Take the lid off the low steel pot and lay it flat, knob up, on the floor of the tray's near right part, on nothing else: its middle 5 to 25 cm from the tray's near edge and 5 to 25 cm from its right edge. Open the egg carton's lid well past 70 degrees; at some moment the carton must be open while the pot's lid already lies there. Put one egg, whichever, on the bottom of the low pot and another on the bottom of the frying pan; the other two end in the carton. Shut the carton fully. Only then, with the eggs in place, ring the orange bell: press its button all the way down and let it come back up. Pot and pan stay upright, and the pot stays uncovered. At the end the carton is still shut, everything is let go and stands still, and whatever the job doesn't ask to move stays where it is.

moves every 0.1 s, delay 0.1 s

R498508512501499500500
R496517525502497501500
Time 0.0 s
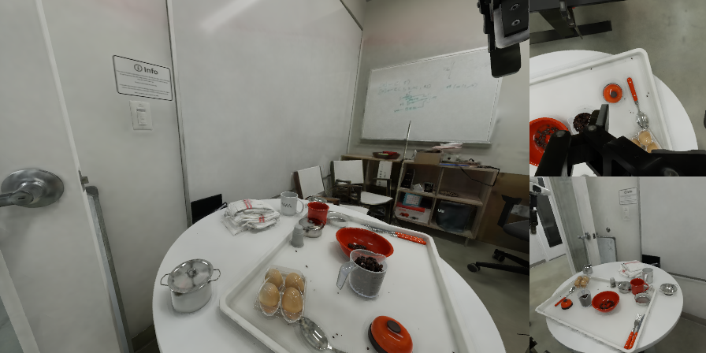C514 R568478307506596473424487437084e671396275

R494524537503496501500
R495521534502497501500
R494522536502496501500
R492522539503496502500
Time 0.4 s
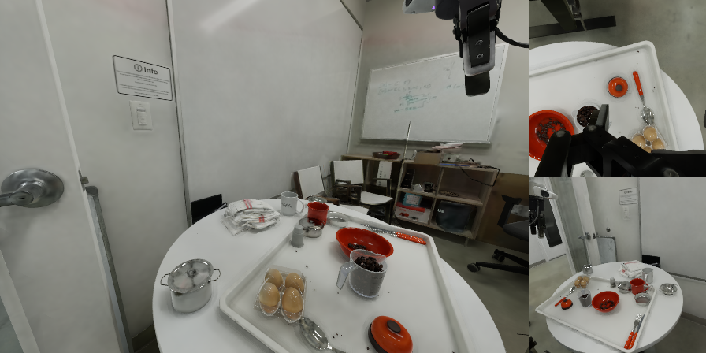C514 R567484314507596474425488435084e668396278

R491523544504495502500
R492516535503496501500
R491517536503496501500
R490519539503495502500
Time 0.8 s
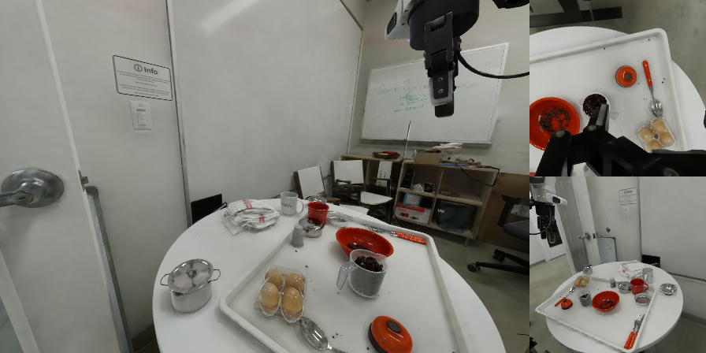C514 R566491324506597476427488432084e663397282

R489522545504495502500
R491517536503496501500
R491519538503496501500
R490520540504495502500
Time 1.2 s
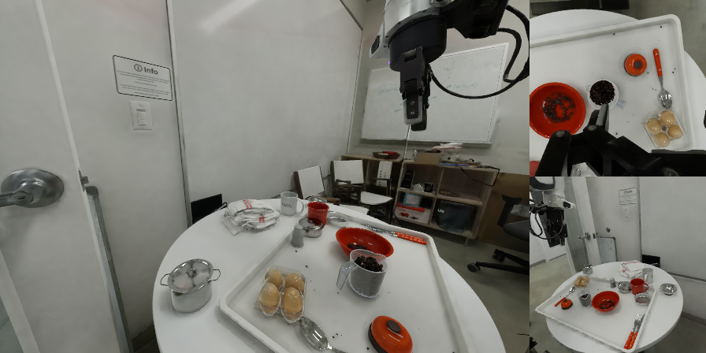C514 R565497333506597478430489430084e659399286

R489522545504494502500
R491517536503496501500
R491518538503496501500
R490520541504495501500
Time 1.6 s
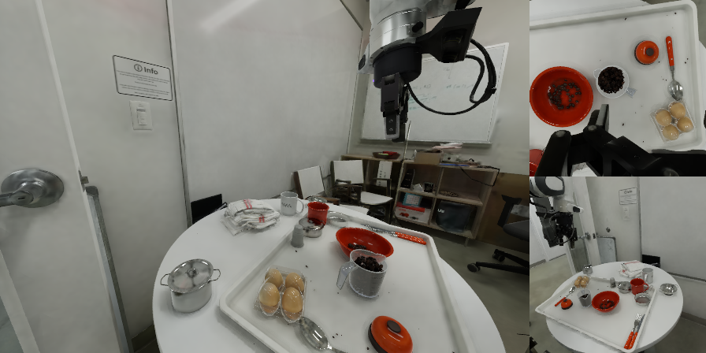C514 R563503342506598481433489427084e654401291

R489523546504495502500
R491518537503496501500
R491519538503496501500
R490520541504495501500
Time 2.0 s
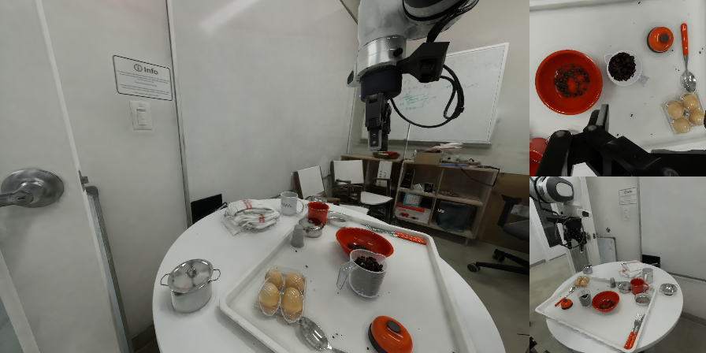C514 R561510351505598483435490424084e650404296

R489523546504494502500
R491518537503495501500
R491521538503496501500
R490522541504495501500
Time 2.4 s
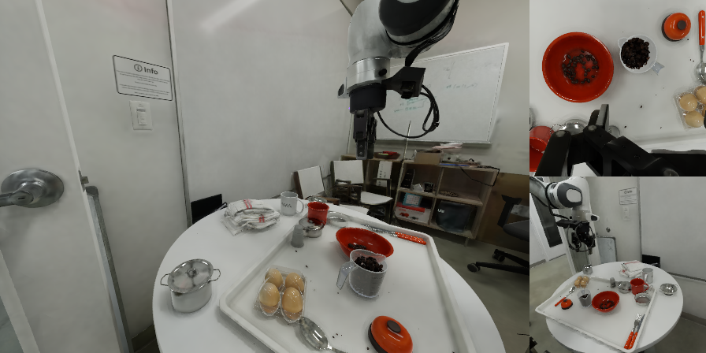C514 R560516361505599485438491422084e645407302

R490525545505495502500
R492520537504496501500
R492522538504496501500
R491524540504495501500
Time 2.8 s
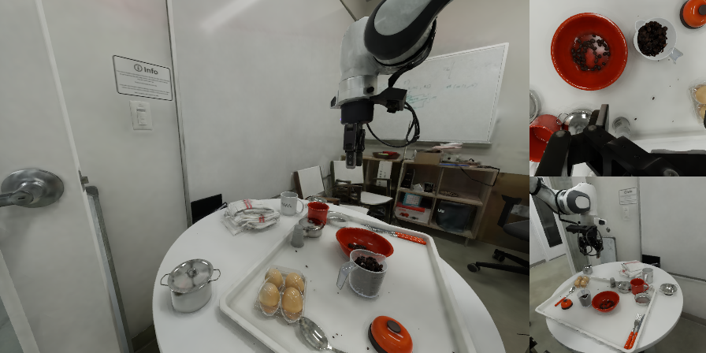C514 R558523370504599487441492420084e641412307

R490527544504494502500
R491521536503495501500
R492524537504495501494
R491526539504495501494
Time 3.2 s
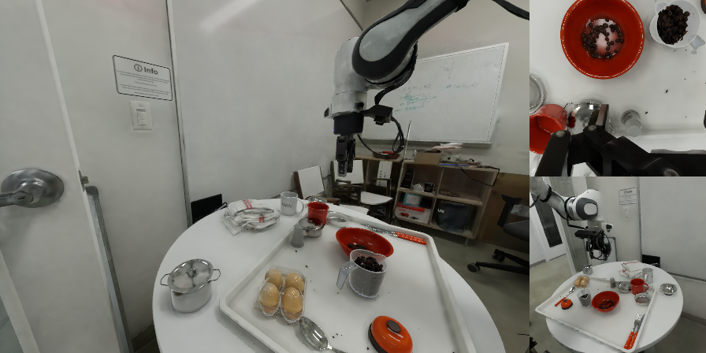C514 R557530378504599489444493417084e637417312

R490529543505495501500
R492523536504496501500
R492525537504496501494
R491527539504495502494
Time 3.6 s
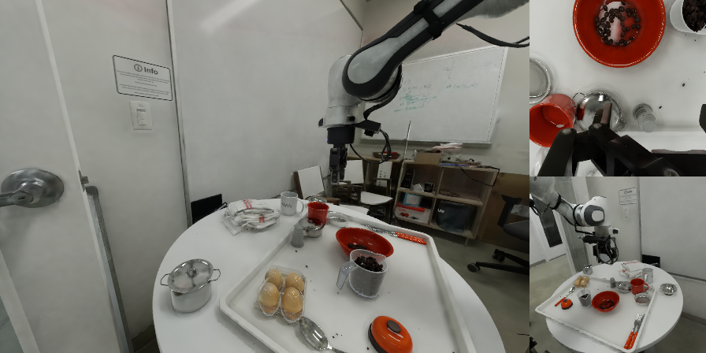C514 R556537387503600492447495415077e634423317

R491531542504494502495
R492524535504495501500
R492527536504495501493
R491529537504495501493
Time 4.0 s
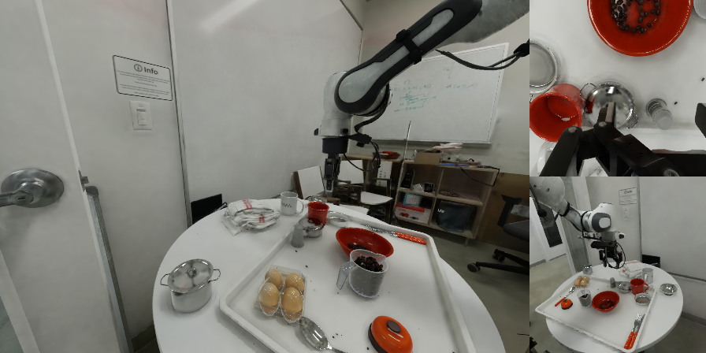C514 R555545395502600493450495413072e631431322

R491530539505495501494
R492526534504496501500
R493524532504496501494
R493520530504496501494
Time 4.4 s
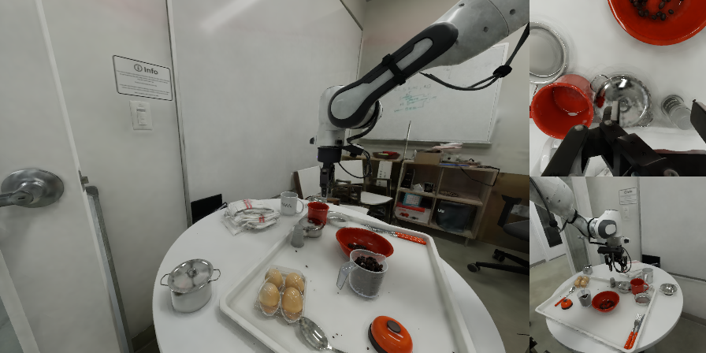C514 R553554402502600495453497412065e629438327

R493517528504496501494
R494515526504497501500
R495513523504497501500
R495511521504497501500
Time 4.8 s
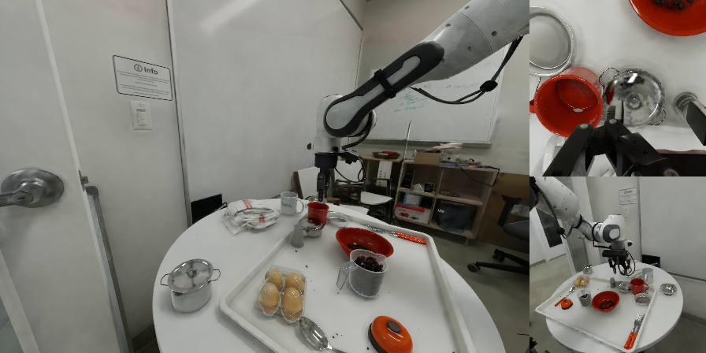C514 R552559407501600496455497411059e627445329

R496509519503497501500
R497508518503498500500
R497508517503498500500
R497508517503498500500
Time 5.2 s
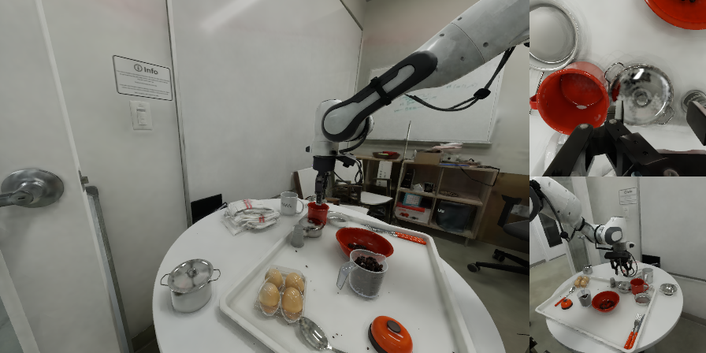C514 R551561409500600497456498410059e626448331

R498506515503498500500
R499503513503498500500
R500501511502498500500
R500500510
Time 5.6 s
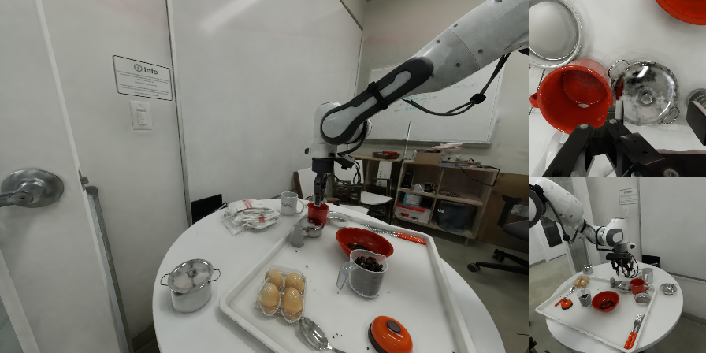C514 R551563411500600498457498410059e626451332

R500500510
R500500509
R500500507
R500501505
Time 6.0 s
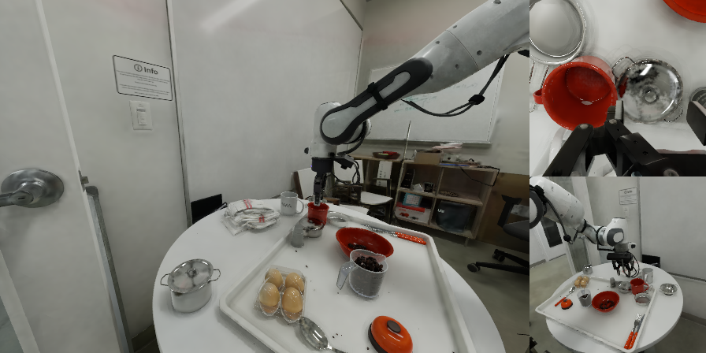C514 R551563412500600499458499409059e626451332

R500501502
hold
hold
hold
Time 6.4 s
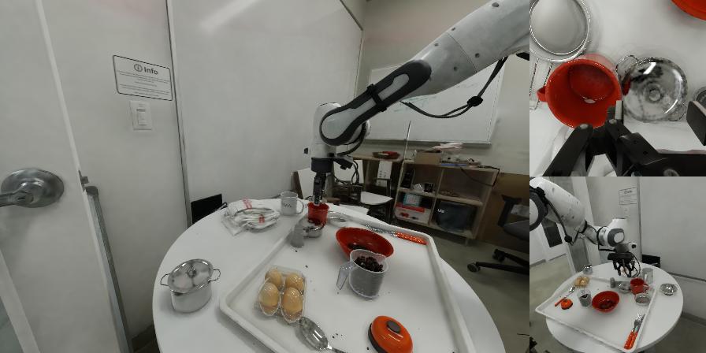C514 R551563413500600500458500409059e626452332

hold
R498503499500493500495
R496507498500485500495
R494511497500480500491
R491514496500477500495
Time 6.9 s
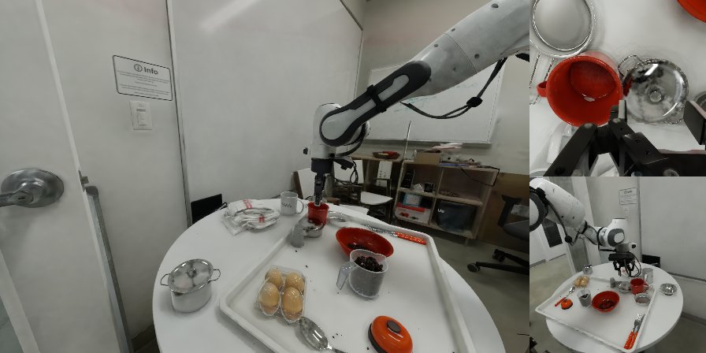C514 R551564414501600500466501406053e626453332

R489516495499477501490
R488516496499476501494
R488515497499476502489
R489514498499476502494
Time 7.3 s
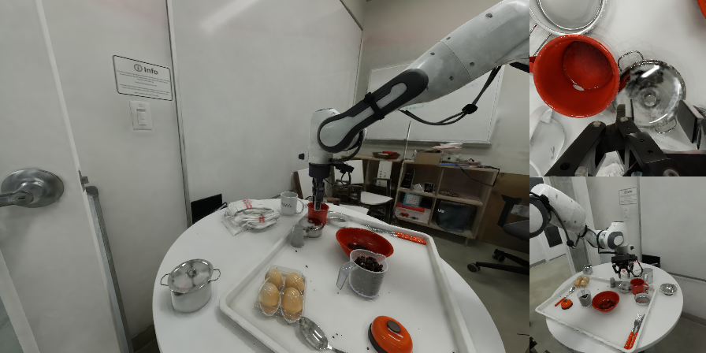C514 R549569412502600501490501401043e625456333

R489515498499476502491
R490517499499476502500
R491520499499479502500
R493521500499482502500
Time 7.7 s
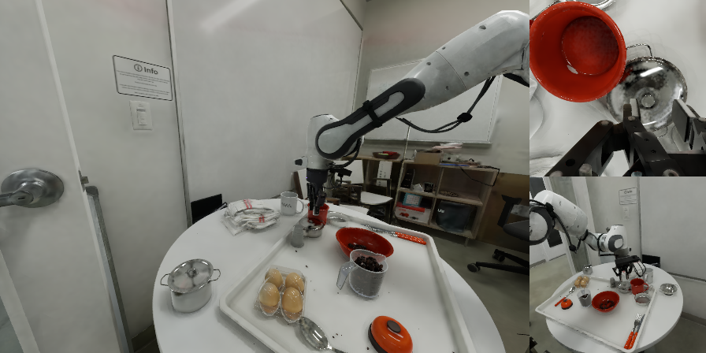C514 R547573412502600501515501401033e624461334

R493520500499486502500
R493517500499490503500
R493513501499494503500
R493511501500497503500
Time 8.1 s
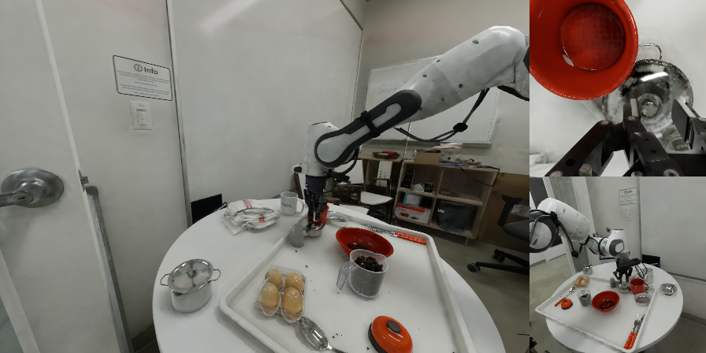C514 R547579411503600500529500404033e624466335

R493509501500498503500
R493509500
R493510500
R494508500
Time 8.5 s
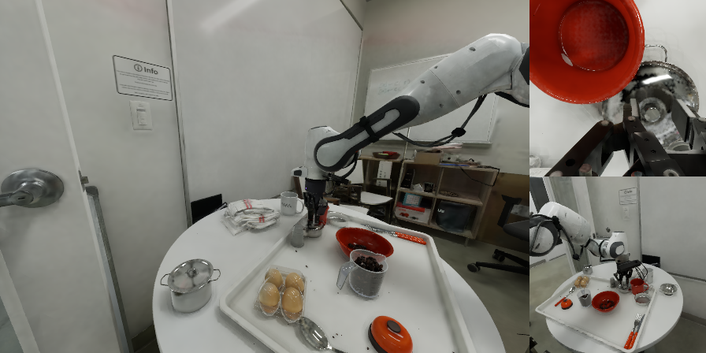C514 R547582411502600500531500405033e624468335

R494505500
R494504499
R494504499
R494504499
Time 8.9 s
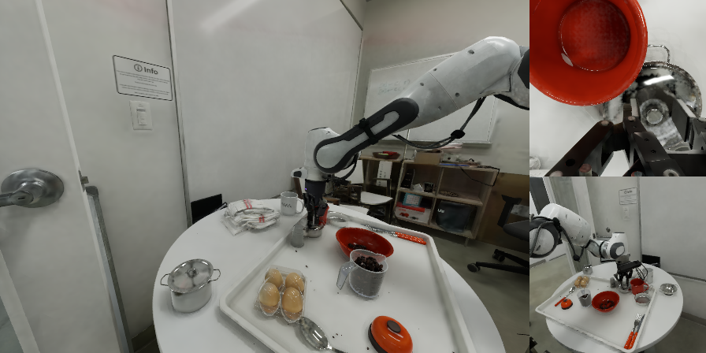C514 R547583412502600501532500405033e624469335

R494504499
R495504499
R497503498
R498503498
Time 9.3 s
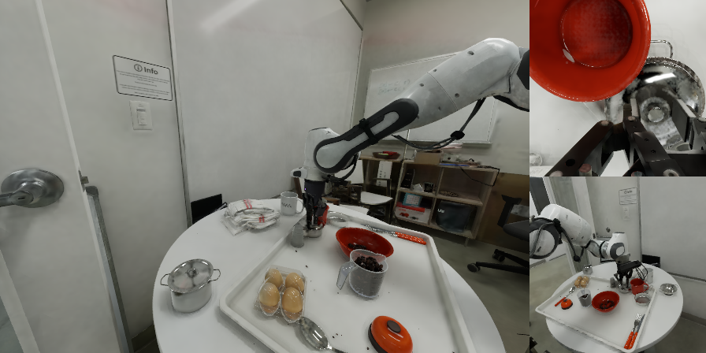C514 R546583412501600501532500405033e624470335

R499503498
R500503498
R500503498
R500502498500500500466
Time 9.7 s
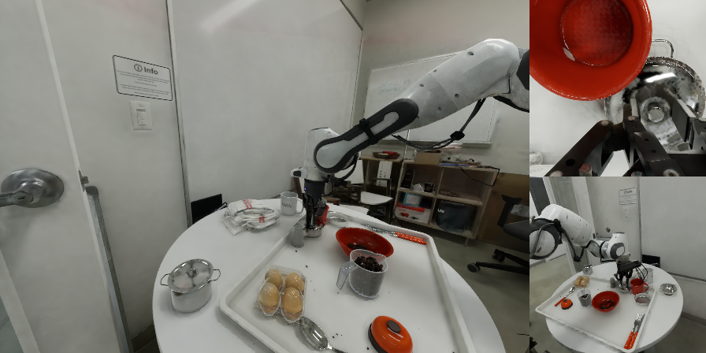C514 R546583412500600500532500405033e624470335

R500500498500500500466
R501501498500500500469
R503502498499500499479
R503502498499501499485
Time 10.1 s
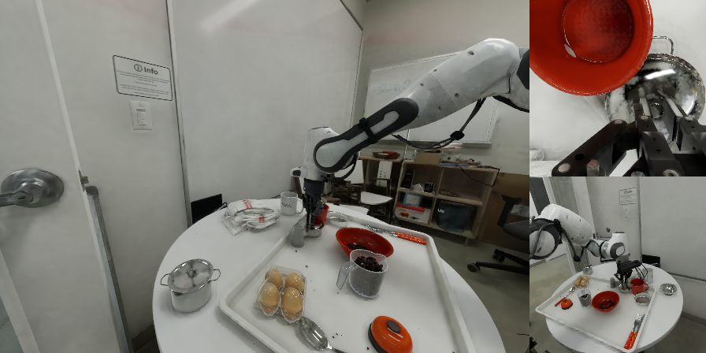C514 R545582412499600500532501405015e624469335

R503502498499500499485
R503502498499500499485
R503502498
R503502498
R503502498
R503496498
R503489498
R505482496
R508474493
R520462479500504499490
R534451465499507499490
R548453459499510498490
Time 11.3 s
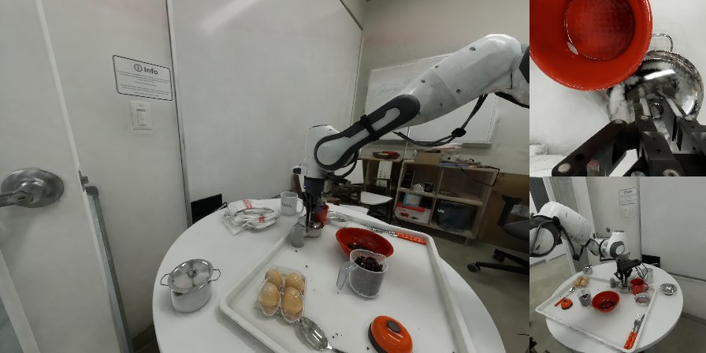C514 R545580411498600501531502405015e625466335

R546461463498509497490
R552468464498509497490
R555474466498510497490
R560481468499511498490
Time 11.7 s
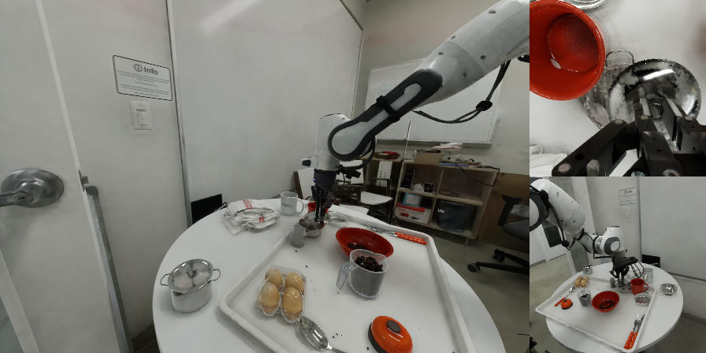C514 R553572405498600501525501403015e629449334

R565484471499511498490
R568485473499511498490
R569486475499512498490
R568486475499512499490
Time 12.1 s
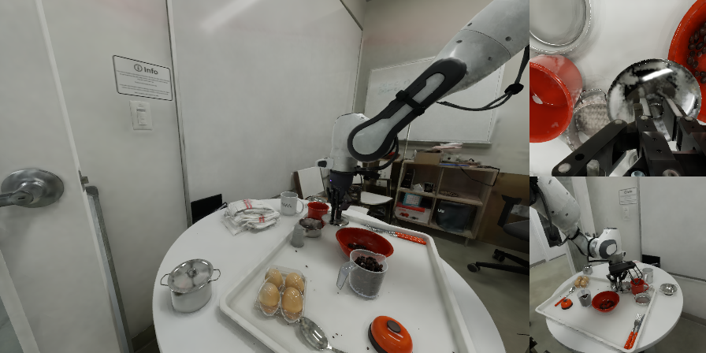C514 R566572400499600500519501402015e635439332

R567485475500512499490
R551484479500510499490
R551484479500510499490
R552485478499511499490
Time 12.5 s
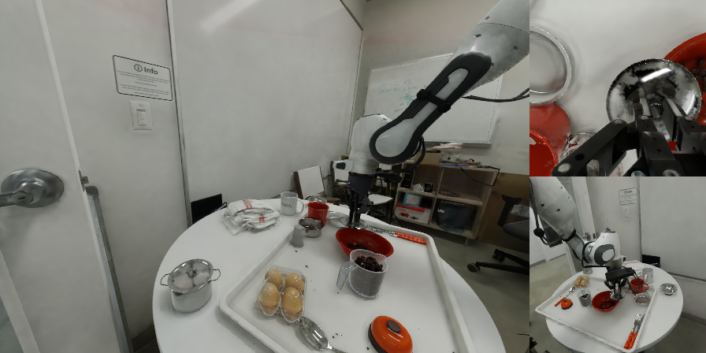C514 R580573397500600500512501401015e641432331

R558486478499512499490
R548486482500511499490
R549486482500511500490
R551486480500511500490
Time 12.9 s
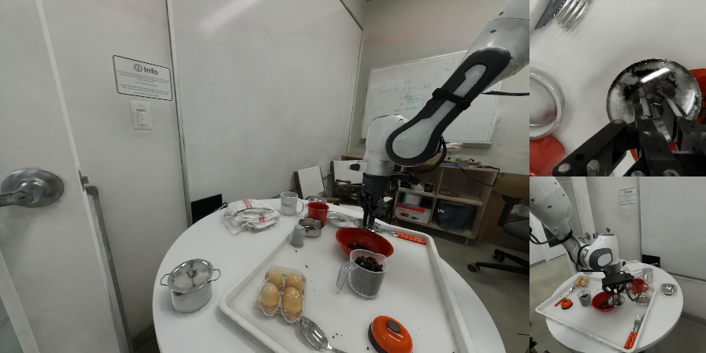C514 R591573394500600500507500400015e644427329

R557486478500512500490
R559495478500512499490
R558502479500511499490
R553508479500510500490
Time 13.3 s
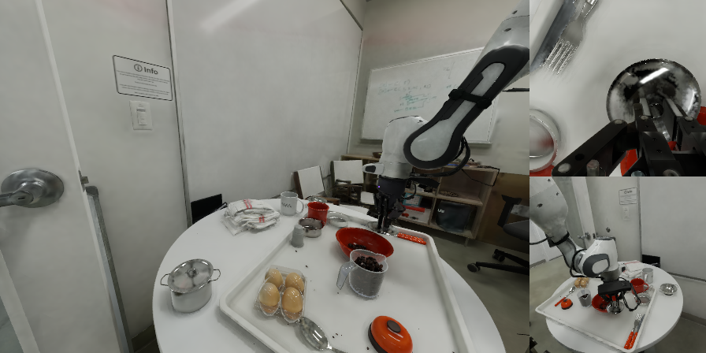C514 R603575390500600500500500400015e648424329

R541516482500509500490
R531519486500507500490
R522521490500506499490
R517520493500505499490
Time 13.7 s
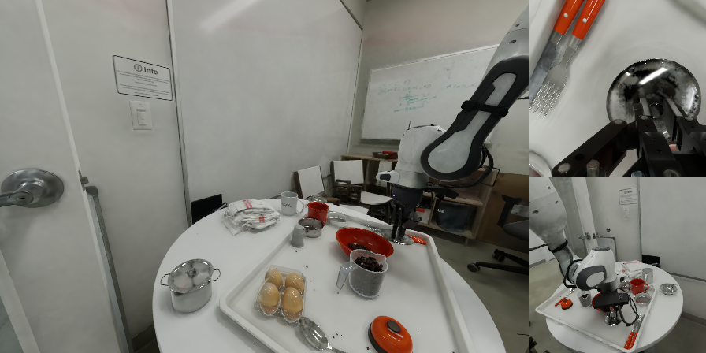C514 R612581387499600500496500400015e650425330

R515517495500504499490
R513509498500504499490
R512506500500504499490
R511504502500504499490
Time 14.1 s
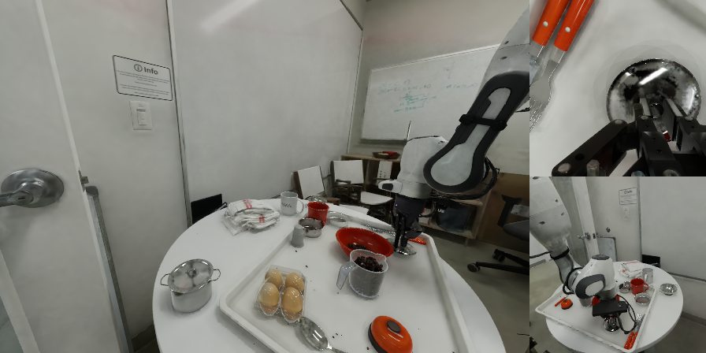C514 R614588384499600500495499400015e649428333

R511504503501504499490
R511505503501504499490
R511505503501504499490
R511506503500504498490
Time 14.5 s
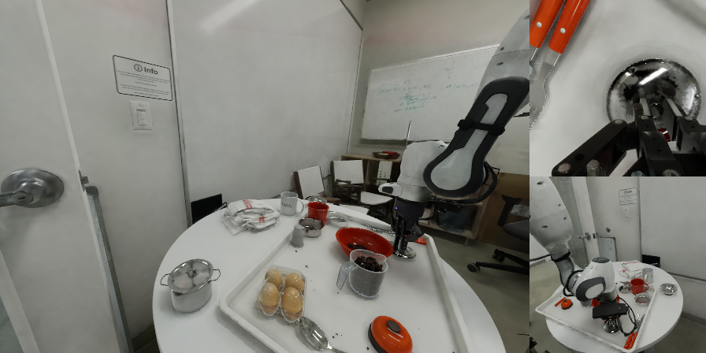C514 R614590384499600500495500400015e649430334

R511503504500504498490
R511500504501503498490
R511498503501503498490
R511498502501503498490
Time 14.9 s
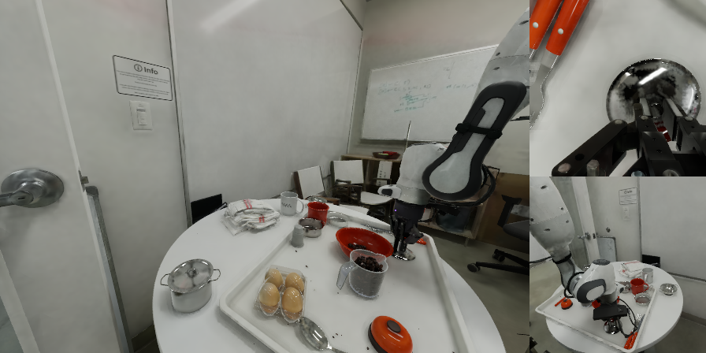C514 R614592384499600500495499400015e648432335

R511498502500503498490
R511498502500503498490
R510498501500503498490
R509498501500503499490
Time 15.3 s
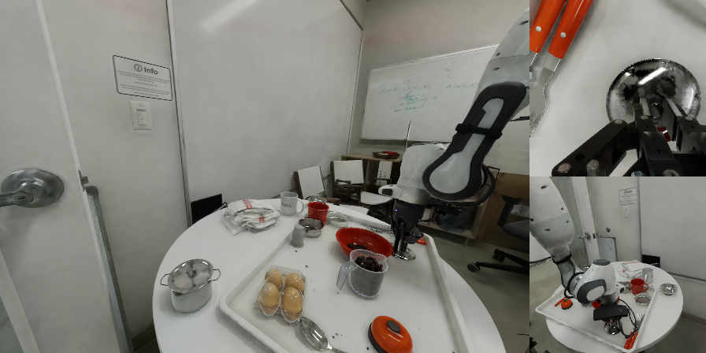C514 R615592385499600500494500400015e648432335

R507498500500503499490
R506498499
R505498499
R505498498
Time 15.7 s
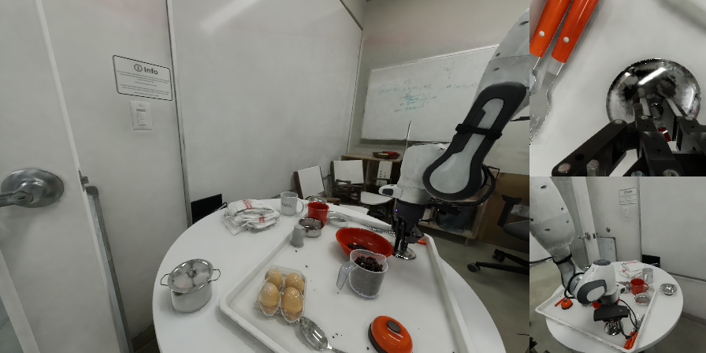C514 R616592385499600500494500400015e648432335

R505498498
R503498497
R503498497
R503498497
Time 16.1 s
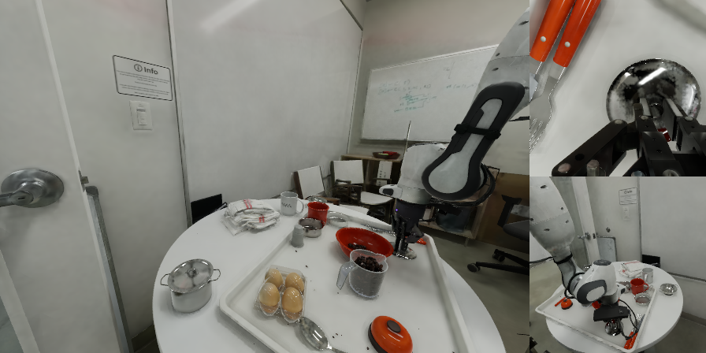C514 R616592386499600500492500400015e648432335

R503498497
R503498497
R502498497500500499519
R502498497500500499519
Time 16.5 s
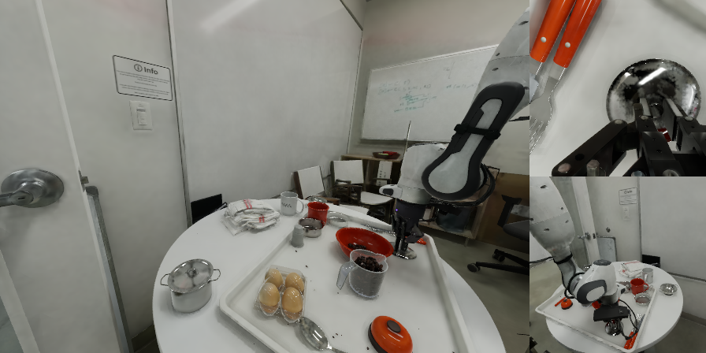C514 R616592386500600500492500400015e648432335

R502498497500500499519
R500498497500500500510
R498497499
R498496499
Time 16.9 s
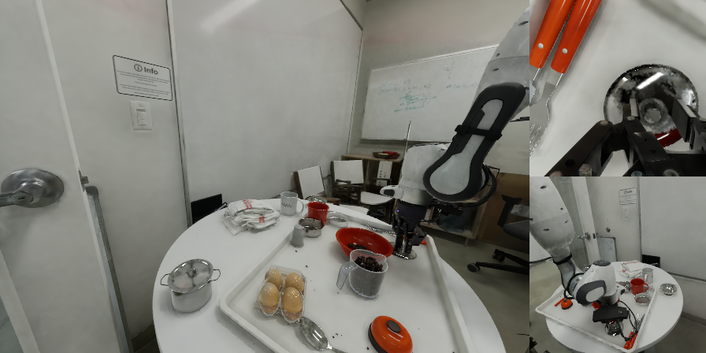C514 R617592385501600500491500400034e647432335

R498496499
R498497499
R498497500
R498498500
hold
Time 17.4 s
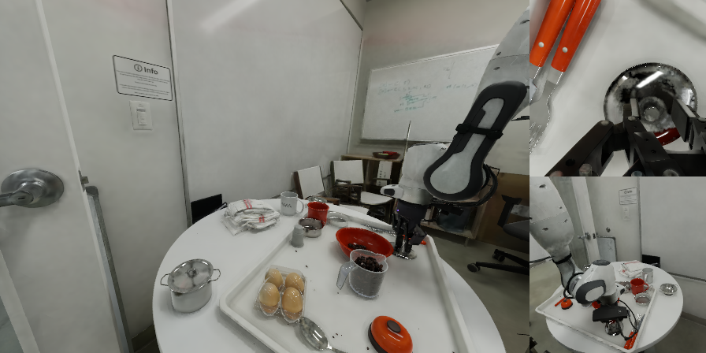C514 R617592385500600500491500400033e647431334

hold
hold
hold
hold
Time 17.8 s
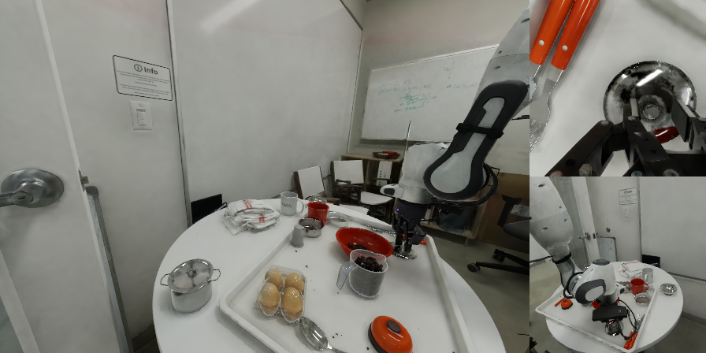C514 R617591385500600500492500400033e647431334

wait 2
R499477499
R497455498
R488437491504497501500
R482426483508494501500
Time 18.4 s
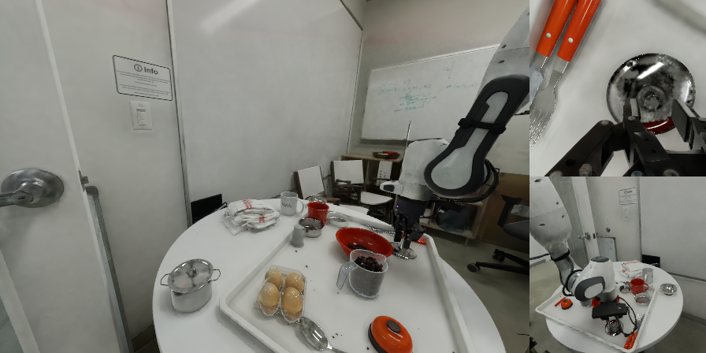C514 R615587386499600502492502400033e648427331

R474428471511492501500
R466434463514491501500
R464452462514491501507
R465468464513492502507
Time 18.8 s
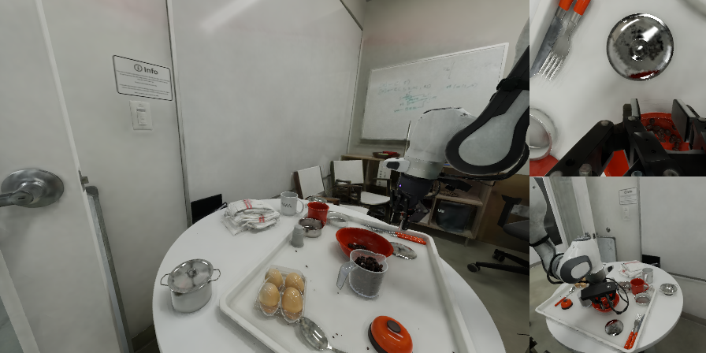C514 R605567380496599514499514401034e648415317

R467480469512493502505
R480489482509496501500
R479493485509496501506
R474495486509495501506
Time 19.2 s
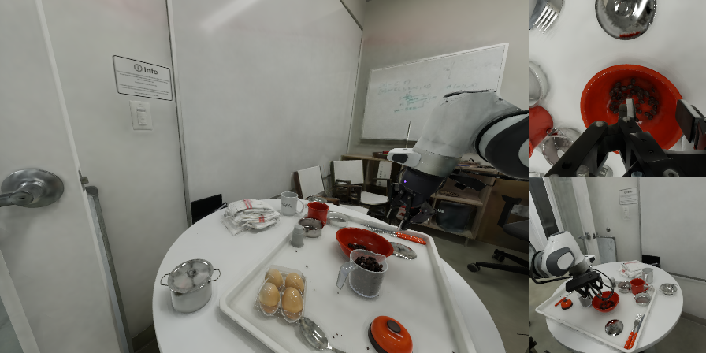C514 R594560369492597524505525403041e643410304

R468495483511494501500
R474499487508495500500
R471501487509495500506
R469501489510495500506
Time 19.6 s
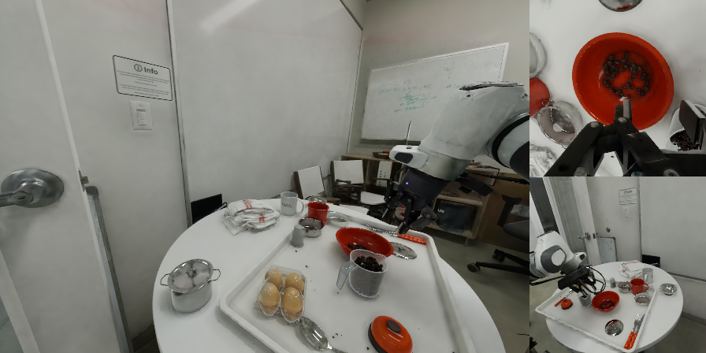C514 R586558362488594531509532406047e636410295

R465500489512494500500
R472501493511495500500
R469501493511495500506
R467500494512495500506
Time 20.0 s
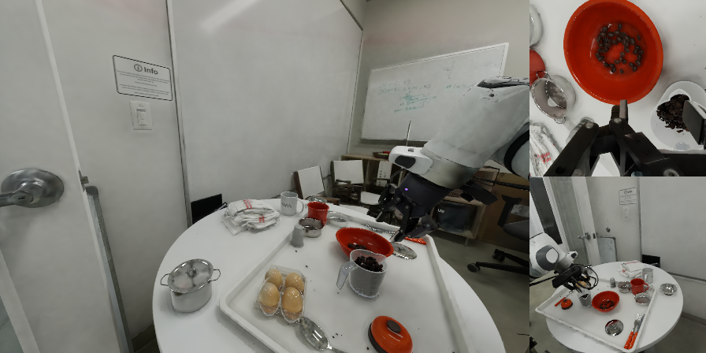C514 R577558354485592537513539409053e629412284

R462498492514494501505
R467498497512495500500
R464498496513495501506
R460497496514495501506
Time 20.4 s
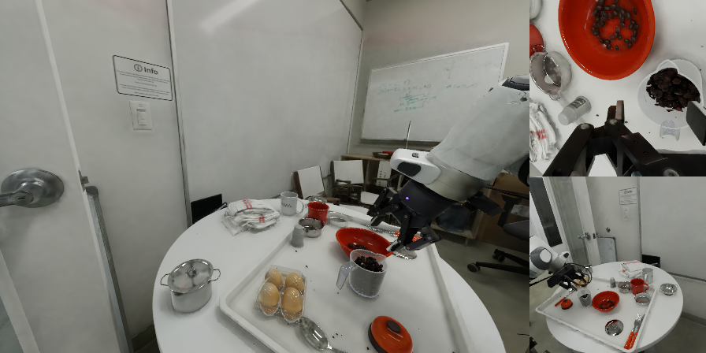C514 R569558347482589542517545412059e623417271

R454495494515494502505
R461495498513495501500
R458497496514495501505
R456497495515494502505
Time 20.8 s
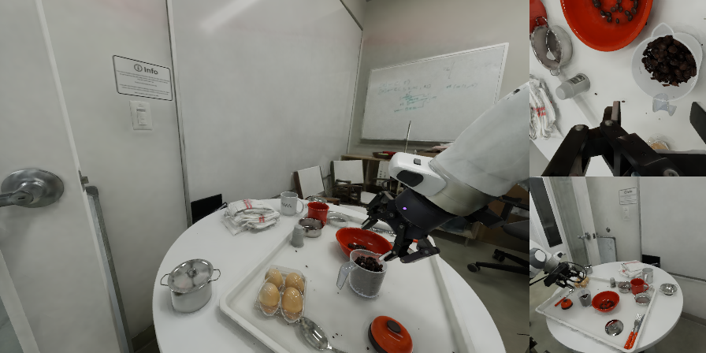C514 R560558341478585548520552417065e619422259

R451497492516494502500
R459497495514495502500
R457499493514494502500
R455501492515494502500
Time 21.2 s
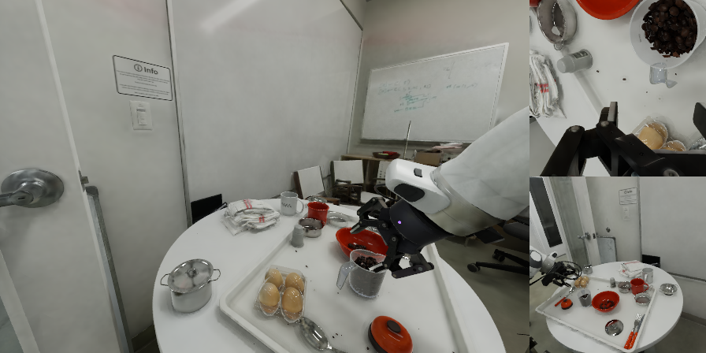C514 R551559335474580554523560423069e616430247

R450501489516493502500
R457500493514495502500
R456502491514495502500
R455503490515495502500
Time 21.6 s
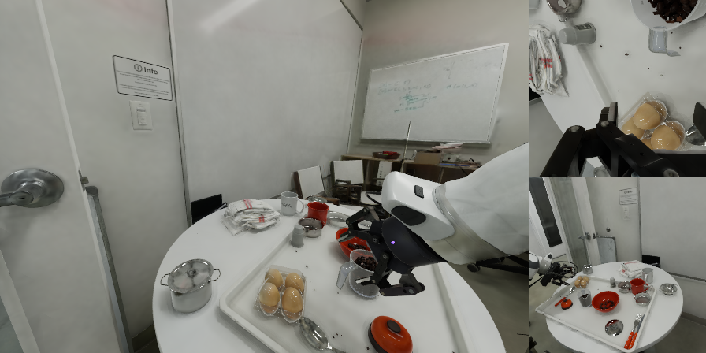C514 R542561330469574559525567430069e615440237

R452504488515494502500
R458503490514495501500
R462503491513496501500
R465502493512497501500
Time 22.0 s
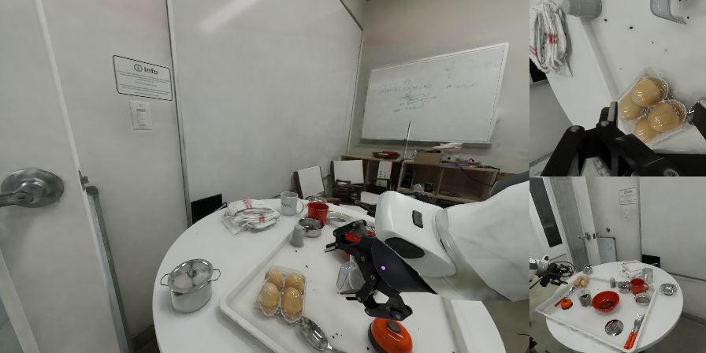C514 R533563324464568564527573437069e615450229

R467501494511497501500
R470500495510497501500
R473499496510498500500
R476499497509499500500
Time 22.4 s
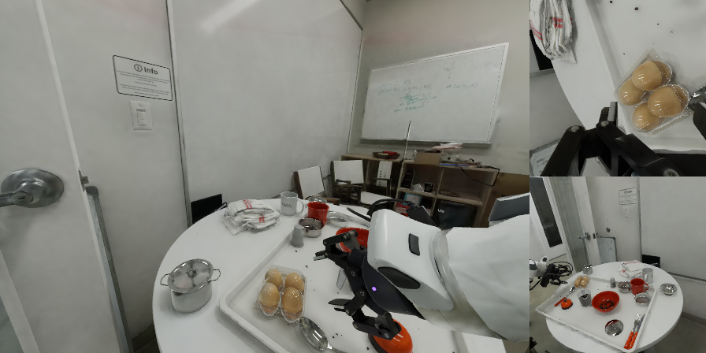C514 R527564322461564566528577442069e616458224

R478499496508499500500
R479499496507499500500
R480499496507499500500
R481498496507499500500
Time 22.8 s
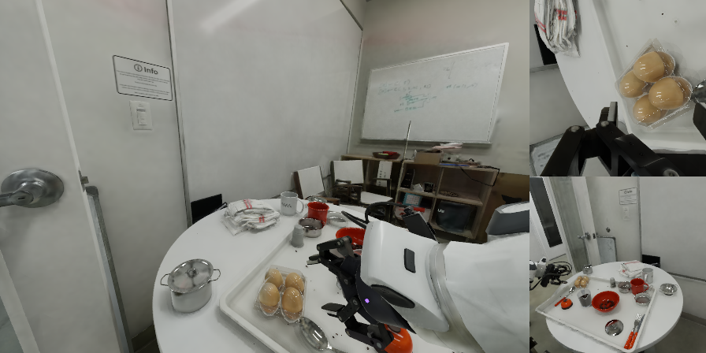C514 R523565320460562568528579445069e616462222

R483498497506499500500
R486497499506499500500
R488497500505500500500
R489497500505500500500
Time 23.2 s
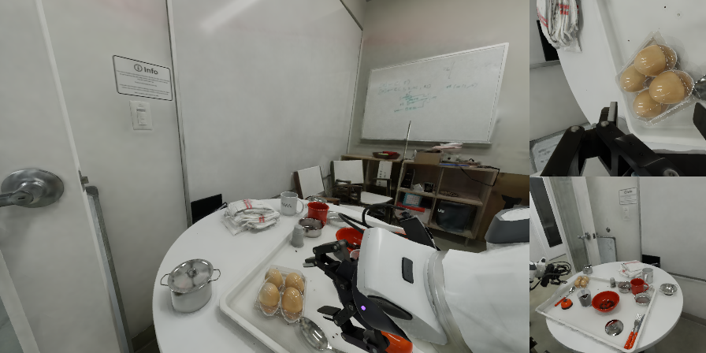C514 R522565319460560569529580447069e617464221

R489497500504500500500
R489497500504500500500
R491497499504500500500
R494499499503499500500
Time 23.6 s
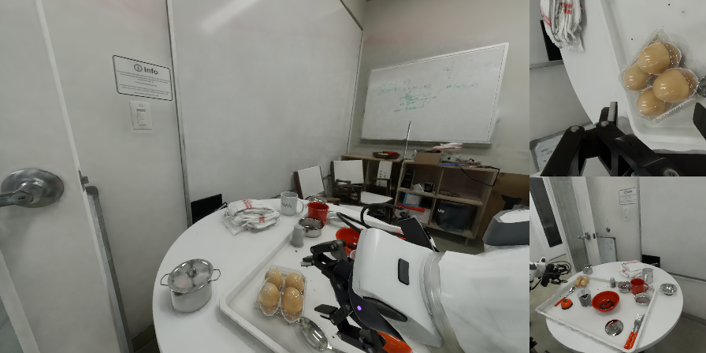C514 R520565319460559570528581448069e617465220

R497500500
hold
R501500502
hold
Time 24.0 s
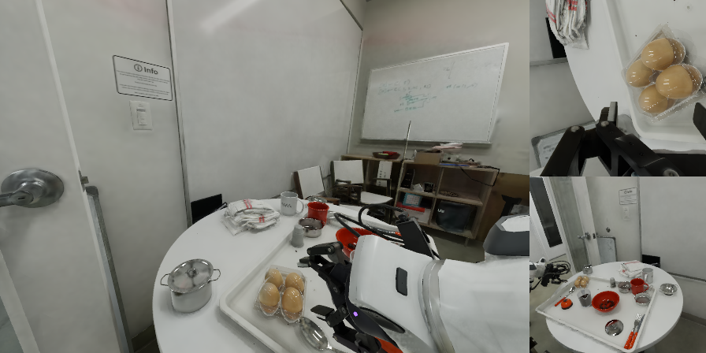C514 R519565319459557571528582451069e617468219

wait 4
R499512500499501499500
R497522501
R496529502
R495533504
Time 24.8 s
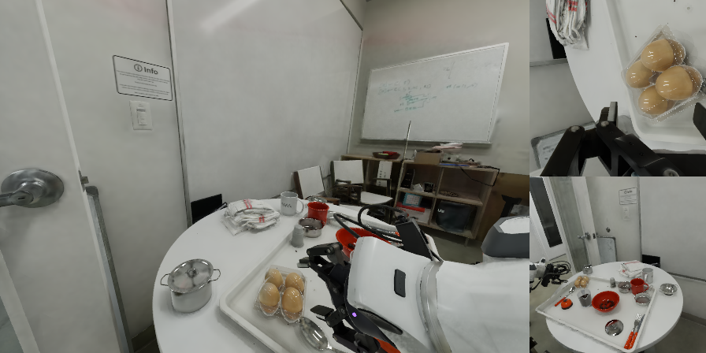C514 R519566319459557571529582451069e617469219

R495532505499502500500
R495528506
R495524505
R495521504
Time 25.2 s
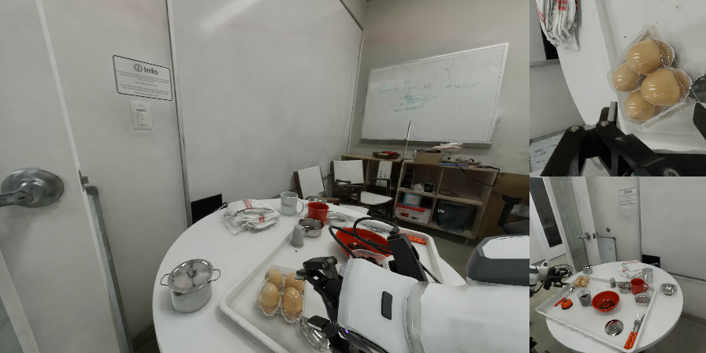C514 R518573320460557572529582451069e616474221

R496517503
R497516503
R497515505
R497516506499503501500
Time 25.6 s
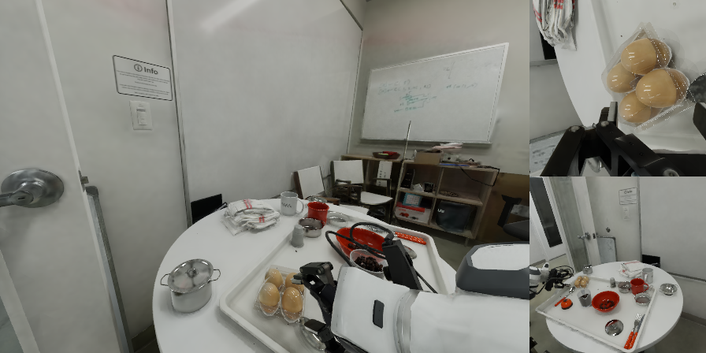C514 R517576321460557572529582451069e615477222

R497515506499503501500
R498514504
R499512502
R500511501
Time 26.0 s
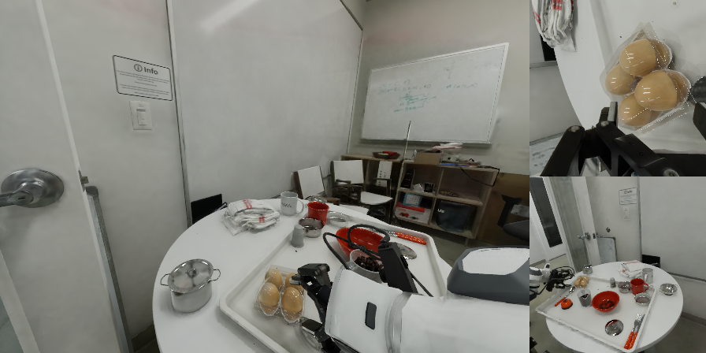C514 R516577322460556572529582451069e614478222

R500510501
R500509501
R500508502
R500506502
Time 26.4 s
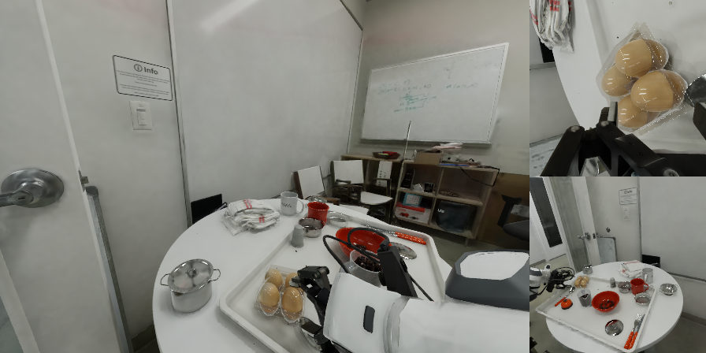C514 R516579322461557572528582450069e614479223

R500503501
hold
hold
hold
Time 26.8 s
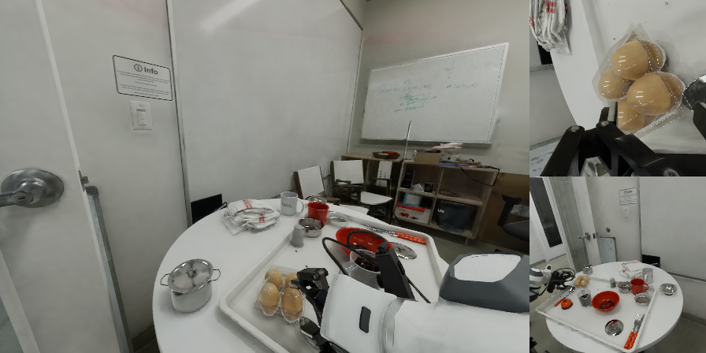C514 R516580322461557572527582450069e613480224

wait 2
R499500503
R497502506
R496502508
R495502510
R495502509
R495502507
R497500505500501499500
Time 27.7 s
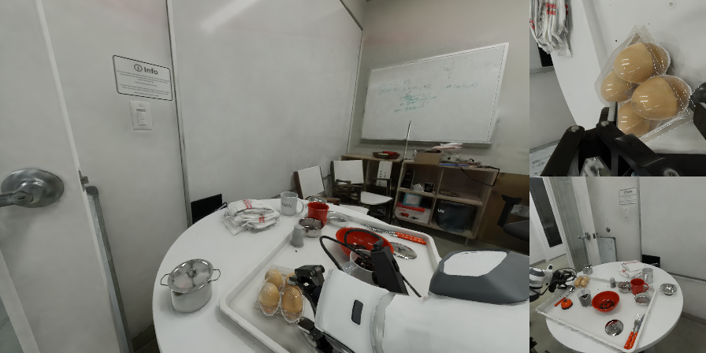C514 R515580325462557572526582449069e612480225

R498498503500503499500
R500495502500508499500
R502492502500512500500
R502488501499514500500
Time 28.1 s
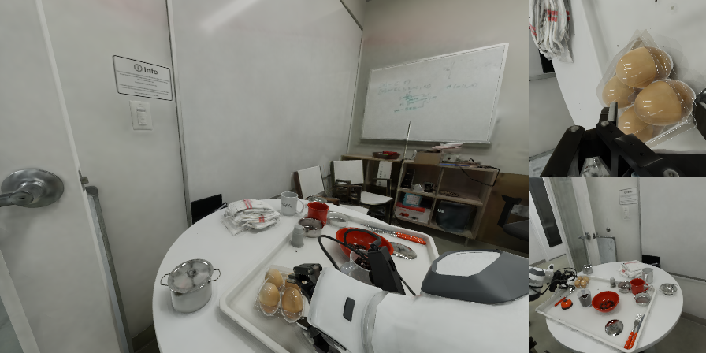C514 R515580326466557575524582449069e611480226

R503484500499515500500
R504482500498515500500
R504480501498516500500
R504480502498516500500
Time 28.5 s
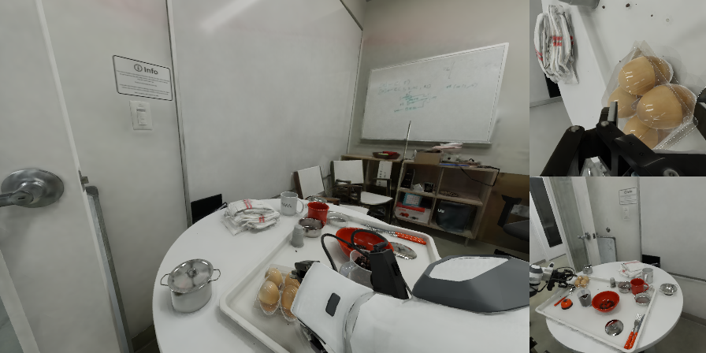C514 R517578327478557579517582446069e611478226

R504480504498516500500
R504481505497516501500e492476513
R504481506496516501500e491475516
R504480508495517501500
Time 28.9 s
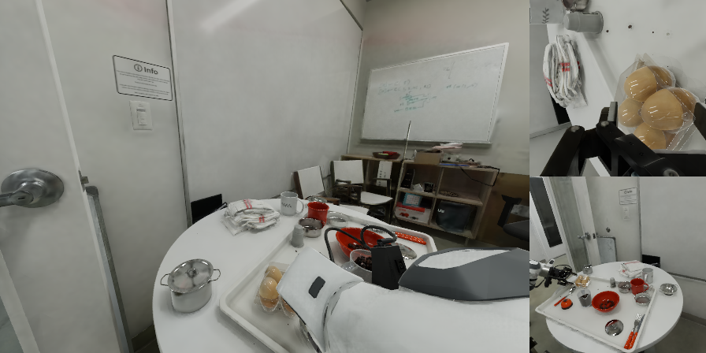C514 R519574327491557581507582443069e610474227

R504480508494517500500
R504481508492517500500
R504483507491516501500
R505484508489515502500
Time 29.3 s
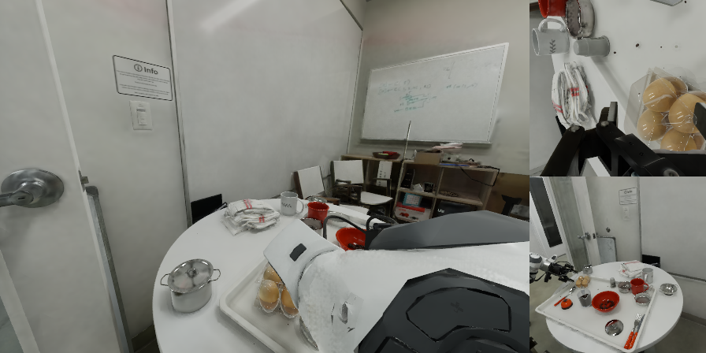C514 R520568331504560580497580440069e608469232

R505485508489514502500
R506486511487511502500
R506486512486509502500
R506486514485505501500
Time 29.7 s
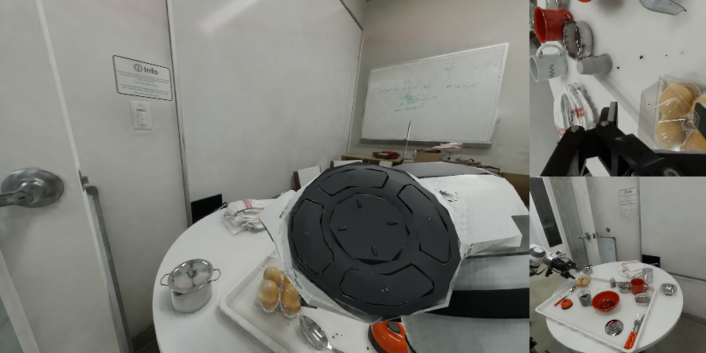C514 R522564335513566574487575435069e605463238

R506486516484502501500
R507488518482500502500
R509490519480500503500
R510492522479499505500
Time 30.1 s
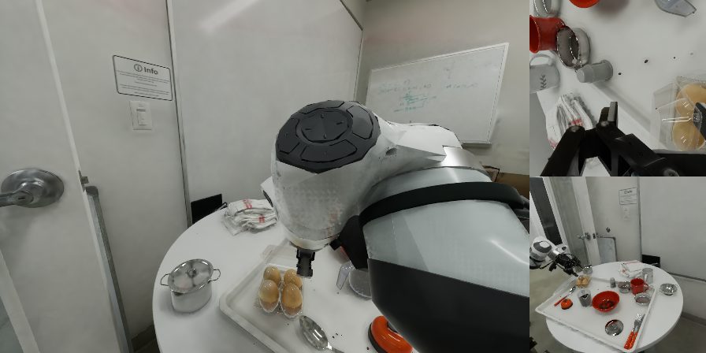C514 R523561342516575564483566427069e603456247

R510494524478498506500
R511497525479498506500
R511499525479497506500
R511501524481497507500
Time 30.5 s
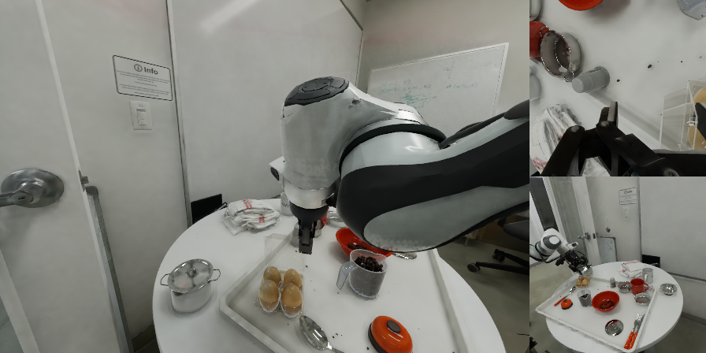C514 R526560351514587548480550416069e603448260

R510504524482497507500
R509504522484497506500
R508505521486496505500
R502492511488491504500
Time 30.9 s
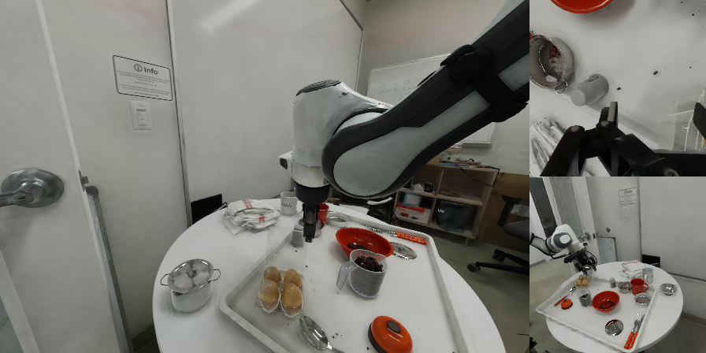C514 R530561360510594532478534408069e604442274

R498480502490486503500
R492474487489481502500
R489473475488478501500e520469517
R487481464487476500493e517474515
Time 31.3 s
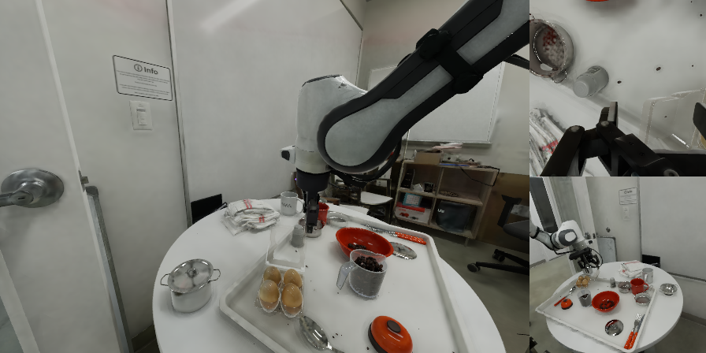C514 R528557362505597523489524403069e606438281

R487490459488475499493
R488496461489475499490
R490500465491478498495
R492502472493481498500
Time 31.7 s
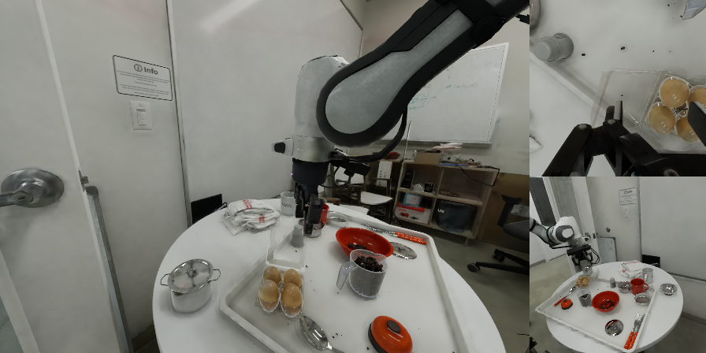C514 R523554350500599511512511401059e609433285

R497501484496487498500
R498501488497489498495
R499500489497490498495
R499501489497490498500
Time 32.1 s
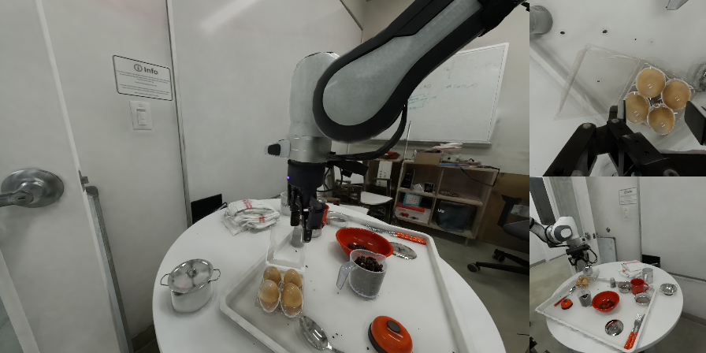C514 R520554343499600505524505403054e610433286

R500501490497491499500
R500501492498492499500
R501502493498493499500
R501501493498493499500
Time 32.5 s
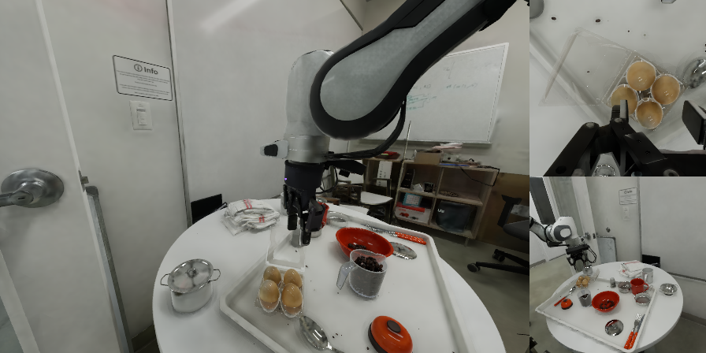C514 R518554340499600502531503405052e610433286

R501502492497493498500
R502501495498495498500
R503502498499496499500
R503502501
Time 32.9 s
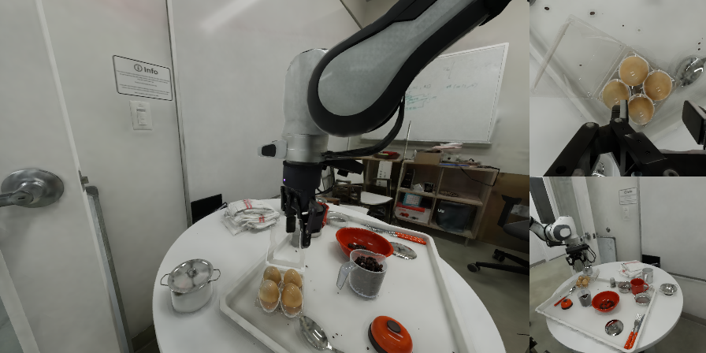C514 R517554338499600500536500407052e610433287

R504503501
R504503501
R504503501
R504503501
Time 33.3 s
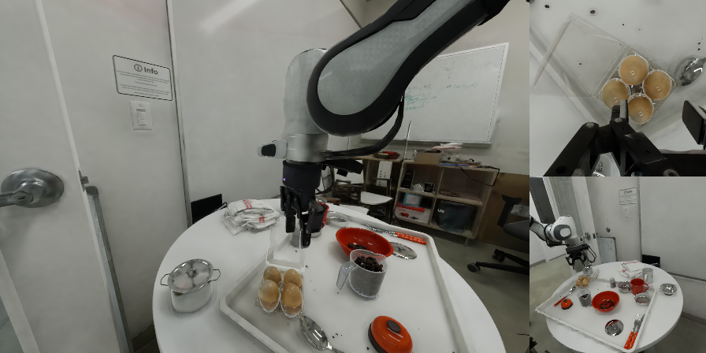C514 R517554338499600500537500407052e610433287

R504502501
R504502501
R503502500
R503502500
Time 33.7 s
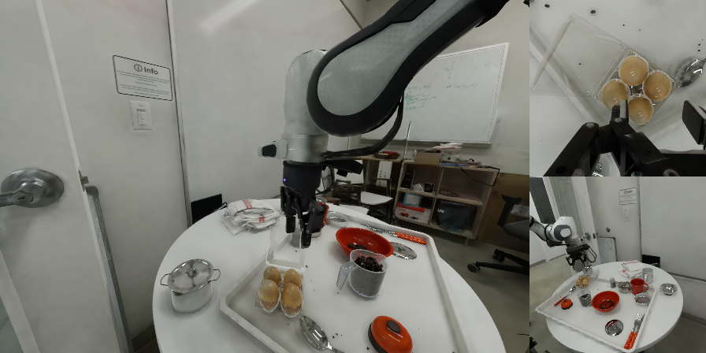C514 R517554338499600499538500407052e610433287

R503501500
hold
hold
hold
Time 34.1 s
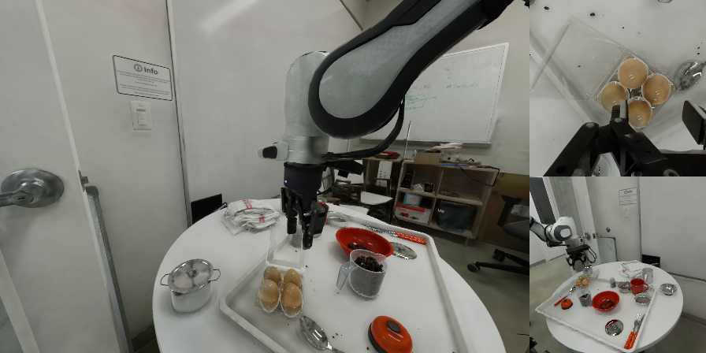C514 R518555338500600500538500408052e610434287

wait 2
R499514502500496500500
R499528504500491500500
R498536505500488500500
R495546508501486501500
R492549510501485502500
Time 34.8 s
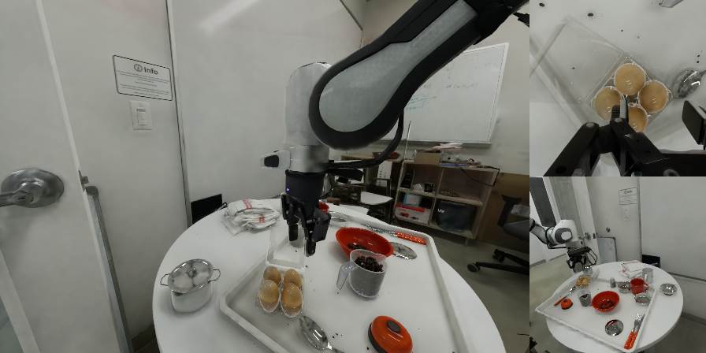C514 R520560337502600499545498411052e609436288

R490547511501486502500
R488541510501488502500
R487535510502491502500
R486529509502493502500
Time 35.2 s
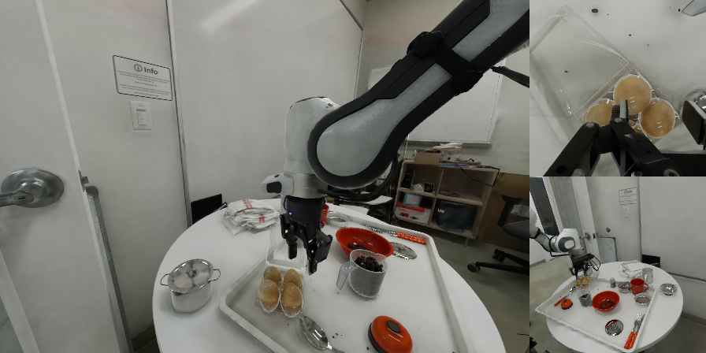C514 R521573339502600499556498417052e606442291

R486524508501494502500
R487518507501496502500
R488516507501497503500
R488515507501498503500
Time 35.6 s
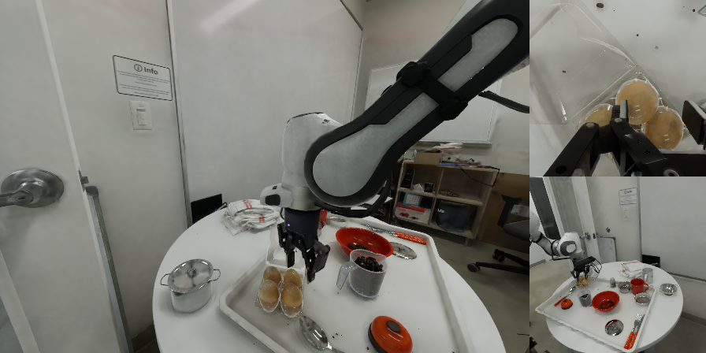C514 R520578339502600499560498420052e604446292

R489515506
R489516506
R489517505
R490516505
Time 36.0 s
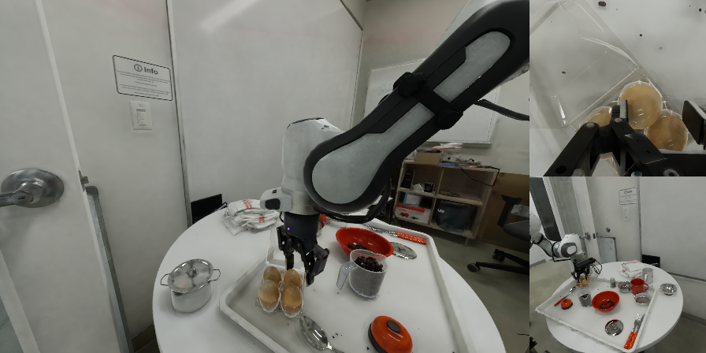C514 R520580339502600499560498420052e604448292

R490513505
R490511505
R490509505
R489507505
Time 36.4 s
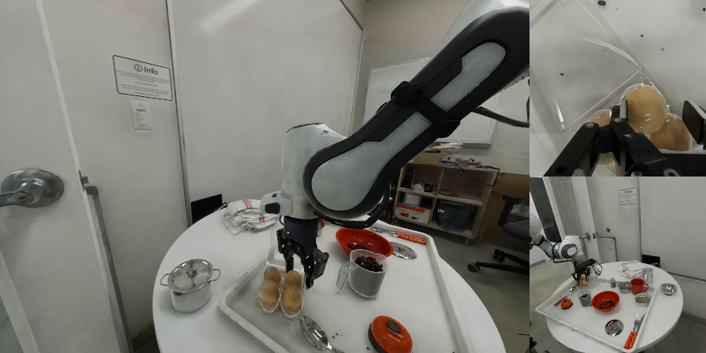C514 R520582339502600499560498420052e603449293

R490507505
R490507505
R492507505
R494506503
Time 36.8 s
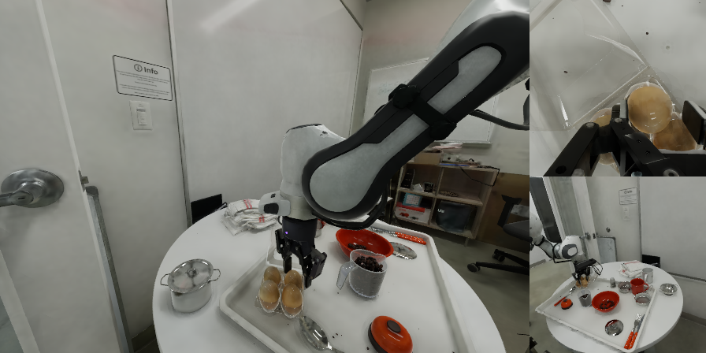C514 R519583340501600500561499421052e603450293

R496504501
R497501500
R498499499
R500498498
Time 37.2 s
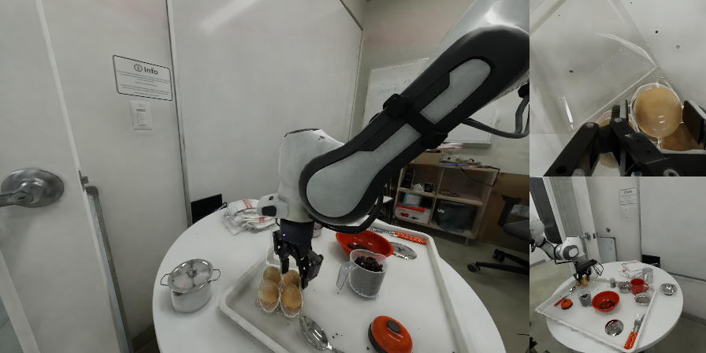C514 R517584341500600500561500421052e602452294

R501499498
R502499498
R502499498
R502499499
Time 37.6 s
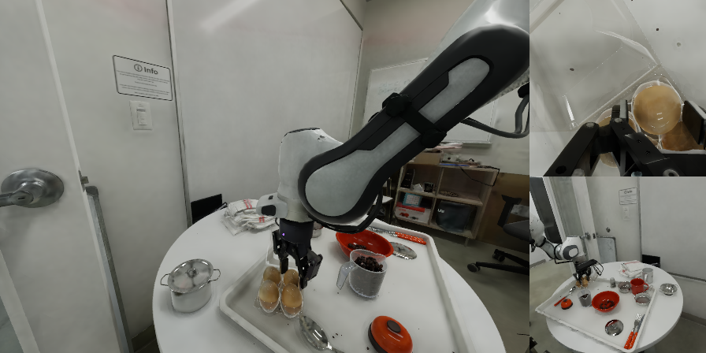C514 R517584341500600500561500421052e602452294

R502499499
R502499499
R502499499
R502499499
R502499499
R502499499
R502499499
R502499499
R502499499
R503499498500500499460
R503499498500500499460
R502499498500500499460
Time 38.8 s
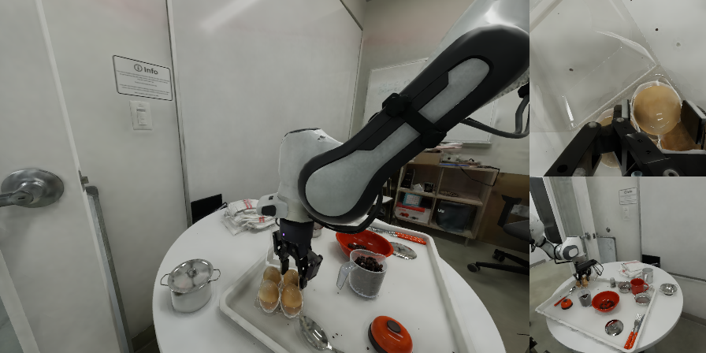C514 R517584341499600500561500421045e602452294

R503500498500500499460
R503500498500500499460
R503500498500500499460
R503500498
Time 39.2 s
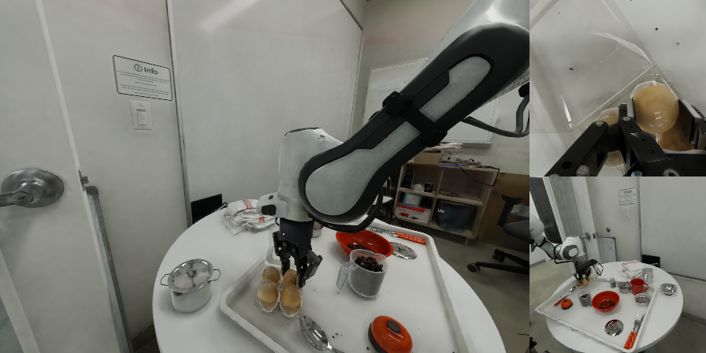C514 R517584341500600500561500421040e602452294

R502500499
hold
hold
hold
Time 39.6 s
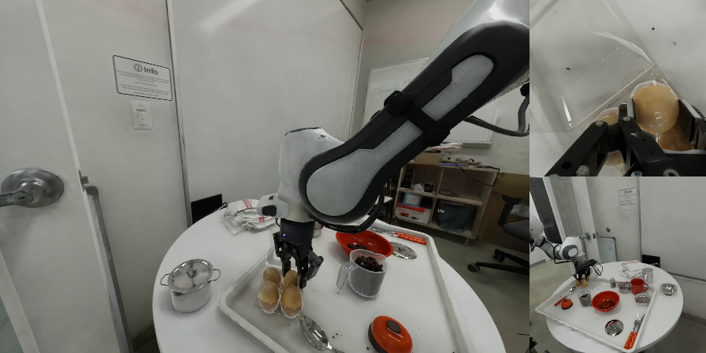C514 R517584340500600500561500421040e602451293

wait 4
R500489501
R500479501
R500456502
R500436503
R505425514
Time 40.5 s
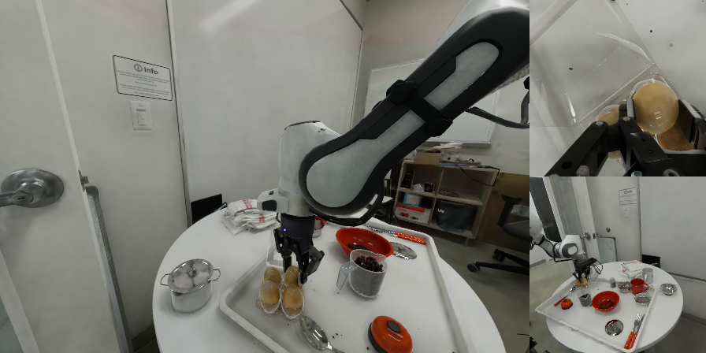C514 R518579341501600500561499421040e603448293

R511423524
R519429537
R523436545
R523453548
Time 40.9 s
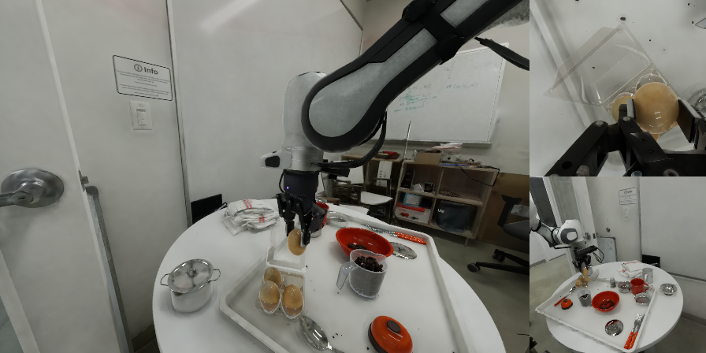C514 R520558348501600500560499420040e609437293

R521468547
R519478546
R512488533501497500490
R510494534501497500490
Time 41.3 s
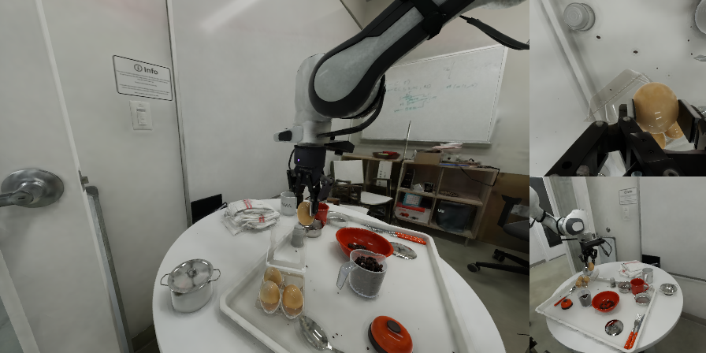C514 R527547361501600499559499419040e614432297

R508498537501497501490e505506522
R509499545501497501490e505510526
R505499539501497501490
R504502541501497501490
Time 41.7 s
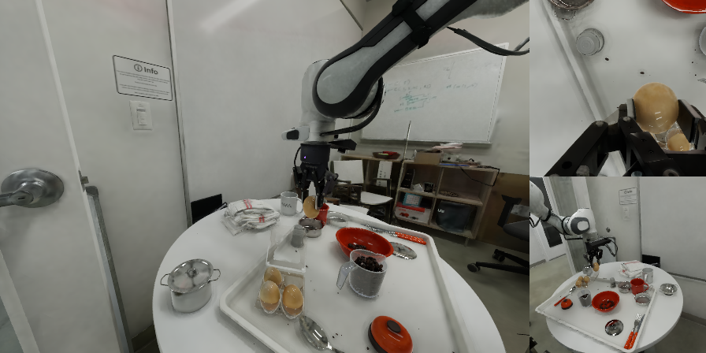C514 R533547370501600499559498420040e615432301

R502506543501497501490
R503510547501497501490
R499510540501497501490
R500511542501497501490
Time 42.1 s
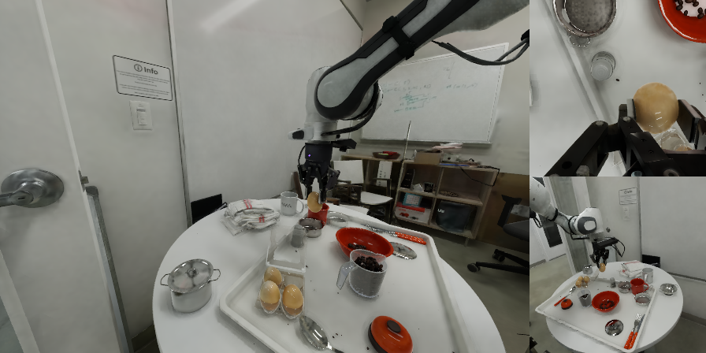C514 R538548381501600499560498420040e616434306

R500512544501497501490
R501513549501498502490
R498511541
R499513543
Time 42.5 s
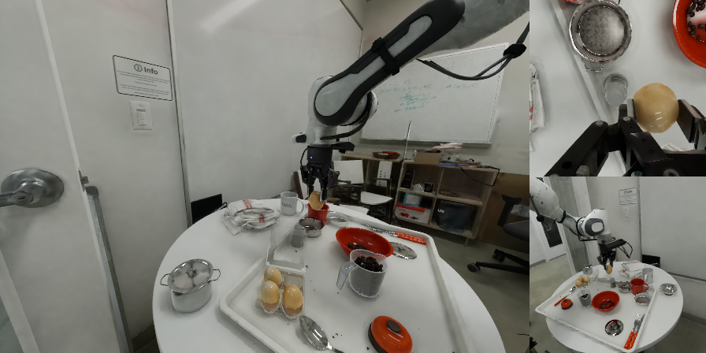C514 R542551391502600500560499420040e616438311

R499515543500498502490
R500517547500497502490
R497515539500497502490
R495525534500498503490
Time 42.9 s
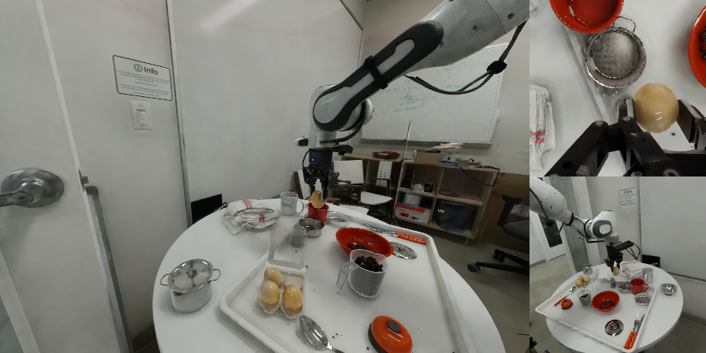C514 R546554401503600500560498420040e617444317

R493535529500498503490
R492543527500498503490
R490535522500498503490
R488537519501499504490
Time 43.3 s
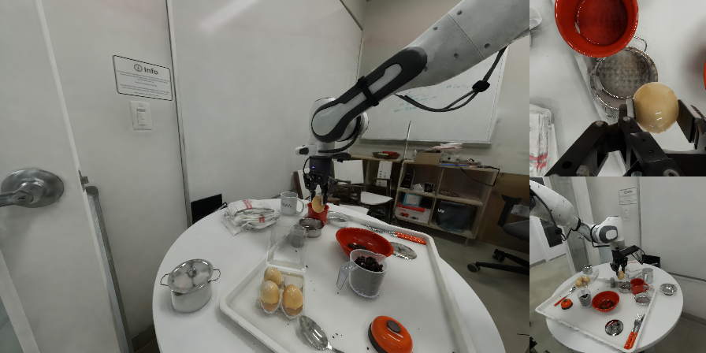C514 R549562407504600499561497421040e617451322

R486536515501499505490
R484535513501499505490
R484533513501499506490
R484529514502499506490
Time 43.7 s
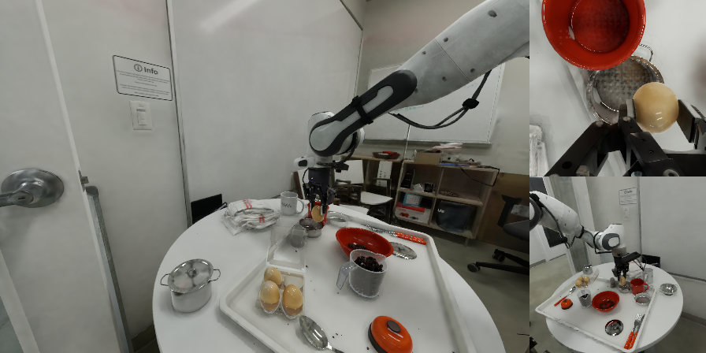C514 R550572408506600498561495421040e616459324

R485525514502499506490
R485520514502500506490
R485517514501500506490e507523513
R485515513501500506490e507522513
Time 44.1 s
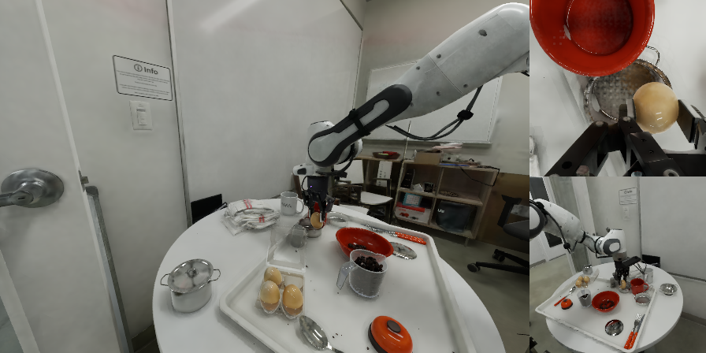C514 R549578408506600499562495421040e615464325

R487514514502500506490
R489514516503500505490
R490514515503500504490
R489511515503500504490
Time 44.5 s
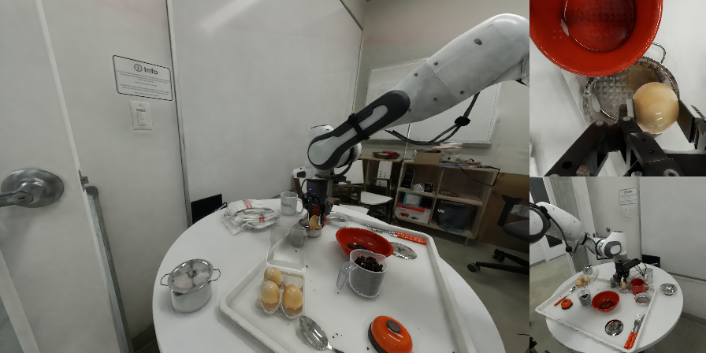C514 R549582408504600497562495421040e616466326

R489508515503500504490
R490506515503500504490
R490504515503500504490
R491504514503500504490
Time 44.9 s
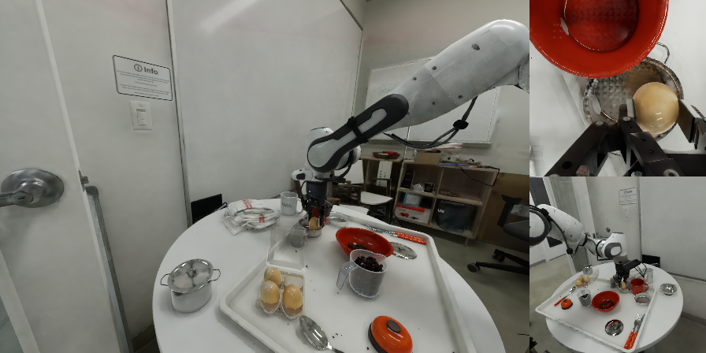C514 R548583408504600497562495421040e616468327

R491504514503500504490
R492503513503500504490
R494502510502500503490
R495500505
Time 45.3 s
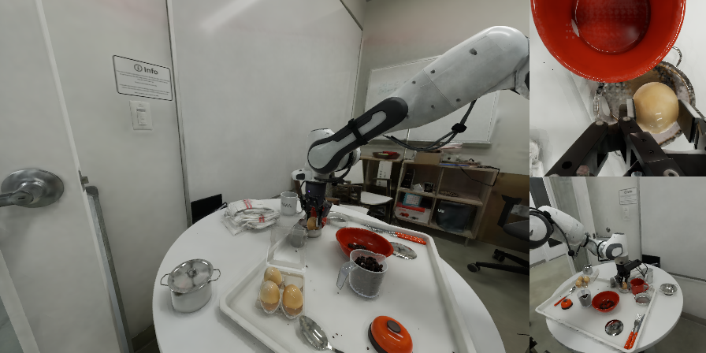C514 R547584411501600499562499422040e617470328

R497500501
R498500499
R499500498
hold
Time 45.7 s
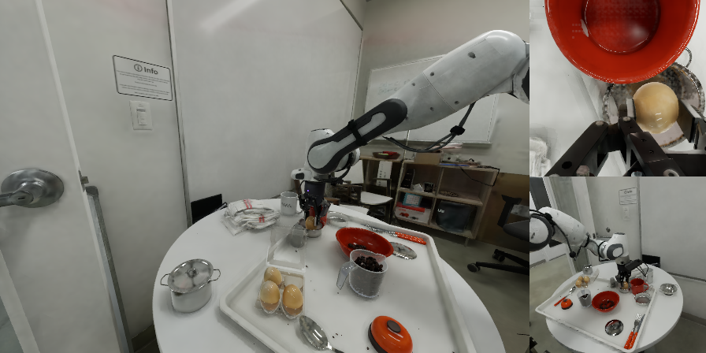C514 R546584412499600500562500422040e617471329

hold
hold
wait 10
R502500500500500499514
R502500500500500499514
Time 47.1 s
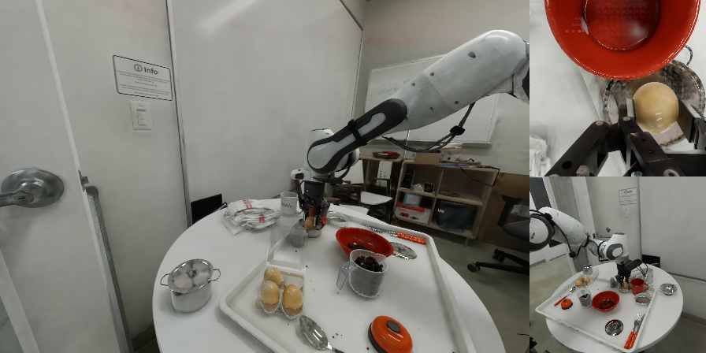C514 R545584411499600500562500422040e617471329

R502500500500500499514
R502500500500500499508
R502499501
R501498501
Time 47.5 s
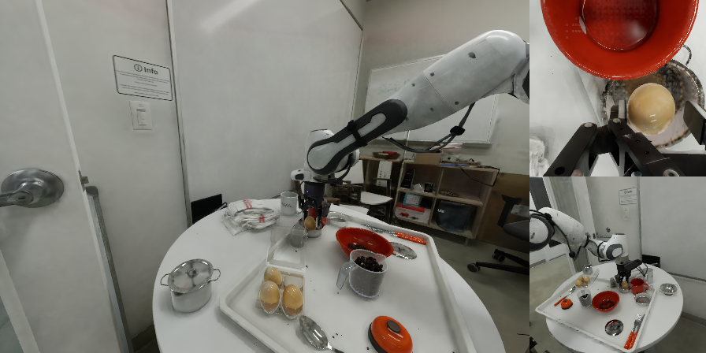C514 R546584411500600500562500422054e617471328

R501498501
hold
hold
hold
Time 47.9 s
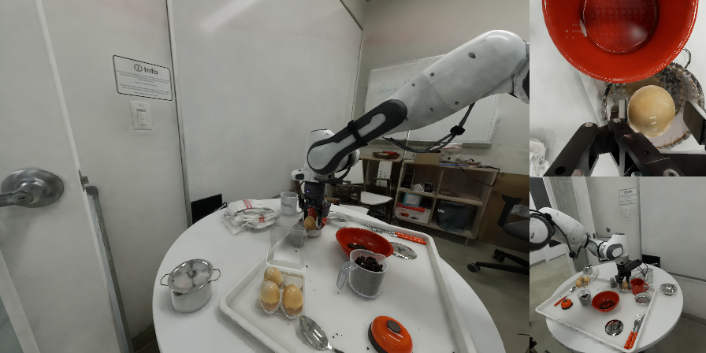C514 R546584412500600500562500422054e617471328

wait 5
R500487500500498500500
R500476500500496500500
R499456498500491500500
R500441496499487500500
R496444483499486500500
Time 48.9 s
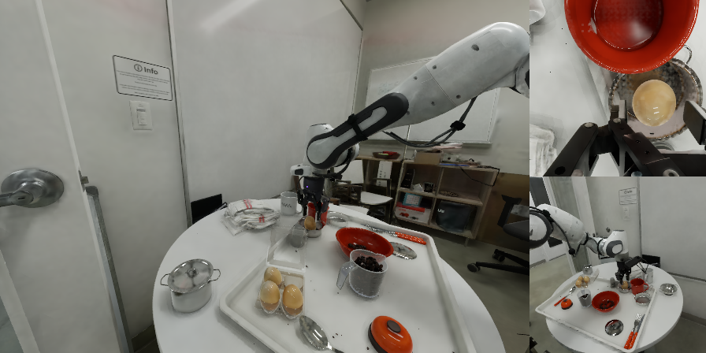C514 R545578413500600501565501424054e617467328

R492454470498486500500
R490468461498486499500
R487482453498486499500
R485489451498487499500
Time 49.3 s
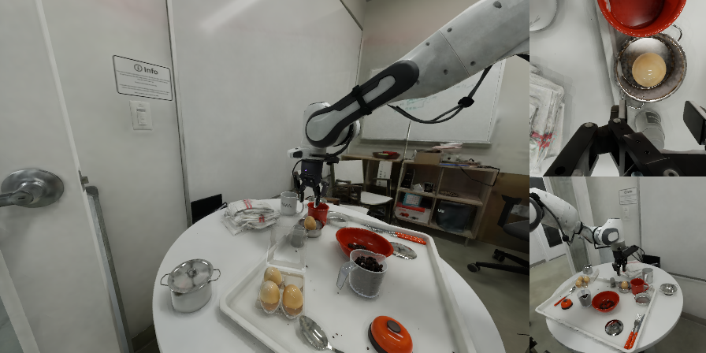C514 R540563408500600502574501432054e616457324

R484492451498487500500
R482492452499487501500
R481490454499487502500
R480489455499488502500
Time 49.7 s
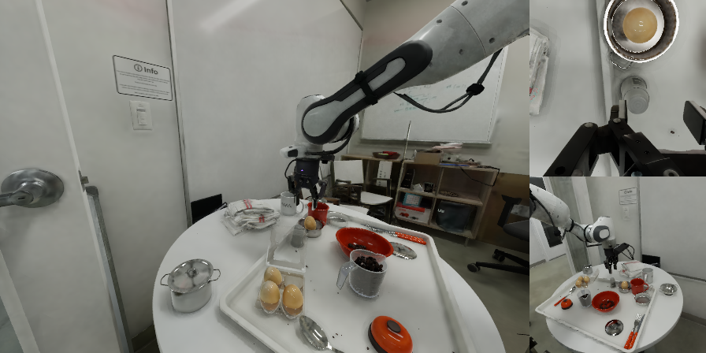C514 R534561394502600500581498441054e614451318

R479490456500488502500
R479491456500488503500
R478492456500487503500e502480487
R478494456500487503500
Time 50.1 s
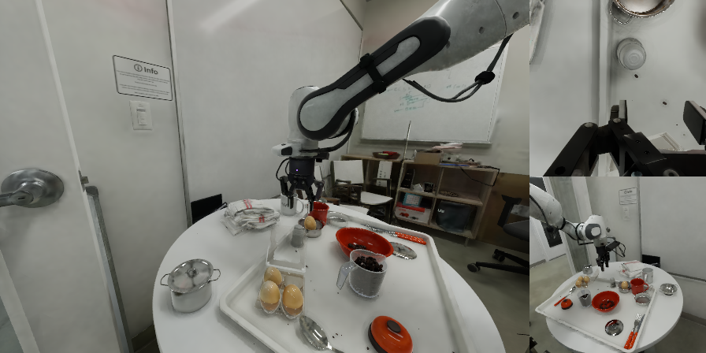C514 R527558381503600500586498449054e612447313

R477496456500487503500
R477497457500488503500
R476500457500488503500
R475502457500487503500
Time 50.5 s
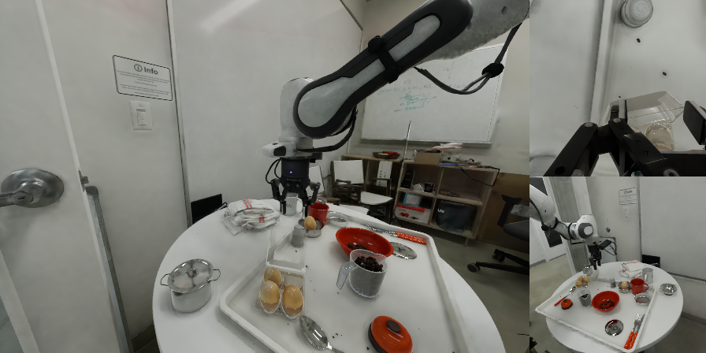C514 R520556368503600500591497459054e611445309

R475503458500487503500
R476509459500487503500
R476514461500487503500
R477518465500488503500
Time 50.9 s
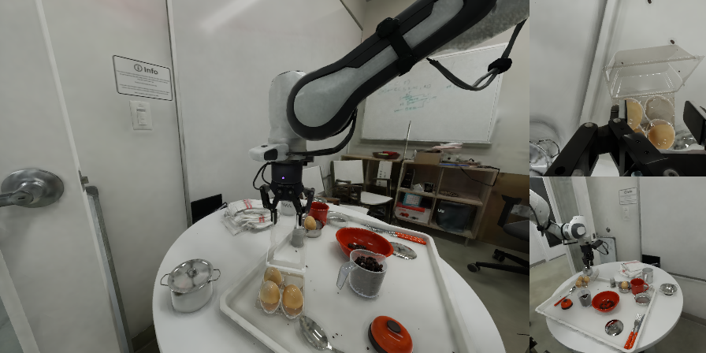C514 R513557355503600500595497469054e609445304

R481518476500490504500
R484522485500493504500
R486524492500495504500
R487525495500497504500
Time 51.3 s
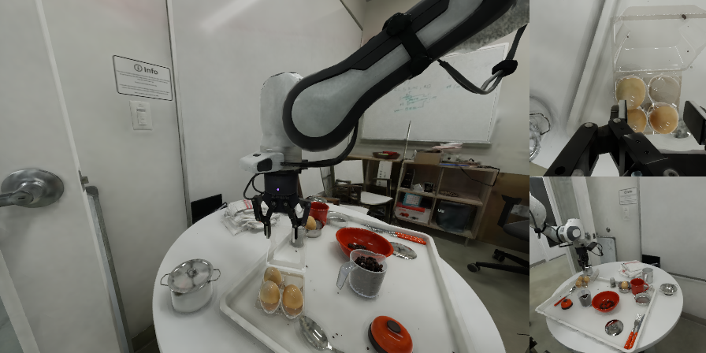C514 R510561347504600500597496476054e607447301

R486523495500497504500
R485520495500497504500
R485517496500498504500
R485515496500498504500
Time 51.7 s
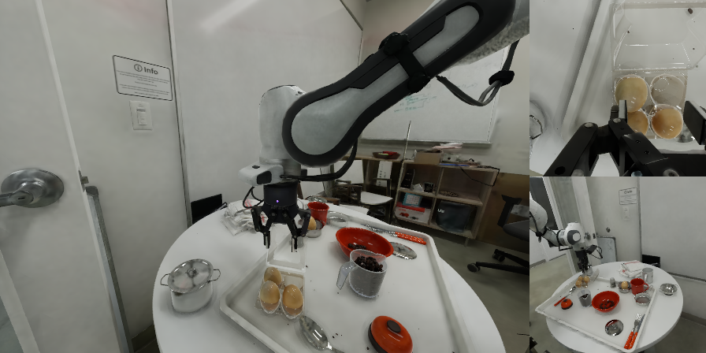C514 R509566345504600500597496477054e606450301

R485514497500498504500
R485514497500498504500
R485514497500499504500
R485512498500499504500
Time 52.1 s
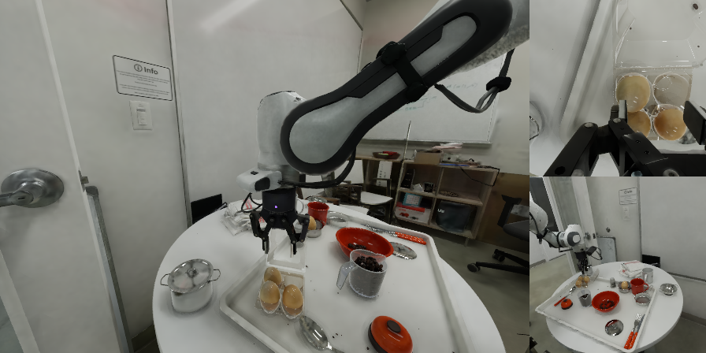C514 R509569344504600500597496477054e605452301

R486509499500499505500
R487507500500499505500
R488506500500499504500
R488505499500499504500
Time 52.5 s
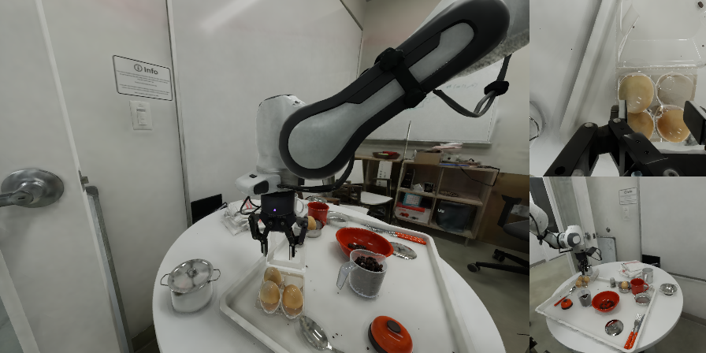C514 R508570344504600500597496478054e604453301

R489505499500499504500
R490505499500499504500
R494504500
R497503501
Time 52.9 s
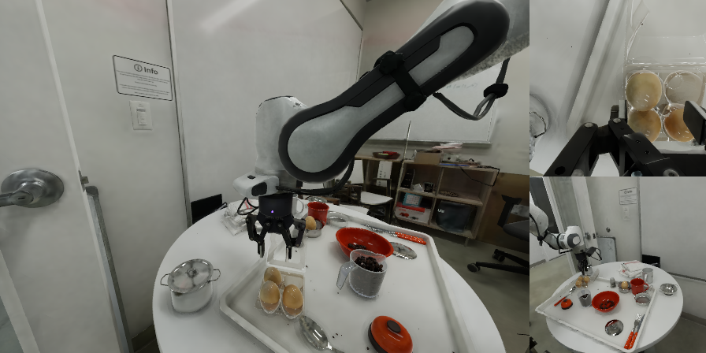C514 R506571343501600500598499478054e604454301

hold
hold
hold
hold
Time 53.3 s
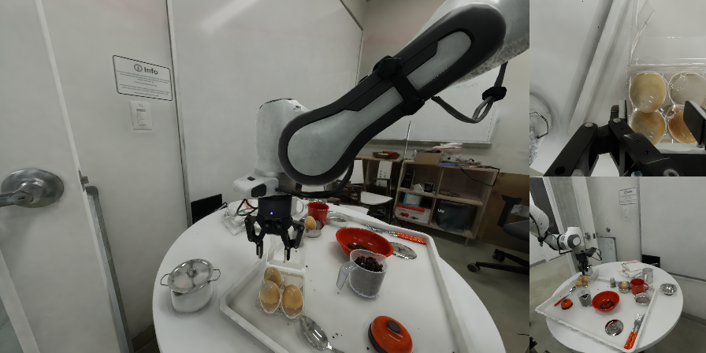C514 R505572344500600500598500478054e604454301

hold
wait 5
R502509498
R502517497500501499500
R502523496
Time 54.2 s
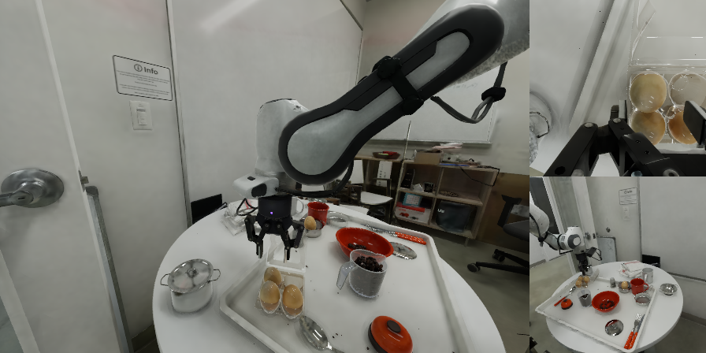C514 R505572343500600500598500479054e604455302

R501525496
R499520497
R497516499
R496512500
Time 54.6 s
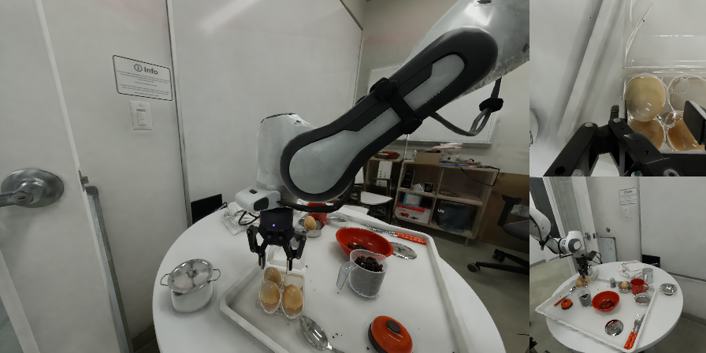C514 R507579342501600499598499479054e603458302

R496510500
R496511500
R496511500
R496512500
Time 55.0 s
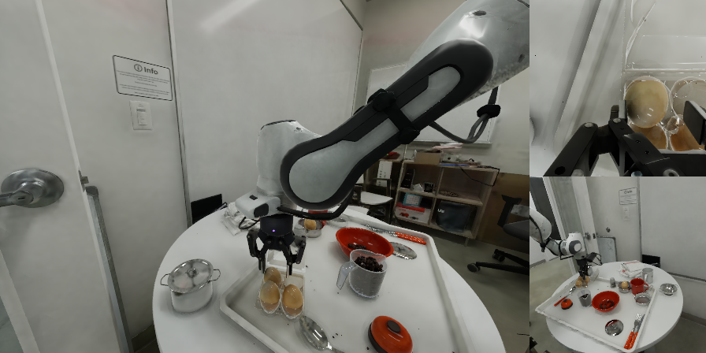C514 R507581342501600499598499479054e603460302

R496509500
R496506500
R496503500
R496502500
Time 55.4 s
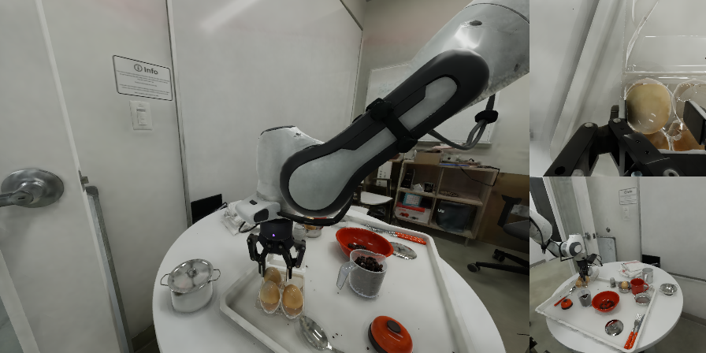C514 R507584342501600500598499479054e602461302

R496501500
R497501500
hold
hold
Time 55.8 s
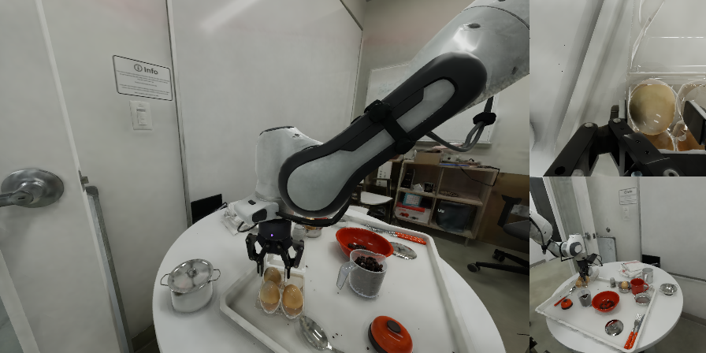C514 R506584343500600500598500478054e602462302

hold
hold
hold
hold
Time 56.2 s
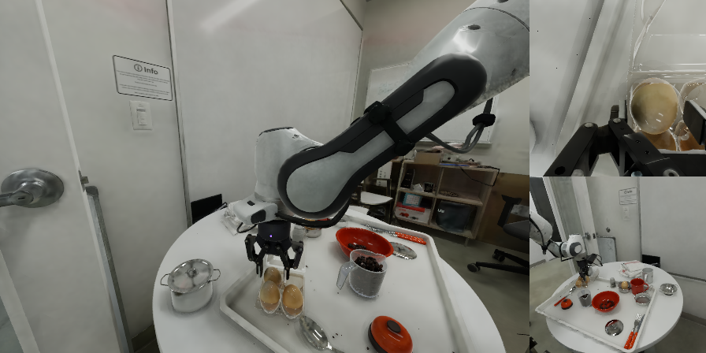C514 R505584342500600500597500478054e602463302

hold
R502500500
R502500500
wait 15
R500499500500500500460
R500499500500500500460
R500499500500500500460
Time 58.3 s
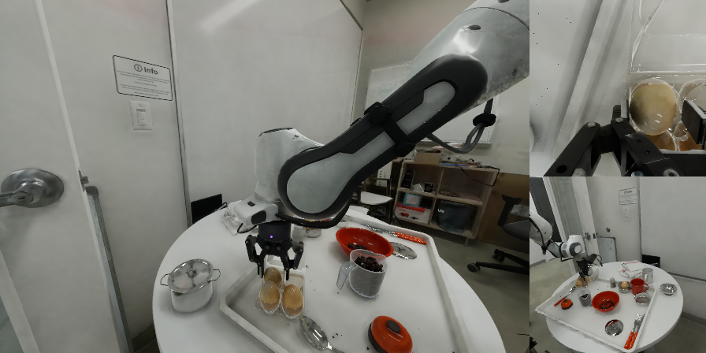C514 R505584342500600500597500478046e602463302

R501500500500500500460
R501500500500500500460
R501500500500500500460
hold
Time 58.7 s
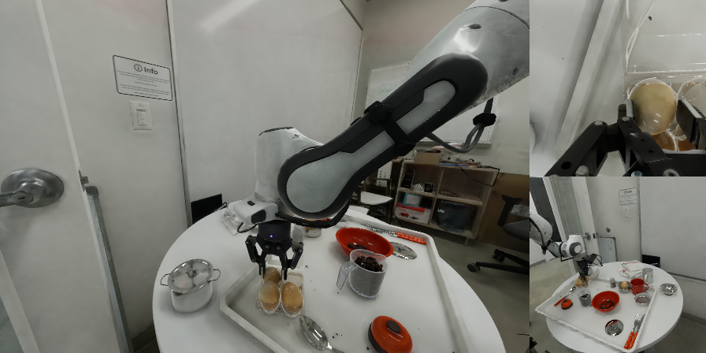C514 R505584342500600500597500478041e602463302

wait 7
R501489500
R500478500
R501455501500506500490
R501434502500512500490
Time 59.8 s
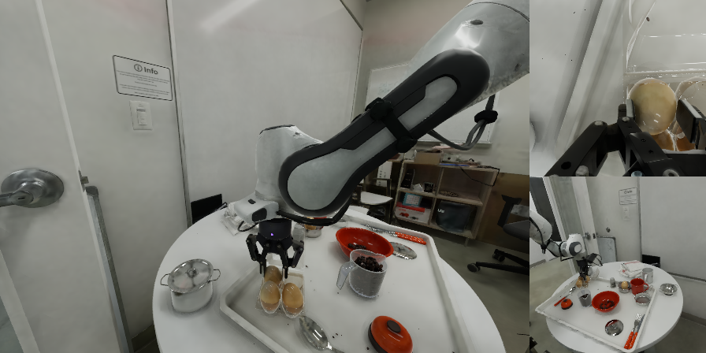C514 R506582343500600500597500477041e603460302

R512423511500518499490
R522421519499520499490
R534428529499521499490
R541435535499521499490
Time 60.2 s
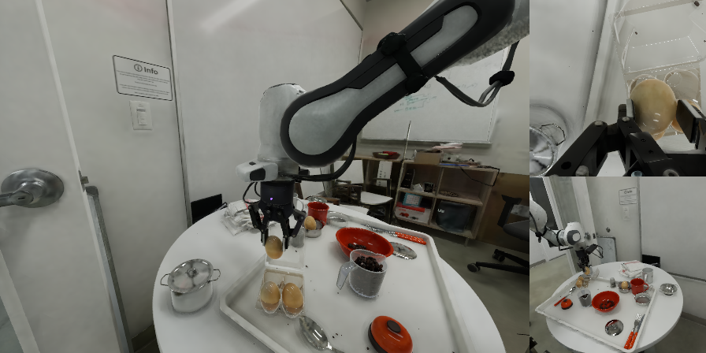C514 R507562348499600501592501461041e606448301

R542454535498520499490
R540469533498517499490
R536481530498516499490
R525489520498511499490
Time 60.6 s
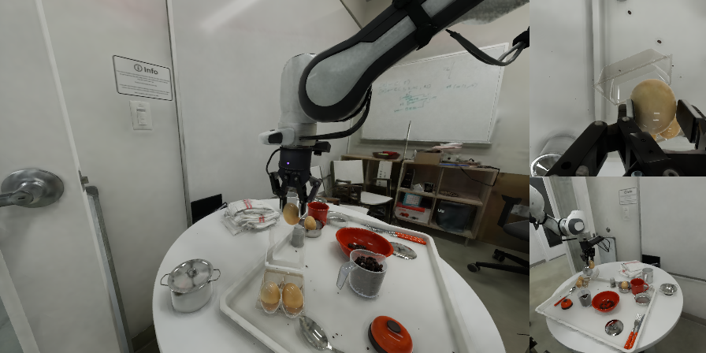C514 R519548360500600501583501444041e613436302

R522495520498510500490
R522497523499511500490
R525499529499512500490
R519498525500509501490e511496514
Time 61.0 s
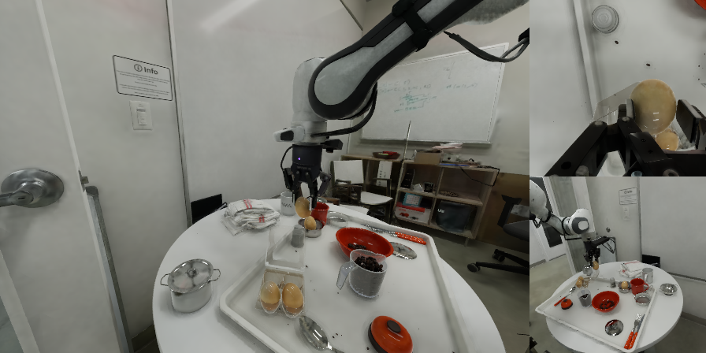C514 R528548368502600500575499434041e616434305

R519498527500509502490e511496515
R519499529500510502490
R520499533500511502490
R514499527501509503490
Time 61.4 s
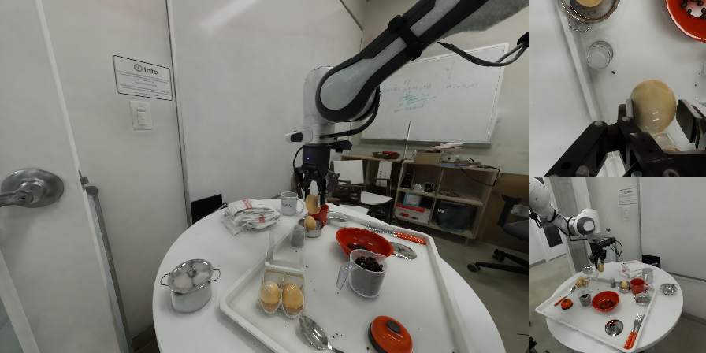C514 R537549377503600499568498426041e618433308

R514500528501509503490
R516500530501510503490
R519501534501511502490
R514500529501509502490
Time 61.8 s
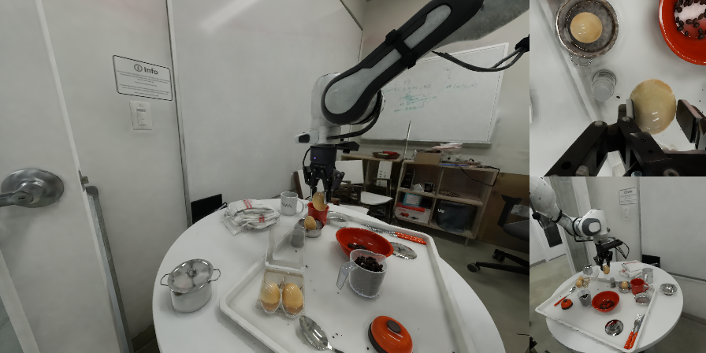C514 R544550386502600499560498420041e620433312

R514501531501510502490
R515503533501510502490
R518505536502511502490
R513505531502509502490
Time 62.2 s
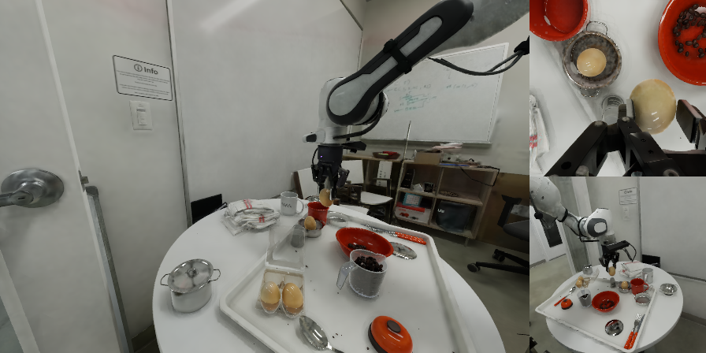C514 R552550394502600499550498414041e622433315

R513507534502509502490
R513508536502510502490
R515509540502511502490
R510508536502509502490
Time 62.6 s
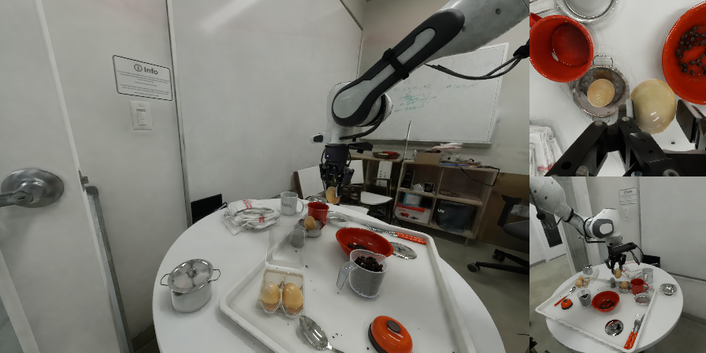C514 R561551402502600499541498409041e625433318

R510508539502509502490
R510508541502510502490
R512508545502511501490
R507508539502509501490
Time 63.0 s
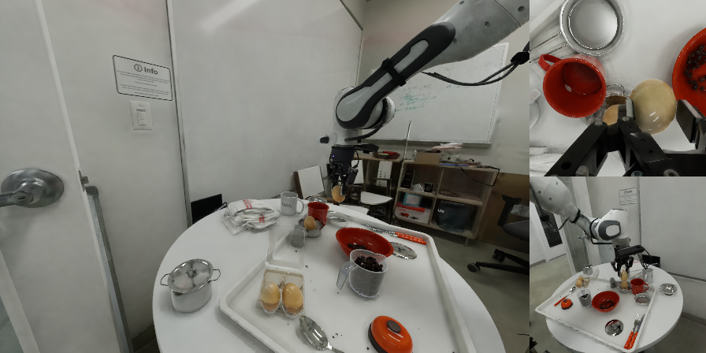C514 R569552411501600499531498405041e626435322

R509509540501509501490e505525524
R510510541501510501490e506527525
R514511544501511501490
R509510536500509501490
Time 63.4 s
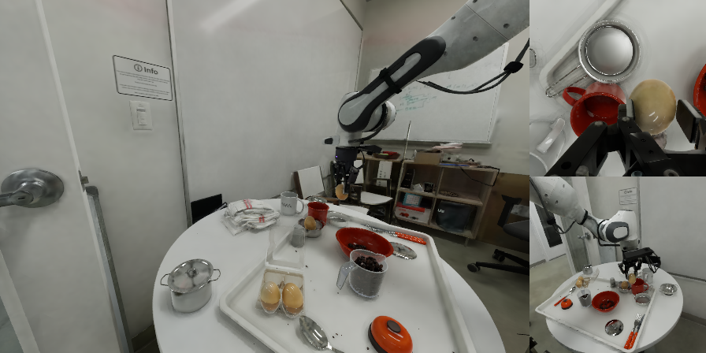C514 R576554421501600500520500402041e628438326

R505521531499507501490
R501531527499506501490
R500540526499505501490
R496534521499503501490
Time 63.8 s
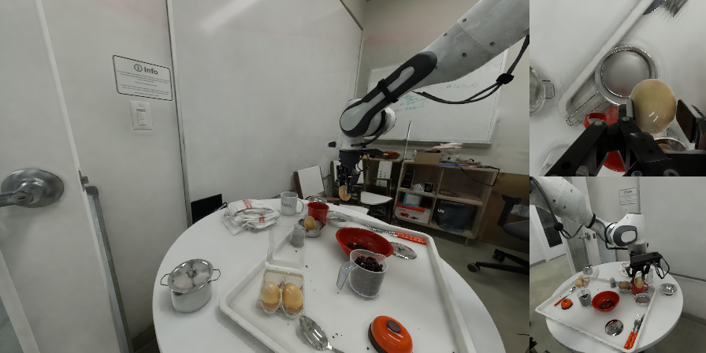C514 R582559428501600500511500401041e630443331

R492538517
R488538514
R485537512
R485535512502500503490
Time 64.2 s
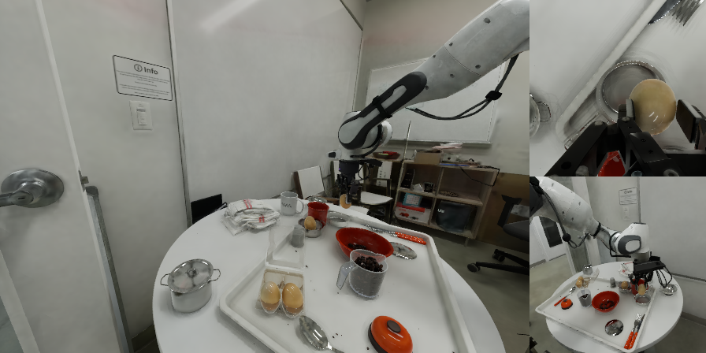C514 R585569430503600498509498400041e629451334

R485531513502500503490
R486526513502500503490
R486522513502500503490
R486518513502500503490
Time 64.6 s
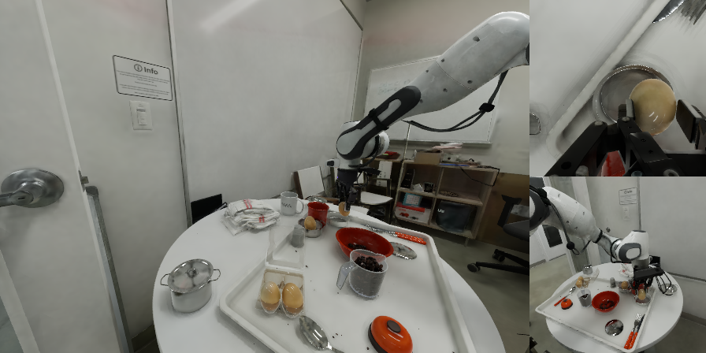C514 R585577430504600499509498400041e628456335

R486516512501500504490
R486515511501500504490
R486515511501500504490
R487516511501500504490
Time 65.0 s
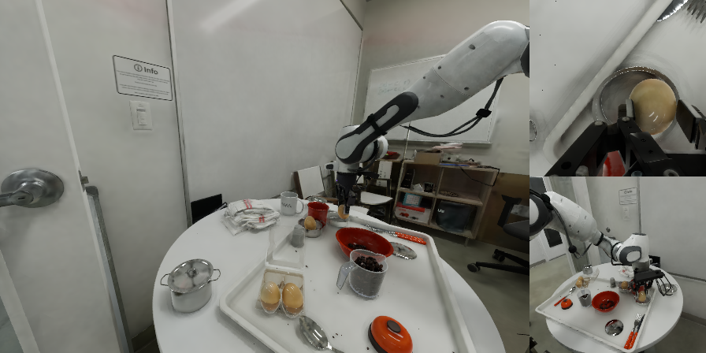C514 R584580430503600499509498400041e628459336

R487513511502500503490
R487511511502500503490
R487508511502500503490
R487506510501499503490
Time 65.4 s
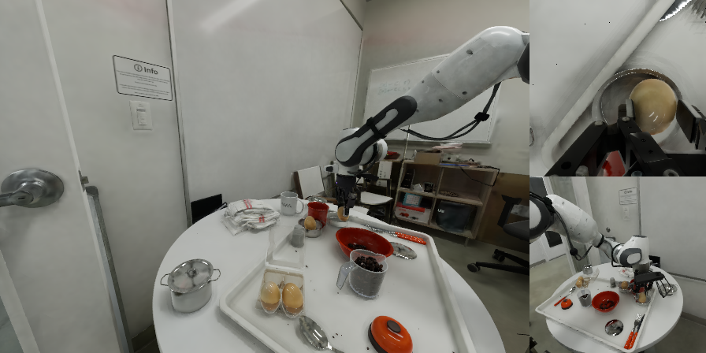C514 R584582430503600499508498400041e628461337

R487506510501499503490
R488506510501499503490
R489505510501499503490
R491501510
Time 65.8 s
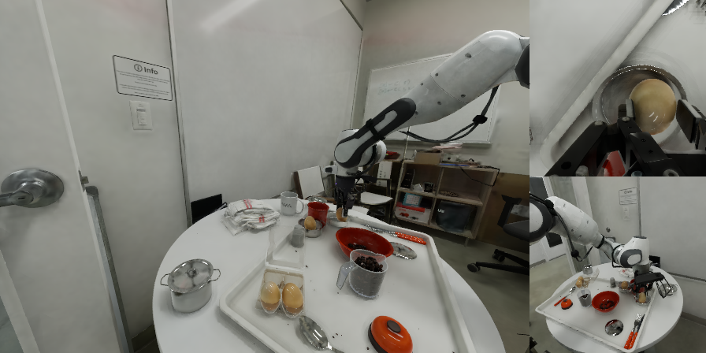C514 R583584431502600498508498400041e628462337

R493498508
R496498505
R497498502
R499498501
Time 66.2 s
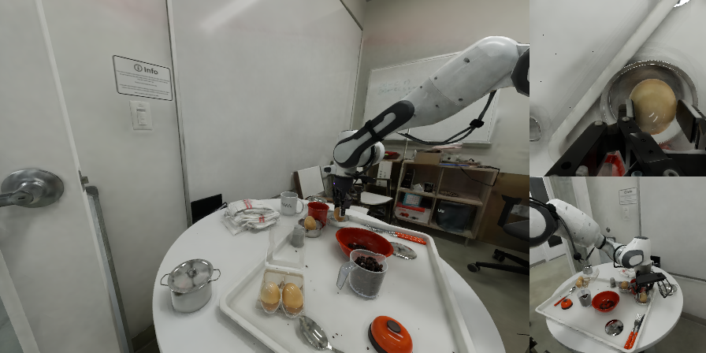C514 R581584433500600499508499400041e629465338

R500498500
hold
R501498499
R501498499
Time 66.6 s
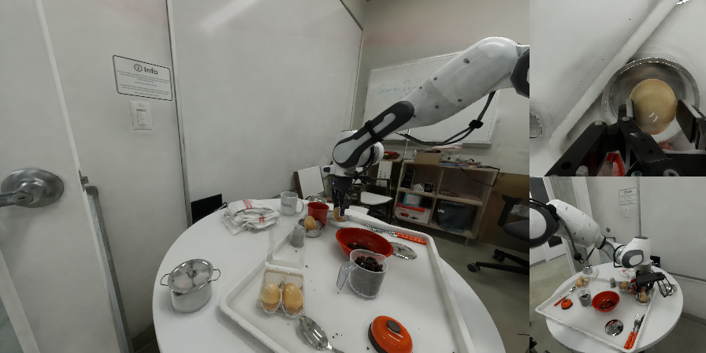C514 R581584433500600500509500400041e629465338

R501498499
R501498499
R501498499
R501498499
R501498499
R501498499
R501498499
R501499499
hold
R501499499
R501499499500500500514
R501499499500500500513
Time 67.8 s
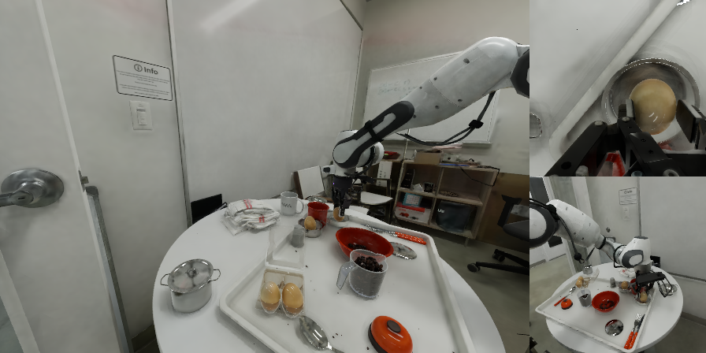C514 R581584433500600500509500400041e629465338

R501499499500500500513
R501499499500500500508
hold
R501500498
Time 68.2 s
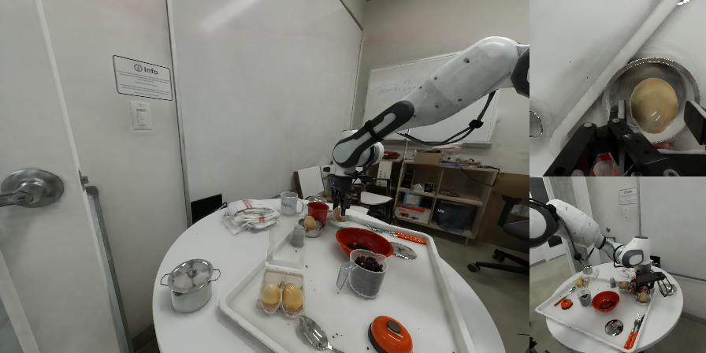C514 R581584433500600500509500400055e629465338

R501500498
hold
hold
hold
hold
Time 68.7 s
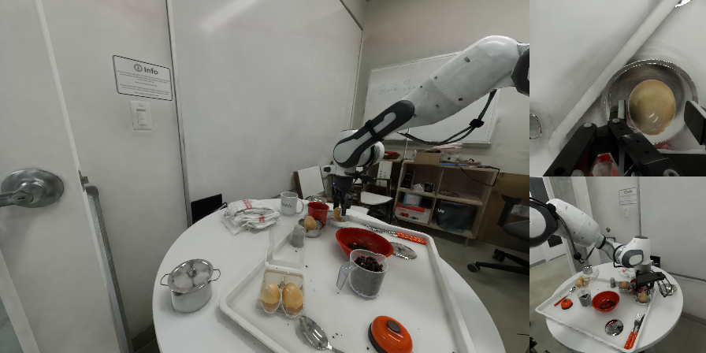C514 R581584433500600500509500400055e629464338

hold
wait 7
R500489501
R500478501
R500457499495504501500
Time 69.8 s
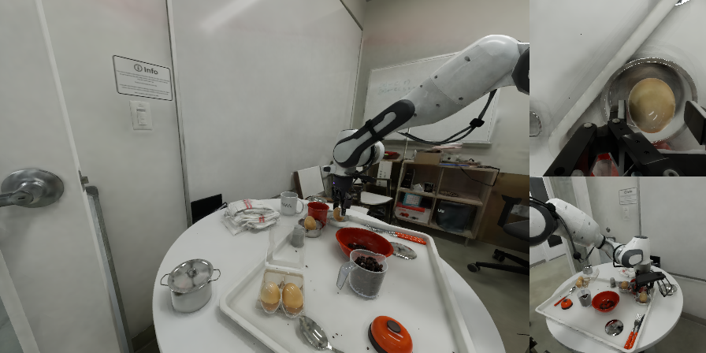C514 R581583433500600500510500400055e629463338

R500441496490507501500
R489440482484511502500
R477445472481514504500
R467461467481514505500
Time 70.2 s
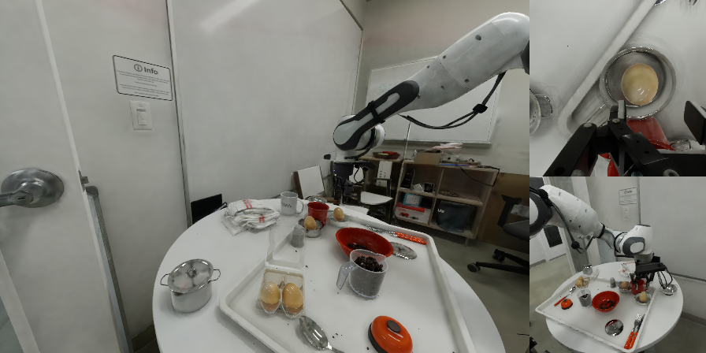C514 R579568431499600493504493400055e630457337

R461477464483513505500
R461487465484512504500
R462490466485511504500
R462489468485511503500
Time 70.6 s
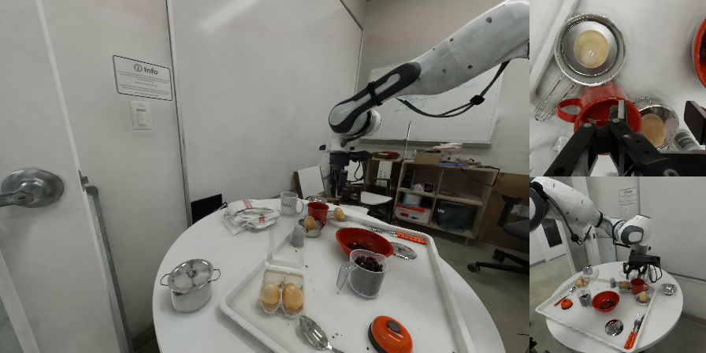C514 R569559420494597478494478403055e630455337

R462489470486511503500
R461490470486511503500
R461493470486511503500
R461495469486510503500
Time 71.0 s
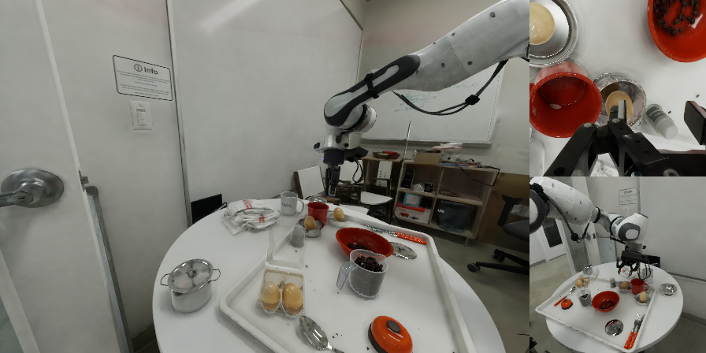C514 R559555410488594467486466407055e629456336

R461498469486510503500
R461500469485510503500
R461501469485510503500
R461503470485510503500
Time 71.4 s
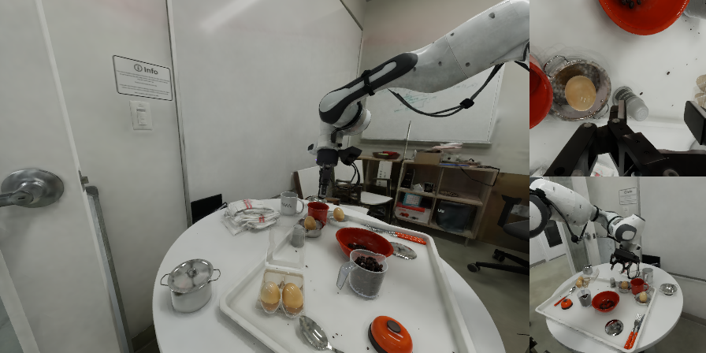C514 R548554399482589457479454414055e628458336

R461505470486510503500
R461506470486510503500
R461508469486510503508
R462510470485510503508
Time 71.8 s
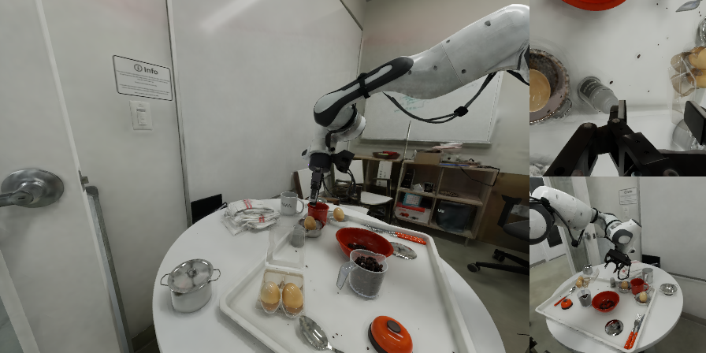C514 R537555389475582448473443422056e626462335

R464510473486510503505
R472508483489508502500
R476507487491507502500
R478505491492507502500
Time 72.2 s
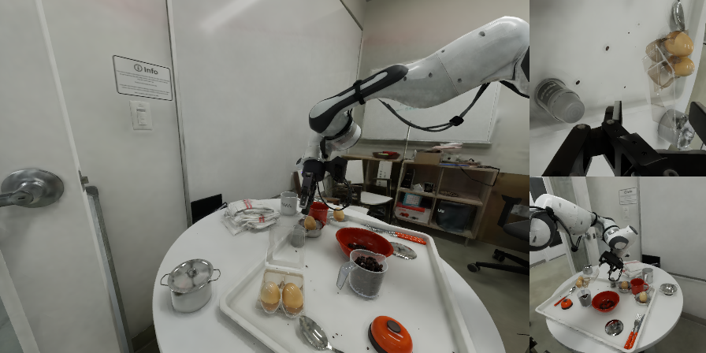C514 R529558379470575441469434431062e624466334

R478504491493506502500
R480504493494506502500
R481504495495506502500
R483504498495505502500
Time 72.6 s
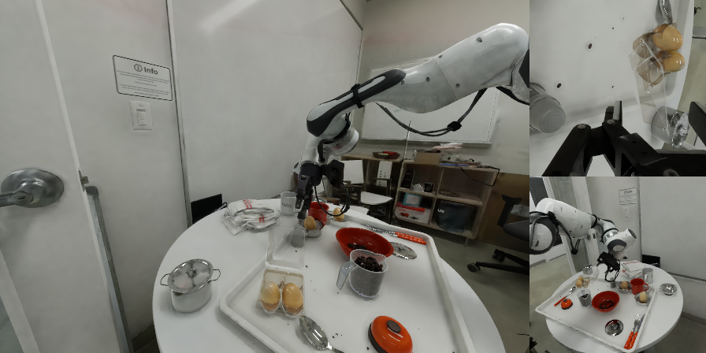C514 R524559374467571438468430436062e623468334

R485504499496505501500e500522503
R486504500496505501500
R487504501496505501500
R490505503497505501500
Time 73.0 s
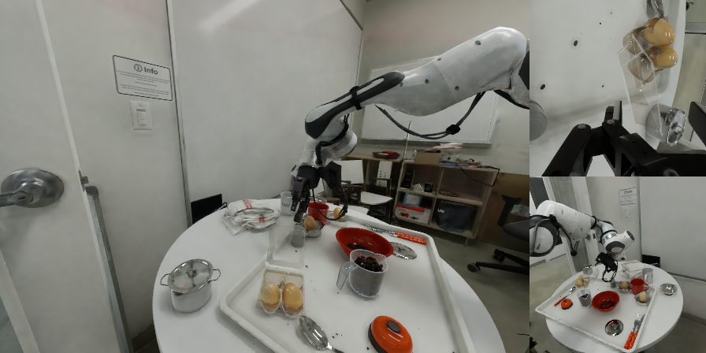C514 R521560371465569437467428440062e622470334

R493504507497504501500
R495503509498503501500
R496502510498503501500
R497501510498503501500
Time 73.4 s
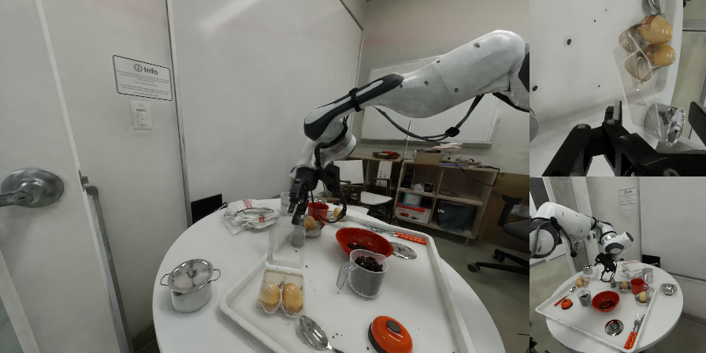C514 R519560370464568436466427441062e622471334

R498501509498503501500
R498501509498503500500
R498500509
R497497508
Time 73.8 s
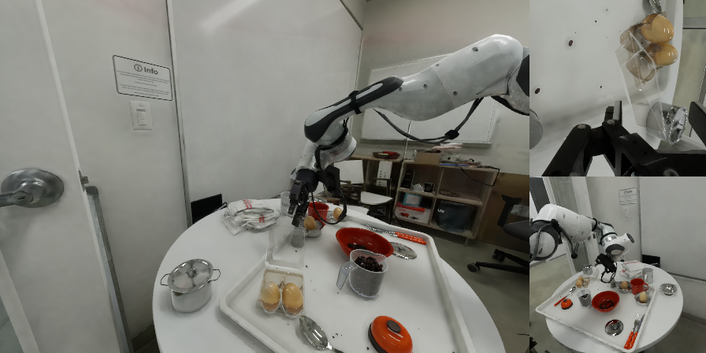C514 R520562370463567436465426443062e622472334

R496493507
R497490504
R498491502
R500495500
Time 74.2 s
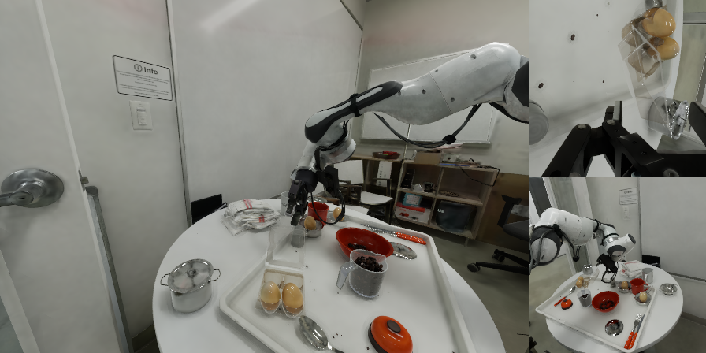C514 R518561372461567436464425444062e623475334

hold
R502502498
R502502498
R501502498
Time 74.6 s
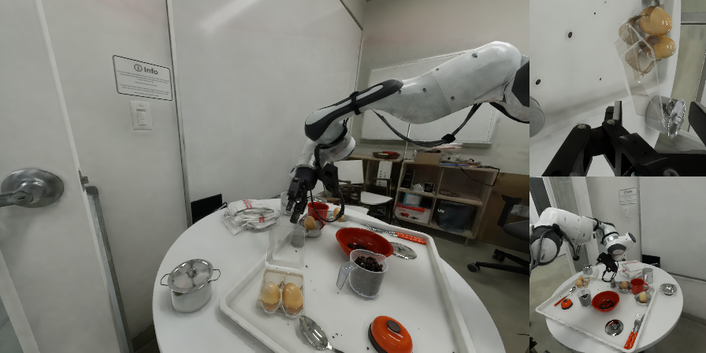C514 R518560373462567436465425443062e623475334

R501501499
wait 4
R499512490501502500500
R498524481501504500500
R497523481501504501500
R496524477501504502500
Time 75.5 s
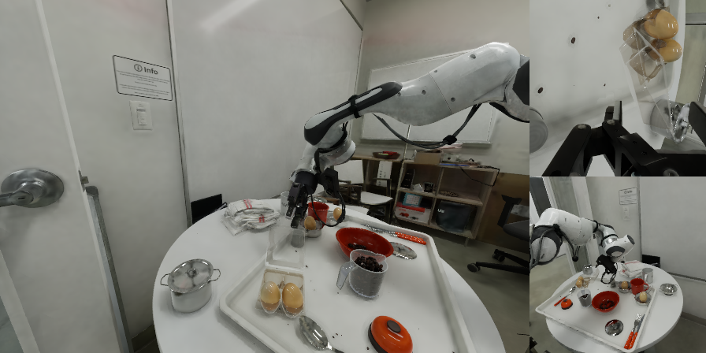C514 R518565370462567436463426444062e622475334

R495523476501505502500
R496521475501505502500
R497521474501504502500
R498507481502503502493
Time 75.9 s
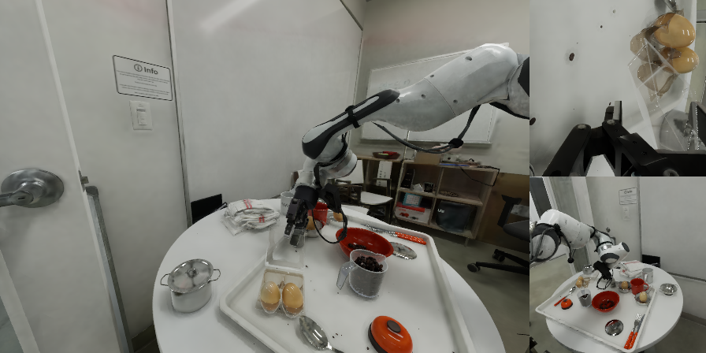C514 R517575362461567437461426445062e621473332

R499494489504503501493
R500482497507503499493
R500476500509502498500
R502474500512502495500
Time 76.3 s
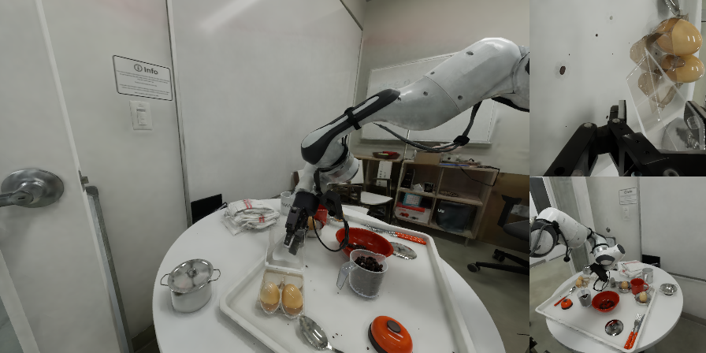C514 R516576358461569439461428443054e619469330

R504477499515501491500
R506479497518500488500
R506479494521499487500
R507482492522496487500
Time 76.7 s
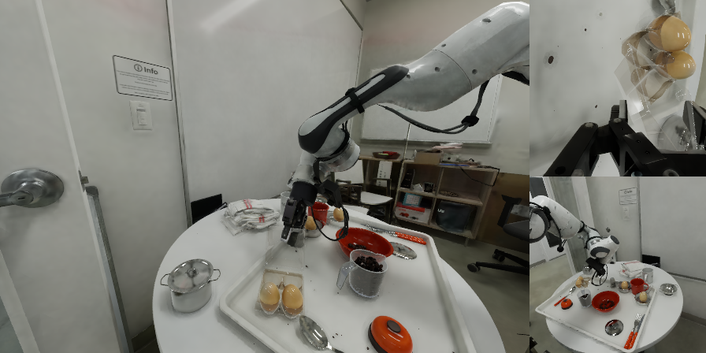C514 R515570357467578447457438434053e617459325

R508484490522492488500
R510486490522489489500
R510488491521488490500
R510490491521487493500
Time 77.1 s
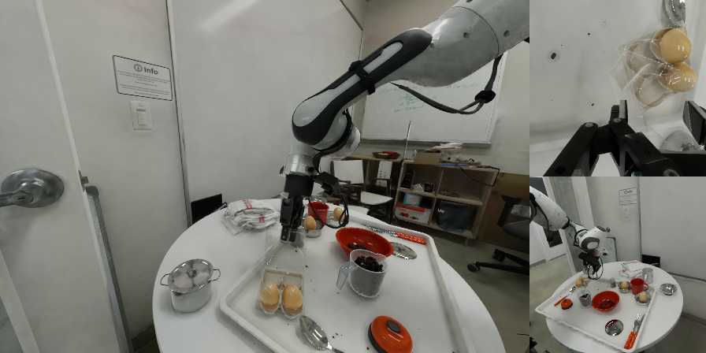C514 R514566352482591462459458419053e613450316

R509491491521486495500
R509492490522486497500
R509492488522485499500
R508493485523488500500
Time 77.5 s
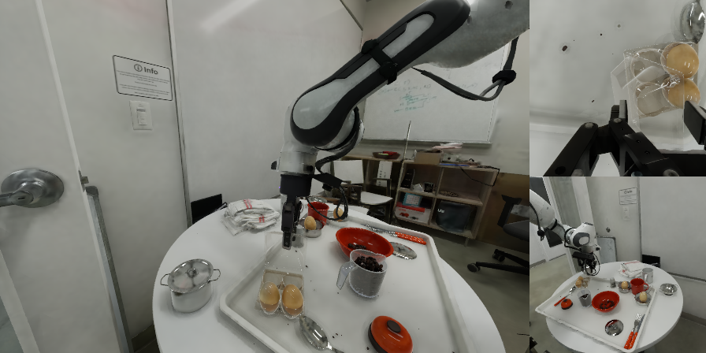C514 R514565348492597479471477407053e610445307

R508493482523490501500
R507495478524495502500
R507497474525499503500
R505502476523501503500
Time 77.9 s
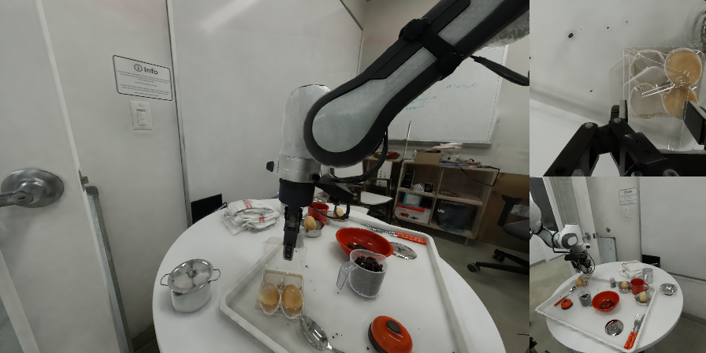C514 R513565342493600501481499402053e608440295

R503507479520502503500
R502514487514502503514
R500521495510502503514
R503515500504501503526
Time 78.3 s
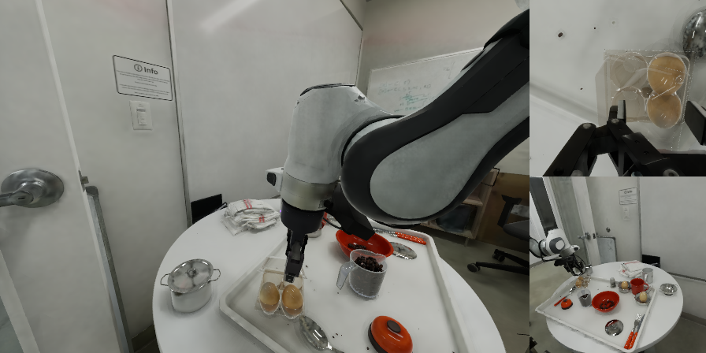C514 R513569332492598518481516403060e606438282

R505507500500501503516
R517483500494500504514
R527463497488499505507
R525462496488499505500
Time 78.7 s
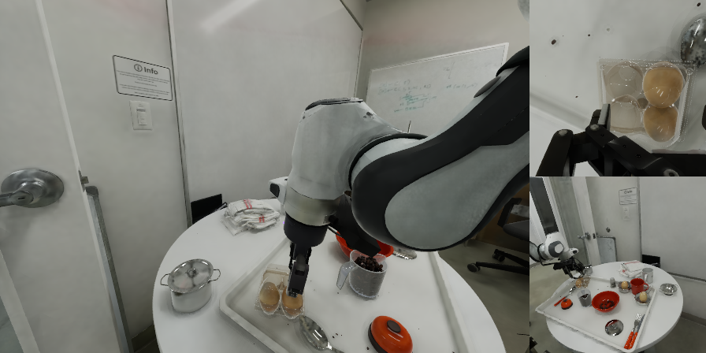C514 R515572331492598519480517403082e606439281

R520467496491499505500
R513478495494499504500
R509489491496499503500
R506496491497499502500
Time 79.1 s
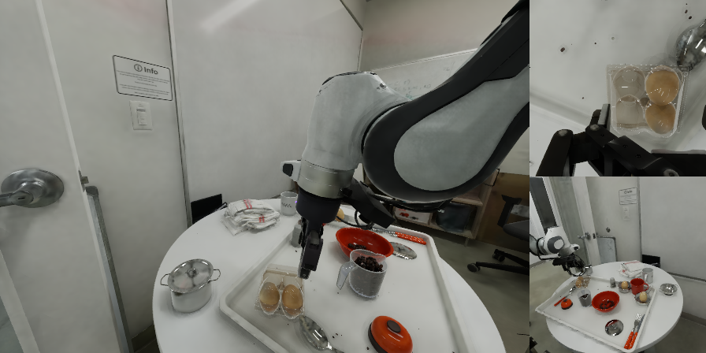C514 R520564332490599512481510402082e611431286

R504497494497500502500
R502496498
R501495501
R500496502
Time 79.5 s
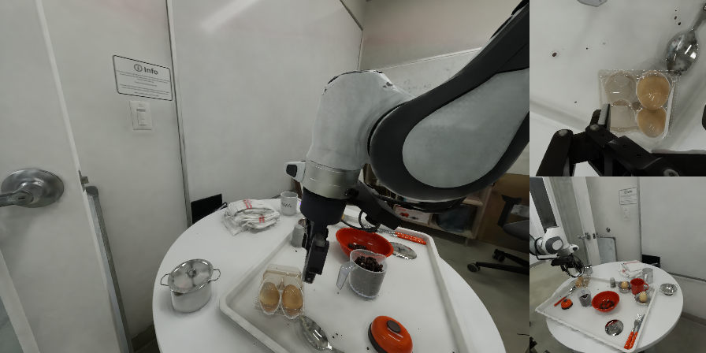C514 R521564330489599509481507402082e612429286

R500497502
hold
hold
R499502500
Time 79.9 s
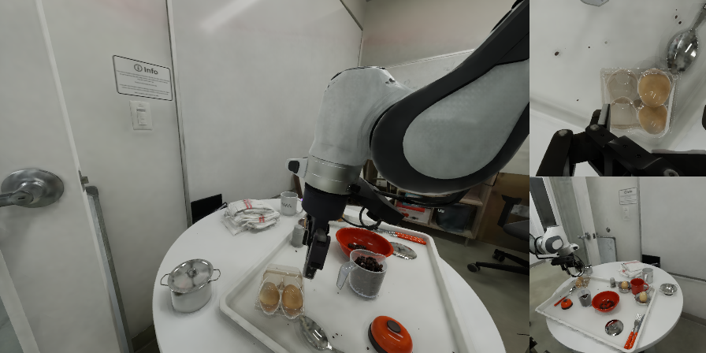C514 R521563330488599509481507402082e613428286

R499502500
R499502500
R499501501
R499501501
R499501501
R499501501
R499501501
R499501501
R499501501
R499501501
R499501501
R499501501
R513500495499500498470
R527499490498500497470
R540498484497500495473
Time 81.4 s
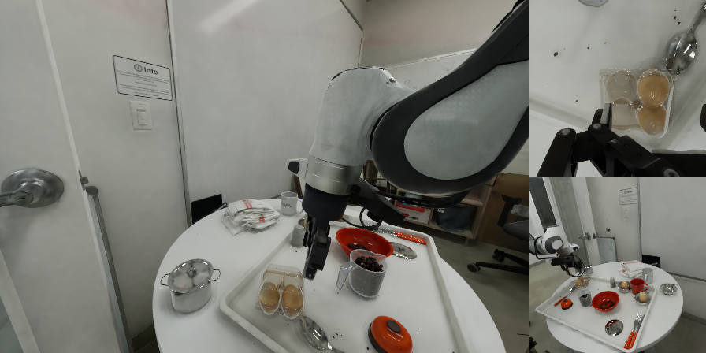C514 R522563330489599509481506402074e613428286

R536494485497499496483
R540490481497499496463
R543488478496499496470
R550488475495499495473
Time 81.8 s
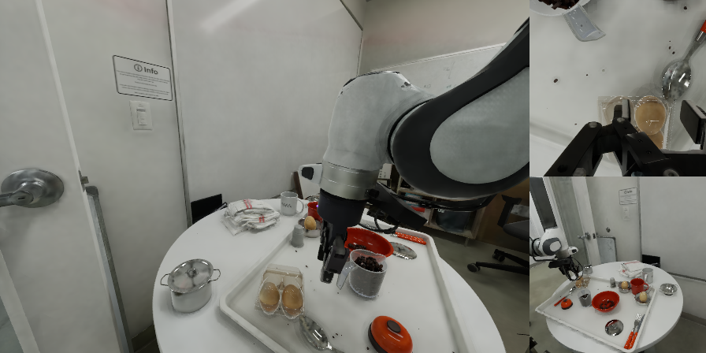C514 R531565327493600507480505402043e616425286

R540489479496499496483
R542494478496499496471
R543499477496499496478
R545503476496498496481
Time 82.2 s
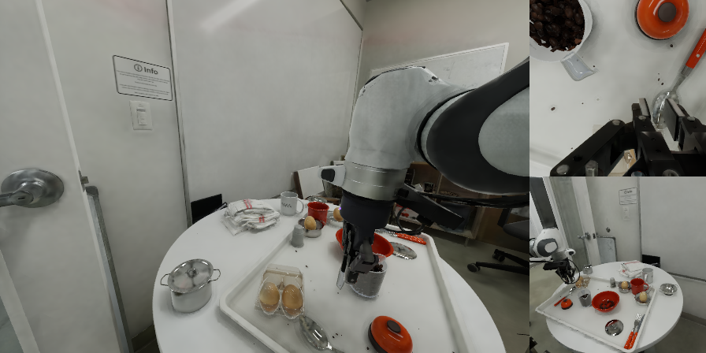C514 R542565323497600503480503402013e620420285

R537502480497498497491
R531504484
R525505486
R522506488
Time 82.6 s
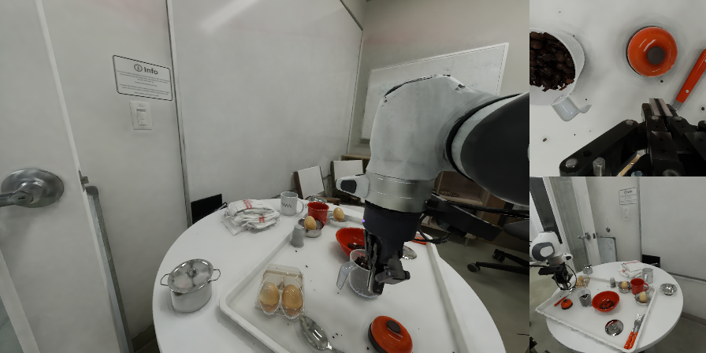C514 R552568319501600501481501402000e622418285

R519506489
R516504491
R512502492
R510501493
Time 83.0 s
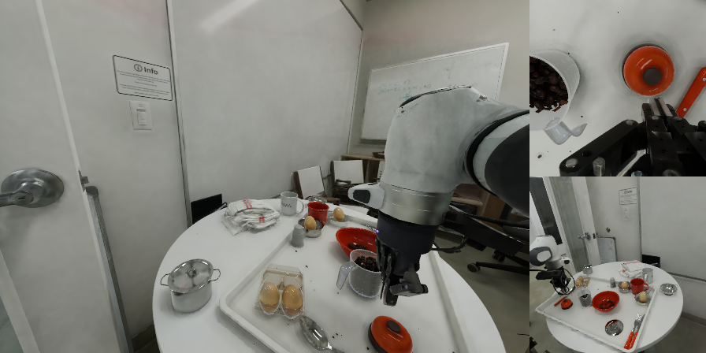C514 R557571317501600501481501402000e622418284

R509501494
R510502494
R510503495
R508501496
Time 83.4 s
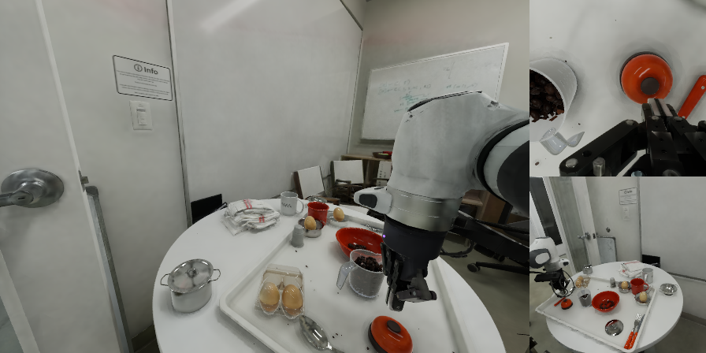C514 R559573315501600501481501402000e622418284

R505500497
R503498497
R502498498
R502498498
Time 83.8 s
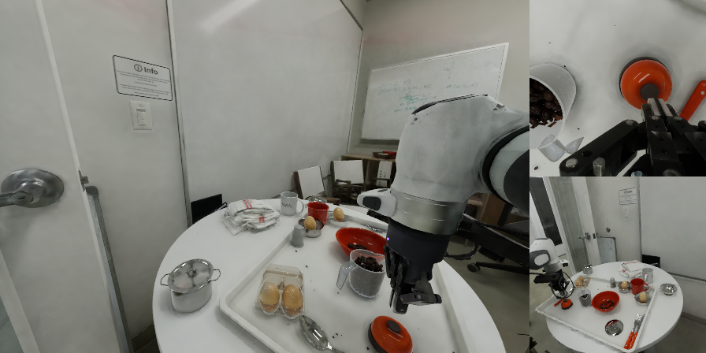C514 R560574315501600501482501402000e622418284

R502498498
R502497498
R501497498
R501497499
R501497499
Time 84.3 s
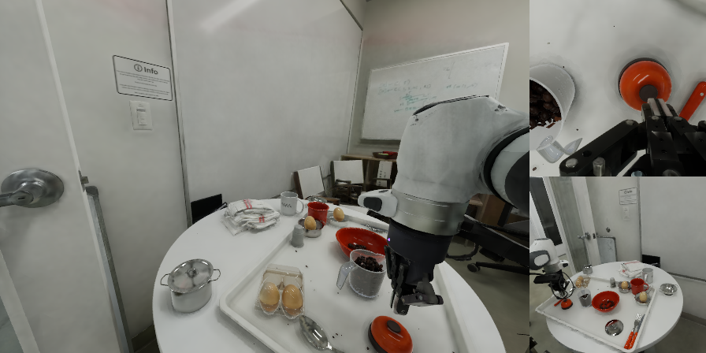C514 R560574315501600500482501402000e622418285

R501497499
R500498499
R500499499
hold
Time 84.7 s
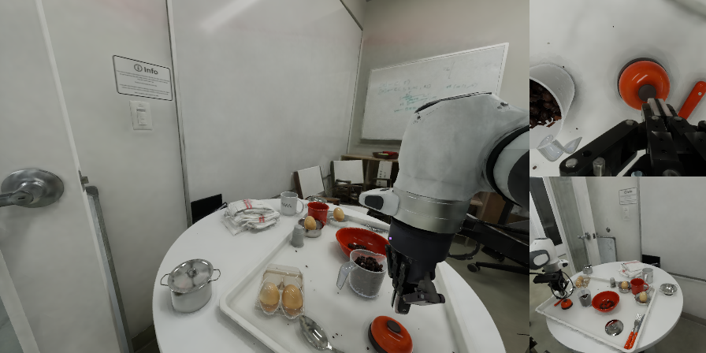C514 R561573314500600500482500402000e623417285

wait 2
R500503500
R500506501
R500509501
R500512501
R500515502
R499517502
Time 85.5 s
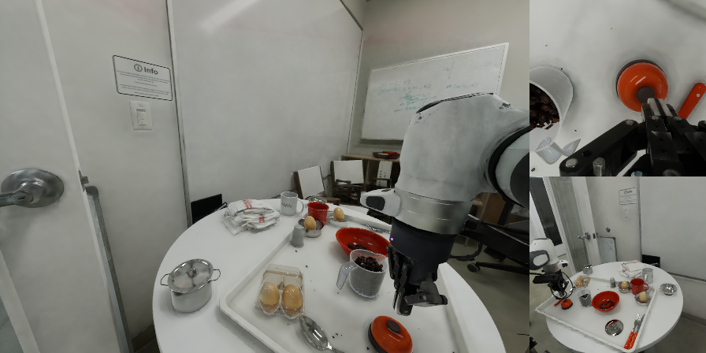C514 R561574314500600500482500402000e623417285

R499518503
R498519503
R497519503
R496518503
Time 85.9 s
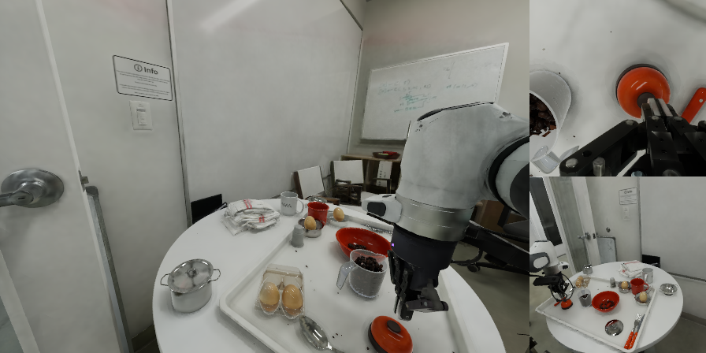C514 R562576314500600500482500402000e621419286

R495517503
R494518504
R493518504
R493519504
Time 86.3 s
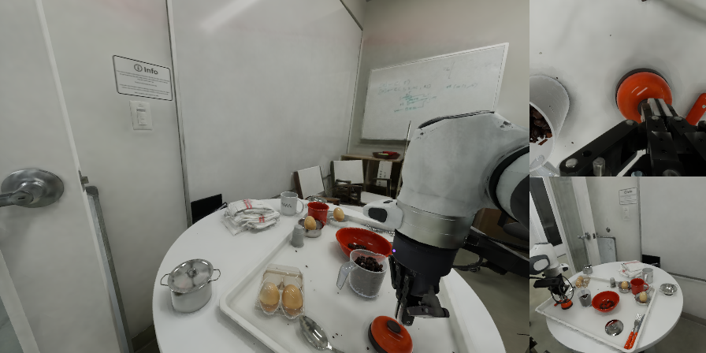C514 R563579314501600500482500402000e620420286

R492520504
R492518504
R492518504
R492518504
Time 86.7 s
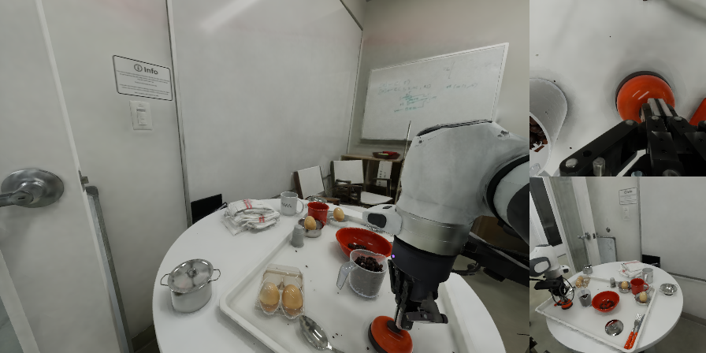C514 R563581314501600500482500402000e618422287

R492519504
R492520504
R492520504
R492519504
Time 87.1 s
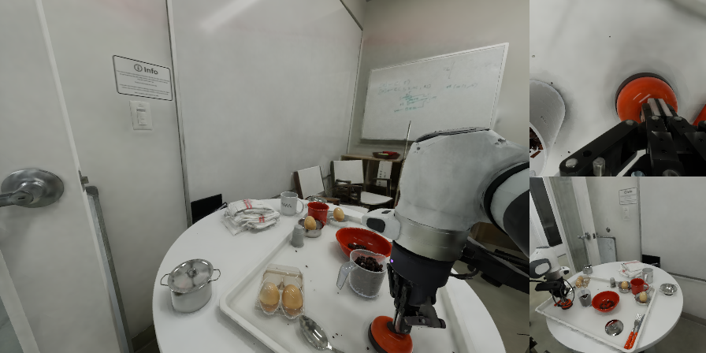C514 R563584314500600500482500402000e617424287

R493521504
R494524504
R494527504
R495530504
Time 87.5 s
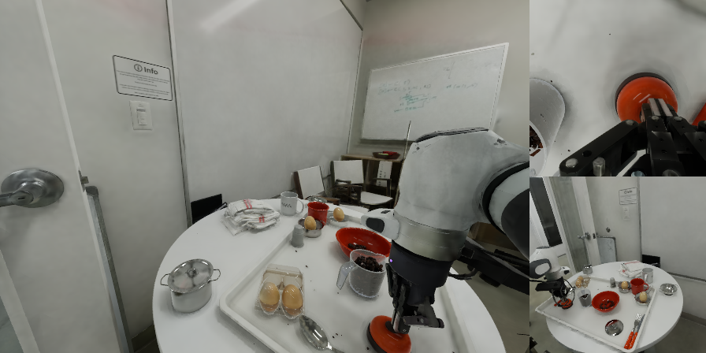C514 R562584314500600500482500402000e617424288

R500500500500500500500
hold
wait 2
R500485500
R500470500
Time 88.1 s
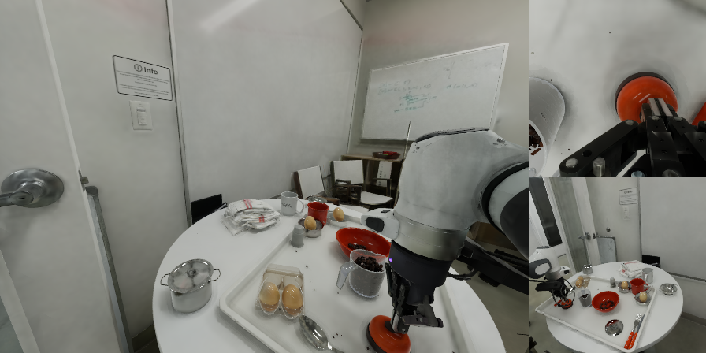C514 R562583314499600500482499402000e618423288

R501452500500500500529
R504438499500500499529
R506429497500500498540
R508426496500500497540
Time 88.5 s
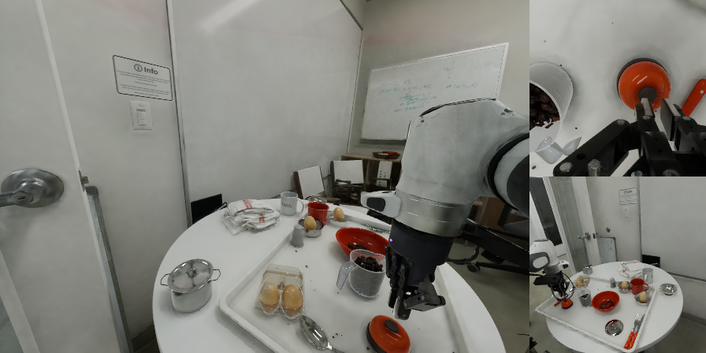C514 R560572315497600500482499402017e624417286

R509446496500500497540
R509468497500500497540
R510488499501501497540
R509499501501501496535
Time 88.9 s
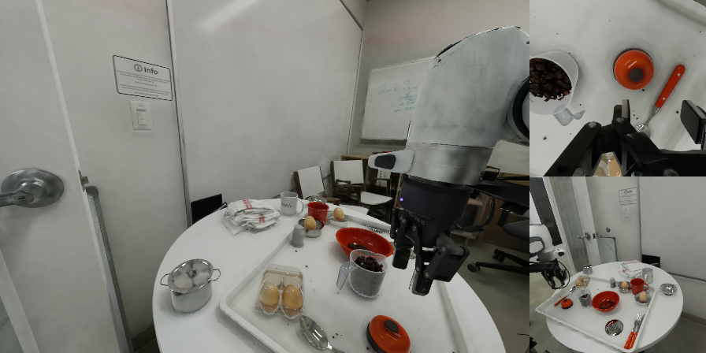C514 R560556313496600498483498402054e635408283

R507503501502501496526
R504502502502501496517
R502501502502501497507
hold
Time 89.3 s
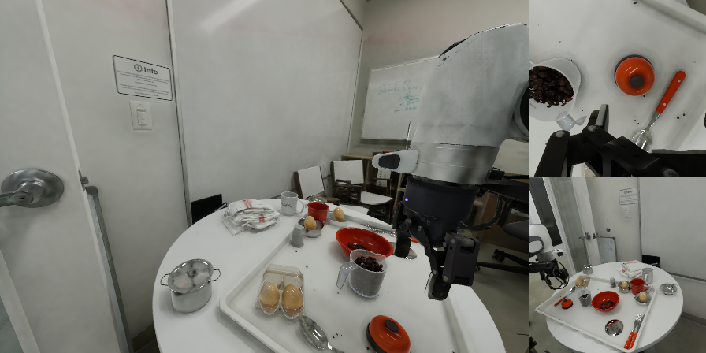C514 R562556313498600499482499402085e636407282

R498500502
R498500502
R497500502
R497500501
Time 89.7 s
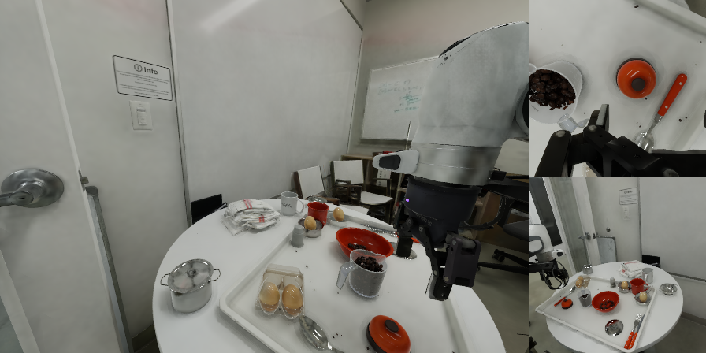C514 R563556313499600500481500402084e636407282

R497501501
R498501500
R498502500
R499502500
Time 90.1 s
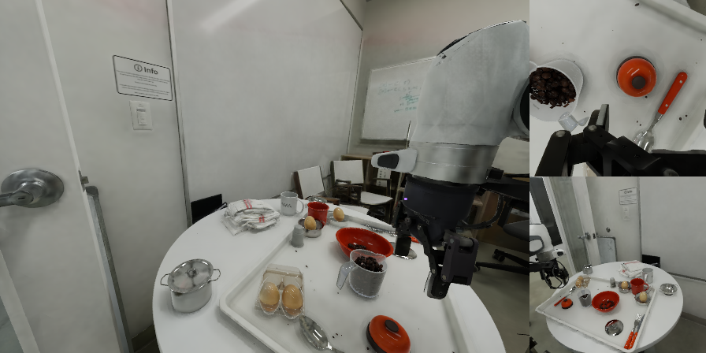C514 R562556314499600500481500402084e636407282

hold
hold
hold
hold
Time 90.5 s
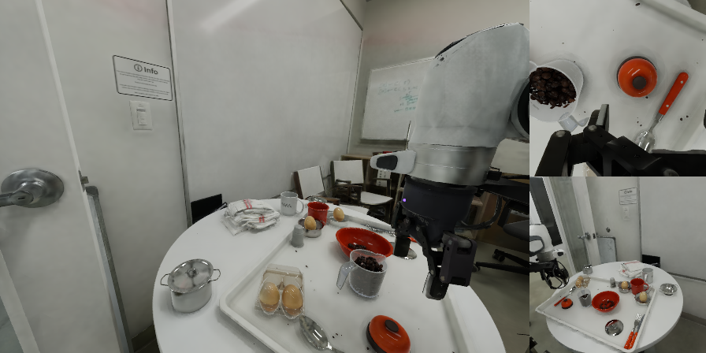C514 R562556314500600500481500402084e636407282

hold
hold
hold
hold
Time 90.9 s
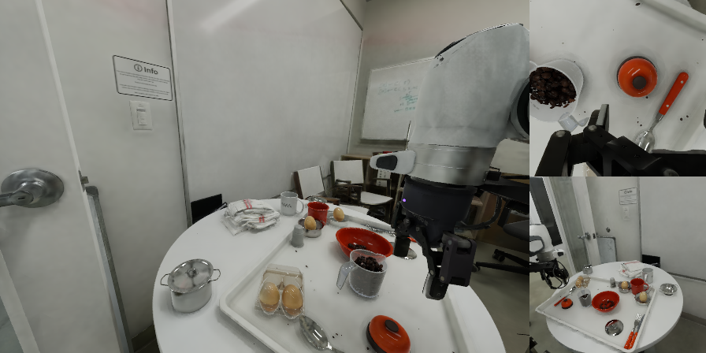C514 R562556314500600500481500402084e636407282

hold
hold
hold
hold
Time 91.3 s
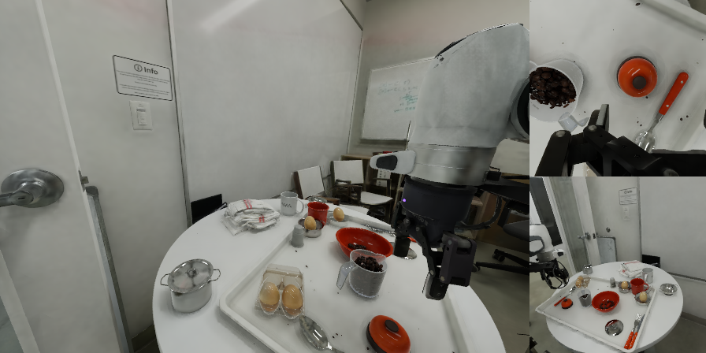C514 R562556314500600500481500402084e636407282

hold
hold
hold
hold
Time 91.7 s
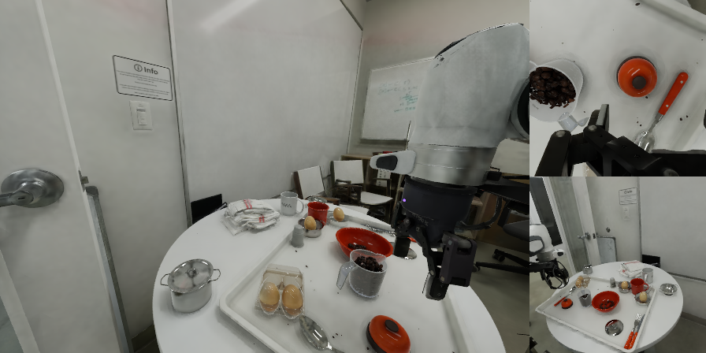C514 R562556314500600500482500402084e636407282

done
